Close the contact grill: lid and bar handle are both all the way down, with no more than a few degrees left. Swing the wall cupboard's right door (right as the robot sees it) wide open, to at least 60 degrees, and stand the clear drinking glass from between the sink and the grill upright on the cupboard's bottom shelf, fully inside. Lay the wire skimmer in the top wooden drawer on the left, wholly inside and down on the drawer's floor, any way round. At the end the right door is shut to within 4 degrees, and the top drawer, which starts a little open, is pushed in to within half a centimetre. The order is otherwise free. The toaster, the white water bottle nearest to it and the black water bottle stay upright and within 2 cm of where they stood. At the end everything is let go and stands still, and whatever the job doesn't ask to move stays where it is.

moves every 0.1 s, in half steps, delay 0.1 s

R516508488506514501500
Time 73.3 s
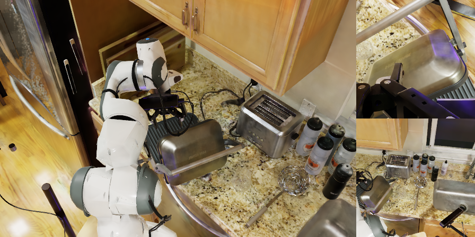C549 R496756460518595476402520505084e466691360

R531516475511530501500
R544522462517544502494
R548522454520550502494
R543518448522552503492
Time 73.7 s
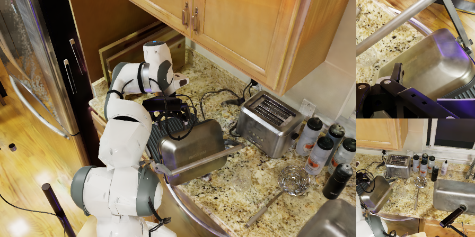C549 R501759459515596476404520518081e466691359

R537516447525554503500
R533514448527554502494
R530514448527554502500
R527514450527554502494
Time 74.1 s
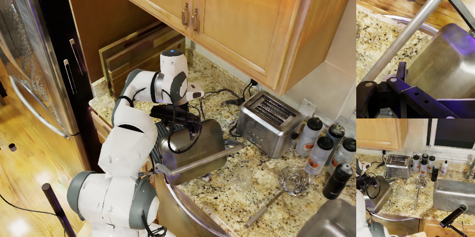C549 R509763453508598482413516547073e464692352

R527514453525554503500
R525514457525554503495
R525512460524552501500
R514506469521538501500
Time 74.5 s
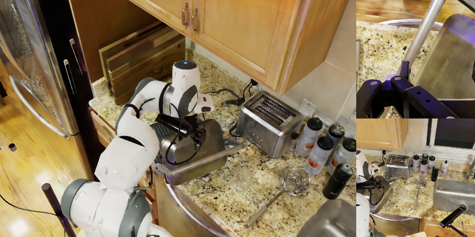C549 R514765448505599489426511567069e461693347

R509504473518536501500
R506502475518534501500
R507502477518534501500
R505500481516526500500
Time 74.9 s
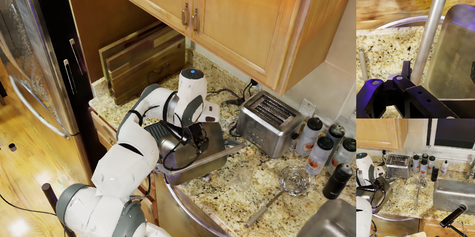C549 R518767445503600495440506580067e458694343

R504500482516526500493
R502498483516526500493
R504498482517528502494
R505498481517528502500
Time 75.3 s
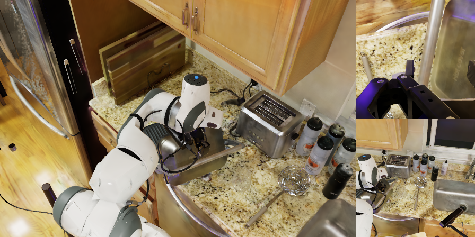C549 R520768443503600498449503586060e456695341

R502496483514522502500
R499496486511516501500
R494494489510510500500
R492494493510506500500
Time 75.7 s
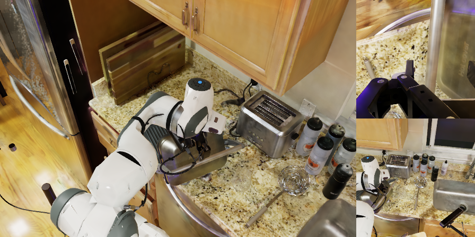C549 R521768442502600501456500590060e455696340

R492492493508506501500
R491492492507506499500
R494492492507504499500
R495494494
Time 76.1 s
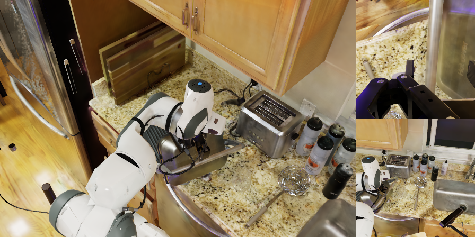C549 R521768442502600503457498590060e454697339

R496498495
hold
hold
R501502504
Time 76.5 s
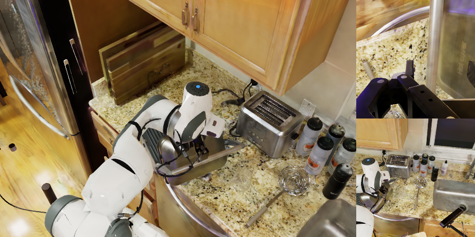C549 R520767440503600505458496591060e452698337

R502502506
R502500506
R501500504
R501500504
R501500504
R501500504
R502530506498500501493
R503560508498500501493
R503568508497502500493
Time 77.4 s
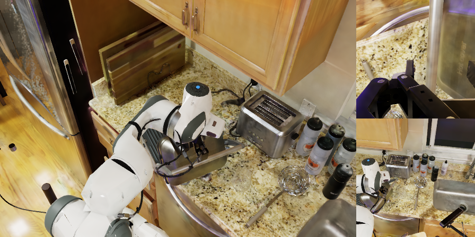C549 R520769441503600506458496591053e452698337

R502576506
R501570504
R502560503
R502552503
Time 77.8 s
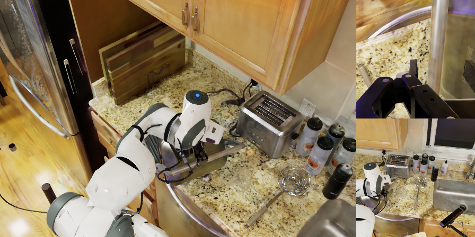C549 R520780442503600505458497591053e453697339

R502544503
R501538502
R501532502
R501526502
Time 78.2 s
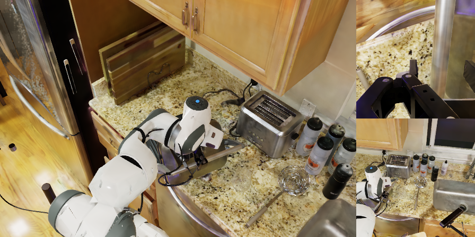C549 R520785442503600505458497591053e454697340

R500524503
R500522503
R501524504
R502522503
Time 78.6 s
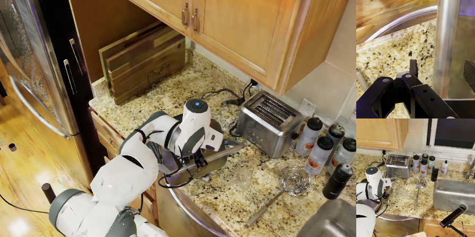C549 R520788442503600505458497591053e454696340

R501518502
R501514502
R500508503
R500506503
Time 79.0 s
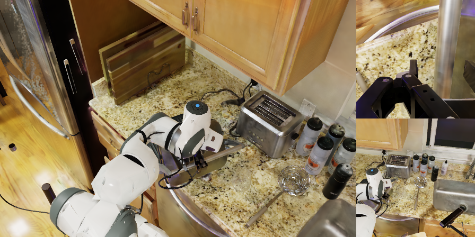C549 R520789442503600505458497591053e454696341

R500506503
R500506503
R500506503
R501506502
hold
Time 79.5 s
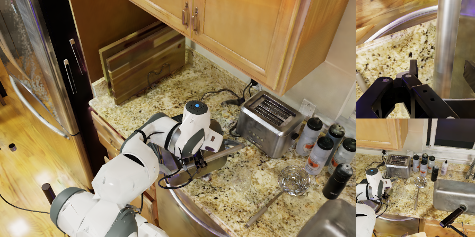C549 R520790442503600504459497591053e455696341

hold
hold
hold
R500498500500500500460
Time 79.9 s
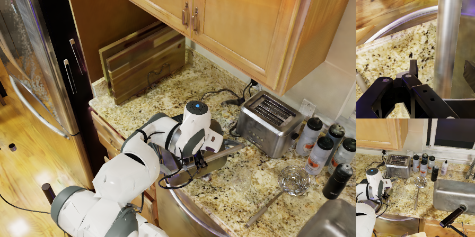C549 R521790442503600504459497591053e455696342

R500498500500500500460
R500498500500500500460
R500498500500500500464
R500498500500500500477
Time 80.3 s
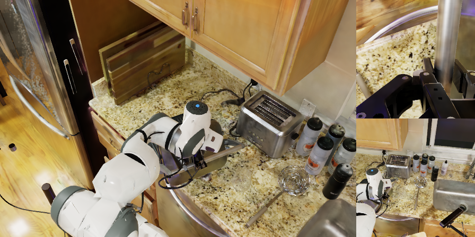C549 R520790442503600504459497591021e455696342

R500498500500500500480
R500498500500500500480
R500498500500500500480
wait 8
R485472532499500498490
R469446568496500495490
R458434592493500495490
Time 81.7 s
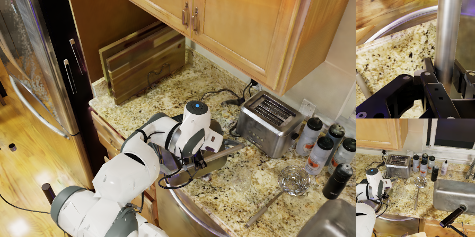C549 R520789443503600504459498591021e455695343

R450430608493498495490
R449436612495498497490
R461456587
R460464588497498500490
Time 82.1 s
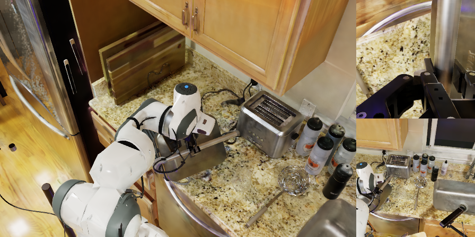C549 R515781455507600500460503591022e456693349

R458470592497498500490
R454470603496498498490
R462478584
R461486587493498498490
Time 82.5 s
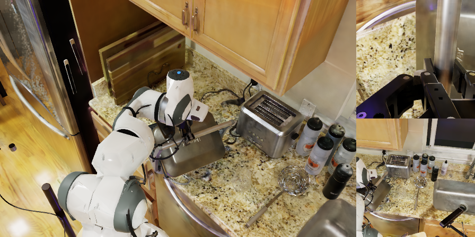C549 R510776466509600500460503591021e459692355

R461492587492498496490
R458494595492498496490
R466498576493498498490
R464504580493498498490
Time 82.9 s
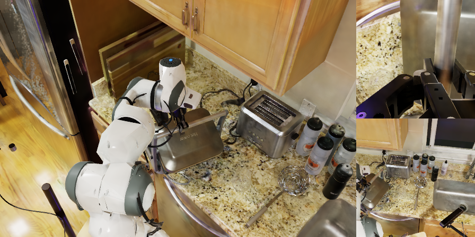C549 R505775477510599498459505591022e463691364

R465510581492498496490
R463514588489498493490
R471512569491498495490
R470518572489498496490
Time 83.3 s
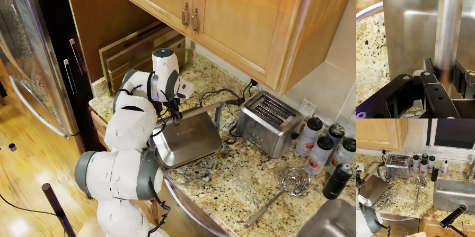C549 R500775488511599497459507591021e468691373

R470524572488500494490
R468528576488500492490
R478524559489500493490
R476530560489500493490
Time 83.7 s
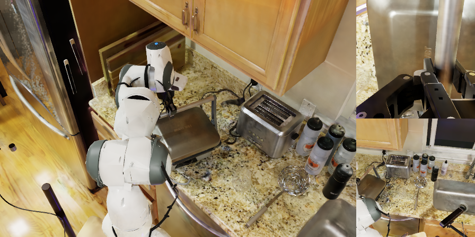C549 R495778499513599495459510591021e473692383

R477534561489500493490
R475540568488500492490
R481532551489500493490
R481538553488500492490
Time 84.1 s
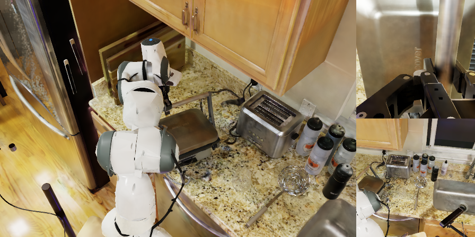C549 R490783508513599493459512590021e478696394

R481542553487500490490
R484540548489500489490
R483546549489500489490
R484548548489500489490
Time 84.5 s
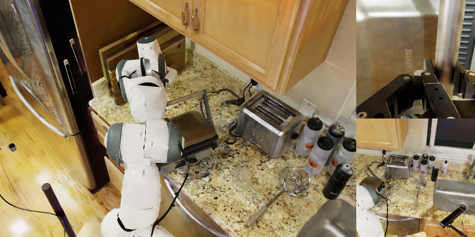C549 R486790517514599491459514590021e481701405

R486552547487500487490
R488554546487500487490
R488558543489500486490
R488562543490500487490
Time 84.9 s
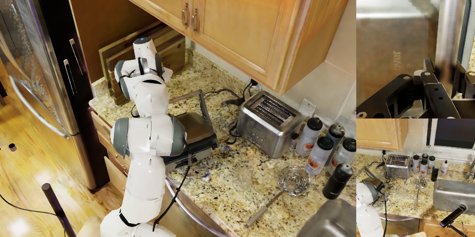C549 R483797524516598489459517590021e483707414

R491560537490500487490
R495552529490500487490
R499540521492500486490
R505520509492498486490
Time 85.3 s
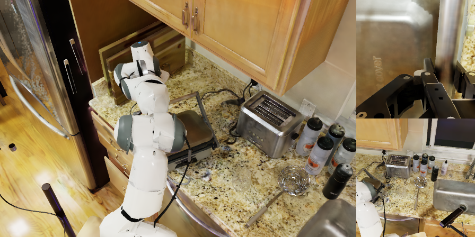C549 R479809531516598486459519589021e483716423

R507510505492498486490
R508504501493498485490
R510502500493498485490
R508502501494498487490
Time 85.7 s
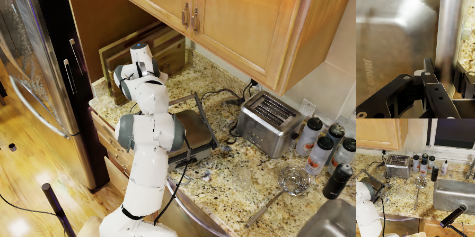C549 R479813533517597485459521589021e483720427

R508502501494498487490
R508502501494500487490
R508502501496500485490
R508502501496498485490
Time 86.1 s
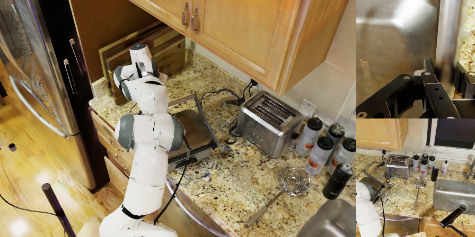C549 R478815533517597484459522589021e482721428

R508502501496498485490
R508502501497498487490
R508502501497498487490
R507502502497498487490
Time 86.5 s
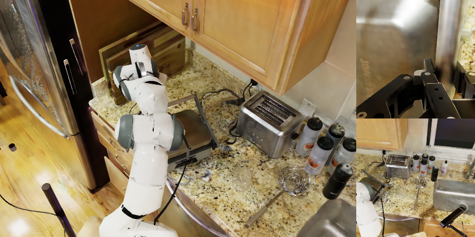C549 R478815533518597483459523589021e482722429

R507502502497498487490
R507502502497498490490
R507502502498500494490
R507502502
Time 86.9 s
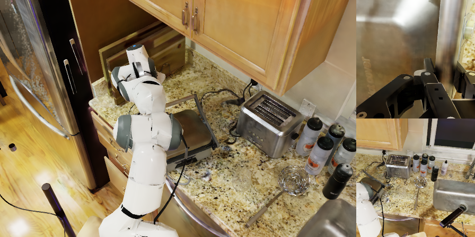C549 R479815533523596482460526588021e480722429

R505502503
R505502503
R505502503
R505502503
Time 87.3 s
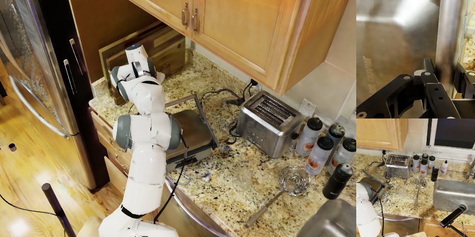C549 R479815533523596482460527588021e480723430

R505502503
R505502503502500499514
R505502503
R505502503
R501502502501500502496
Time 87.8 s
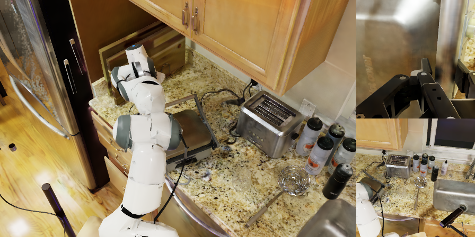C549 R480815534524595482461527588035e480723430

R491500502501498502490
R486494498501498502491
R488492497
R489492496
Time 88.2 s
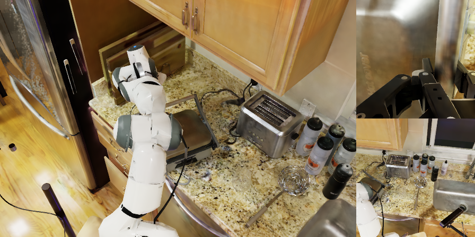C549 R480816534524595482461526588025e480724431

R492492496
R493492495
R493492495
R493494495
R493494495
R493494495
R496494495501500502521
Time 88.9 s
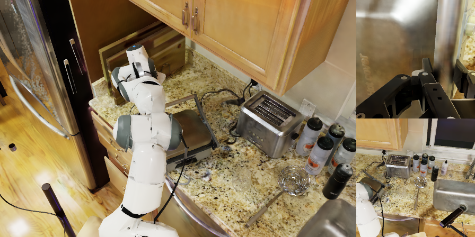C549 R480815534524595482460526588025e480723430

R498492497501500502521
R493474501501500502520
R496460501498502501508
R491422507
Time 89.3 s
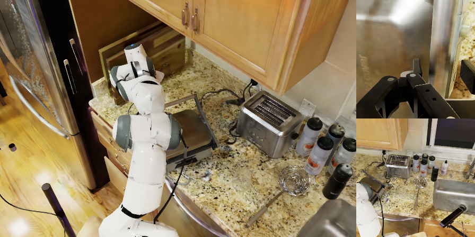C549 R477812535524596484459525588046e479722430

R484388512
R483394485495488494500
R487414454493472491500
R496448421492460483500
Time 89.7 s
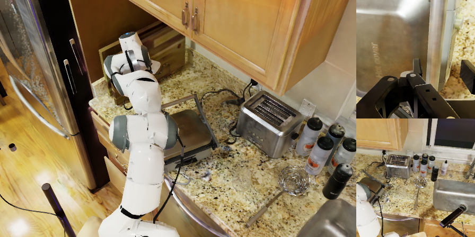C549 R473797536526596486456525586046e477719427

R512470399491454476500
R525486386496452472500
R529492382500450472500
R536494377503450472500
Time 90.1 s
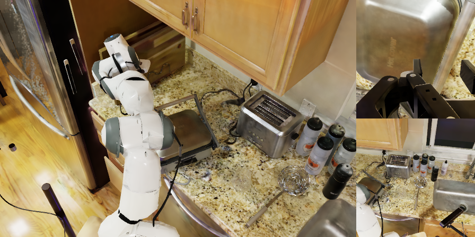C549 R470792525538592492441531574046e474708415

R539494375505450473500
R538494378507450474500
R538494381511450476500
R535494386513450477500
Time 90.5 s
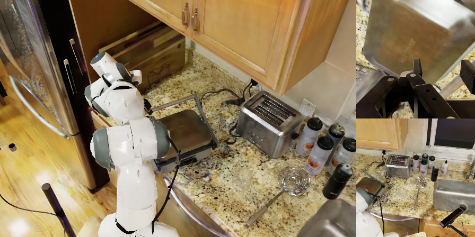C549 R471791510549587507428536560046e470697396

R532494388513450477500
R526498398514448479500
R518502407515448480500
R509508419515450480500
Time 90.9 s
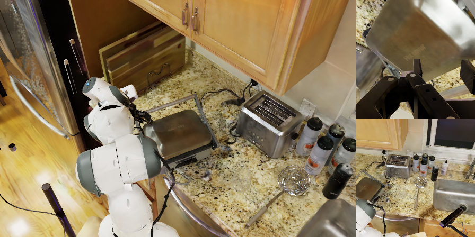C549 R471792497552581527418539542046e466691375

R502512425514450482500
R490520436515450483500
R482524445515448483500
R469536461512450483500
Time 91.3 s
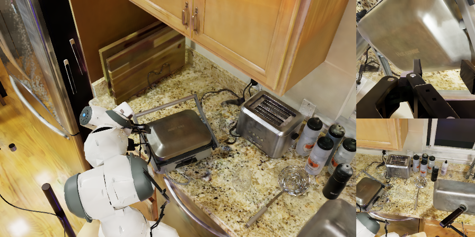C549 R468797488548574546413543522046e462691361

R460546473512454483500
R472532487508470488500
R468536502507474489500
R461540515507474487500
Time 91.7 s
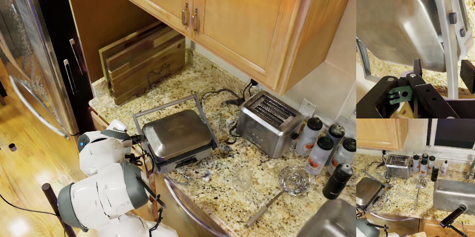C549 R461805483543568559414550505046e459692357

R458546521507474489500
R447564527503474490500
R446574535498476491500
R442576546497478490500
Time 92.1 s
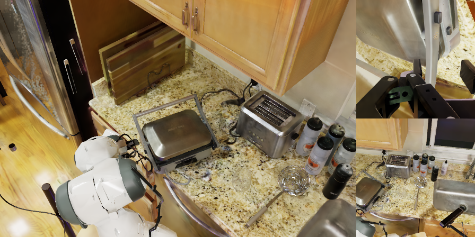C549 R455810483540562567418557495046e458692362

R453560547498486494500
R448562554496488495500
R448566559498488494500
R440572563498486491500
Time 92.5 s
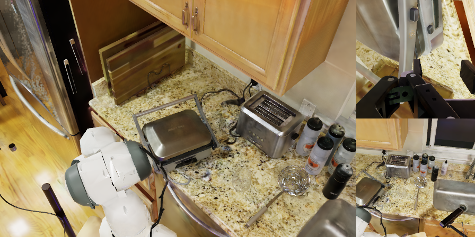C549 R447819486537560571424564486046e462692377

R450562553498490494500
R446570551496490495500
R443572553497490492500
R438576557498488488500
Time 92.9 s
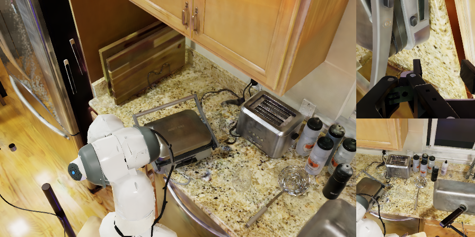C549 R440827491535558574429568480046e466696393

R450566550498490491500
R451574551497490490500
R455578553494490487500
R453584560495488484500
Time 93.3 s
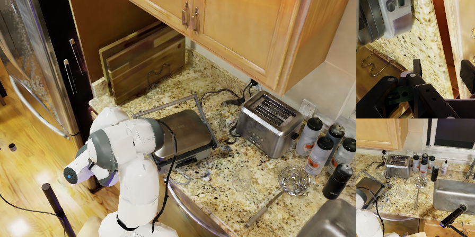C549 R432835495533556576434571476046e468702407

R463572550494492487500
R464578551496492485500
R464582554496490482500
R460588559498488481500
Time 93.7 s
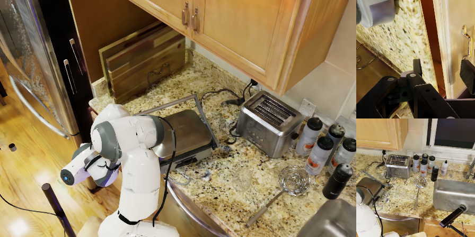C549 R426842500532555577439574472046e467710418

R470576549498492484500
R471584551498492484500
R472586555496492482500
R470592562498490481500
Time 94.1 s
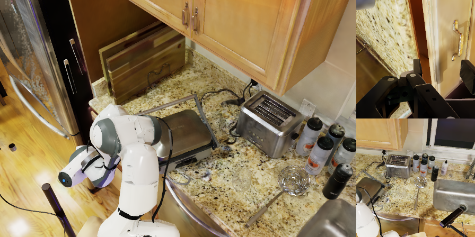C549 R420851505530554579445577469046e465719427

R478578553498494484500
R481586553498494484500
R482590558499494483500
R484592561499492483500
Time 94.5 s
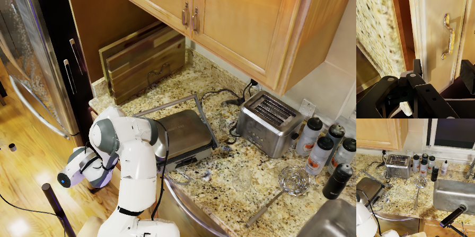C549 R415860511529553580450580465046e461729433

R489582554499494483500
R497578548499496486500
R503570546500498487500
R508564542501498489500
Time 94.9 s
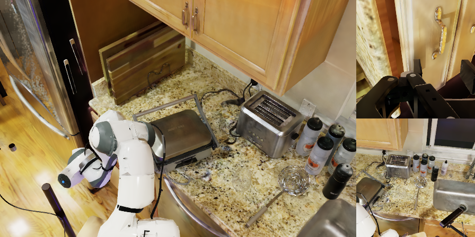C549 R412869517529552580455581463046e458738438

R511558540501498489500
R512552534500498490500
R511548530500498490500
R511544527500498490500
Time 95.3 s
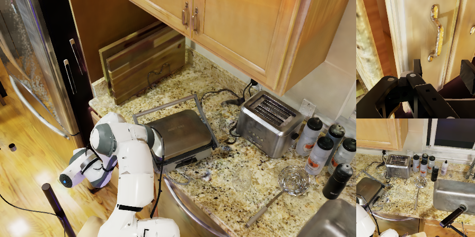C549 R411874521529551581457582463046e457744440

R511542524500498490500
R510542523500498490500
R510542523498498491500
R511538520499498493500
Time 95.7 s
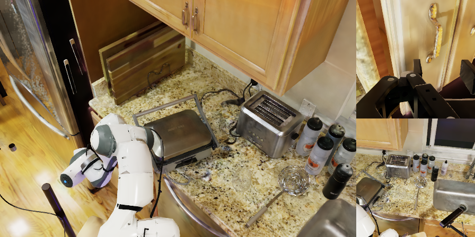C549 R411876523530551581458583464046e457747441

R512534516499498493500
R513530513499498493500
R513528510499498493500
R513526510499498493500
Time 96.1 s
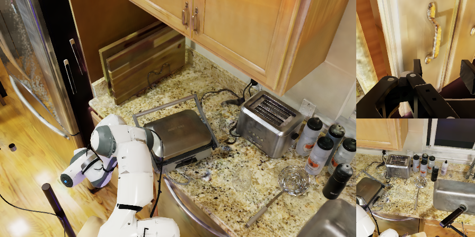C549 R411877524530551581458583464046e456748441

R513526510499498493500
R511526507498498494500
R507520505
R502510503
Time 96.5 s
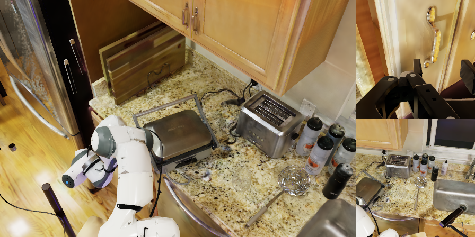C549 R413880525531550581461584463046e456750442

R498502501
R498496501
R497494500
R499494498
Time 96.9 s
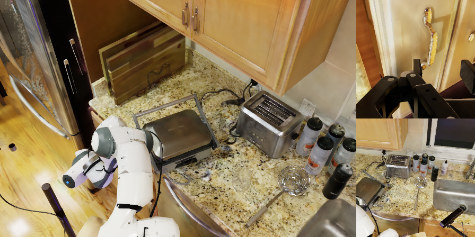C549 R413881525531550581461584463046e456752442

R500494497
R502494499
R502494499
R502494499
R502494499
R503494498
R512510521500500500495
R519526544500500500495
R520530548500500500495
R522540557
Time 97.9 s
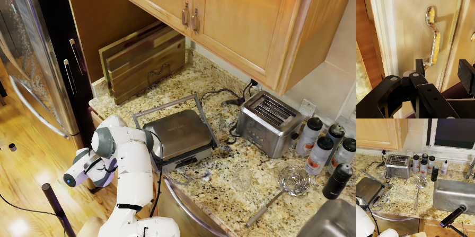C549 R414881529530550581461584463041e456752443

R518550552
R514554547
R510548533
R509544531
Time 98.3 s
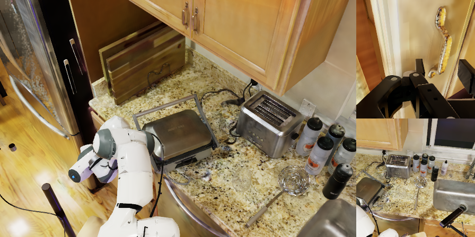C549 R417885535530550581461584463041e456756443

R508540527
R510536528
R510534525
R509532521
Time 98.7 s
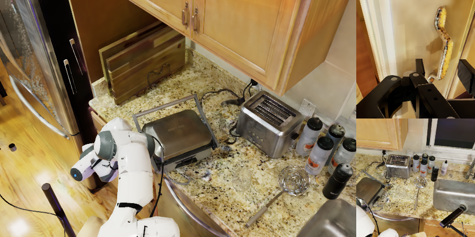C549 R417887538530550581461584463041e457759444

R509532518
R509532518
R511534520
R510532515
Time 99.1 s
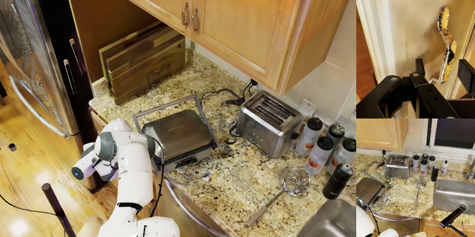C549 R418888540530550581461584463041e457761444

R510530513
R511526511
R511522511
R513520510
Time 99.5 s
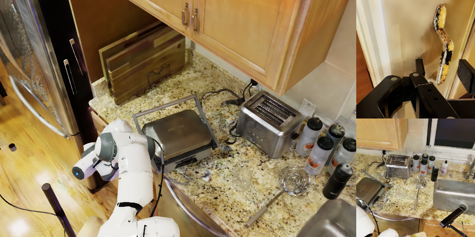C549 R418889541530550581461584462041e457763445

R512520508
R512518508
R512516508
R511510504
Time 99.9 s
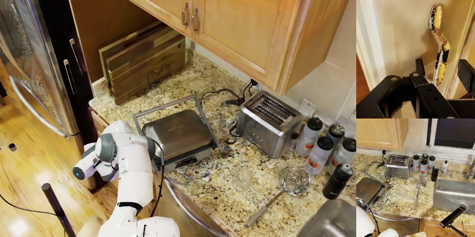C549 R418891542530550581461584462041e457765445

R508502504
R504498499
R499494498
R496494495
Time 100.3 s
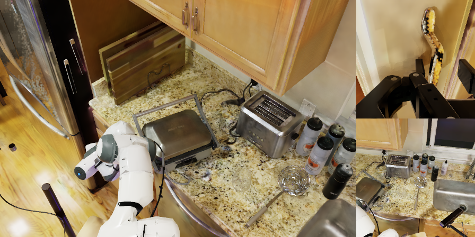C549 R420893543530550581461584463041e457766445

R496494495
R496494495
R496494495
R496496495
R496496495
R498498494
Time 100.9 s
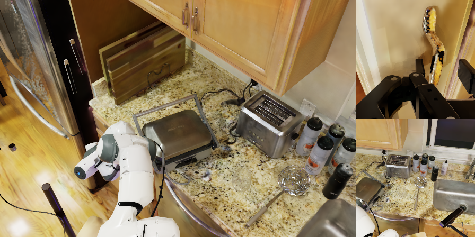C549 R419892543531550581461584463041e458766445

R498498494
R498498494500500500460
R498498494500500500460
R499498496500500500462
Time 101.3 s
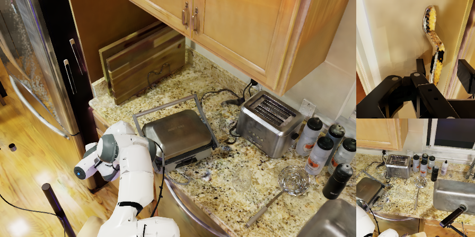C549 R419892543531550581461584463025e457766445

R498500494500500500476
R494510489497498502486
R494508489497498502486
R494508489497498502486
R494508489
R495508491
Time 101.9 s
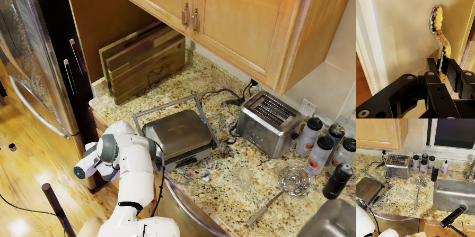C549 R420891543532549581461585464015e457766445

R495508491
R498508494
R499508496
R500508497
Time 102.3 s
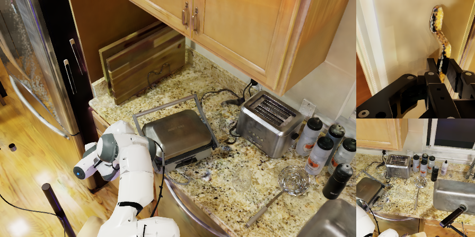C549 R419891542531550581461584463015e457765445

R502508496
R502508496
R502508496
R502508496
R502508496
R503508498
R503508498
R503508498
R503508498
R503508498
R503508498
R484506482
R466504466
R444504445
R429504429
R421504422
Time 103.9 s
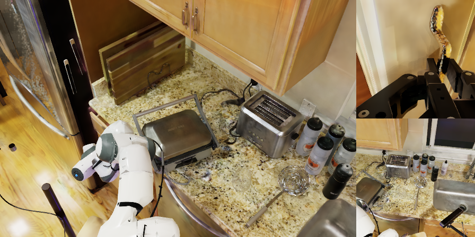C549 R414891538529550581461584462015e455764444

R418504419
R421504422
R427504427
R430504431
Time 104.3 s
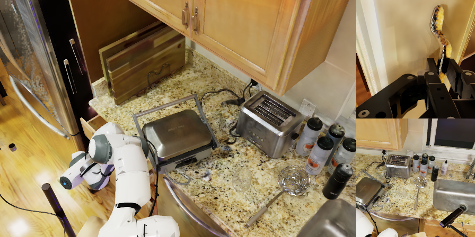C549 R404891528529550582462584462015e450763443

R432504434
R436504436
R435504434500506500490
R434504432502506499490
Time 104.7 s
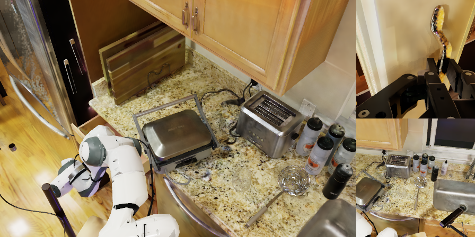C549 R392891517528551582462584461015e443763441

R435504434502508499490
R434504432502508499490
R434504432502510499490
R436504436503510498490
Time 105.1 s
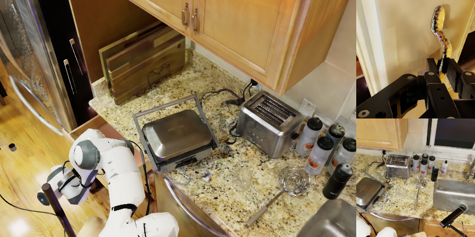C549 R381891507526551582462583460015e437763438

R439504439503510498490
R447504445503512498490
R456504454503512498490
R466504463503512498490
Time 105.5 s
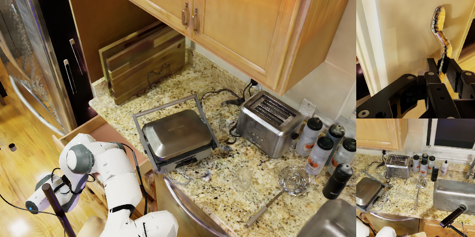C549 R371891497525552582462583459015e431764435

R477502475503512498490
R485502481505514496490
R490502485505514496490
R493502488505514496490
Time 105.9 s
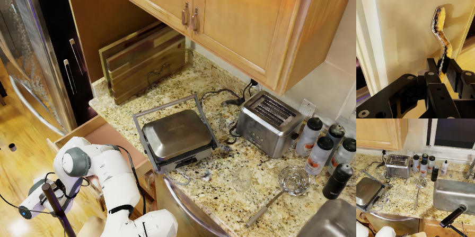C549 R366891493525552582462583459015e428765433

R493502488505514496490
R493502488505514496490
R492502486503514498490
R492502486503514498490
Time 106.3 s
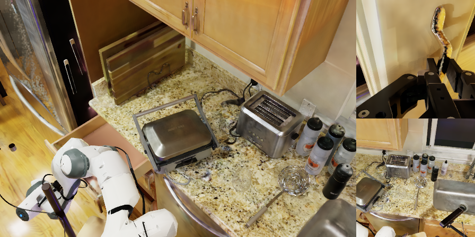C549 R364891491525552582462583459015e426766432

R494502489503514498490
R498502494503514498490
R502502496503514498490
R504502499503514498490
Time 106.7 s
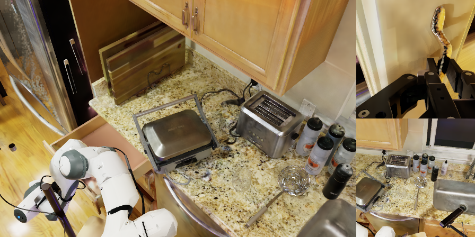C549 R363891490525552582462583459015e425767431

R506502501503514498490
R506502501503514498490
R506502501503512498490
R506504501502508496490
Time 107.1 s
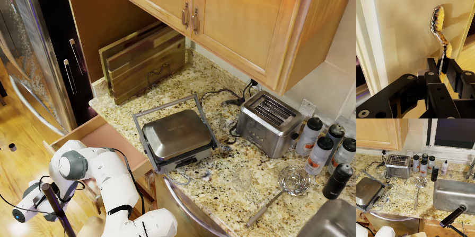C549 R363891490528551581461583461015e425768431

R506504501
R506504501
R506504501
R506504501
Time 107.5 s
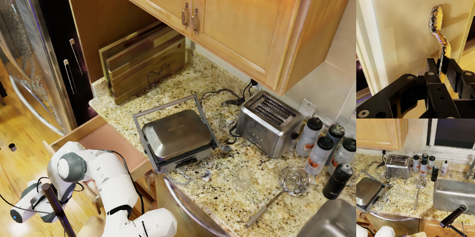C549 R363891490531550581460584463015e424769430

R506504501
R506504501
R506504501499500498514
R506504501499500498510
R506504501499500498510
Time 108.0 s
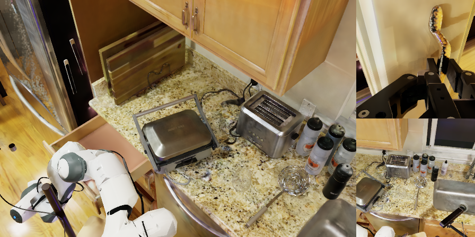C549 R363891490531550581460584463019e424769430

R499498506
R493490511
R492490512
R492490512
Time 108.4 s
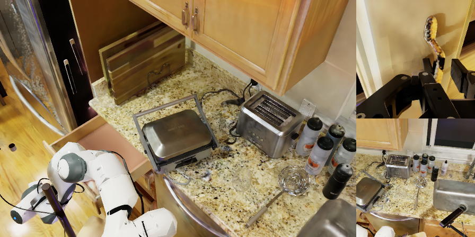C549 R365892489532550580461584463025e424770430

R492490512
R492490512
R493492511
R495492509
R494490502501496502513
R494488492501496502513
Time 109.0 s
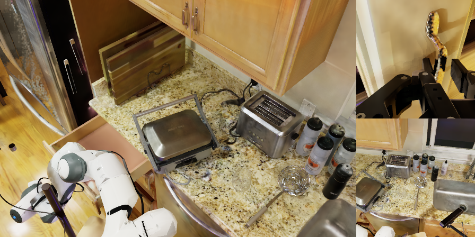C549 R364892489532550580461584463025e424770430

R489480476501498502512
R487468462
R499428463
R514390466501502502500
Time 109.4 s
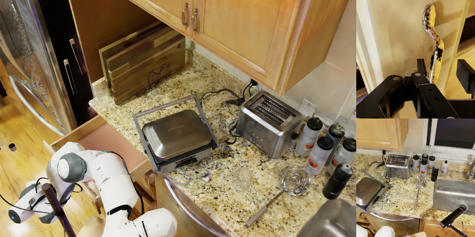C549 R361890487530551580460583462038e424767430

R523402474
R529426479
R534460481
R532486480
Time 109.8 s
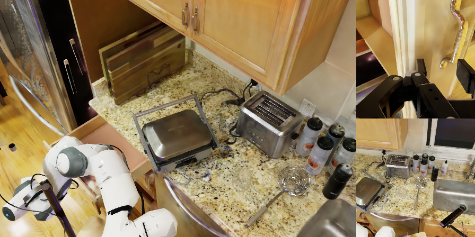C549 R361877487530550581460584463038e425760430

R524500479
R512504483
R503500490
R496498498
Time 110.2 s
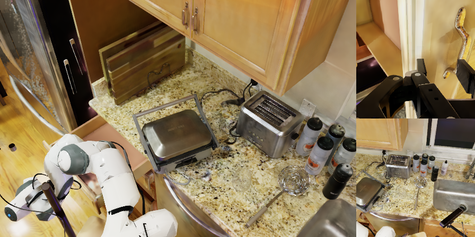C549 R364878484531551580459583462038e426757431

R494494502
R492494503
R494496502
R496500501
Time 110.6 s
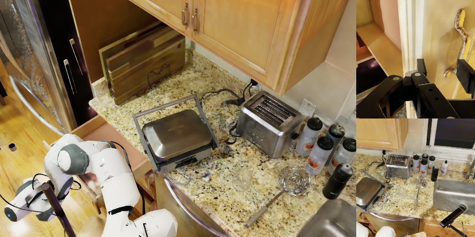C549 R364877484531551580459583463038e426756430

R496502501
R496502501
R496502501
R496502501
R498502501
R500504503
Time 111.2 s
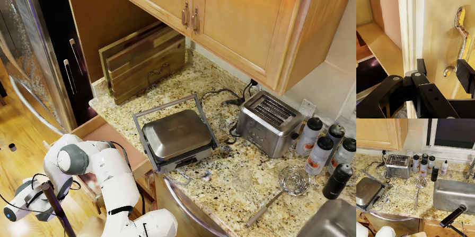C549 R364877484531551580459583463038e426756430

R500504503
R500504503
R500504503
R524464504500502503500
R547424504498506507500
R578390505496510511500
R602366503495512517500
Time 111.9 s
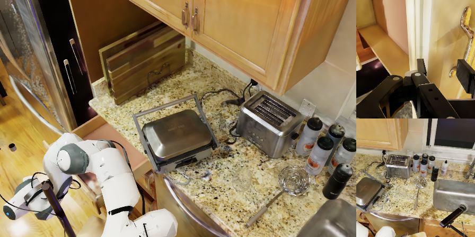C549 R366872485534551579456583465038e429751430

R622362500495512519500
R599400493494506515500
R604410489494506515500
R608414486495508517500
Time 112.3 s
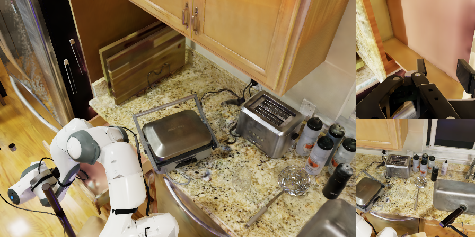C549 R379856488536555576448579467038e440735430

R618408485495512519500
R631398491495514522500
R640392494496516521500
R646392494497516522504
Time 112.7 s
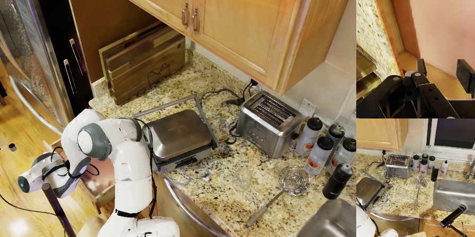C549 R396843489537561569437572470038e454719423

R648394490499516521500
R648398487501516520505
R649398489501518517500
R651400488502518516500
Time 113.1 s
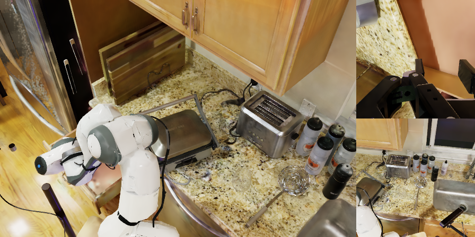C549 R416831490537569563425562477042e465703407

R651400488501518514500
R637408489502514509500
R623418487504512505500
R610428487502510503500
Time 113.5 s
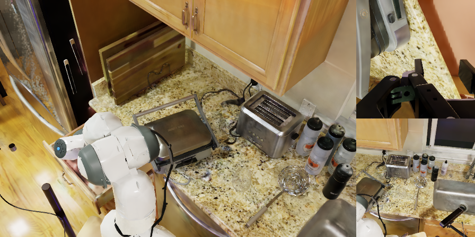C549 R435819490537573557417553485043e464693385

R580448488501506502500
R578454489501506502500
R582456491500508503500
R589454490497510505500
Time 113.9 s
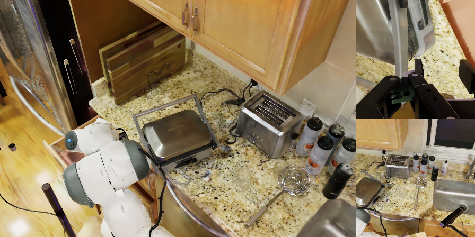C549 R446812490538575554414550492043e459692372

R573460493497506502500
R574458490500506503500
R574458484498506504500
R583456483497508505500
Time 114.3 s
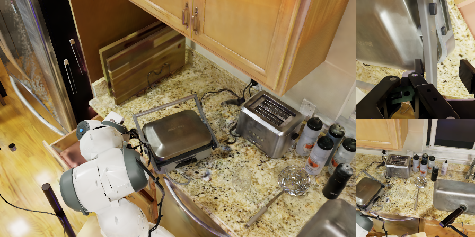C549 R458807490538578549411545498043e459691366

R566462483
R569464481497506502500
R572466479497508505500
R584464477495512507500
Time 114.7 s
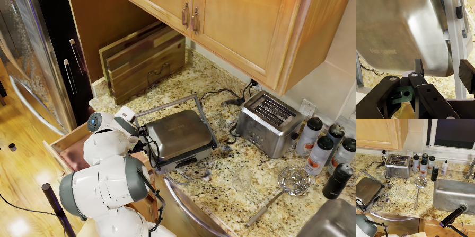C549 R468802490538581545409541504043e460691362

R571470480496508501500
R574476472493510501500
R575484463490512503500
R587484459487516506500
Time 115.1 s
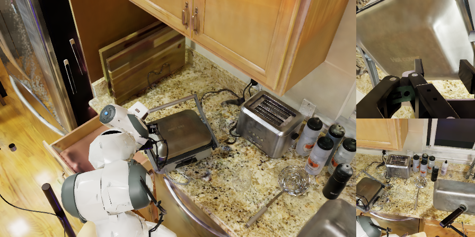C549 R480798488537584540407536511043e462691359

R571486464490510503500
R570494460490510503505
R571500454489510506505
R579506445489512509505
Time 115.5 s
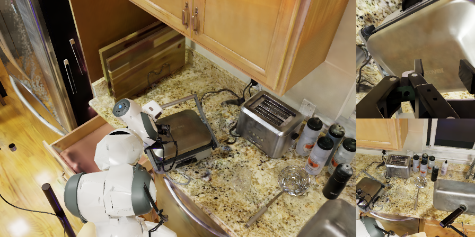C549 R491797484536587532407532518047e464691357

R565504453491508505500
R566506451494508505500
R567508447493508508500
R578508441493510508500
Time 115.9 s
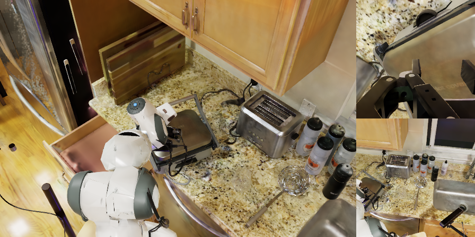C549 R501799479533590527407527525048e466691357

R567504449494506505500
R570504450494506505500
R573506447495508507500
R585508440495510509500
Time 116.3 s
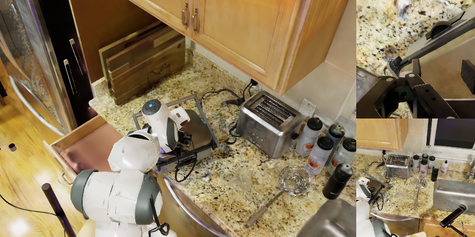C549 R509801474530593523407522530048e467691356

R571506449497506505500
R573506447497506505500
R573506447495508507500
R582508443496510508500
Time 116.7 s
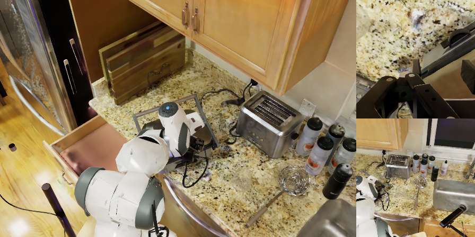C549 R521802468526595520409517538048e469691355

R568506451495506507500
R571508451495506507500
R573512450495506507500
R584514449493508508500
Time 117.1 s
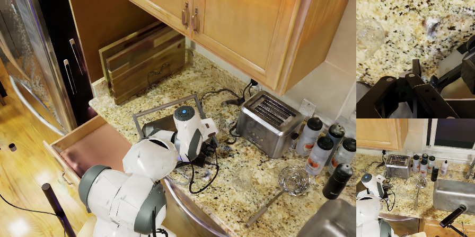C549 R531803462522596518411512544048e471691354

R572512459494506505500
R576514460492506506500
R581518461492508509500
R592522458490510510500
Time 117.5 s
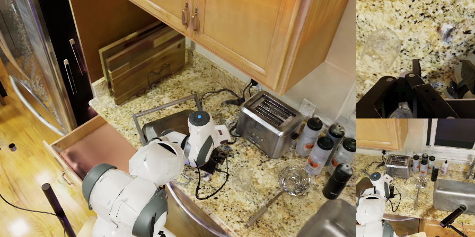C549 R540804455518597516414508550048e473691354

R582520465492506506500
R585522466489506506500
R587524465489508506500
R596526460489508509500
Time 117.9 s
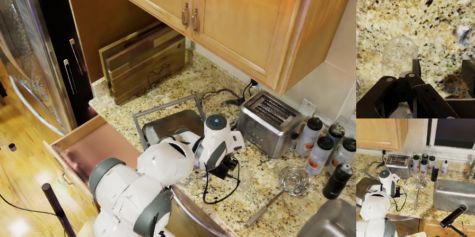C549 R550806450514598514417504556048e476691357

R582524465489506506500
R585526463489506506505
R587528462489508506505
R595530456489508509500
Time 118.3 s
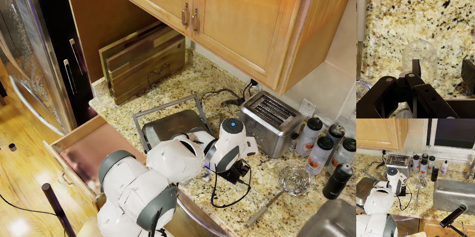C549 R559808445511599512420502560050e479690361

R583526463489506506500
R586532460488506507500
R587536459488506507500
R595540456487508510500
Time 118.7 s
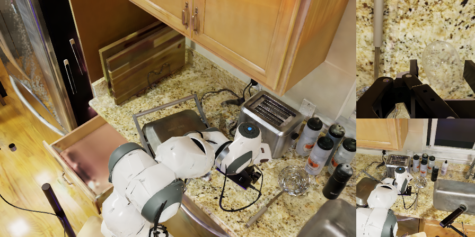C549 R570811439507599509425499566053e484691368

R581536461489506506500
R583544460489506506500
R581552461488506507500
R582556458488506507500
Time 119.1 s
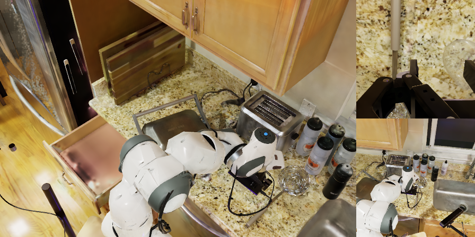C549 R579814435505600507429498571053e489692374

R574550462487504506500
R564556468488500504500
R550556476491498505500
R541554478492498503500
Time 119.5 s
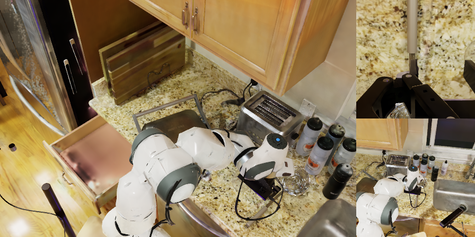C549 R587820431502600504433499574053e494695382

R537548479494498502500
R535542480494496502500
R535536483494496499500
R533534484494496499500
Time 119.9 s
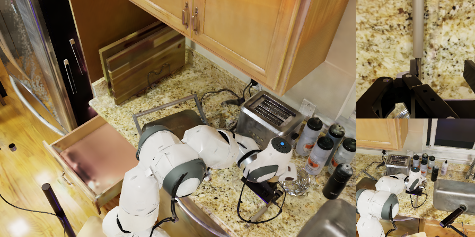C549 R589826429500600502435499576053e498697387

R532534485496496498500
R529534485
R529534485497494500500
R526530485497494500500
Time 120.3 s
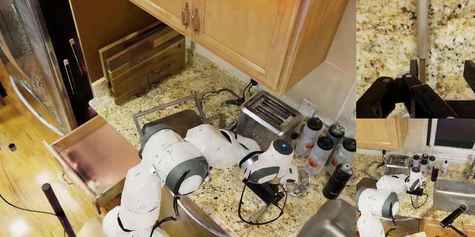C549 R591828429500600501435499576053e500698388

R524524489497494500500
R523520490497494500500
R521516491497494500500
R518516491497494500500
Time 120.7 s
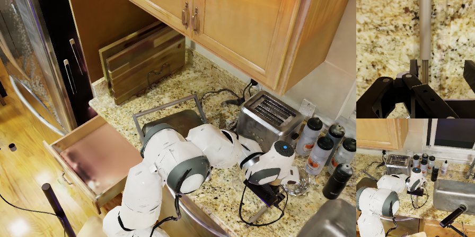C549 R592829428500600501436499576053e501699390

R518516491497494500500
R515516490497494500500
R512512493
R507508499
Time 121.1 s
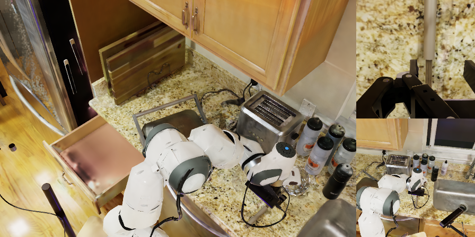C549 R593831427499600500434500575053e502700390

R501502502
R500498503
R498494501
R497494500
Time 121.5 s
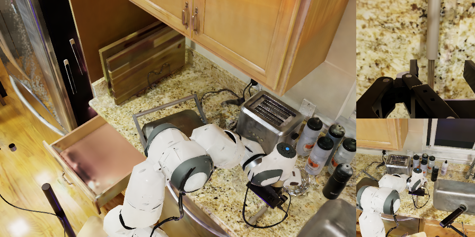C549 R594832427500600500433500574053e503701392

R496496498
R496496498
R496496498
R496496498
R496496498
R496496498
R496526498
R496556498
R497570500
R497588500500500500494
R503592500498500501494
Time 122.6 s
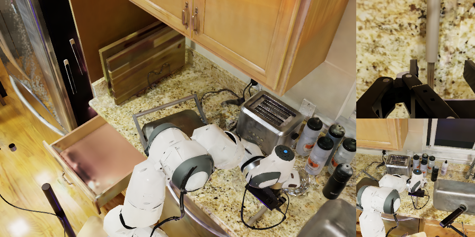C549 R593837427500600501434500575052e505702393

R504586499498500501495
R506576501
R507562502
R508550504
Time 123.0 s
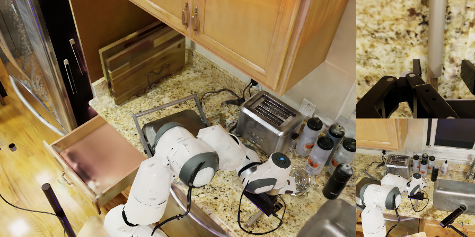C549 R593848427500600500434500575047e508706398

R509542505
R511534504
R511534504
R511534504
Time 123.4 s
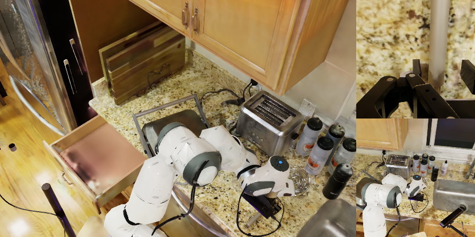C549 R592851427500600500434500575047e510708399

R509536505
R509534505
R509530505
R509524505
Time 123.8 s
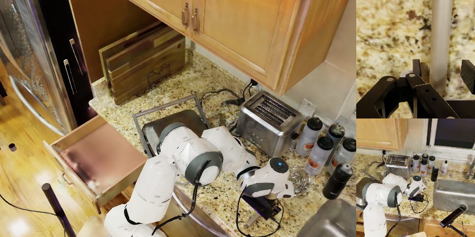C549 R592854427500600500434500575047e511709400

R509520505
R509516505
R509516505
R508514504
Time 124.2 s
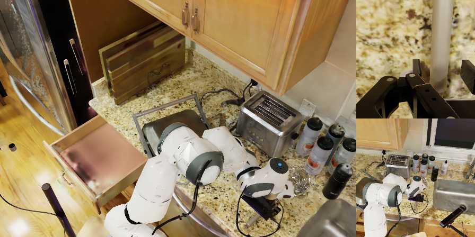C549 R593855427500600500434500575047e512710401

R507512502
R503508500
hold
hold
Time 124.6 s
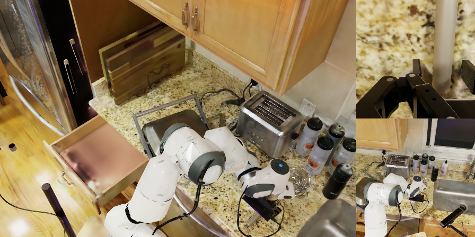C549 R594857427500600500433500575047e514711402

R498494501
R497494500
R497494500
R497496500
R497496500
R497496500
R497496500
R497496500
R497496500500500500460
R497496500500500500460
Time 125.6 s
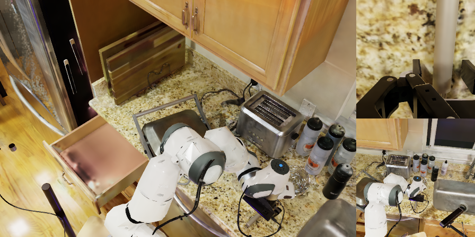C549 R594857428500600500433500575046e514712402

R497496500500500500460
R497496500500500500470
R496496498500500500480
R496498498500500500480
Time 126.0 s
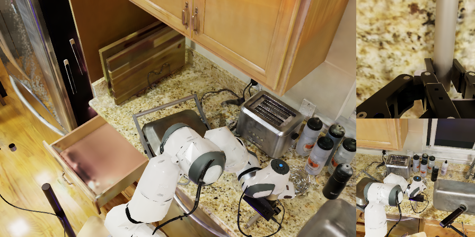C549 R594857428500600500433500575021e514711402

R496498498500500500480
R496498498
R496498498
R496498498
R496498498
R497498500
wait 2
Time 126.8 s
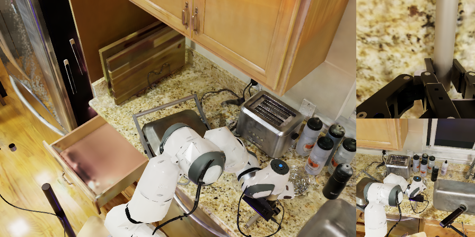C549 R594857427500600500434500575021e513711402

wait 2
R496468501
R491436502
R467400500
R443372496
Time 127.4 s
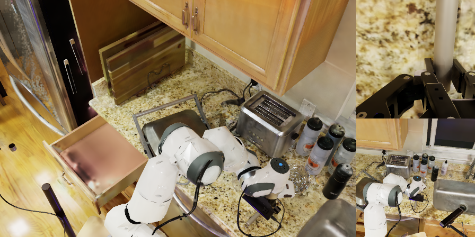C549 R594851428500600501433500574021e510708398

R413366503
R392368509
R381380523
R380388532
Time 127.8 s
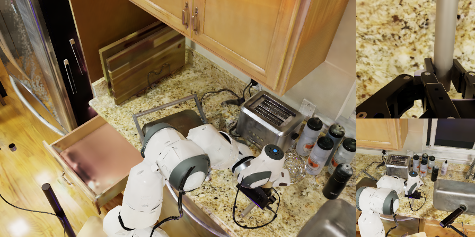C549 R581833431500600501432500574021e498698387

R384396541
R392398544497502500490
R428428529
R463456514
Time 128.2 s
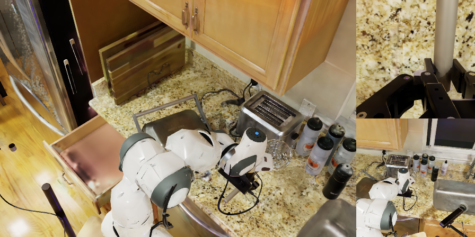C549 R566820438499600501432498573021e488692375

R493482498
R508498491495504497490
R513500490495504497490
R515498493495504497490
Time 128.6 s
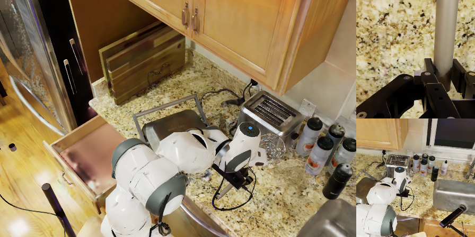C549 R561816439499600502431498573021e484691370

R515498496495504497490
R513498497
R512498498
R510498500
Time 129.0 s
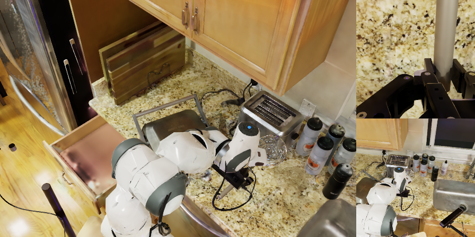C549 R562816438500600500433500574021e484691370

R508498501
R506500501
R503502500
R501504502
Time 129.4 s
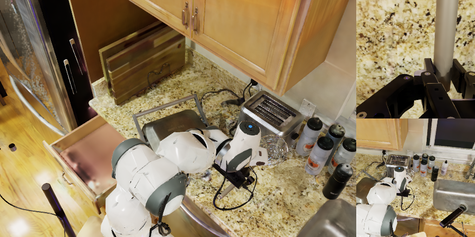C549 R563815438500600500433500574021e484691370

R501506502
R501506502
R501504502
R501504502
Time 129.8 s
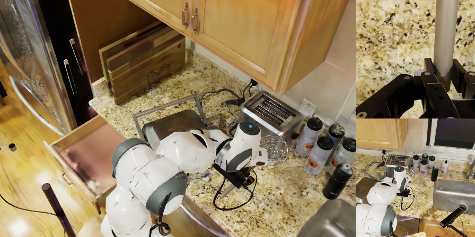C549 R563816438500600499433500574021e485691370

hold
hold
hold
R467472523
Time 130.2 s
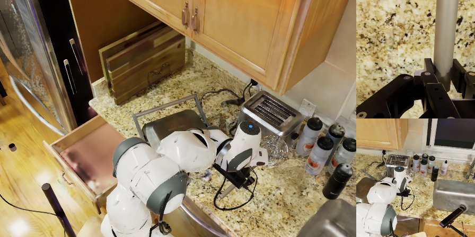C549 R563816438500600499433501574021e485691371

R434446542503496500490
R413432554503494500490
R401424553503492500490
R402424544504490499490
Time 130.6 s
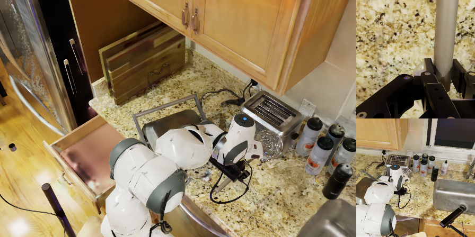C549 R555811446500600498431501573021e483691370

R426442523504492499490
R428450519504490499490
R424456520503488500490
R411456527503486500490
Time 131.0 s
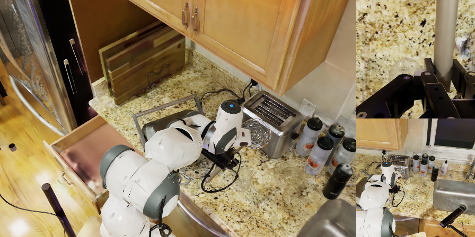C549 R547804451501600498428501570021e479690366

R424464520503490500490
R421464522504486502490
R418464522504484502490
R409462526504480502490
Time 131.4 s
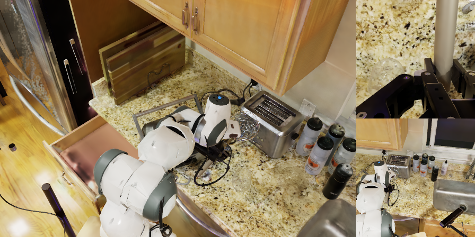C549 R537801456501600498424502565021e477690364

R422466521504484502490
R416466523504482502490
R413468525505480503490
R404468530504478505490
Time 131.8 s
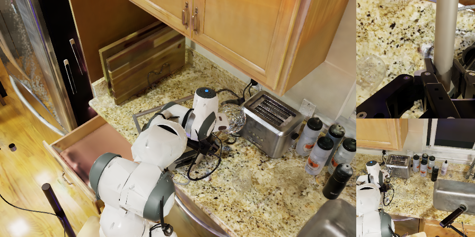C549 R526798462502600498417503556021e475690362

R421472522504482505490
R416474523505480506490
R410476525505476506490
R398476529505472506490
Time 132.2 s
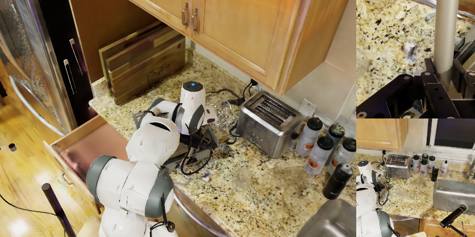C549 R518796466503600498413504548021e475690362

R415478521505476509490
R413480523505474509490
R413482523505472509490
R403484529503468508490
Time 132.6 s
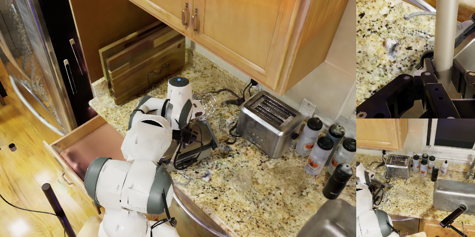C549 R506794472504600499407504537021e474690363

R418486522502474509490
R415490524502474509490
R411494527502472509490
R404498533500470510490
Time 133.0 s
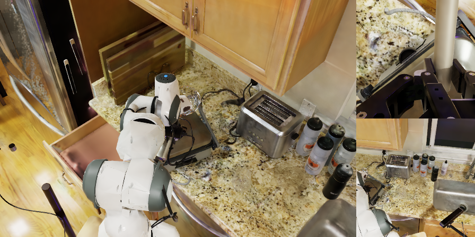C549 R494793475504600500403504525021e473690363

R420500528500476510490
R418504532499476508490
R416508533499476508490
R405508537499474508490
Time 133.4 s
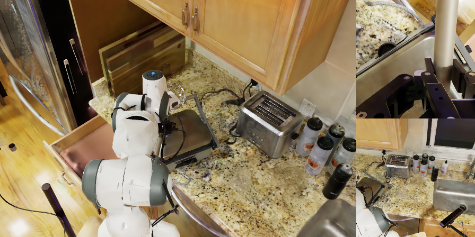C549 R484793479504600500401504514021e472690366

R420508531499478508490
R417510530500480510490
R414512530500480510490
R404514533502478509490
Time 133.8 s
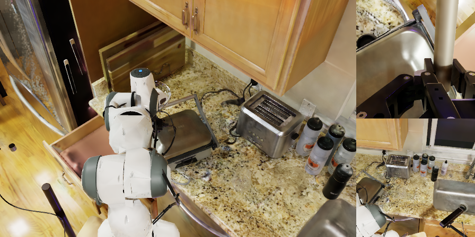C549 R473795483504600499400504504021e472690370

R420512528502482509490
R416516529502484509490
R413520528502486509490
R402522531502484509490
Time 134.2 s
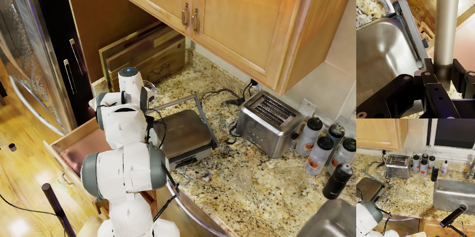C549 R462797486504600500400504496021e471691374

R420518525501488507490
R417522525499492508490
R413524525501494507490
R404528527501494507490
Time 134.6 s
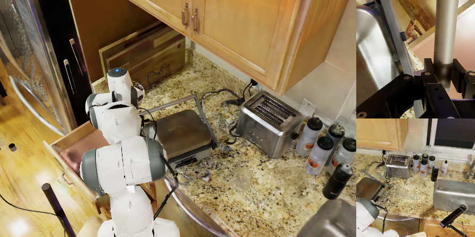C549 R451800489503600499401503489021e469692380

R419524521501496507490
R416526520501496507490
R416530520502496506490
R408532522502496506490
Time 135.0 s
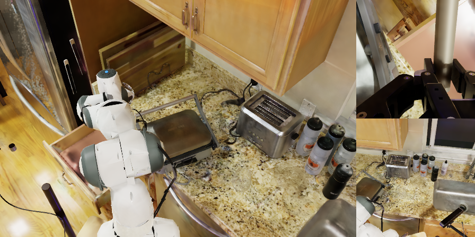C549 R440804492502600499401502486021e468693385

R425526518
R425530518
R425534521501498502490
R416540523
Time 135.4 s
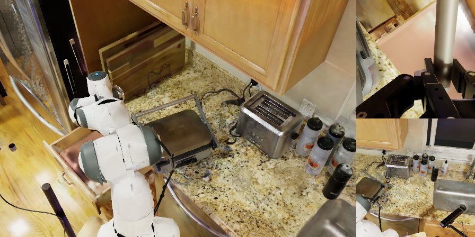C549 R429809493500600499401500485021e466695391

R431532519501496502490
R428538519
R429542520
R422548521503496500490
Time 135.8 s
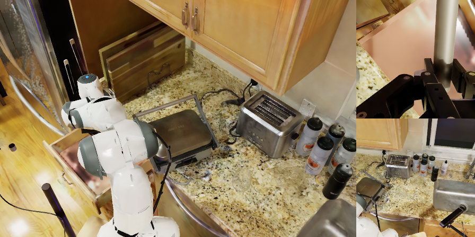C549 R419814495500600499401500483021e463698398

R437538517
R437548517
R438554518
R434564519
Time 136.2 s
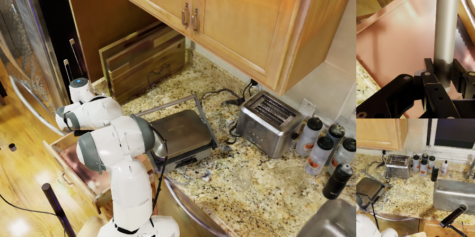C549 R410821497501600499402500482021e460701404

R446552515
R453562512501498502490
R463570511
R466582512
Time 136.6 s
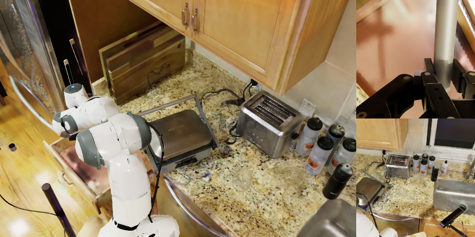C549 R403831498500600499402500481021e457706411

R473564508
R481570508
R488574507
R493584508
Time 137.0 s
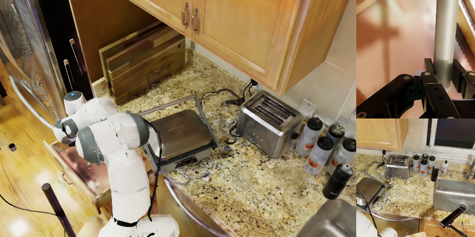C549 R400841498500600498402500481021e456711416

R495566507
R495572507
R495576507
R495586507
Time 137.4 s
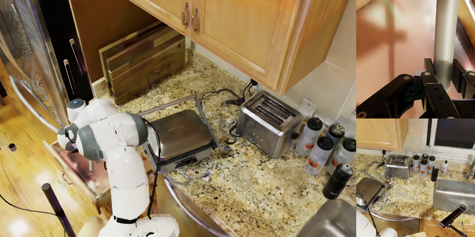C549 R401853498500600498402500481021e454717422

R495568507
R492574506
R493576508
R493586508
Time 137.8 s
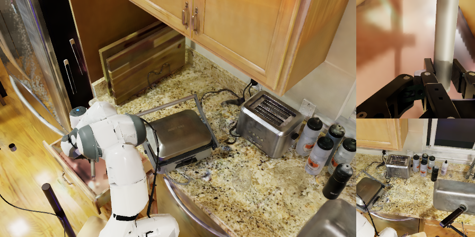C549 R400865498500600498402499481021e452723427

R495568507
R495574507
R495578507
R496572508
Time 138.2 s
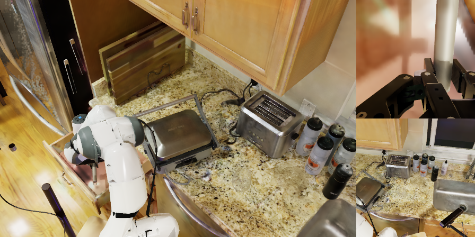C549 R400877498500600498402499481021e449731432

R495580507
R495578507
R495562509
R495556509
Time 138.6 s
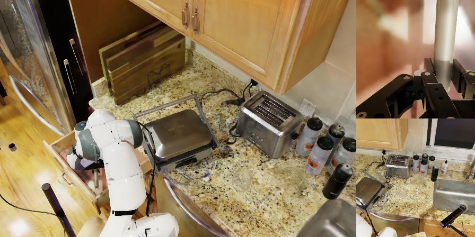C549 R400889498500600498402499481021e447738435

R495546509
R496538508
R496532508
R498522507
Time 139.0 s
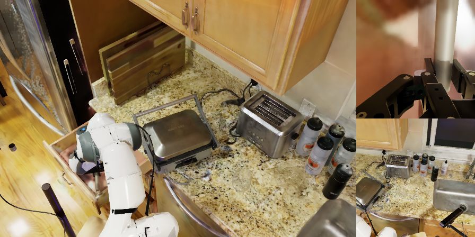C549 R400895498500600498402499481021e446744437

R498518507
R498516507
R498516504
R498518504
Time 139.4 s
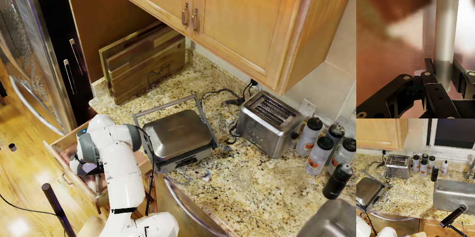C549 R400898498500600498402499481021e445747438

R498520504
R498516504
R498510504
R500506503
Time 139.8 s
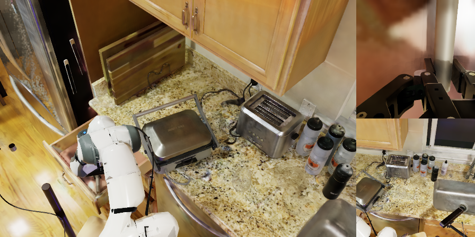C549 R400900499499600498402499481021e445748438

hold
hold
hold
hold
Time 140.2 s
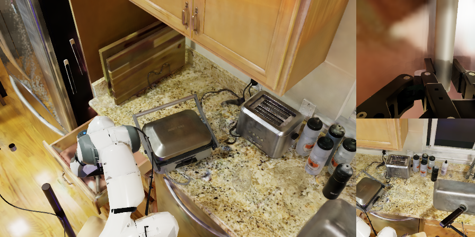C549 R400901499500600499402500481021e444749438

hold
hold
hold
hold
R502498499500498500514
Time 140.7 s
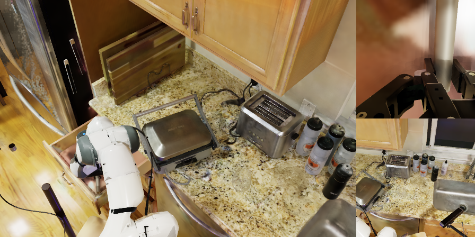C549 R400901499500600500402500481021e444749438

R500496497
R500492497500500500522
R502488496500500500515
R502462496500500500508
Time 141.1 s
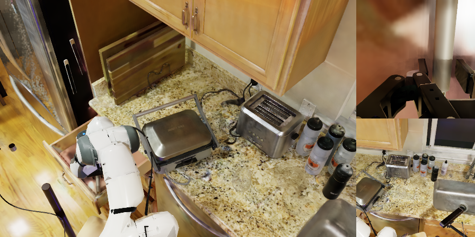C549 R399901500500600500402500480043e444749438

R503438495
R505392493
R506354488
R509326480
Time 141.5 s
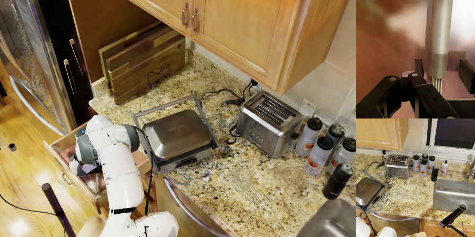C549 R398893503499600503402500480043e445743436

R512360470493500498500
R515358465492502499500
R527362453494498499487
R536354446498496501487
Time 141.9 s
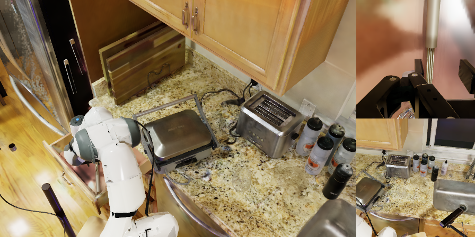C549 R398875503501600504402502479042e447730430

R552346431506490501479
R548382434504490499491
R557382427509484498492
R565384421513480497493
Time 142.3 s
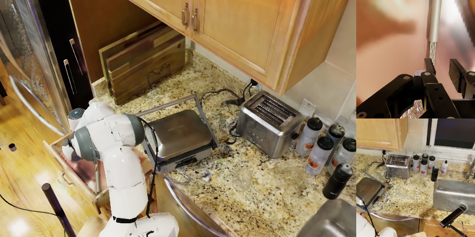C549 R403855498501600509403503477021e453714419

R577376416520474497493
R589366409523472494488
R574396423518478496495
R578394421519478495495
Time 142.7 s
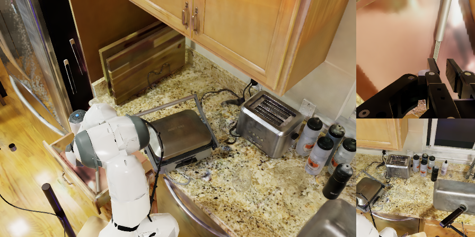C549 R411840490501598520406507468009e458702404

R575394415525474493492
R578388405534470491492
R549414397540472489493
R521444391544478485500
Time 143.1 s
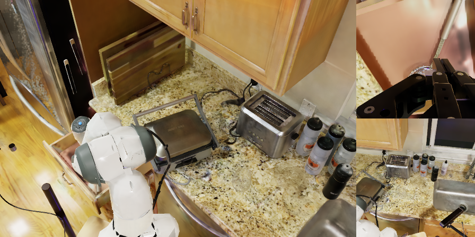C549 R417828482499595531410513458001e463694388

R507472415533488490500
R484506441524494491500
R467526468519498492500
R452540484517500492500
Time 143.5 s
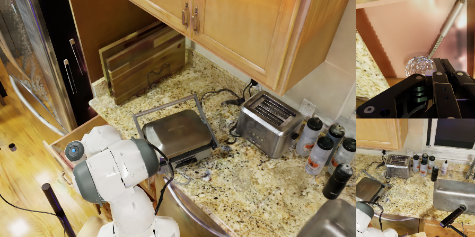C549 R415826467500588548415526454001e465691376

R460536498512502493500
R449546510508502494500
R442554518508502494500
R434564517508504494500
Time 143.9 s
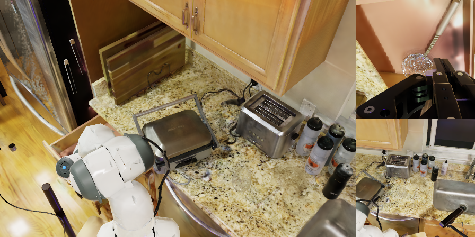C549 R409831464503584554416531456001e462693381

R440556514506504495500
R433560512506504495500
R432562513506504495500
R427568514509504495500
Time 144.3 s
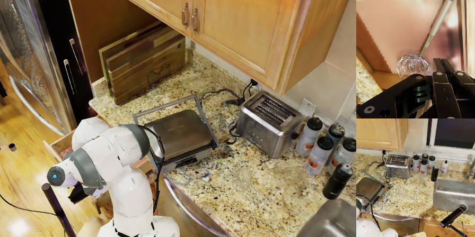C549 R402839464505583556416534458001e459696391

R440556512508504497500
R440562512505504496500
R439566513506504495500
R434572514508504494500
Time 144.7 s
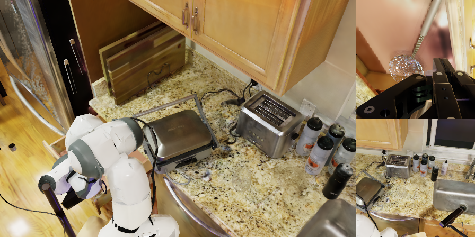C549 R394849464508581558416537460001e453703404

R443560512506504495500
R445568511505504496500
R447574514506504495500
R448580515508504497500
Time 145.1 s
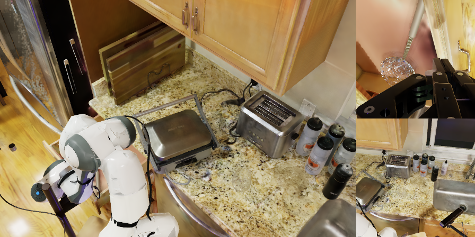C549 R387857464510580560416539462001e447710412

R458568515506504495500
R463574514505504496500
R465580517506504495500
R466582519506504495500
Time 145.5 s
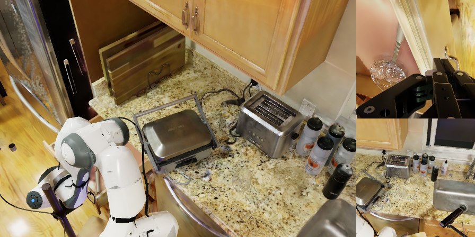C549 R381867464511578561416541463001e441720419

R472570517506504495500
R478566517505504496500
R486558518505504496500
R492550519505504496500
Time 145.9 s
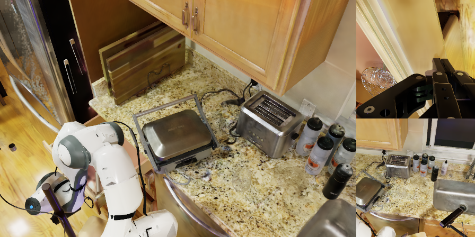C549 R378879465513577562417542464001e435730424

R495542519505504496500
R495534517
R494526515
R496520514
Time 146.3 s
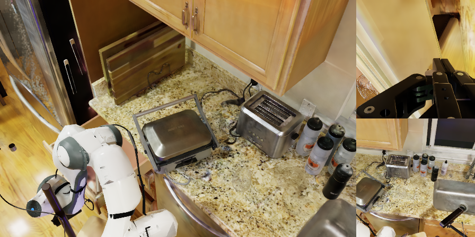C549 R377885466514577562417543465001e433735426

R496518514
R497518512
R497518512
R496514511
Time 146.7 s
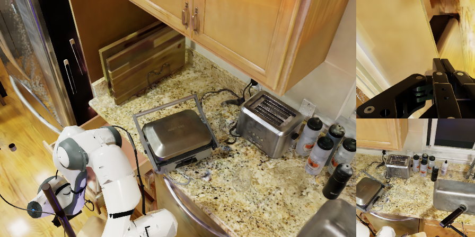C549 R377888466514577562417543465001e432738427

R497508510
R497504510
R499500511
R499498511
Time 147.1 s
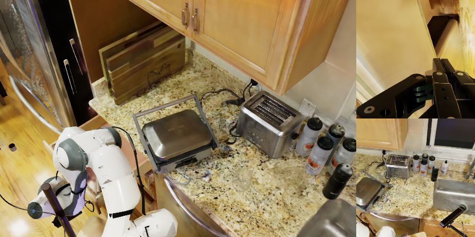C549 R377889466514577562417543465001e431739427

R500498510
R498500507
hold
hold
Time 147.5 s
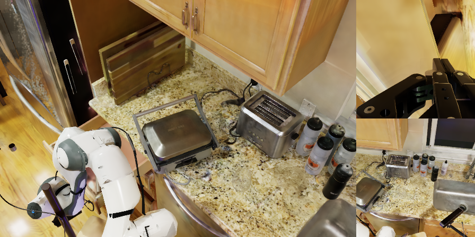C549 R377889468515576563417544467001e431740427

hold
hold
hold
hold
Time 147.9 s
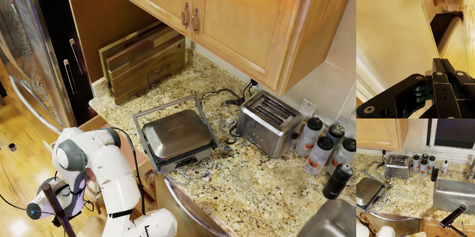C549 R377889468515576564417544467001e431740428

R512498508
R521498517
R531498526
R539498533
R550500544501502502500
R561500551503506500500
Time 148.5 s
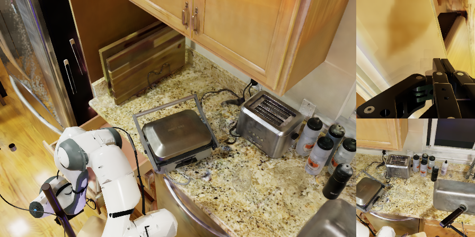C549 R380890472516574565417546468001e432740429

R570504557504510499500
R583504567508512497500
R586504570508512497500
R592506575508514494500
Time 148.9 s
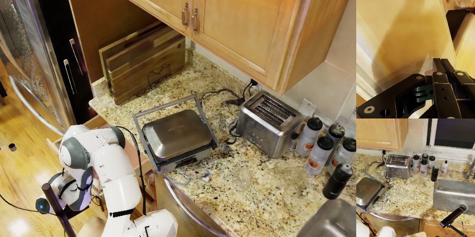C549 R387890479518572566416546473001e434741430

R596508577508516494500
R589508570508514494500
R590510572508514494500
R590512572508514494500
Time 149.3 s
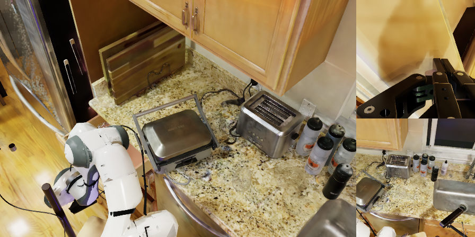C549 R396890487524569568415549479001e437741432

R583512567508514494500
R586514570508514494500
R590514572508516494500
R583514567508514494500
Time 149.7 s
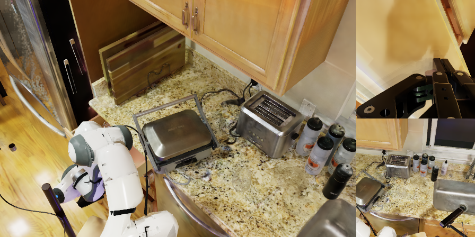C549 R407891497530565569416552487001e440744434

R587514571507514492500
R590514574507514492500
R585514568507514492500
R587512571507514492500
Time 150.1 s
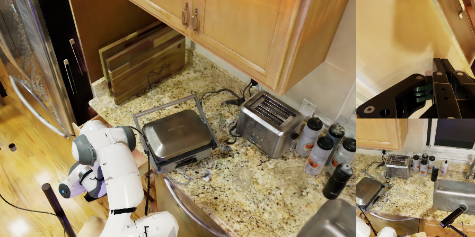C549 R416892506536562570417555495001e442747436

R590514574507514492500
R583512569507512492500
R587512571505512491500
R590514574505514491500
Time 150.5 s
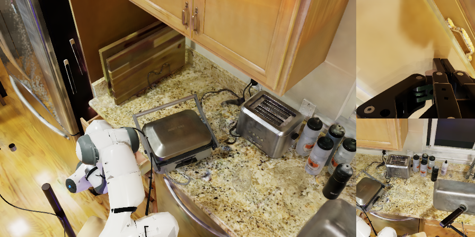C549 R425893514542558570418557502001e444750438

R583512569504512489500
R582514568504512489500
R577514562503512488500
R567512552501512489500
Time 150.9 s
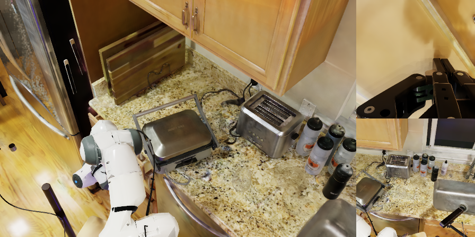C549 R434894522547554570420559510001e446755440

R559510545500510490500
R553510537498510491500
R544506529497508492500
R541504526495506494500
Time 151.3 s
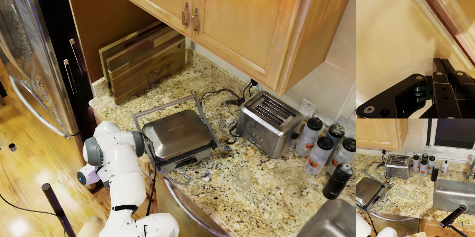C549 R440896529552550570422561515001e447759442

R540502522495506494500
R539502520495504497500
R540502522495504497500
R540502522495504497500
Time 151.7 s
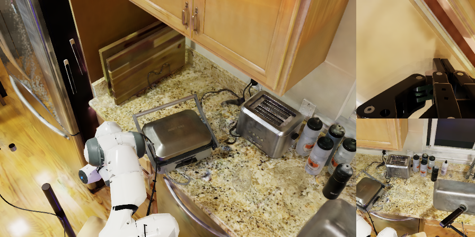C549 R442896530553549569422561516001e448760442

R541502523493504495500
R539502520492502496500
R535502518492502496500
R531502514493502498500
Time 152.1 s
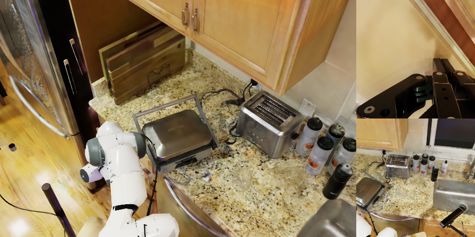C549 R444896532553549569423561516001e449761442

R529502510493502498500
R529502510493502498500
R529502510493502498500
R529500510495502497500
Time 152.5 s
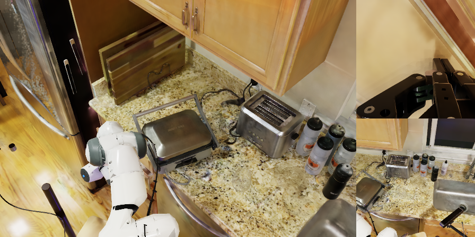C549 R444896532553550569423562515001e449761442

R529498510
R529496510
R529496510
R529496510
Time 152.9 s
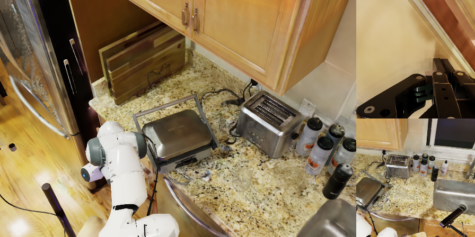C549 R444897532553550569423562514001e449761442

R529496510
R529496510
R527496512
R505492491
R484486470
R476484463
R455474444
R437464427
R434458423
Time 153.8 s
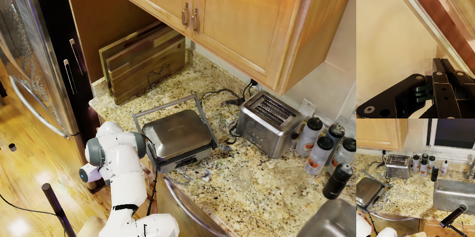C549 R441897529554550568423562515001e448760442

R436414423500502500514
R443374425500502500506
R462336436500504503508
R481360446
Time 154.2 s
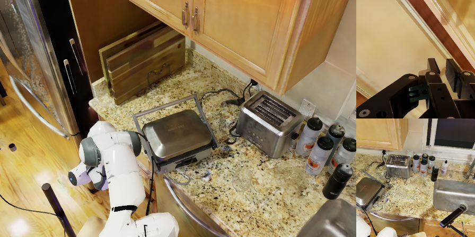C549 R431888522555550567423562516007e445753439

R496350452
R509346457497502500500
R513334459
R518322465497504502505
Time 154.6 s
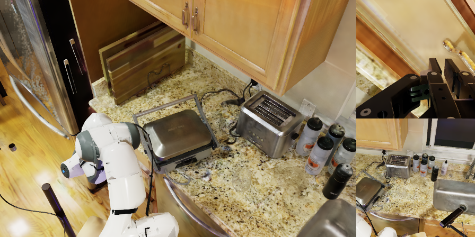C549 R430868522555550567423561518010e446737434

R515364465497502502505
R518366465
R522366467495502504500
R525352473495502504500
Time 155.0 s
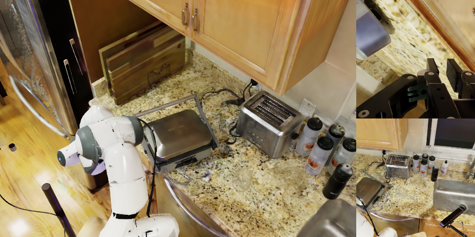C549 R433847522556549566423560521015e451722426

R528336478497502505500
R531326478499502506500
R539326475501502507506
R542332472501502507506
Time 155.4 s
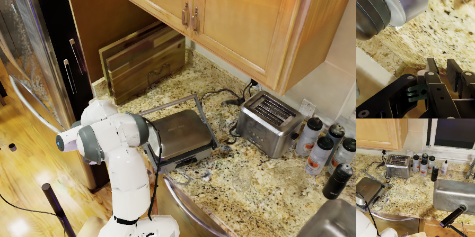C549 R437824525557550565422558523015e457710416

R546338471503504508507
R548340470505504509500
R552344469507504512500
R555346469507504512500
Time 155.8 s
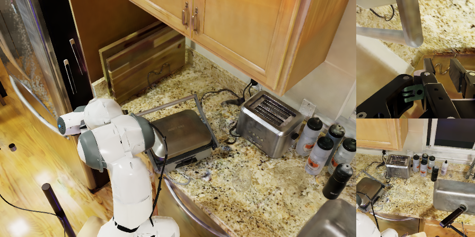C549 R445800527557550565421554528022e462700402

R559350468510504513500
R565352469511504514500
R568356469514506514506
R572358469515506516506
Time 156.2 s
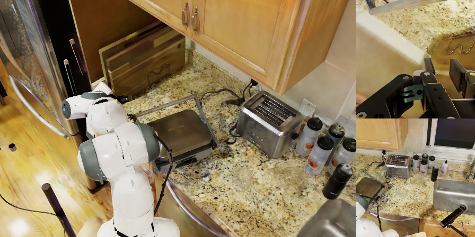C549 R454780528556550566419547534022e465695390

R575362469516506518508
R576366468516506520500
R579370468517506522500
R580372469520506522500
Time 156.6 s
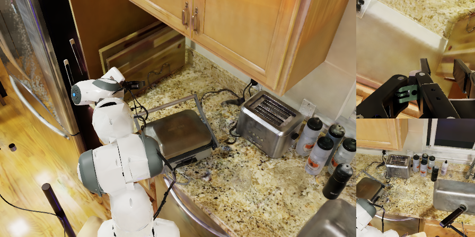C549 R468756528555548568416535542031e468691377

R581374474520506522500
R582376478520506522500
R580376488520504522506
R578374499519504521506
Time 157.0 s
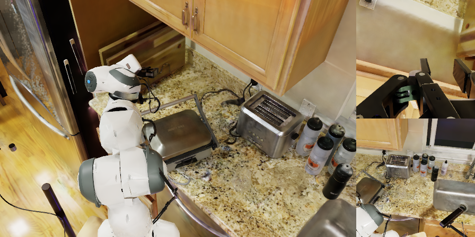C549 R483737528553546571416521549031e470690369

R578374512517504522508
R577376523516502520500
R575380540515502519506
R573386554514500514500
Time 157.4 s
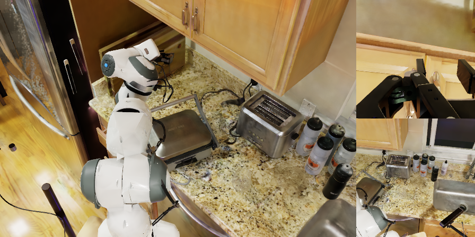C549 R498718530551545573416508554039e472690367

R569400581510500513507
R568410605507498509500
R540444593503498508500
R516472572502496503500
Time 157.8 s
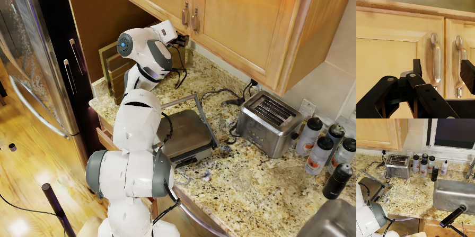C549 R511703538550544574417502555046e474691373

R495494545
R483500524
R483496511
R482494506
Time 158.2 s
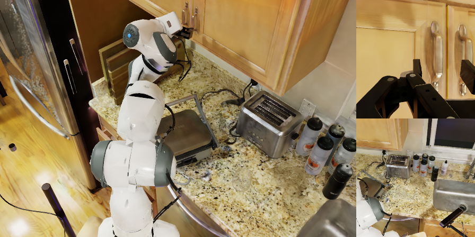C549 R512702543550543575417501555046e475691380

R484496505
R487500503
R490502503
R496502501
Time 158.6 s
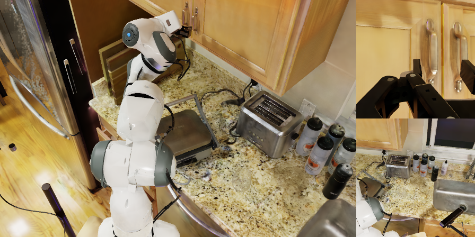C549 R510702544549544576416501554046e475691380

hold
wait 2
R516512523500500500491
R528520542500500500491
R536526555500500500492
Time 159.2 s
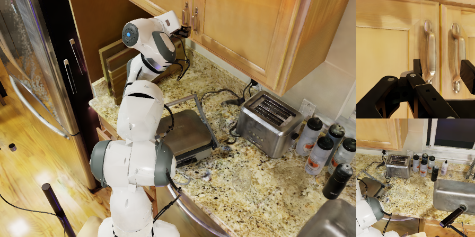C549 R510703545548544576416500554037e475692382

R535520551
R533516548
R529510540
R527506535
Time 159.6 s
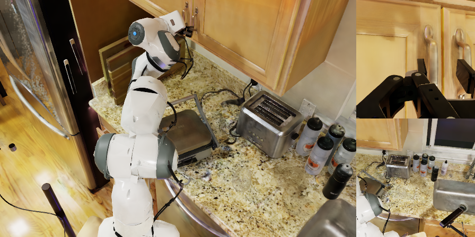C549 R514707551548545575416501554037e476693387

R525504529
R524502524
R518500516
R517500515
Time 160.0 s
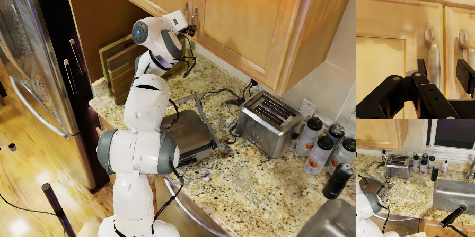C549 R516708555548545575416501554037e477695391

R517500515
R518502516
R519504518
R517502515
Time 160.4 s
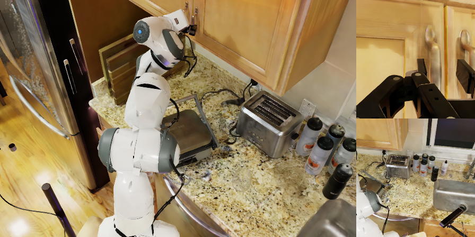C549 R517709557548545575416501554037e478695393

R514500512
R512496508
R511494504
R510496503
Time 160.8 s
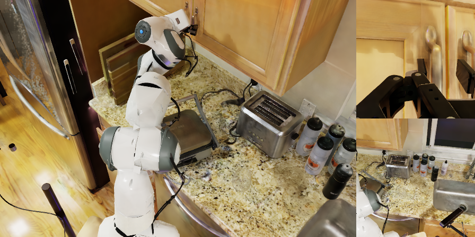C549 R518709558548544576416501554037e478696394

R506498501
hold
hold
R500500500500500500463
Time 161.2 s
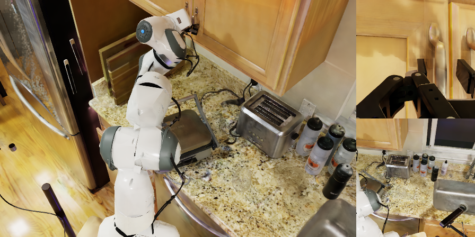C549 R519709558549544576416500554037e478696395

R500500500500500500463
R500500500500500500465
R500500500500500500479
R498500501500500500486
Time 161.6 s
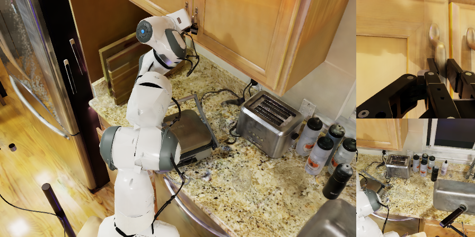C549 R519709558549544576416500554015e478696395

R498500501500500500486
R498500501500500500486
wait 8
R480500478495486504490
R458500454491474505490
R453502448491470505490
R438502424491466505490
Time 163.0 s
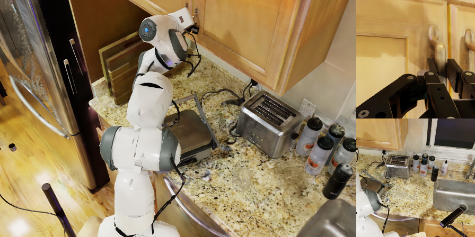C549 R519709557542547578412500547015e478695393

R424502404489462506490
R423502403490464503490
R422502391490464503490
R421502384490464503490
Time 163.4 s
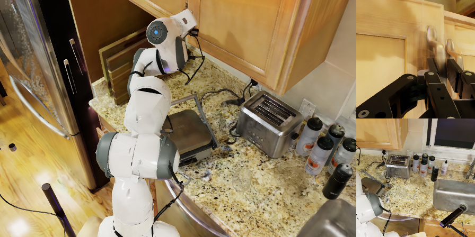C549 R512709549527552581405500531015e477693384

R425502386490464503490
R427502379490464500490
R428500373488464502490
R430500369488464502490
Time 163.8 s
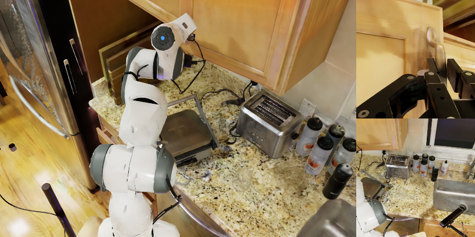C549 R506709540514556582401501517015e476691374

R435500363490464503490
R439500362492466503490
R442500359492466503490
R455500388495474504490
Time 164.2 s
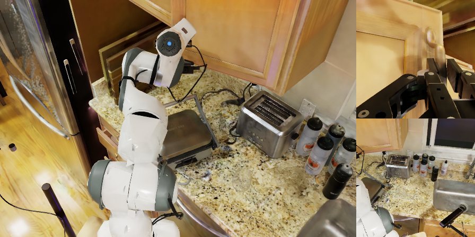C549 R499709524500560580400502499015e477691360

R461500386495476504490
R464498383497476505490
R463498373497474505490
R468498392498480504490
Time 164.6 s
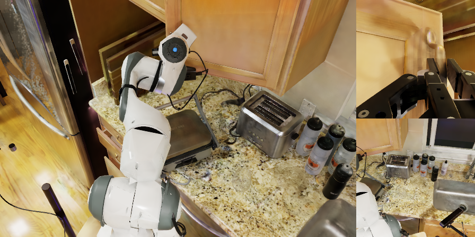C549 R496709515493563578401502489015e479692351

R472498384499480506490
R476498379499480506490
R478498369501478507490
R482498390501484507490
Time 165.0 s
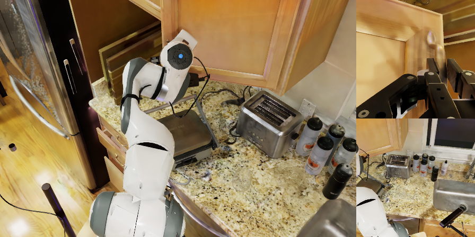C549 R494710503487564575402503480015e481694341

R485498384503484508490
R490498381503486508490
R492498371503484508490
R494496393503488508490
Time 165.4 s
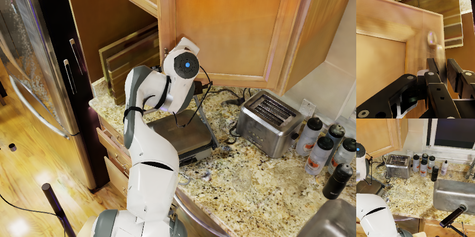C549 R493710490480565573404503472015e483699330

R499496389506490508490
R502496386506490508490
R507496377508490507490
R505496397508494507490
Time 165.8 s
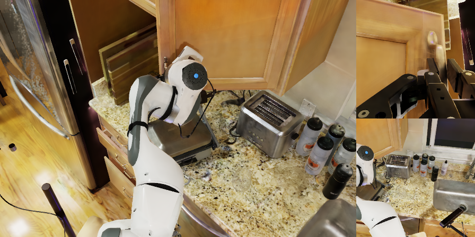C549 R494710479475565572406501466015e484704321

R511496392508494507490
R517496387507496505490
R523496377507496505490
R517496400507498502490
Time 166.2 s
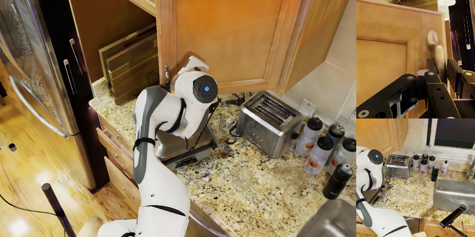C549 R495710469470564571408500462015e485709314

R523496397507500502490
R529496395507500502490
R535496386507498502490
R528496406507500502490
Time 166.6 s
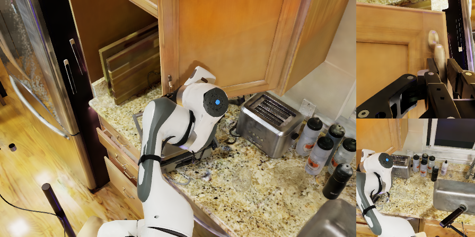C549 R499710456467563570409499458015e484716306

R534496404508502501490
R540496405508502501490
R546496397508502501490
R537496415507504502490
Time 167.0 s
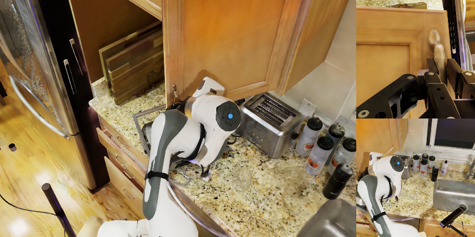C549 R503710447465562570410499456015e484722302

R546496413506504501490
R550496412
R556496407
R546496426
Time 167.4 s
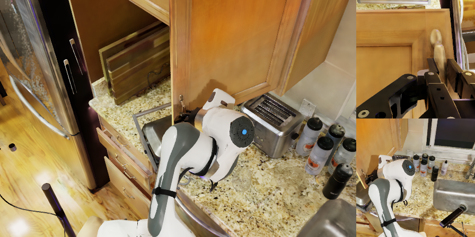C549 R510710435464561570411499455015e483727297

R551496426503504500490
R556496425
R566496419
R553496435503506500490
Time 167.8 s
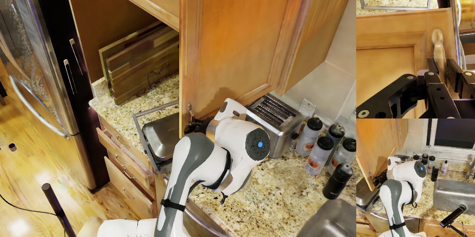C549 R517710426463562569411499454015e483730295

R560496434503508500490
R564496436503508500490
R573496432502508499490
R559496446503508500490
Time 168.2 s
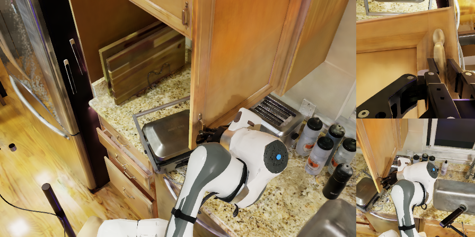C549 R525710417463562569411499454015e483732295

R564496449503508500490
R568496451502508499490
R574496449502508499490
R560496460500506500490
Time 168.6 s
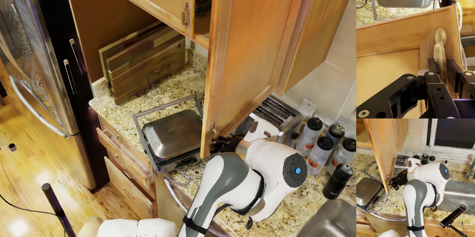C549 R535710409465562570410500456015e485733294

R555498469
R545498477497504500490
R539498482
R530498489
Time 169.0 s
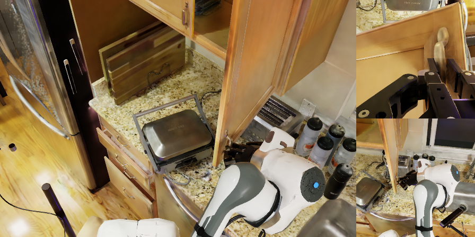C549 R543709404467561572409501458015e486733295

R527498492
R523498494
R522498495
R522498495
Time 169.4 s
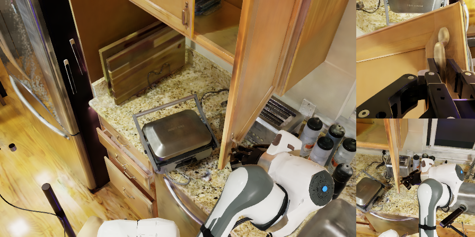C549 R546709402467562572409501458014e488733295

R522498495496502501490
R522498495
R520498497
R514498499
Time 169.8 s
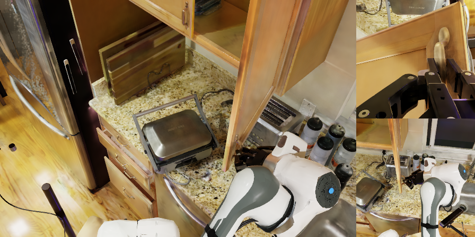C549 R549709401468562571409501458014e489732296

R508498501
R505498503
R502498506
R501498504
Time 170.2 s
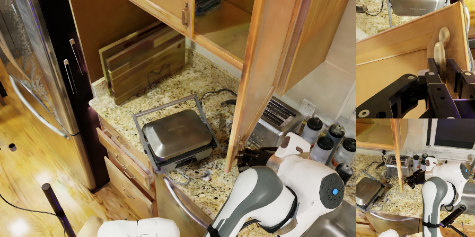C549 R550709400468563571409501458014e490732296

R499498506
R498498507
R496498508
R496498508
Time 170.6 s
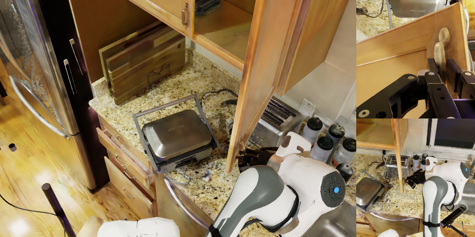C549 R551709400468563570409501458014e491732296

R496498508
R498498507
R498498507
R498498507
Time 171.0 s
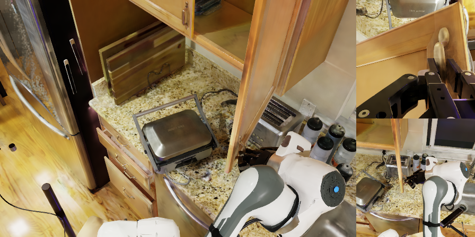C549 R550709400468563570409500458014e491732296

R498498507
R498498507500502500514
R498498507500502500511
R498498507502502499511
R497504502
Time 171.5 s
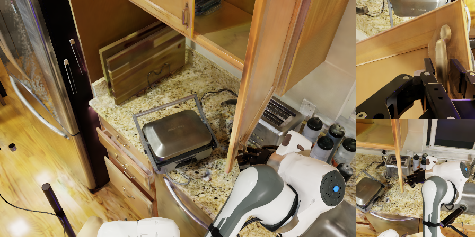C549 R551707402469562572408500460026e491732297

R497518492
R497520487
R497520487
R497520487
R496518488
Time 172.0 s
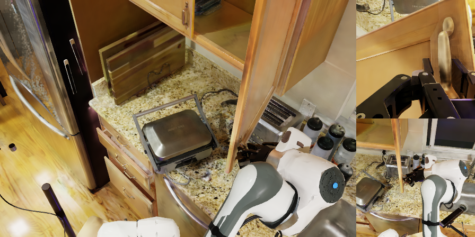C549 R551707402468563571409500460025e492731297

R497516490
R495510494
R500500490500498497514
R505488483502498499514
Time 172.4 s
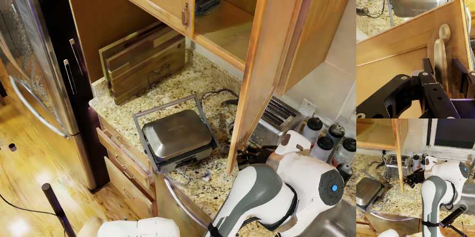C549 R550709401469564571408500460026e491731296

R512470470502498499513
R519456457
R520442435499498498507
R517436425496496495507
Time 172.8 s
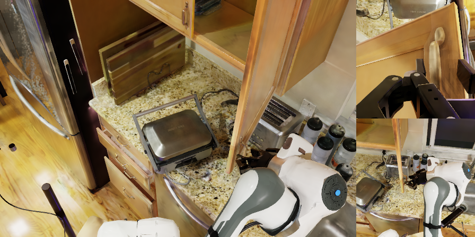C549 R551707395469564571409500460039e490731296

R515446448495496497507
R490472465487492490510
R465500479479488483510
R445518482473486478509
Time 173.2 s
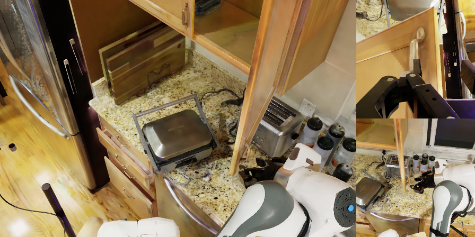C549 R550704385468567567410501457056e490731296

R433530487473486478506
R429544490473488478505
R425554493475488479506
R442546495482492484500
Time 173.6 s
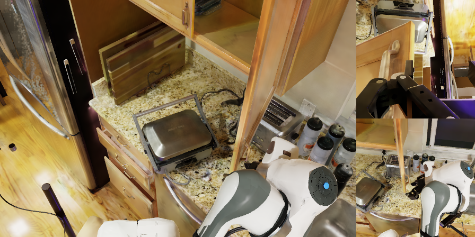C549 R539709383471579554414503450061e486730296

R439548497485490484500
R435552495485488484500
R427560494484486482500
R441548496489488486500
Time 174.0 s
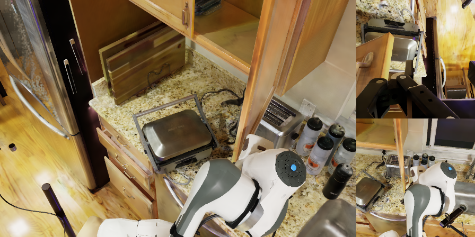C549 R530716382475586544416503445062e479731295

R439552497488488484508
R438556498488488484508
R432562498484486482507
R445550498488488484500
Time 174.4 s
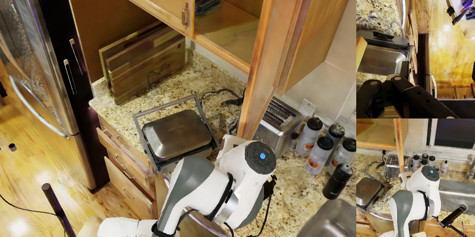C549 R521724382478591534420503440070e475734293

R444554501488488484500
R444556501486486483500
R437564501484484482500
R452552500488486484500
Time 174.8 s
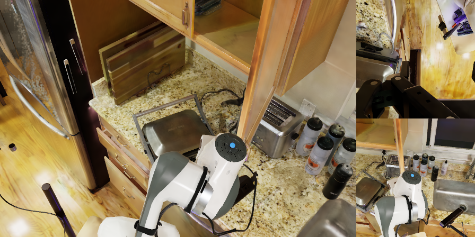C549 R512733383483596524424503435069e472737291

R457556506486484483508e475522491
R460562511484482482508e478516495
R464564516482482481507
R469572525480480478504
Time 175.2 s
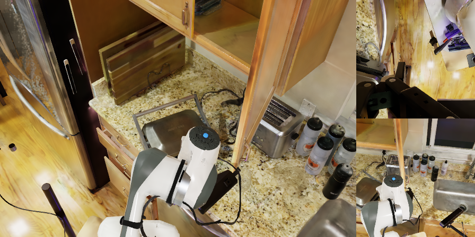C549 R505742384489599512430500429078e469738291

R476576534480478475500
R483566536483480478500
R492566545483478478500
R500564551483474478500
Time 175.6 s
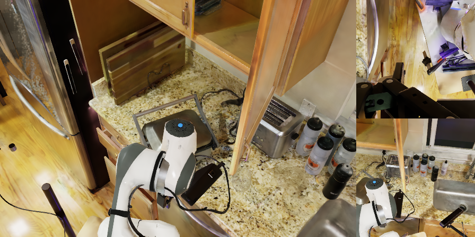C549 R502755388499600499436499423081e469738291

R504556553484474480500
R513554561483474478500
R521550568483474478500
R527550573480474478500
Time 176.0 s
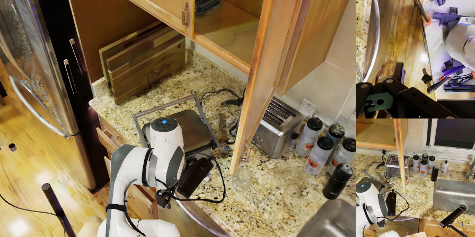C549 R503766395511599491445499417081e472735292

R534546578481476476500
R540544580483476478500
R545540582484476477500
R534524565488482484500
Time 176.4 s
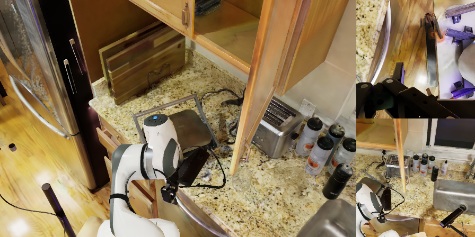C549 R508774403523596486452499412081e475728296

R537524565489482486500
R542526569492482486500
R549532578492478483500
R537526565493482488500
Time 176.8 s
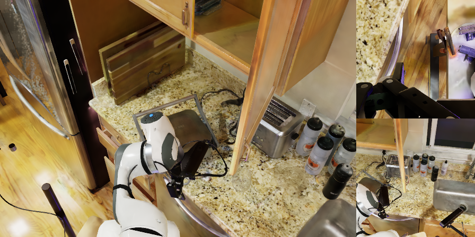C549 R515781411535592484461499408081e477718304

R539528569493482488500
R546528574495482484500
R553532583496480482500
R541526567497484487500
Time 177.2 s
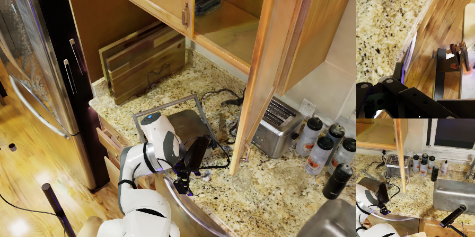C549 R521786418543589485468499405081e478712310

R540528570496484485500
R547530575499484483500
R553536583499482480500
R542530569500488484500
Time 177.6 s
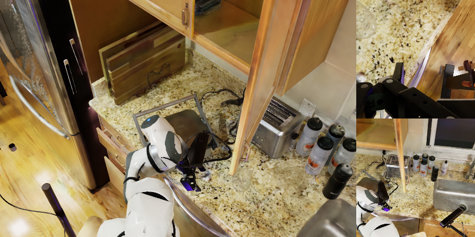C549 R529792427554584489479501402081e479705319

R545534569501488482500
R551536574503486478500
R555540579504482476500
R558550579505480473500
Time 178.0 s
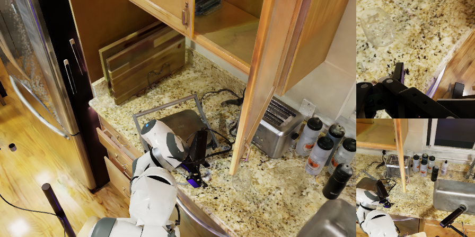C549 R534796434562578494488502401081e479699328

R559554581505476471500
R549546568504482476500
R538546561504478476500
R534542562505474471500
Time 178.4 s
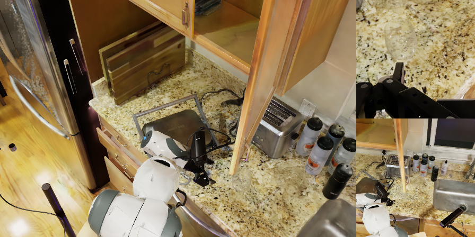C549 R542805443574567505503504400081e479694343

R520536551507470467500
R506536536504470463500
R507546528503470462500
R517552525502470460500
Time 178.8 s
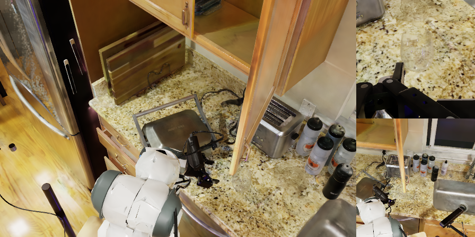C549 R544810447583552520522503402081e479691354

R519540524503480472500
R531540529502490483500
R539532536503496490500
R545524541504498492500
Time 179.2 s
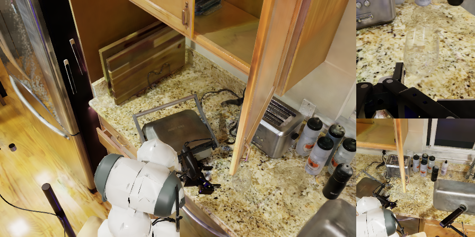C549 R545817447586543528531499405081e480691366

R547520540505500493500
R544518536505500493500
R539516533506500495500
R536514530505500496500
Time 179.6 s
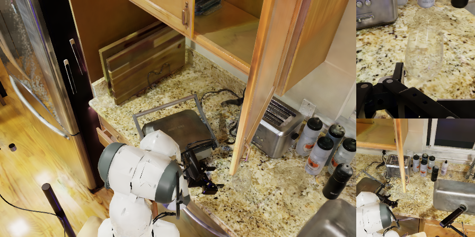C549 R549821449587541529532498405081e480691374

R535512528505500496500
R535510528505502496500
R534510530505502496500
R530508528506502498500
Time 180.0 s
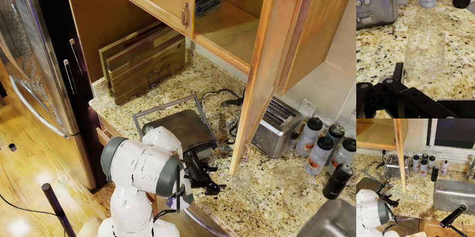C549 R552823449587540529533498406081e481692378

R527504527506500498500
R523502525506500498500
R520498522506502498500
R519498524506502498500
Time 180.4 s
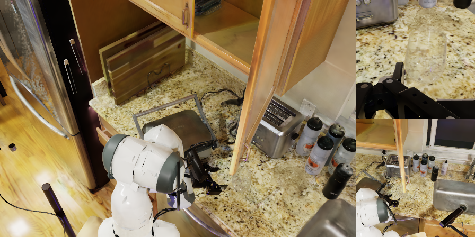C549 R553823450587540529533498406081e481692381

R517498522506502498500
R516498520
R511502514
R505502509
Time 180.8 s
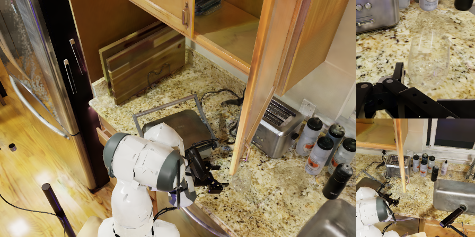C549 R555823452587539529532500405081e482692382

hold
hold
R494496499
R494496499
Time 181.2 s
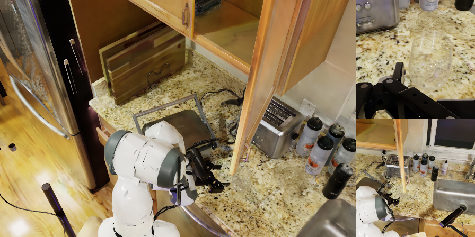C549 R555824453587539529532500405081e482693384

R494496499
R494496499
R494496499
R496496498
R498496497
R498496494
R498496494
R525508503
R551516513
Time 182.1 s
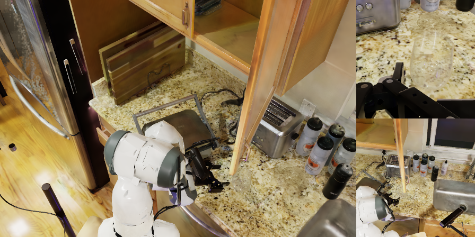C549 R555824453587538530533500405081e482693385

R577528520
R592540526
R575546524
R570554524495502504500
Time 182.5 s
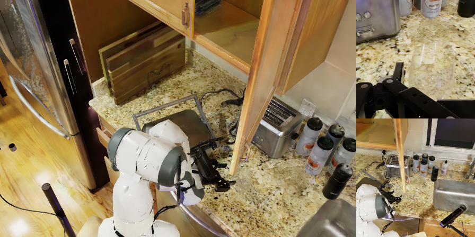C549 R563823455588536531533501406081e484694388

R560558524495502504500
R553552522497500505500
R551552519497500505500
R545548515497502505500
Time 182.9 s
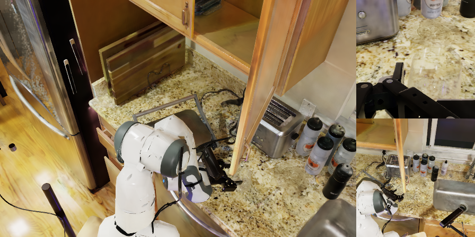C549 R571828458588536531533501406081e486698397

R543544512495502504500
R537542511495502504500
R530536509497500505500
R527534509497500505500
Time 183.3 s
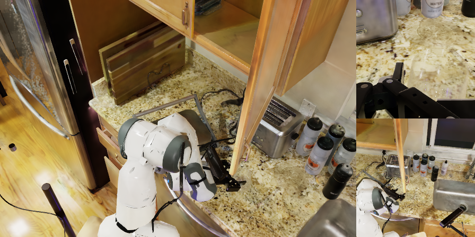C549 R574831459588536531533501406081e487700402

R529532508497502505500
R529532508497502505500
R529534508497502505500
R525532506497502505500
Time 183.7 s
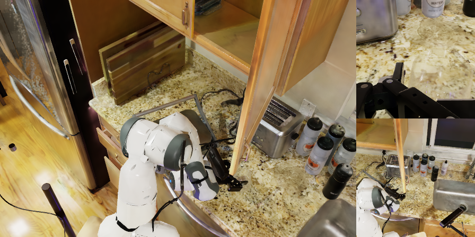C549 R576832460588536531533501406081e488701404

R521530504497502505500
R518528504497500505500
R515526503497500505500
R514524502497502505500
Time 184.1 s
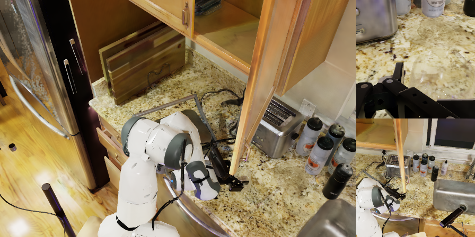C549 R577833460588536531533500406081e489703405

R514520502
R508516504
R501510504
R497504502
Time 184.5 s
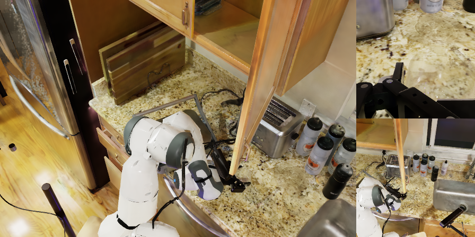C549 R580836460588538529532499405081e490704407

R494500502
R497496500
R499494498
R500494497
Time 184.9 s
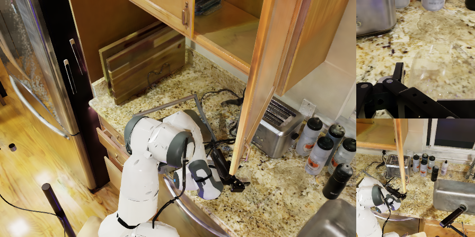C549 R579836461587539530533499405081e490704408

R500494497
R499494498
R499494498
R499494498
R499494498
R499494498500500500460
R499494498500500500460
R499494498500500500460
R498494497500500500460
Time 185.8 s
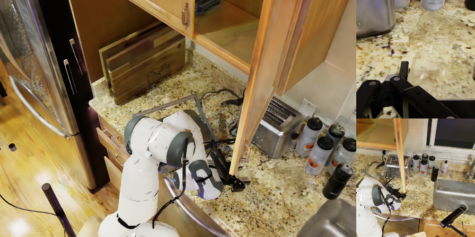C549 R579836461587539530532499405071e490704408

R498494497500500500460
R498494497500500500460
R498494497
R498494497
R498496497
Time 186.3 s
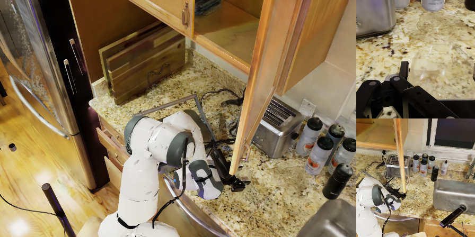C549 R579836461587539530532500405071e490704408

R498498497
hold
hold
hold
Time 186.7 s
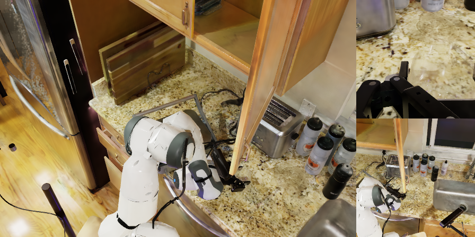C549 R579836460587539530532500405071e490704407

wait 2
R501464502
R500428503
R498396507
R498374507
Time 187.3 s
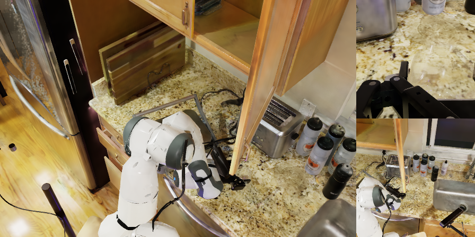C549 R579830462587538530533499406071e489701401

R493358513501498502490
R489352519501496502490
R485354535501494502490
R482360548501492502490
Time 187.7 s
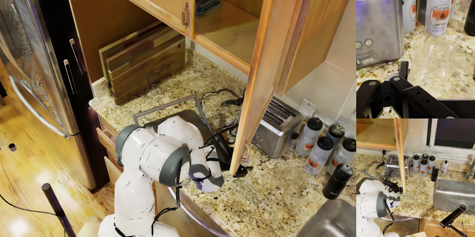C549 R579811465587538531534499406071e486694387

R480368559501490502490
R482372573501486502490
R484372579500484500490
R485370581500480500490
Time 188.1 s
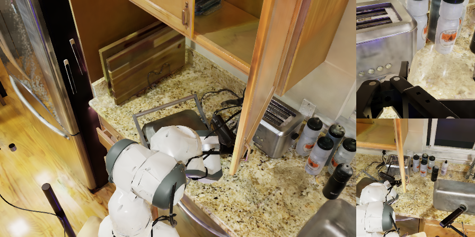C549 R576788473585539536539500408071e483691370

R481366576500482500490
R478364569502484499490
R474360564502484499490
R470360562502484499490
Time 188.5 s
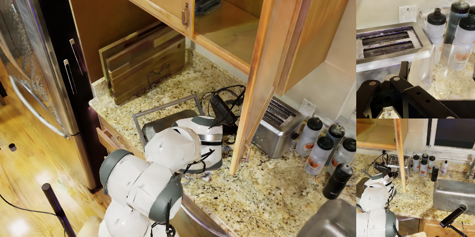C549 R573767482581539543547500412071e480691361

R470360562500486500490
R470362562500486500490
R470364565500486500490
R471366566502486499490
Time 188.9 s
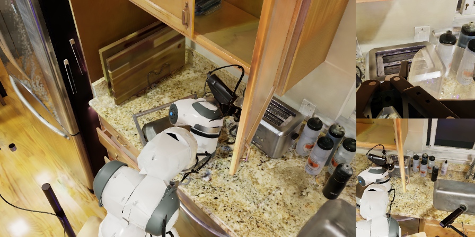C549 R569748487579539548552500415071e479691355

R475366571502486499490e498498514
R477368577500488500490e503496526
R486370585499488498490
R494372592499488498490
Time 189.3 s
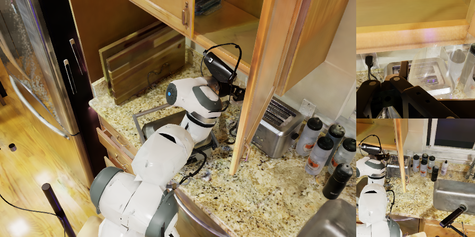C549 R565726493575539553558501418071e478691352

R511380604499490498490
R523392619499490498490
R545424628497494500490
R560454636
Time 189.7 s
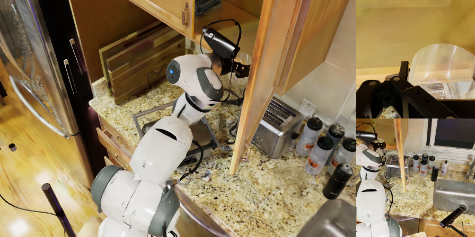C549 R565703501571538559563502423071e479691357

R565474640
R570492641
R572502639
R574510635498498494490
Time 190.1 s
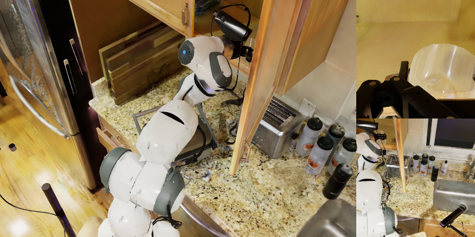C549 R575699512570540559563502423071e482691370

R554512613499498493490
R551518610499498493490
R548522602
R547524598
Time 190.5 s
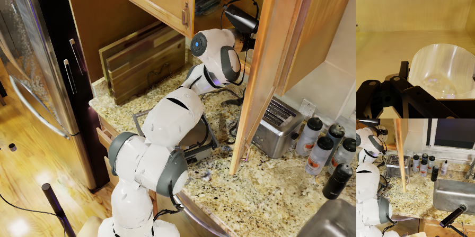C549 R582700521570540559564502423071e484693382

R544524590498500494490
R535532582498500494490
R524538575
R515542570
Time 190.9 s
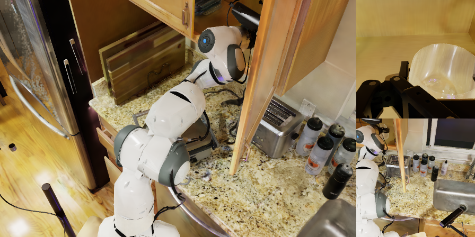C549 R588701525570540559564501423071e486695389

R510540564
R506534559
R503532556
R502534554
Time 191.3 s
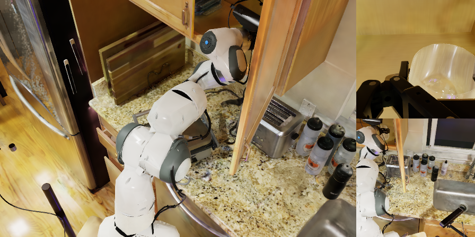C549 R589704527570540559564500423071e487696392

R501538553
R501542553
R501540550
R500536548
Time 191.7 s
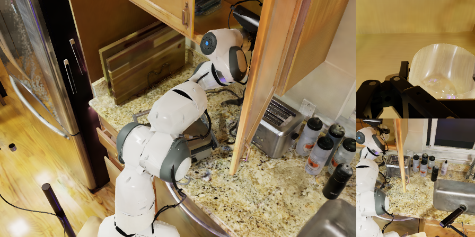C549 R590706528570540559564500423071e487696392

R499532547
R498530545
R498528545
R498528542
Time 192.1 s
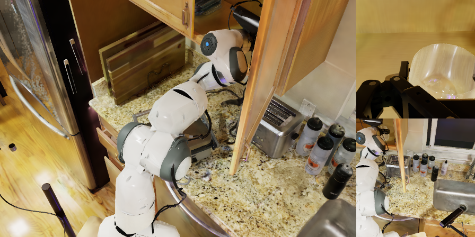C549 R589707530570540560565501424071e487697394

R500524536
R501516527
R501508514
R502504503
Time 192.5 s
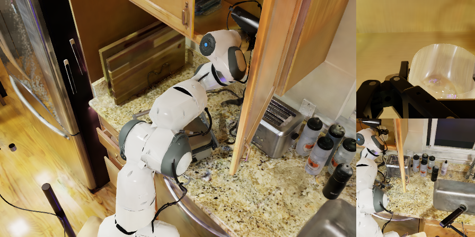C549 R589709535571538560565500424071e487698398

R501504494
R500504490
R498504491
R497504492
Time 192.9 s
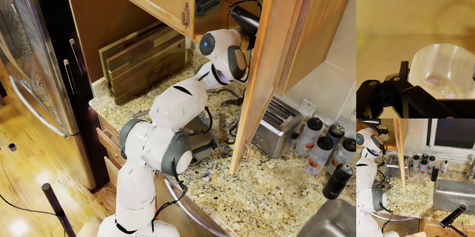C549 R590709535571538559564499423071e488699399

R495504494
R495504494
R495504494
R495504494
R495504494
R496504495
R496504495
R498502497
R499502498
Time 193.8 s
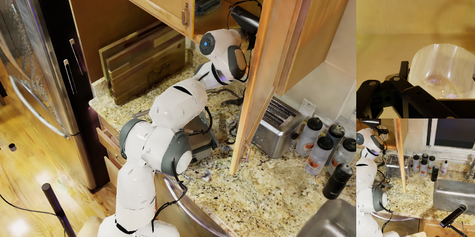C549 R590709535571538559564499423071e488699399

R498502501501500502514
R500500503
R500498503501500502514
R500494503500500500508
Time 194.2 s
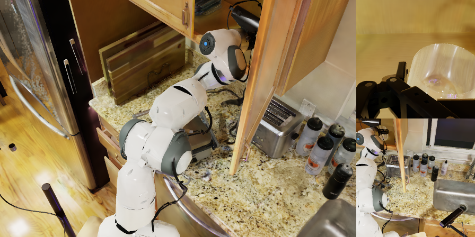C549 R590709534571539559564500423085e488699398

R500494503
R499494506
R499494506
R499492506
R501492504
R501494504
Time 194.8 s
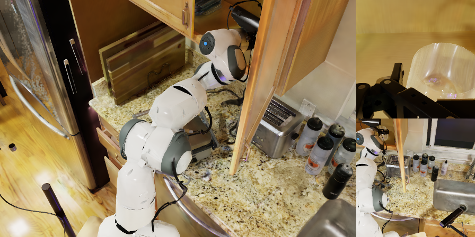C549 R590709534571539558564499423084e488699398

R501496504
hold
hold
hold
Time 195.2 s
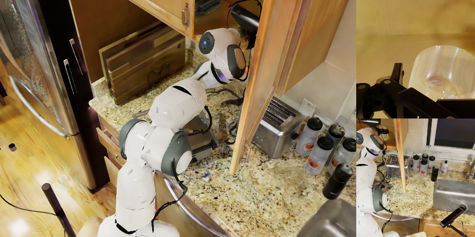C549 R590709535571538559564500423084e487699398

R504502502
R504502502
R504502502
R504502502
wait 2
R486492488
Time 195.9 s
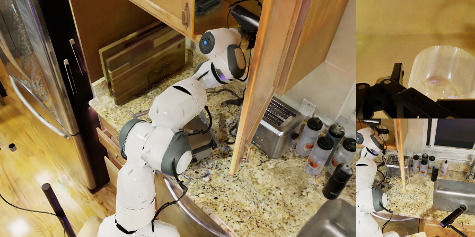C549 R590709535571539559564500423084e487699398

R469482476
R452468462
R437458446
R425454434
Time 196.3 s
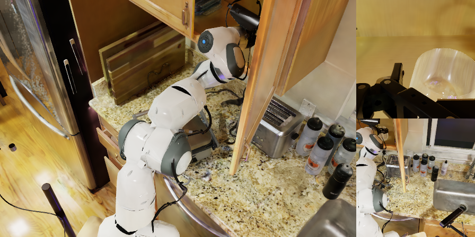C549 R587705533572538559564498423084e486697395

R420458425
R417464421502500506500
R415470419502500506500
R431484432502500506500
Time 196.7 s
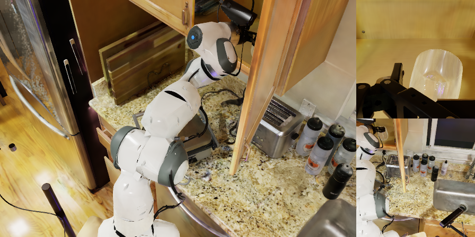C549 R577696525572538558564499423084e484693385

R433494428503500510500
R434500423504502515500
R429500413505504519500
R439502426504504515500
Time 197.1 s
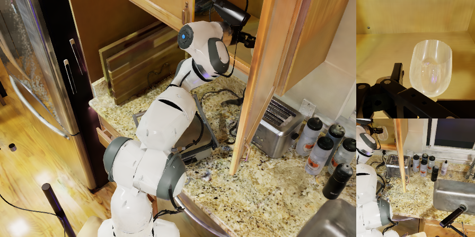C549 R570692517570541558563502422084e482691374

R438504419506504521500
R440508415507506525500
R437512407509508531500
R445514424508506527500
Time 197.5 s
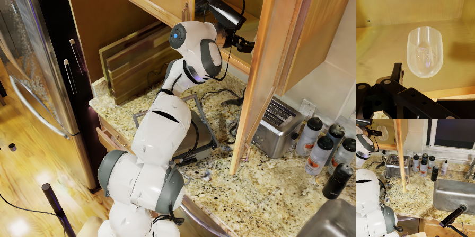C549 R563690507568546557560509421084e481691363

R444518422508508529500
R443522418509510534500
R442522413509510537500
R440518408513510538500
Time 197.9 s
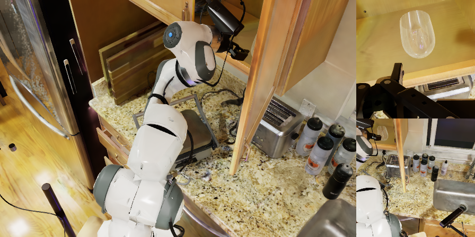C549 R557690498565553555555517419084e480691354

R440518402513512538500
R439520400514512537500
R439520400514514537500
R439520400517514538500
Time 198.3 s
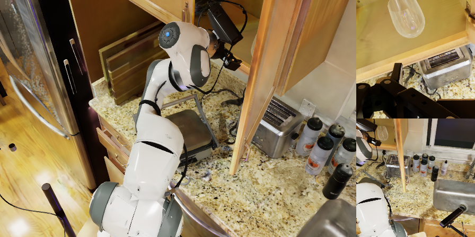C549 R549689484558562554545531416084e479694343

R442520401517514538500
R459522425514510527500
R460522424514512527495e492532425
R460524420514514530495e490534426
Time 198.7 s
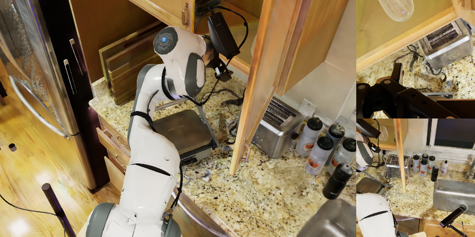C549 R542688474552566555537541416084e478697334

R455522411515516532495
R468518424511514524500
R465518418513516526500
R465520413514518527500
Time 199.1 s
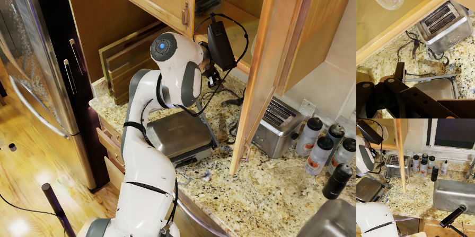C549 R536688464546569556528548417079e477700326

R461520406515520532500
R469520422513516526500
R468520418513516526500
R467520416514518527500
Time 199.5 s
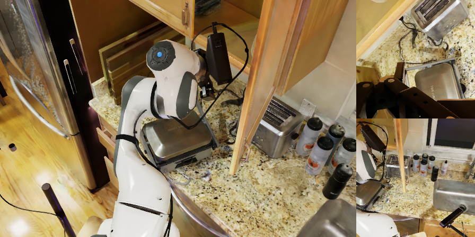C549 R530688452540572556515555418079e475705318

R464522409514522530500
R473520424511518524500
R472520420511520524494
R471520416512520528494
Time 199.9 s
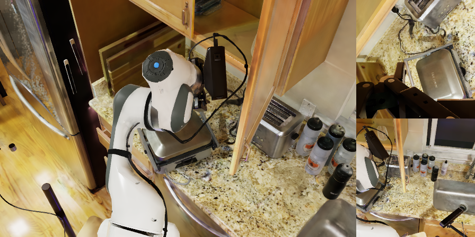C549 R524687441536574557504560420079e472710311

R468522408515522532494
R479520425513518526500
R481520421513520526500
R478522418512522528500
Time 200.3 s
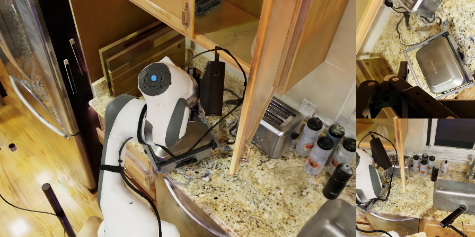C549 R519687430530575558492563423073e469716306

R476522412513524533500
R480520404513526536500
R485518397515526539500
R491516408513524536500
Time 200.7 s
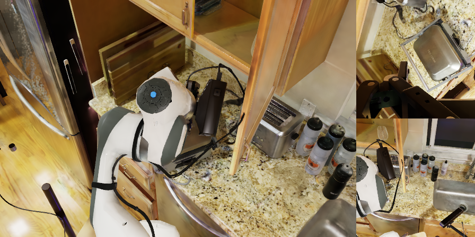C549 R514688418524577559476564427073e466721301

R502514406515524539494
R514514405516526543494
R520514425515522539495
R534514424515522542500
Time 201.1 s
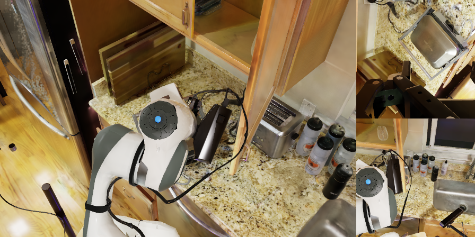C549 R513688404518577562459563433067e463727298

R542516424516524546500
R538516442514520540500
R551516442514518543495e522522483
R561516442514520547495e529518485
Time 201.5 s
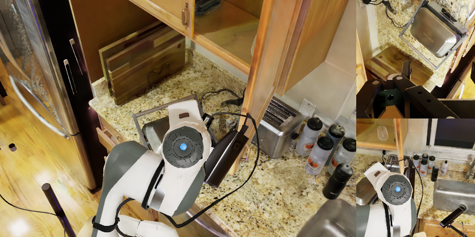C549 R517688395510575565445559441067e462730296

R554516455511516540500
R565516459514514543500
R572516466513514546500
R569516474511512543500
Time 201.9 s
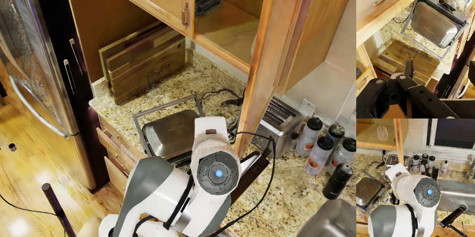C549 R524688388502572569434553447062e464731295

R581518479509510547500
R590516485507508548500
R589514493506508546500
R598514499503506549493
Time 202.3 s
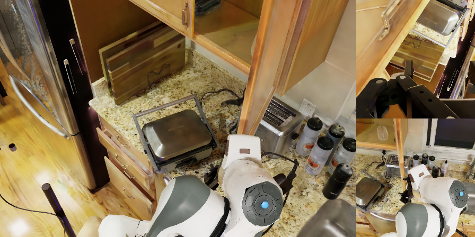C549 R535690381491566574423543453062e470731295

R601514502501506553493
R592514504499506547494
R594520510497506548500
R588522515494506548500
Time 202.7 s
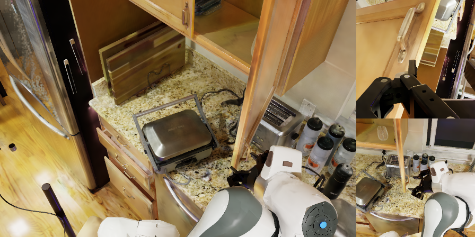C549 R547691379479561577416529454056e480728297

R581524515493506546500
R564530526491504540490
R547534534492504535490
R534534537490504529491
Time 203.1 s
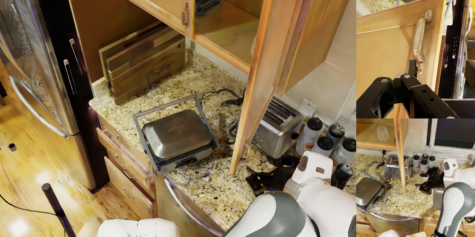C549 R555693380470557577413517454050e487726299

R524534534490506526500
R522532531492506522500
R521532529492506522500
R519534531493506521500
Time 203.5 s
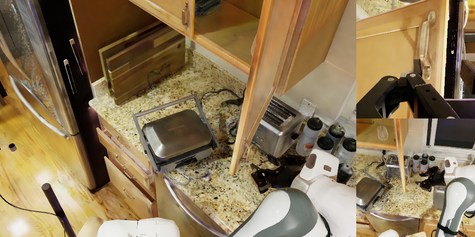C549 R557695383466556576412510453046e490725300

R522536534493504521500
R520536535493504521500
R519534534492504519500
R516530530492506516500
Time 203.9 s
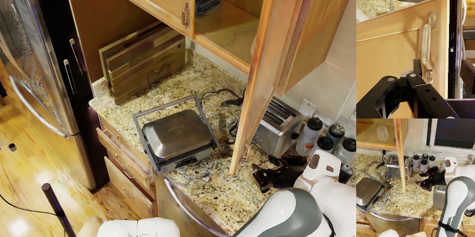C549 R558697384464555575412507453046e491725301

R514526527494506515500
R513524526493506513500
R513524526493506513500
R514524524493506513500
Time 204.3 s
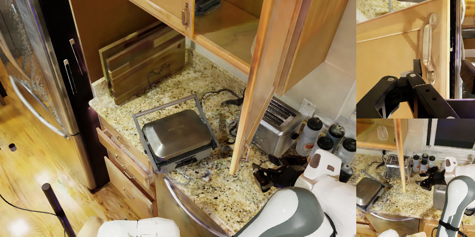C549 R558697384463555575412506453046e492725301

R513522523496506511500
R511516517498504507500
R505508509
hold
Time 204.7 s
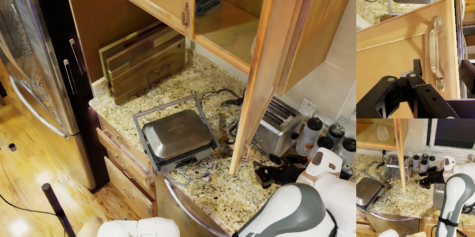C549 R560700388462555575411500455046e493725301

R499498496
R499496496
R499496496
R499496496
R499498496
R499498496
R499498496
R499498496
R499498496
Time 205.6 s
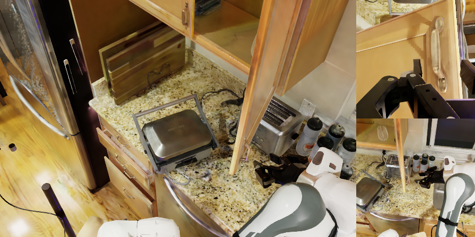C549 R560700388463554575410500455046e493725301

hold
hold
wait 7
R486516518500498500493
R477528536500498500493
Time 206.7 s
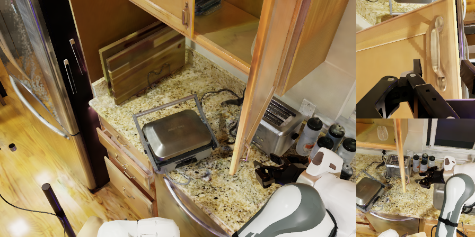C549 R560700387463555575410500456046e492725301

R470536546500498500494
R474532541
R476530537
R478526530
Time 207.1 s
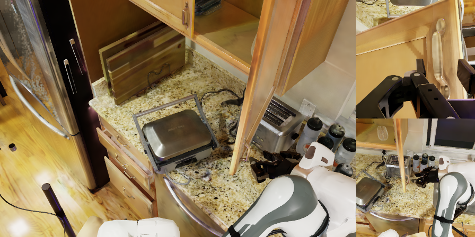C549 R557704393462556573411499455039e491725301

R480522526
R481520525
R485516520
R486516518
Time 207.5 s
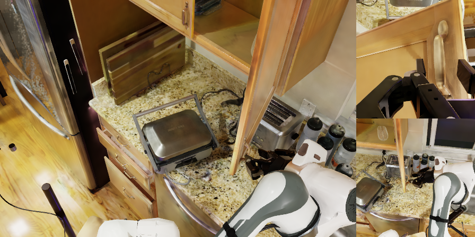C549 R555707397462557573411499455039e489725300

R486514518
R486514518
R487512516
R489510511
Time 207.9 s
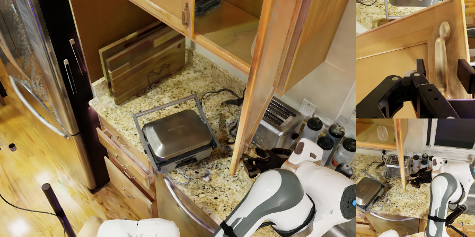C549 R554708399462556573411499455039e488726299

R491506507
R494504505
R495502504
R495502504
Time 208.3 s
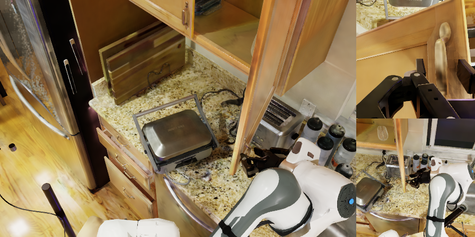C549 R554709400462556573411499455039e488726299

R495502504
R496500501
hold
hold
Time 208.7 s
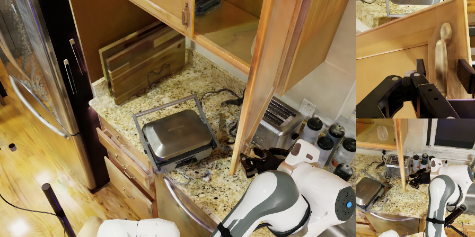C549 R553709400463555575411500455039e487727298

hold
hold
R501500502498500501462
R501500502497500500462
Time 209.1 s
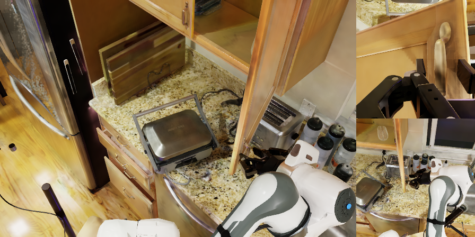C549 R553709400462554575411500455038e487728298

R501500502497500500463
R503500500497500500477
R502502499497500500487
R502502499497500500487
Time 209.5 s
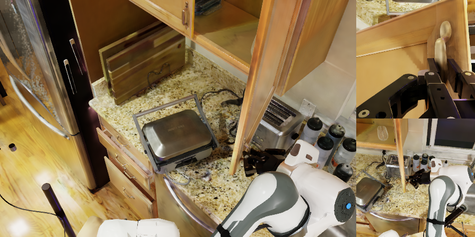C549 R553709400462554575411501455014e487728298

R502502499497500500487
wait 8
R474502513
R449502525494502499490
R423502538493502498490
R432502533
R427502540
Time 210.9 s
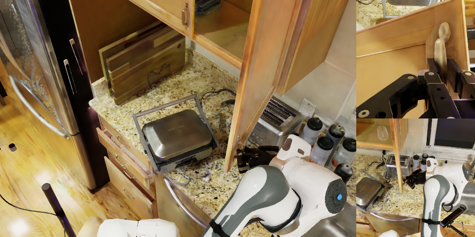C549 R546709403463559572411500454015e484727298

R425502544501504502490
R416502551501504502490
R434502542
R430502547504504502490
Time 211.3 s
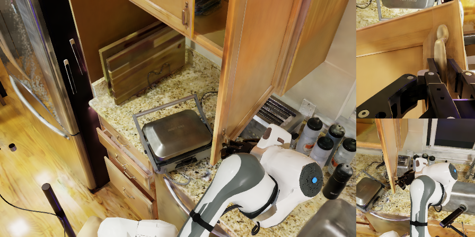C549 R536709409465562570411500455015e478725298

R430502553505506503490
R422502559505506503490
R439502548507506502490
R437502552507508502490
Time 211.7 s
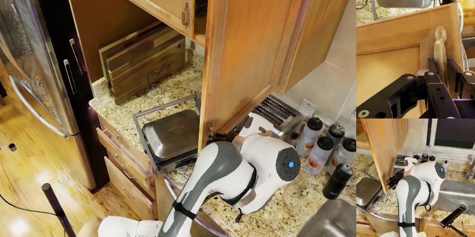C549 R528709415466563569410499456015e474724299

R438502557507508502490
R431502565507508502490
R446502551508508501490
R447502555508508501490
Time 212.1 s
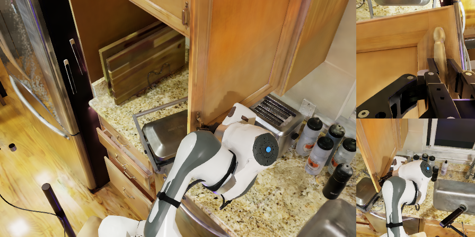C549 R519709424468565569409500458015e471723300

R446502558507510502490
R441502567507510502490
R453502553507508502490
R452502558507508502490
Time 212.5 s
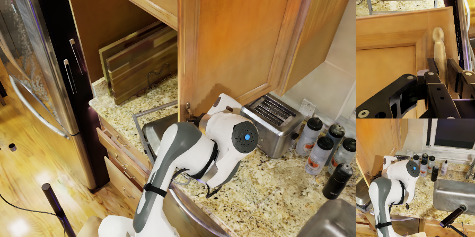C549 R512709433471565571408500462015e469722300

R451502564505508503490
R444502575505510503490
R455502559502508503490
R457502565502508503490
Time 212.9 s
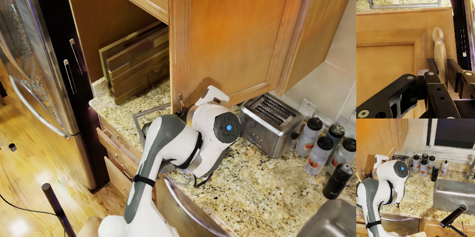C549 R506709442474564572406501466015e468720302

R458504569502508503490
R454504580502510503490
R463504563502508503490
R465504569502508503490
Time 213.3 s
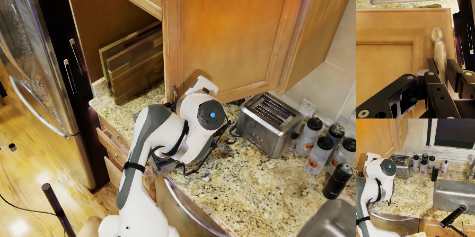C549 R501709452478564573405501470015e467716306

R466504573502510503490
R463504585504512505490
R471504566502508503490
R473504572502508503490
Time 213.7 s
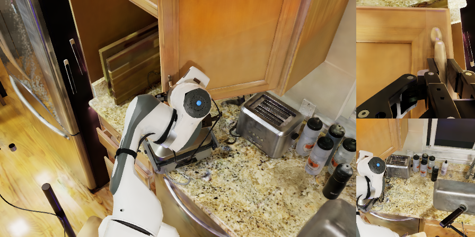C549 R497709463482564575403501475015e466711311

R474504577502510503490
R473504588502512503490
R477504571501510504490
R480504577501510504490
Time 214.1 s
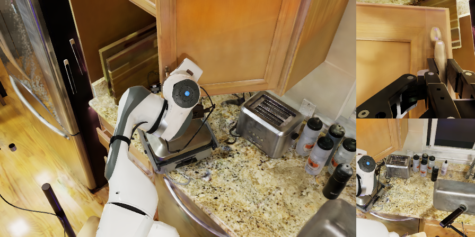C549 R495709472485563576402502480015e466707316

R483504582501510504490
R482504593502512503490
R486504572501510502490
R488504578501512502490
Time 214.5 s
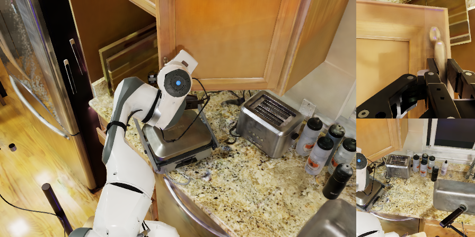C549 R493709485490562578401501486015e466701325

R492504583502514503490
R493504595502516503490
R494504573502512503490
R498506581501512502490
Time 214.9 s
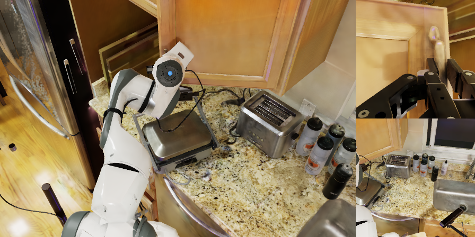C549 R493709496495561579400501493015e465697334

R501506586501514502490
R503506594502516503490
R503506574501514502490
R508506581503516500490
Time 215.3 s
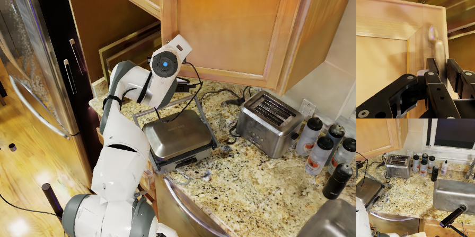C549 R494708507500559580400500500015e464694344

R512506583502518499490
R516506592503520498490
R513506574502514499490
R519506579503516498490
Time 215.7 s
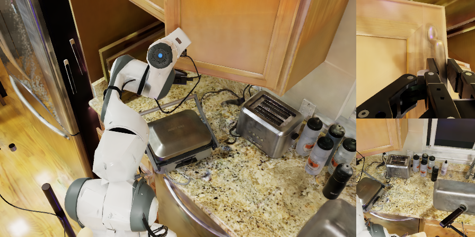C549 R497708518507558581400500509015e465691354

R525506583503518498490
R529506592504522499490
R523506571504516499490
R528506574506516498490
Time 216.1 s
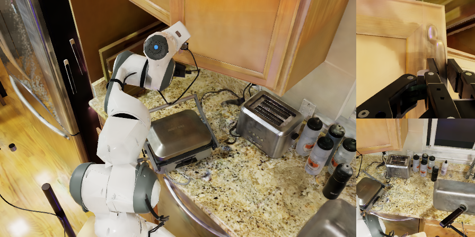C549 R501708529514557581402500518015e466691364

R534506578506518498490
R530506570503518498490
R538506577506520498490
R545508582506520498490
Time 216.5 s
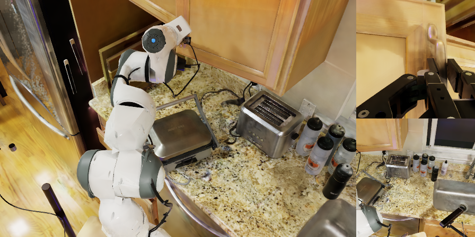C549 R505708537521555581403500525015e469691372

R534508562506516498490
R533508558504514499490
R534508552504514499490
R533508548503514498490
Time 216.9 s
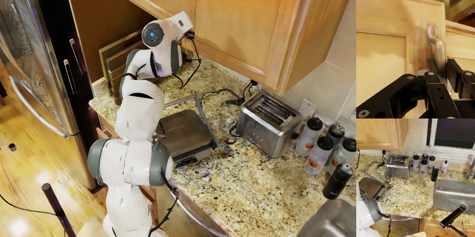C549 R510708546529552580406500534015e474692381

R533508545503514498490
R524508534502510499490
R518508526502508499490
R515508519500508500490
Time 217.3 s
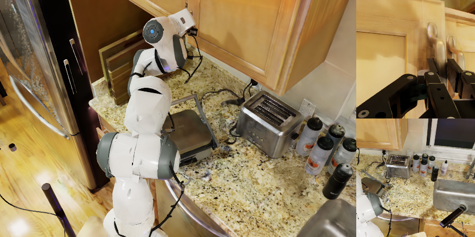C549 R515708553534550580408499539015e478693388

R512508516499508498490
R512508516499508498490
R512508516500508497490
R512508516500508497490
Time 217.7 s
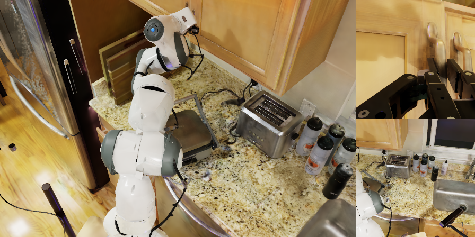C549 R517708555536549579409499542015e480695390

R512508516500508497490
R512508516499508498490
R509508511499508498490
R505508506
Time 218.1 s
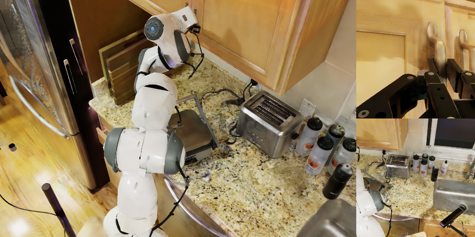C549 R518708557538549578410499544015e482695392

R502508503
R498508501
R497508500
R497508500
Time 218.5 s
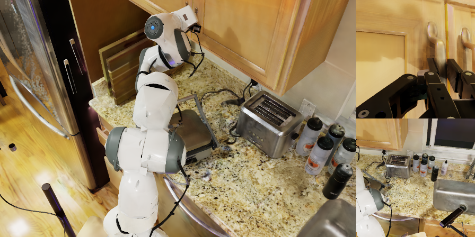C549 R519708558539549578411499545015e482696393

R497508500
R497508500
R497508500
R497508500
R497508500
R497508500
R497508500
R497508500499502498514
R497508500499502498509
R497508500499502498509
R494498502
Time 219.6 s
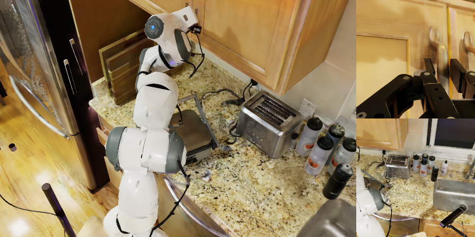C549 R520711558539551577411500546023e482696394

R488478502506500498500
R486468498508500497500
R488468497508498497500
R491472495
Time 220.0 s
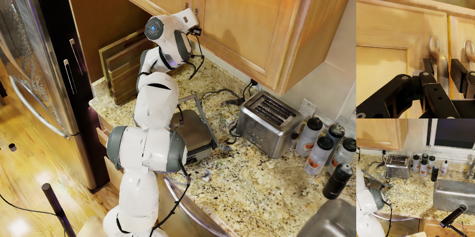C549 R519712559540550577411500546024e483696394

R497482492
R501490492
R499498493
R498500491498500501519
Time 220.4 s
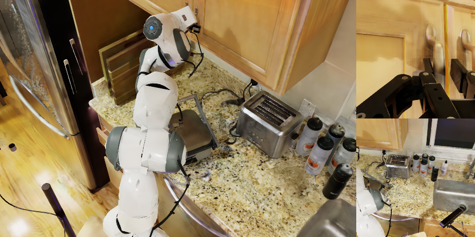C549 R519709558540548578411500546024e482696394

R497502490498500501519
R488488472498500501518
R480474452498500501506
R473468440
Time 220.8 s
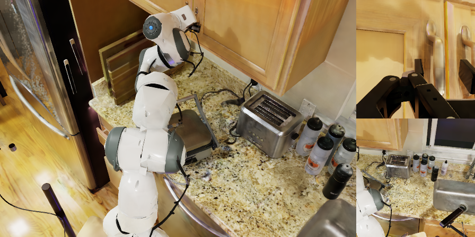C549 R518706557540547578411500546043e481695392

R471472434
R475482436493500501500
R484498451493500501500
R487506462493500501500
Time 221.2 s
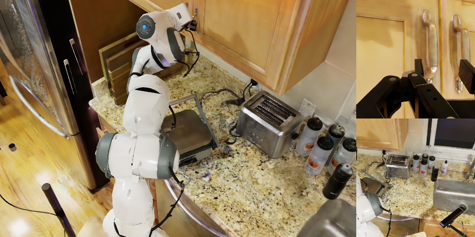C549 R514699549541546579411499547043e477693386

R491508469493498501500
R490508472492498503500
R492506473494498502500
R489504473494498502500
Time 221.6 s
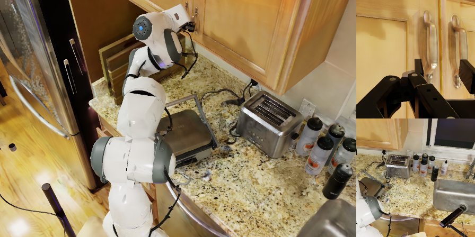C549 R513698546541546579412499547043e474692382

R489506473493498501500
R487506474493498501500
R490506477493498501500
R491510482492498503500
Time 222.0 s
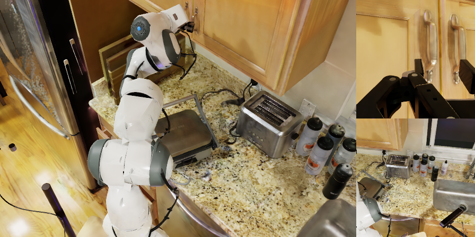C549 R512697544542546578412500547043e473692380

R494512487492496503500
R495514491494496502500
R495514491493496501500
R494514492493496501500
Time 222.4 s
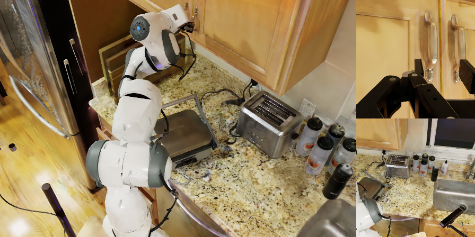C549 R512697543541547578412499547043e472691379

R495510494494498502500
R496506495
R496502498
hold
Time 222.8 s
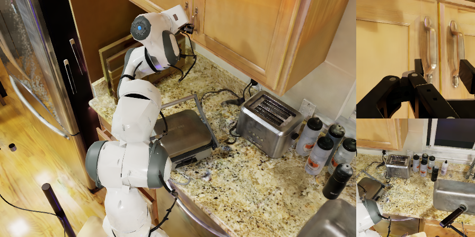C549 R511698542540549577411500546043e472691379

hold
hold
hold
hold
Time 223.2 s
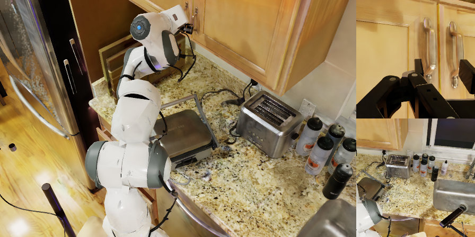C549 R511698542540549577411500546043e472691379

hold
hold
hold
hold
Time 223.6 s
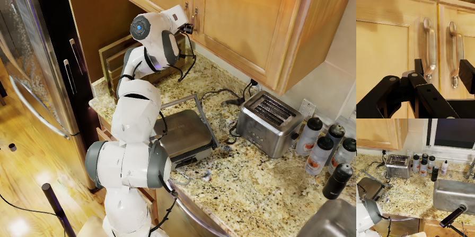C549 R511698542540549577411500546043e472691379

hold
hold
hold
hold
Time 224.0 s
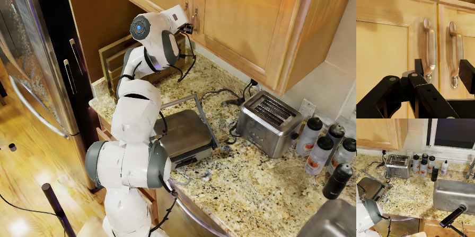C549 R511698542540549577411500546043e472691379

hold
hold
hold
hold
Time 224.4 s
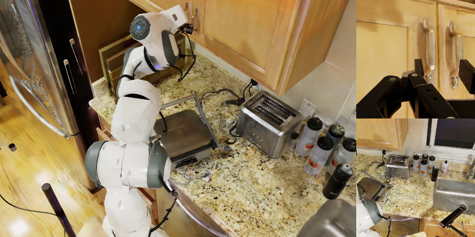C549 R511698542540549577411500546043e472691379

done
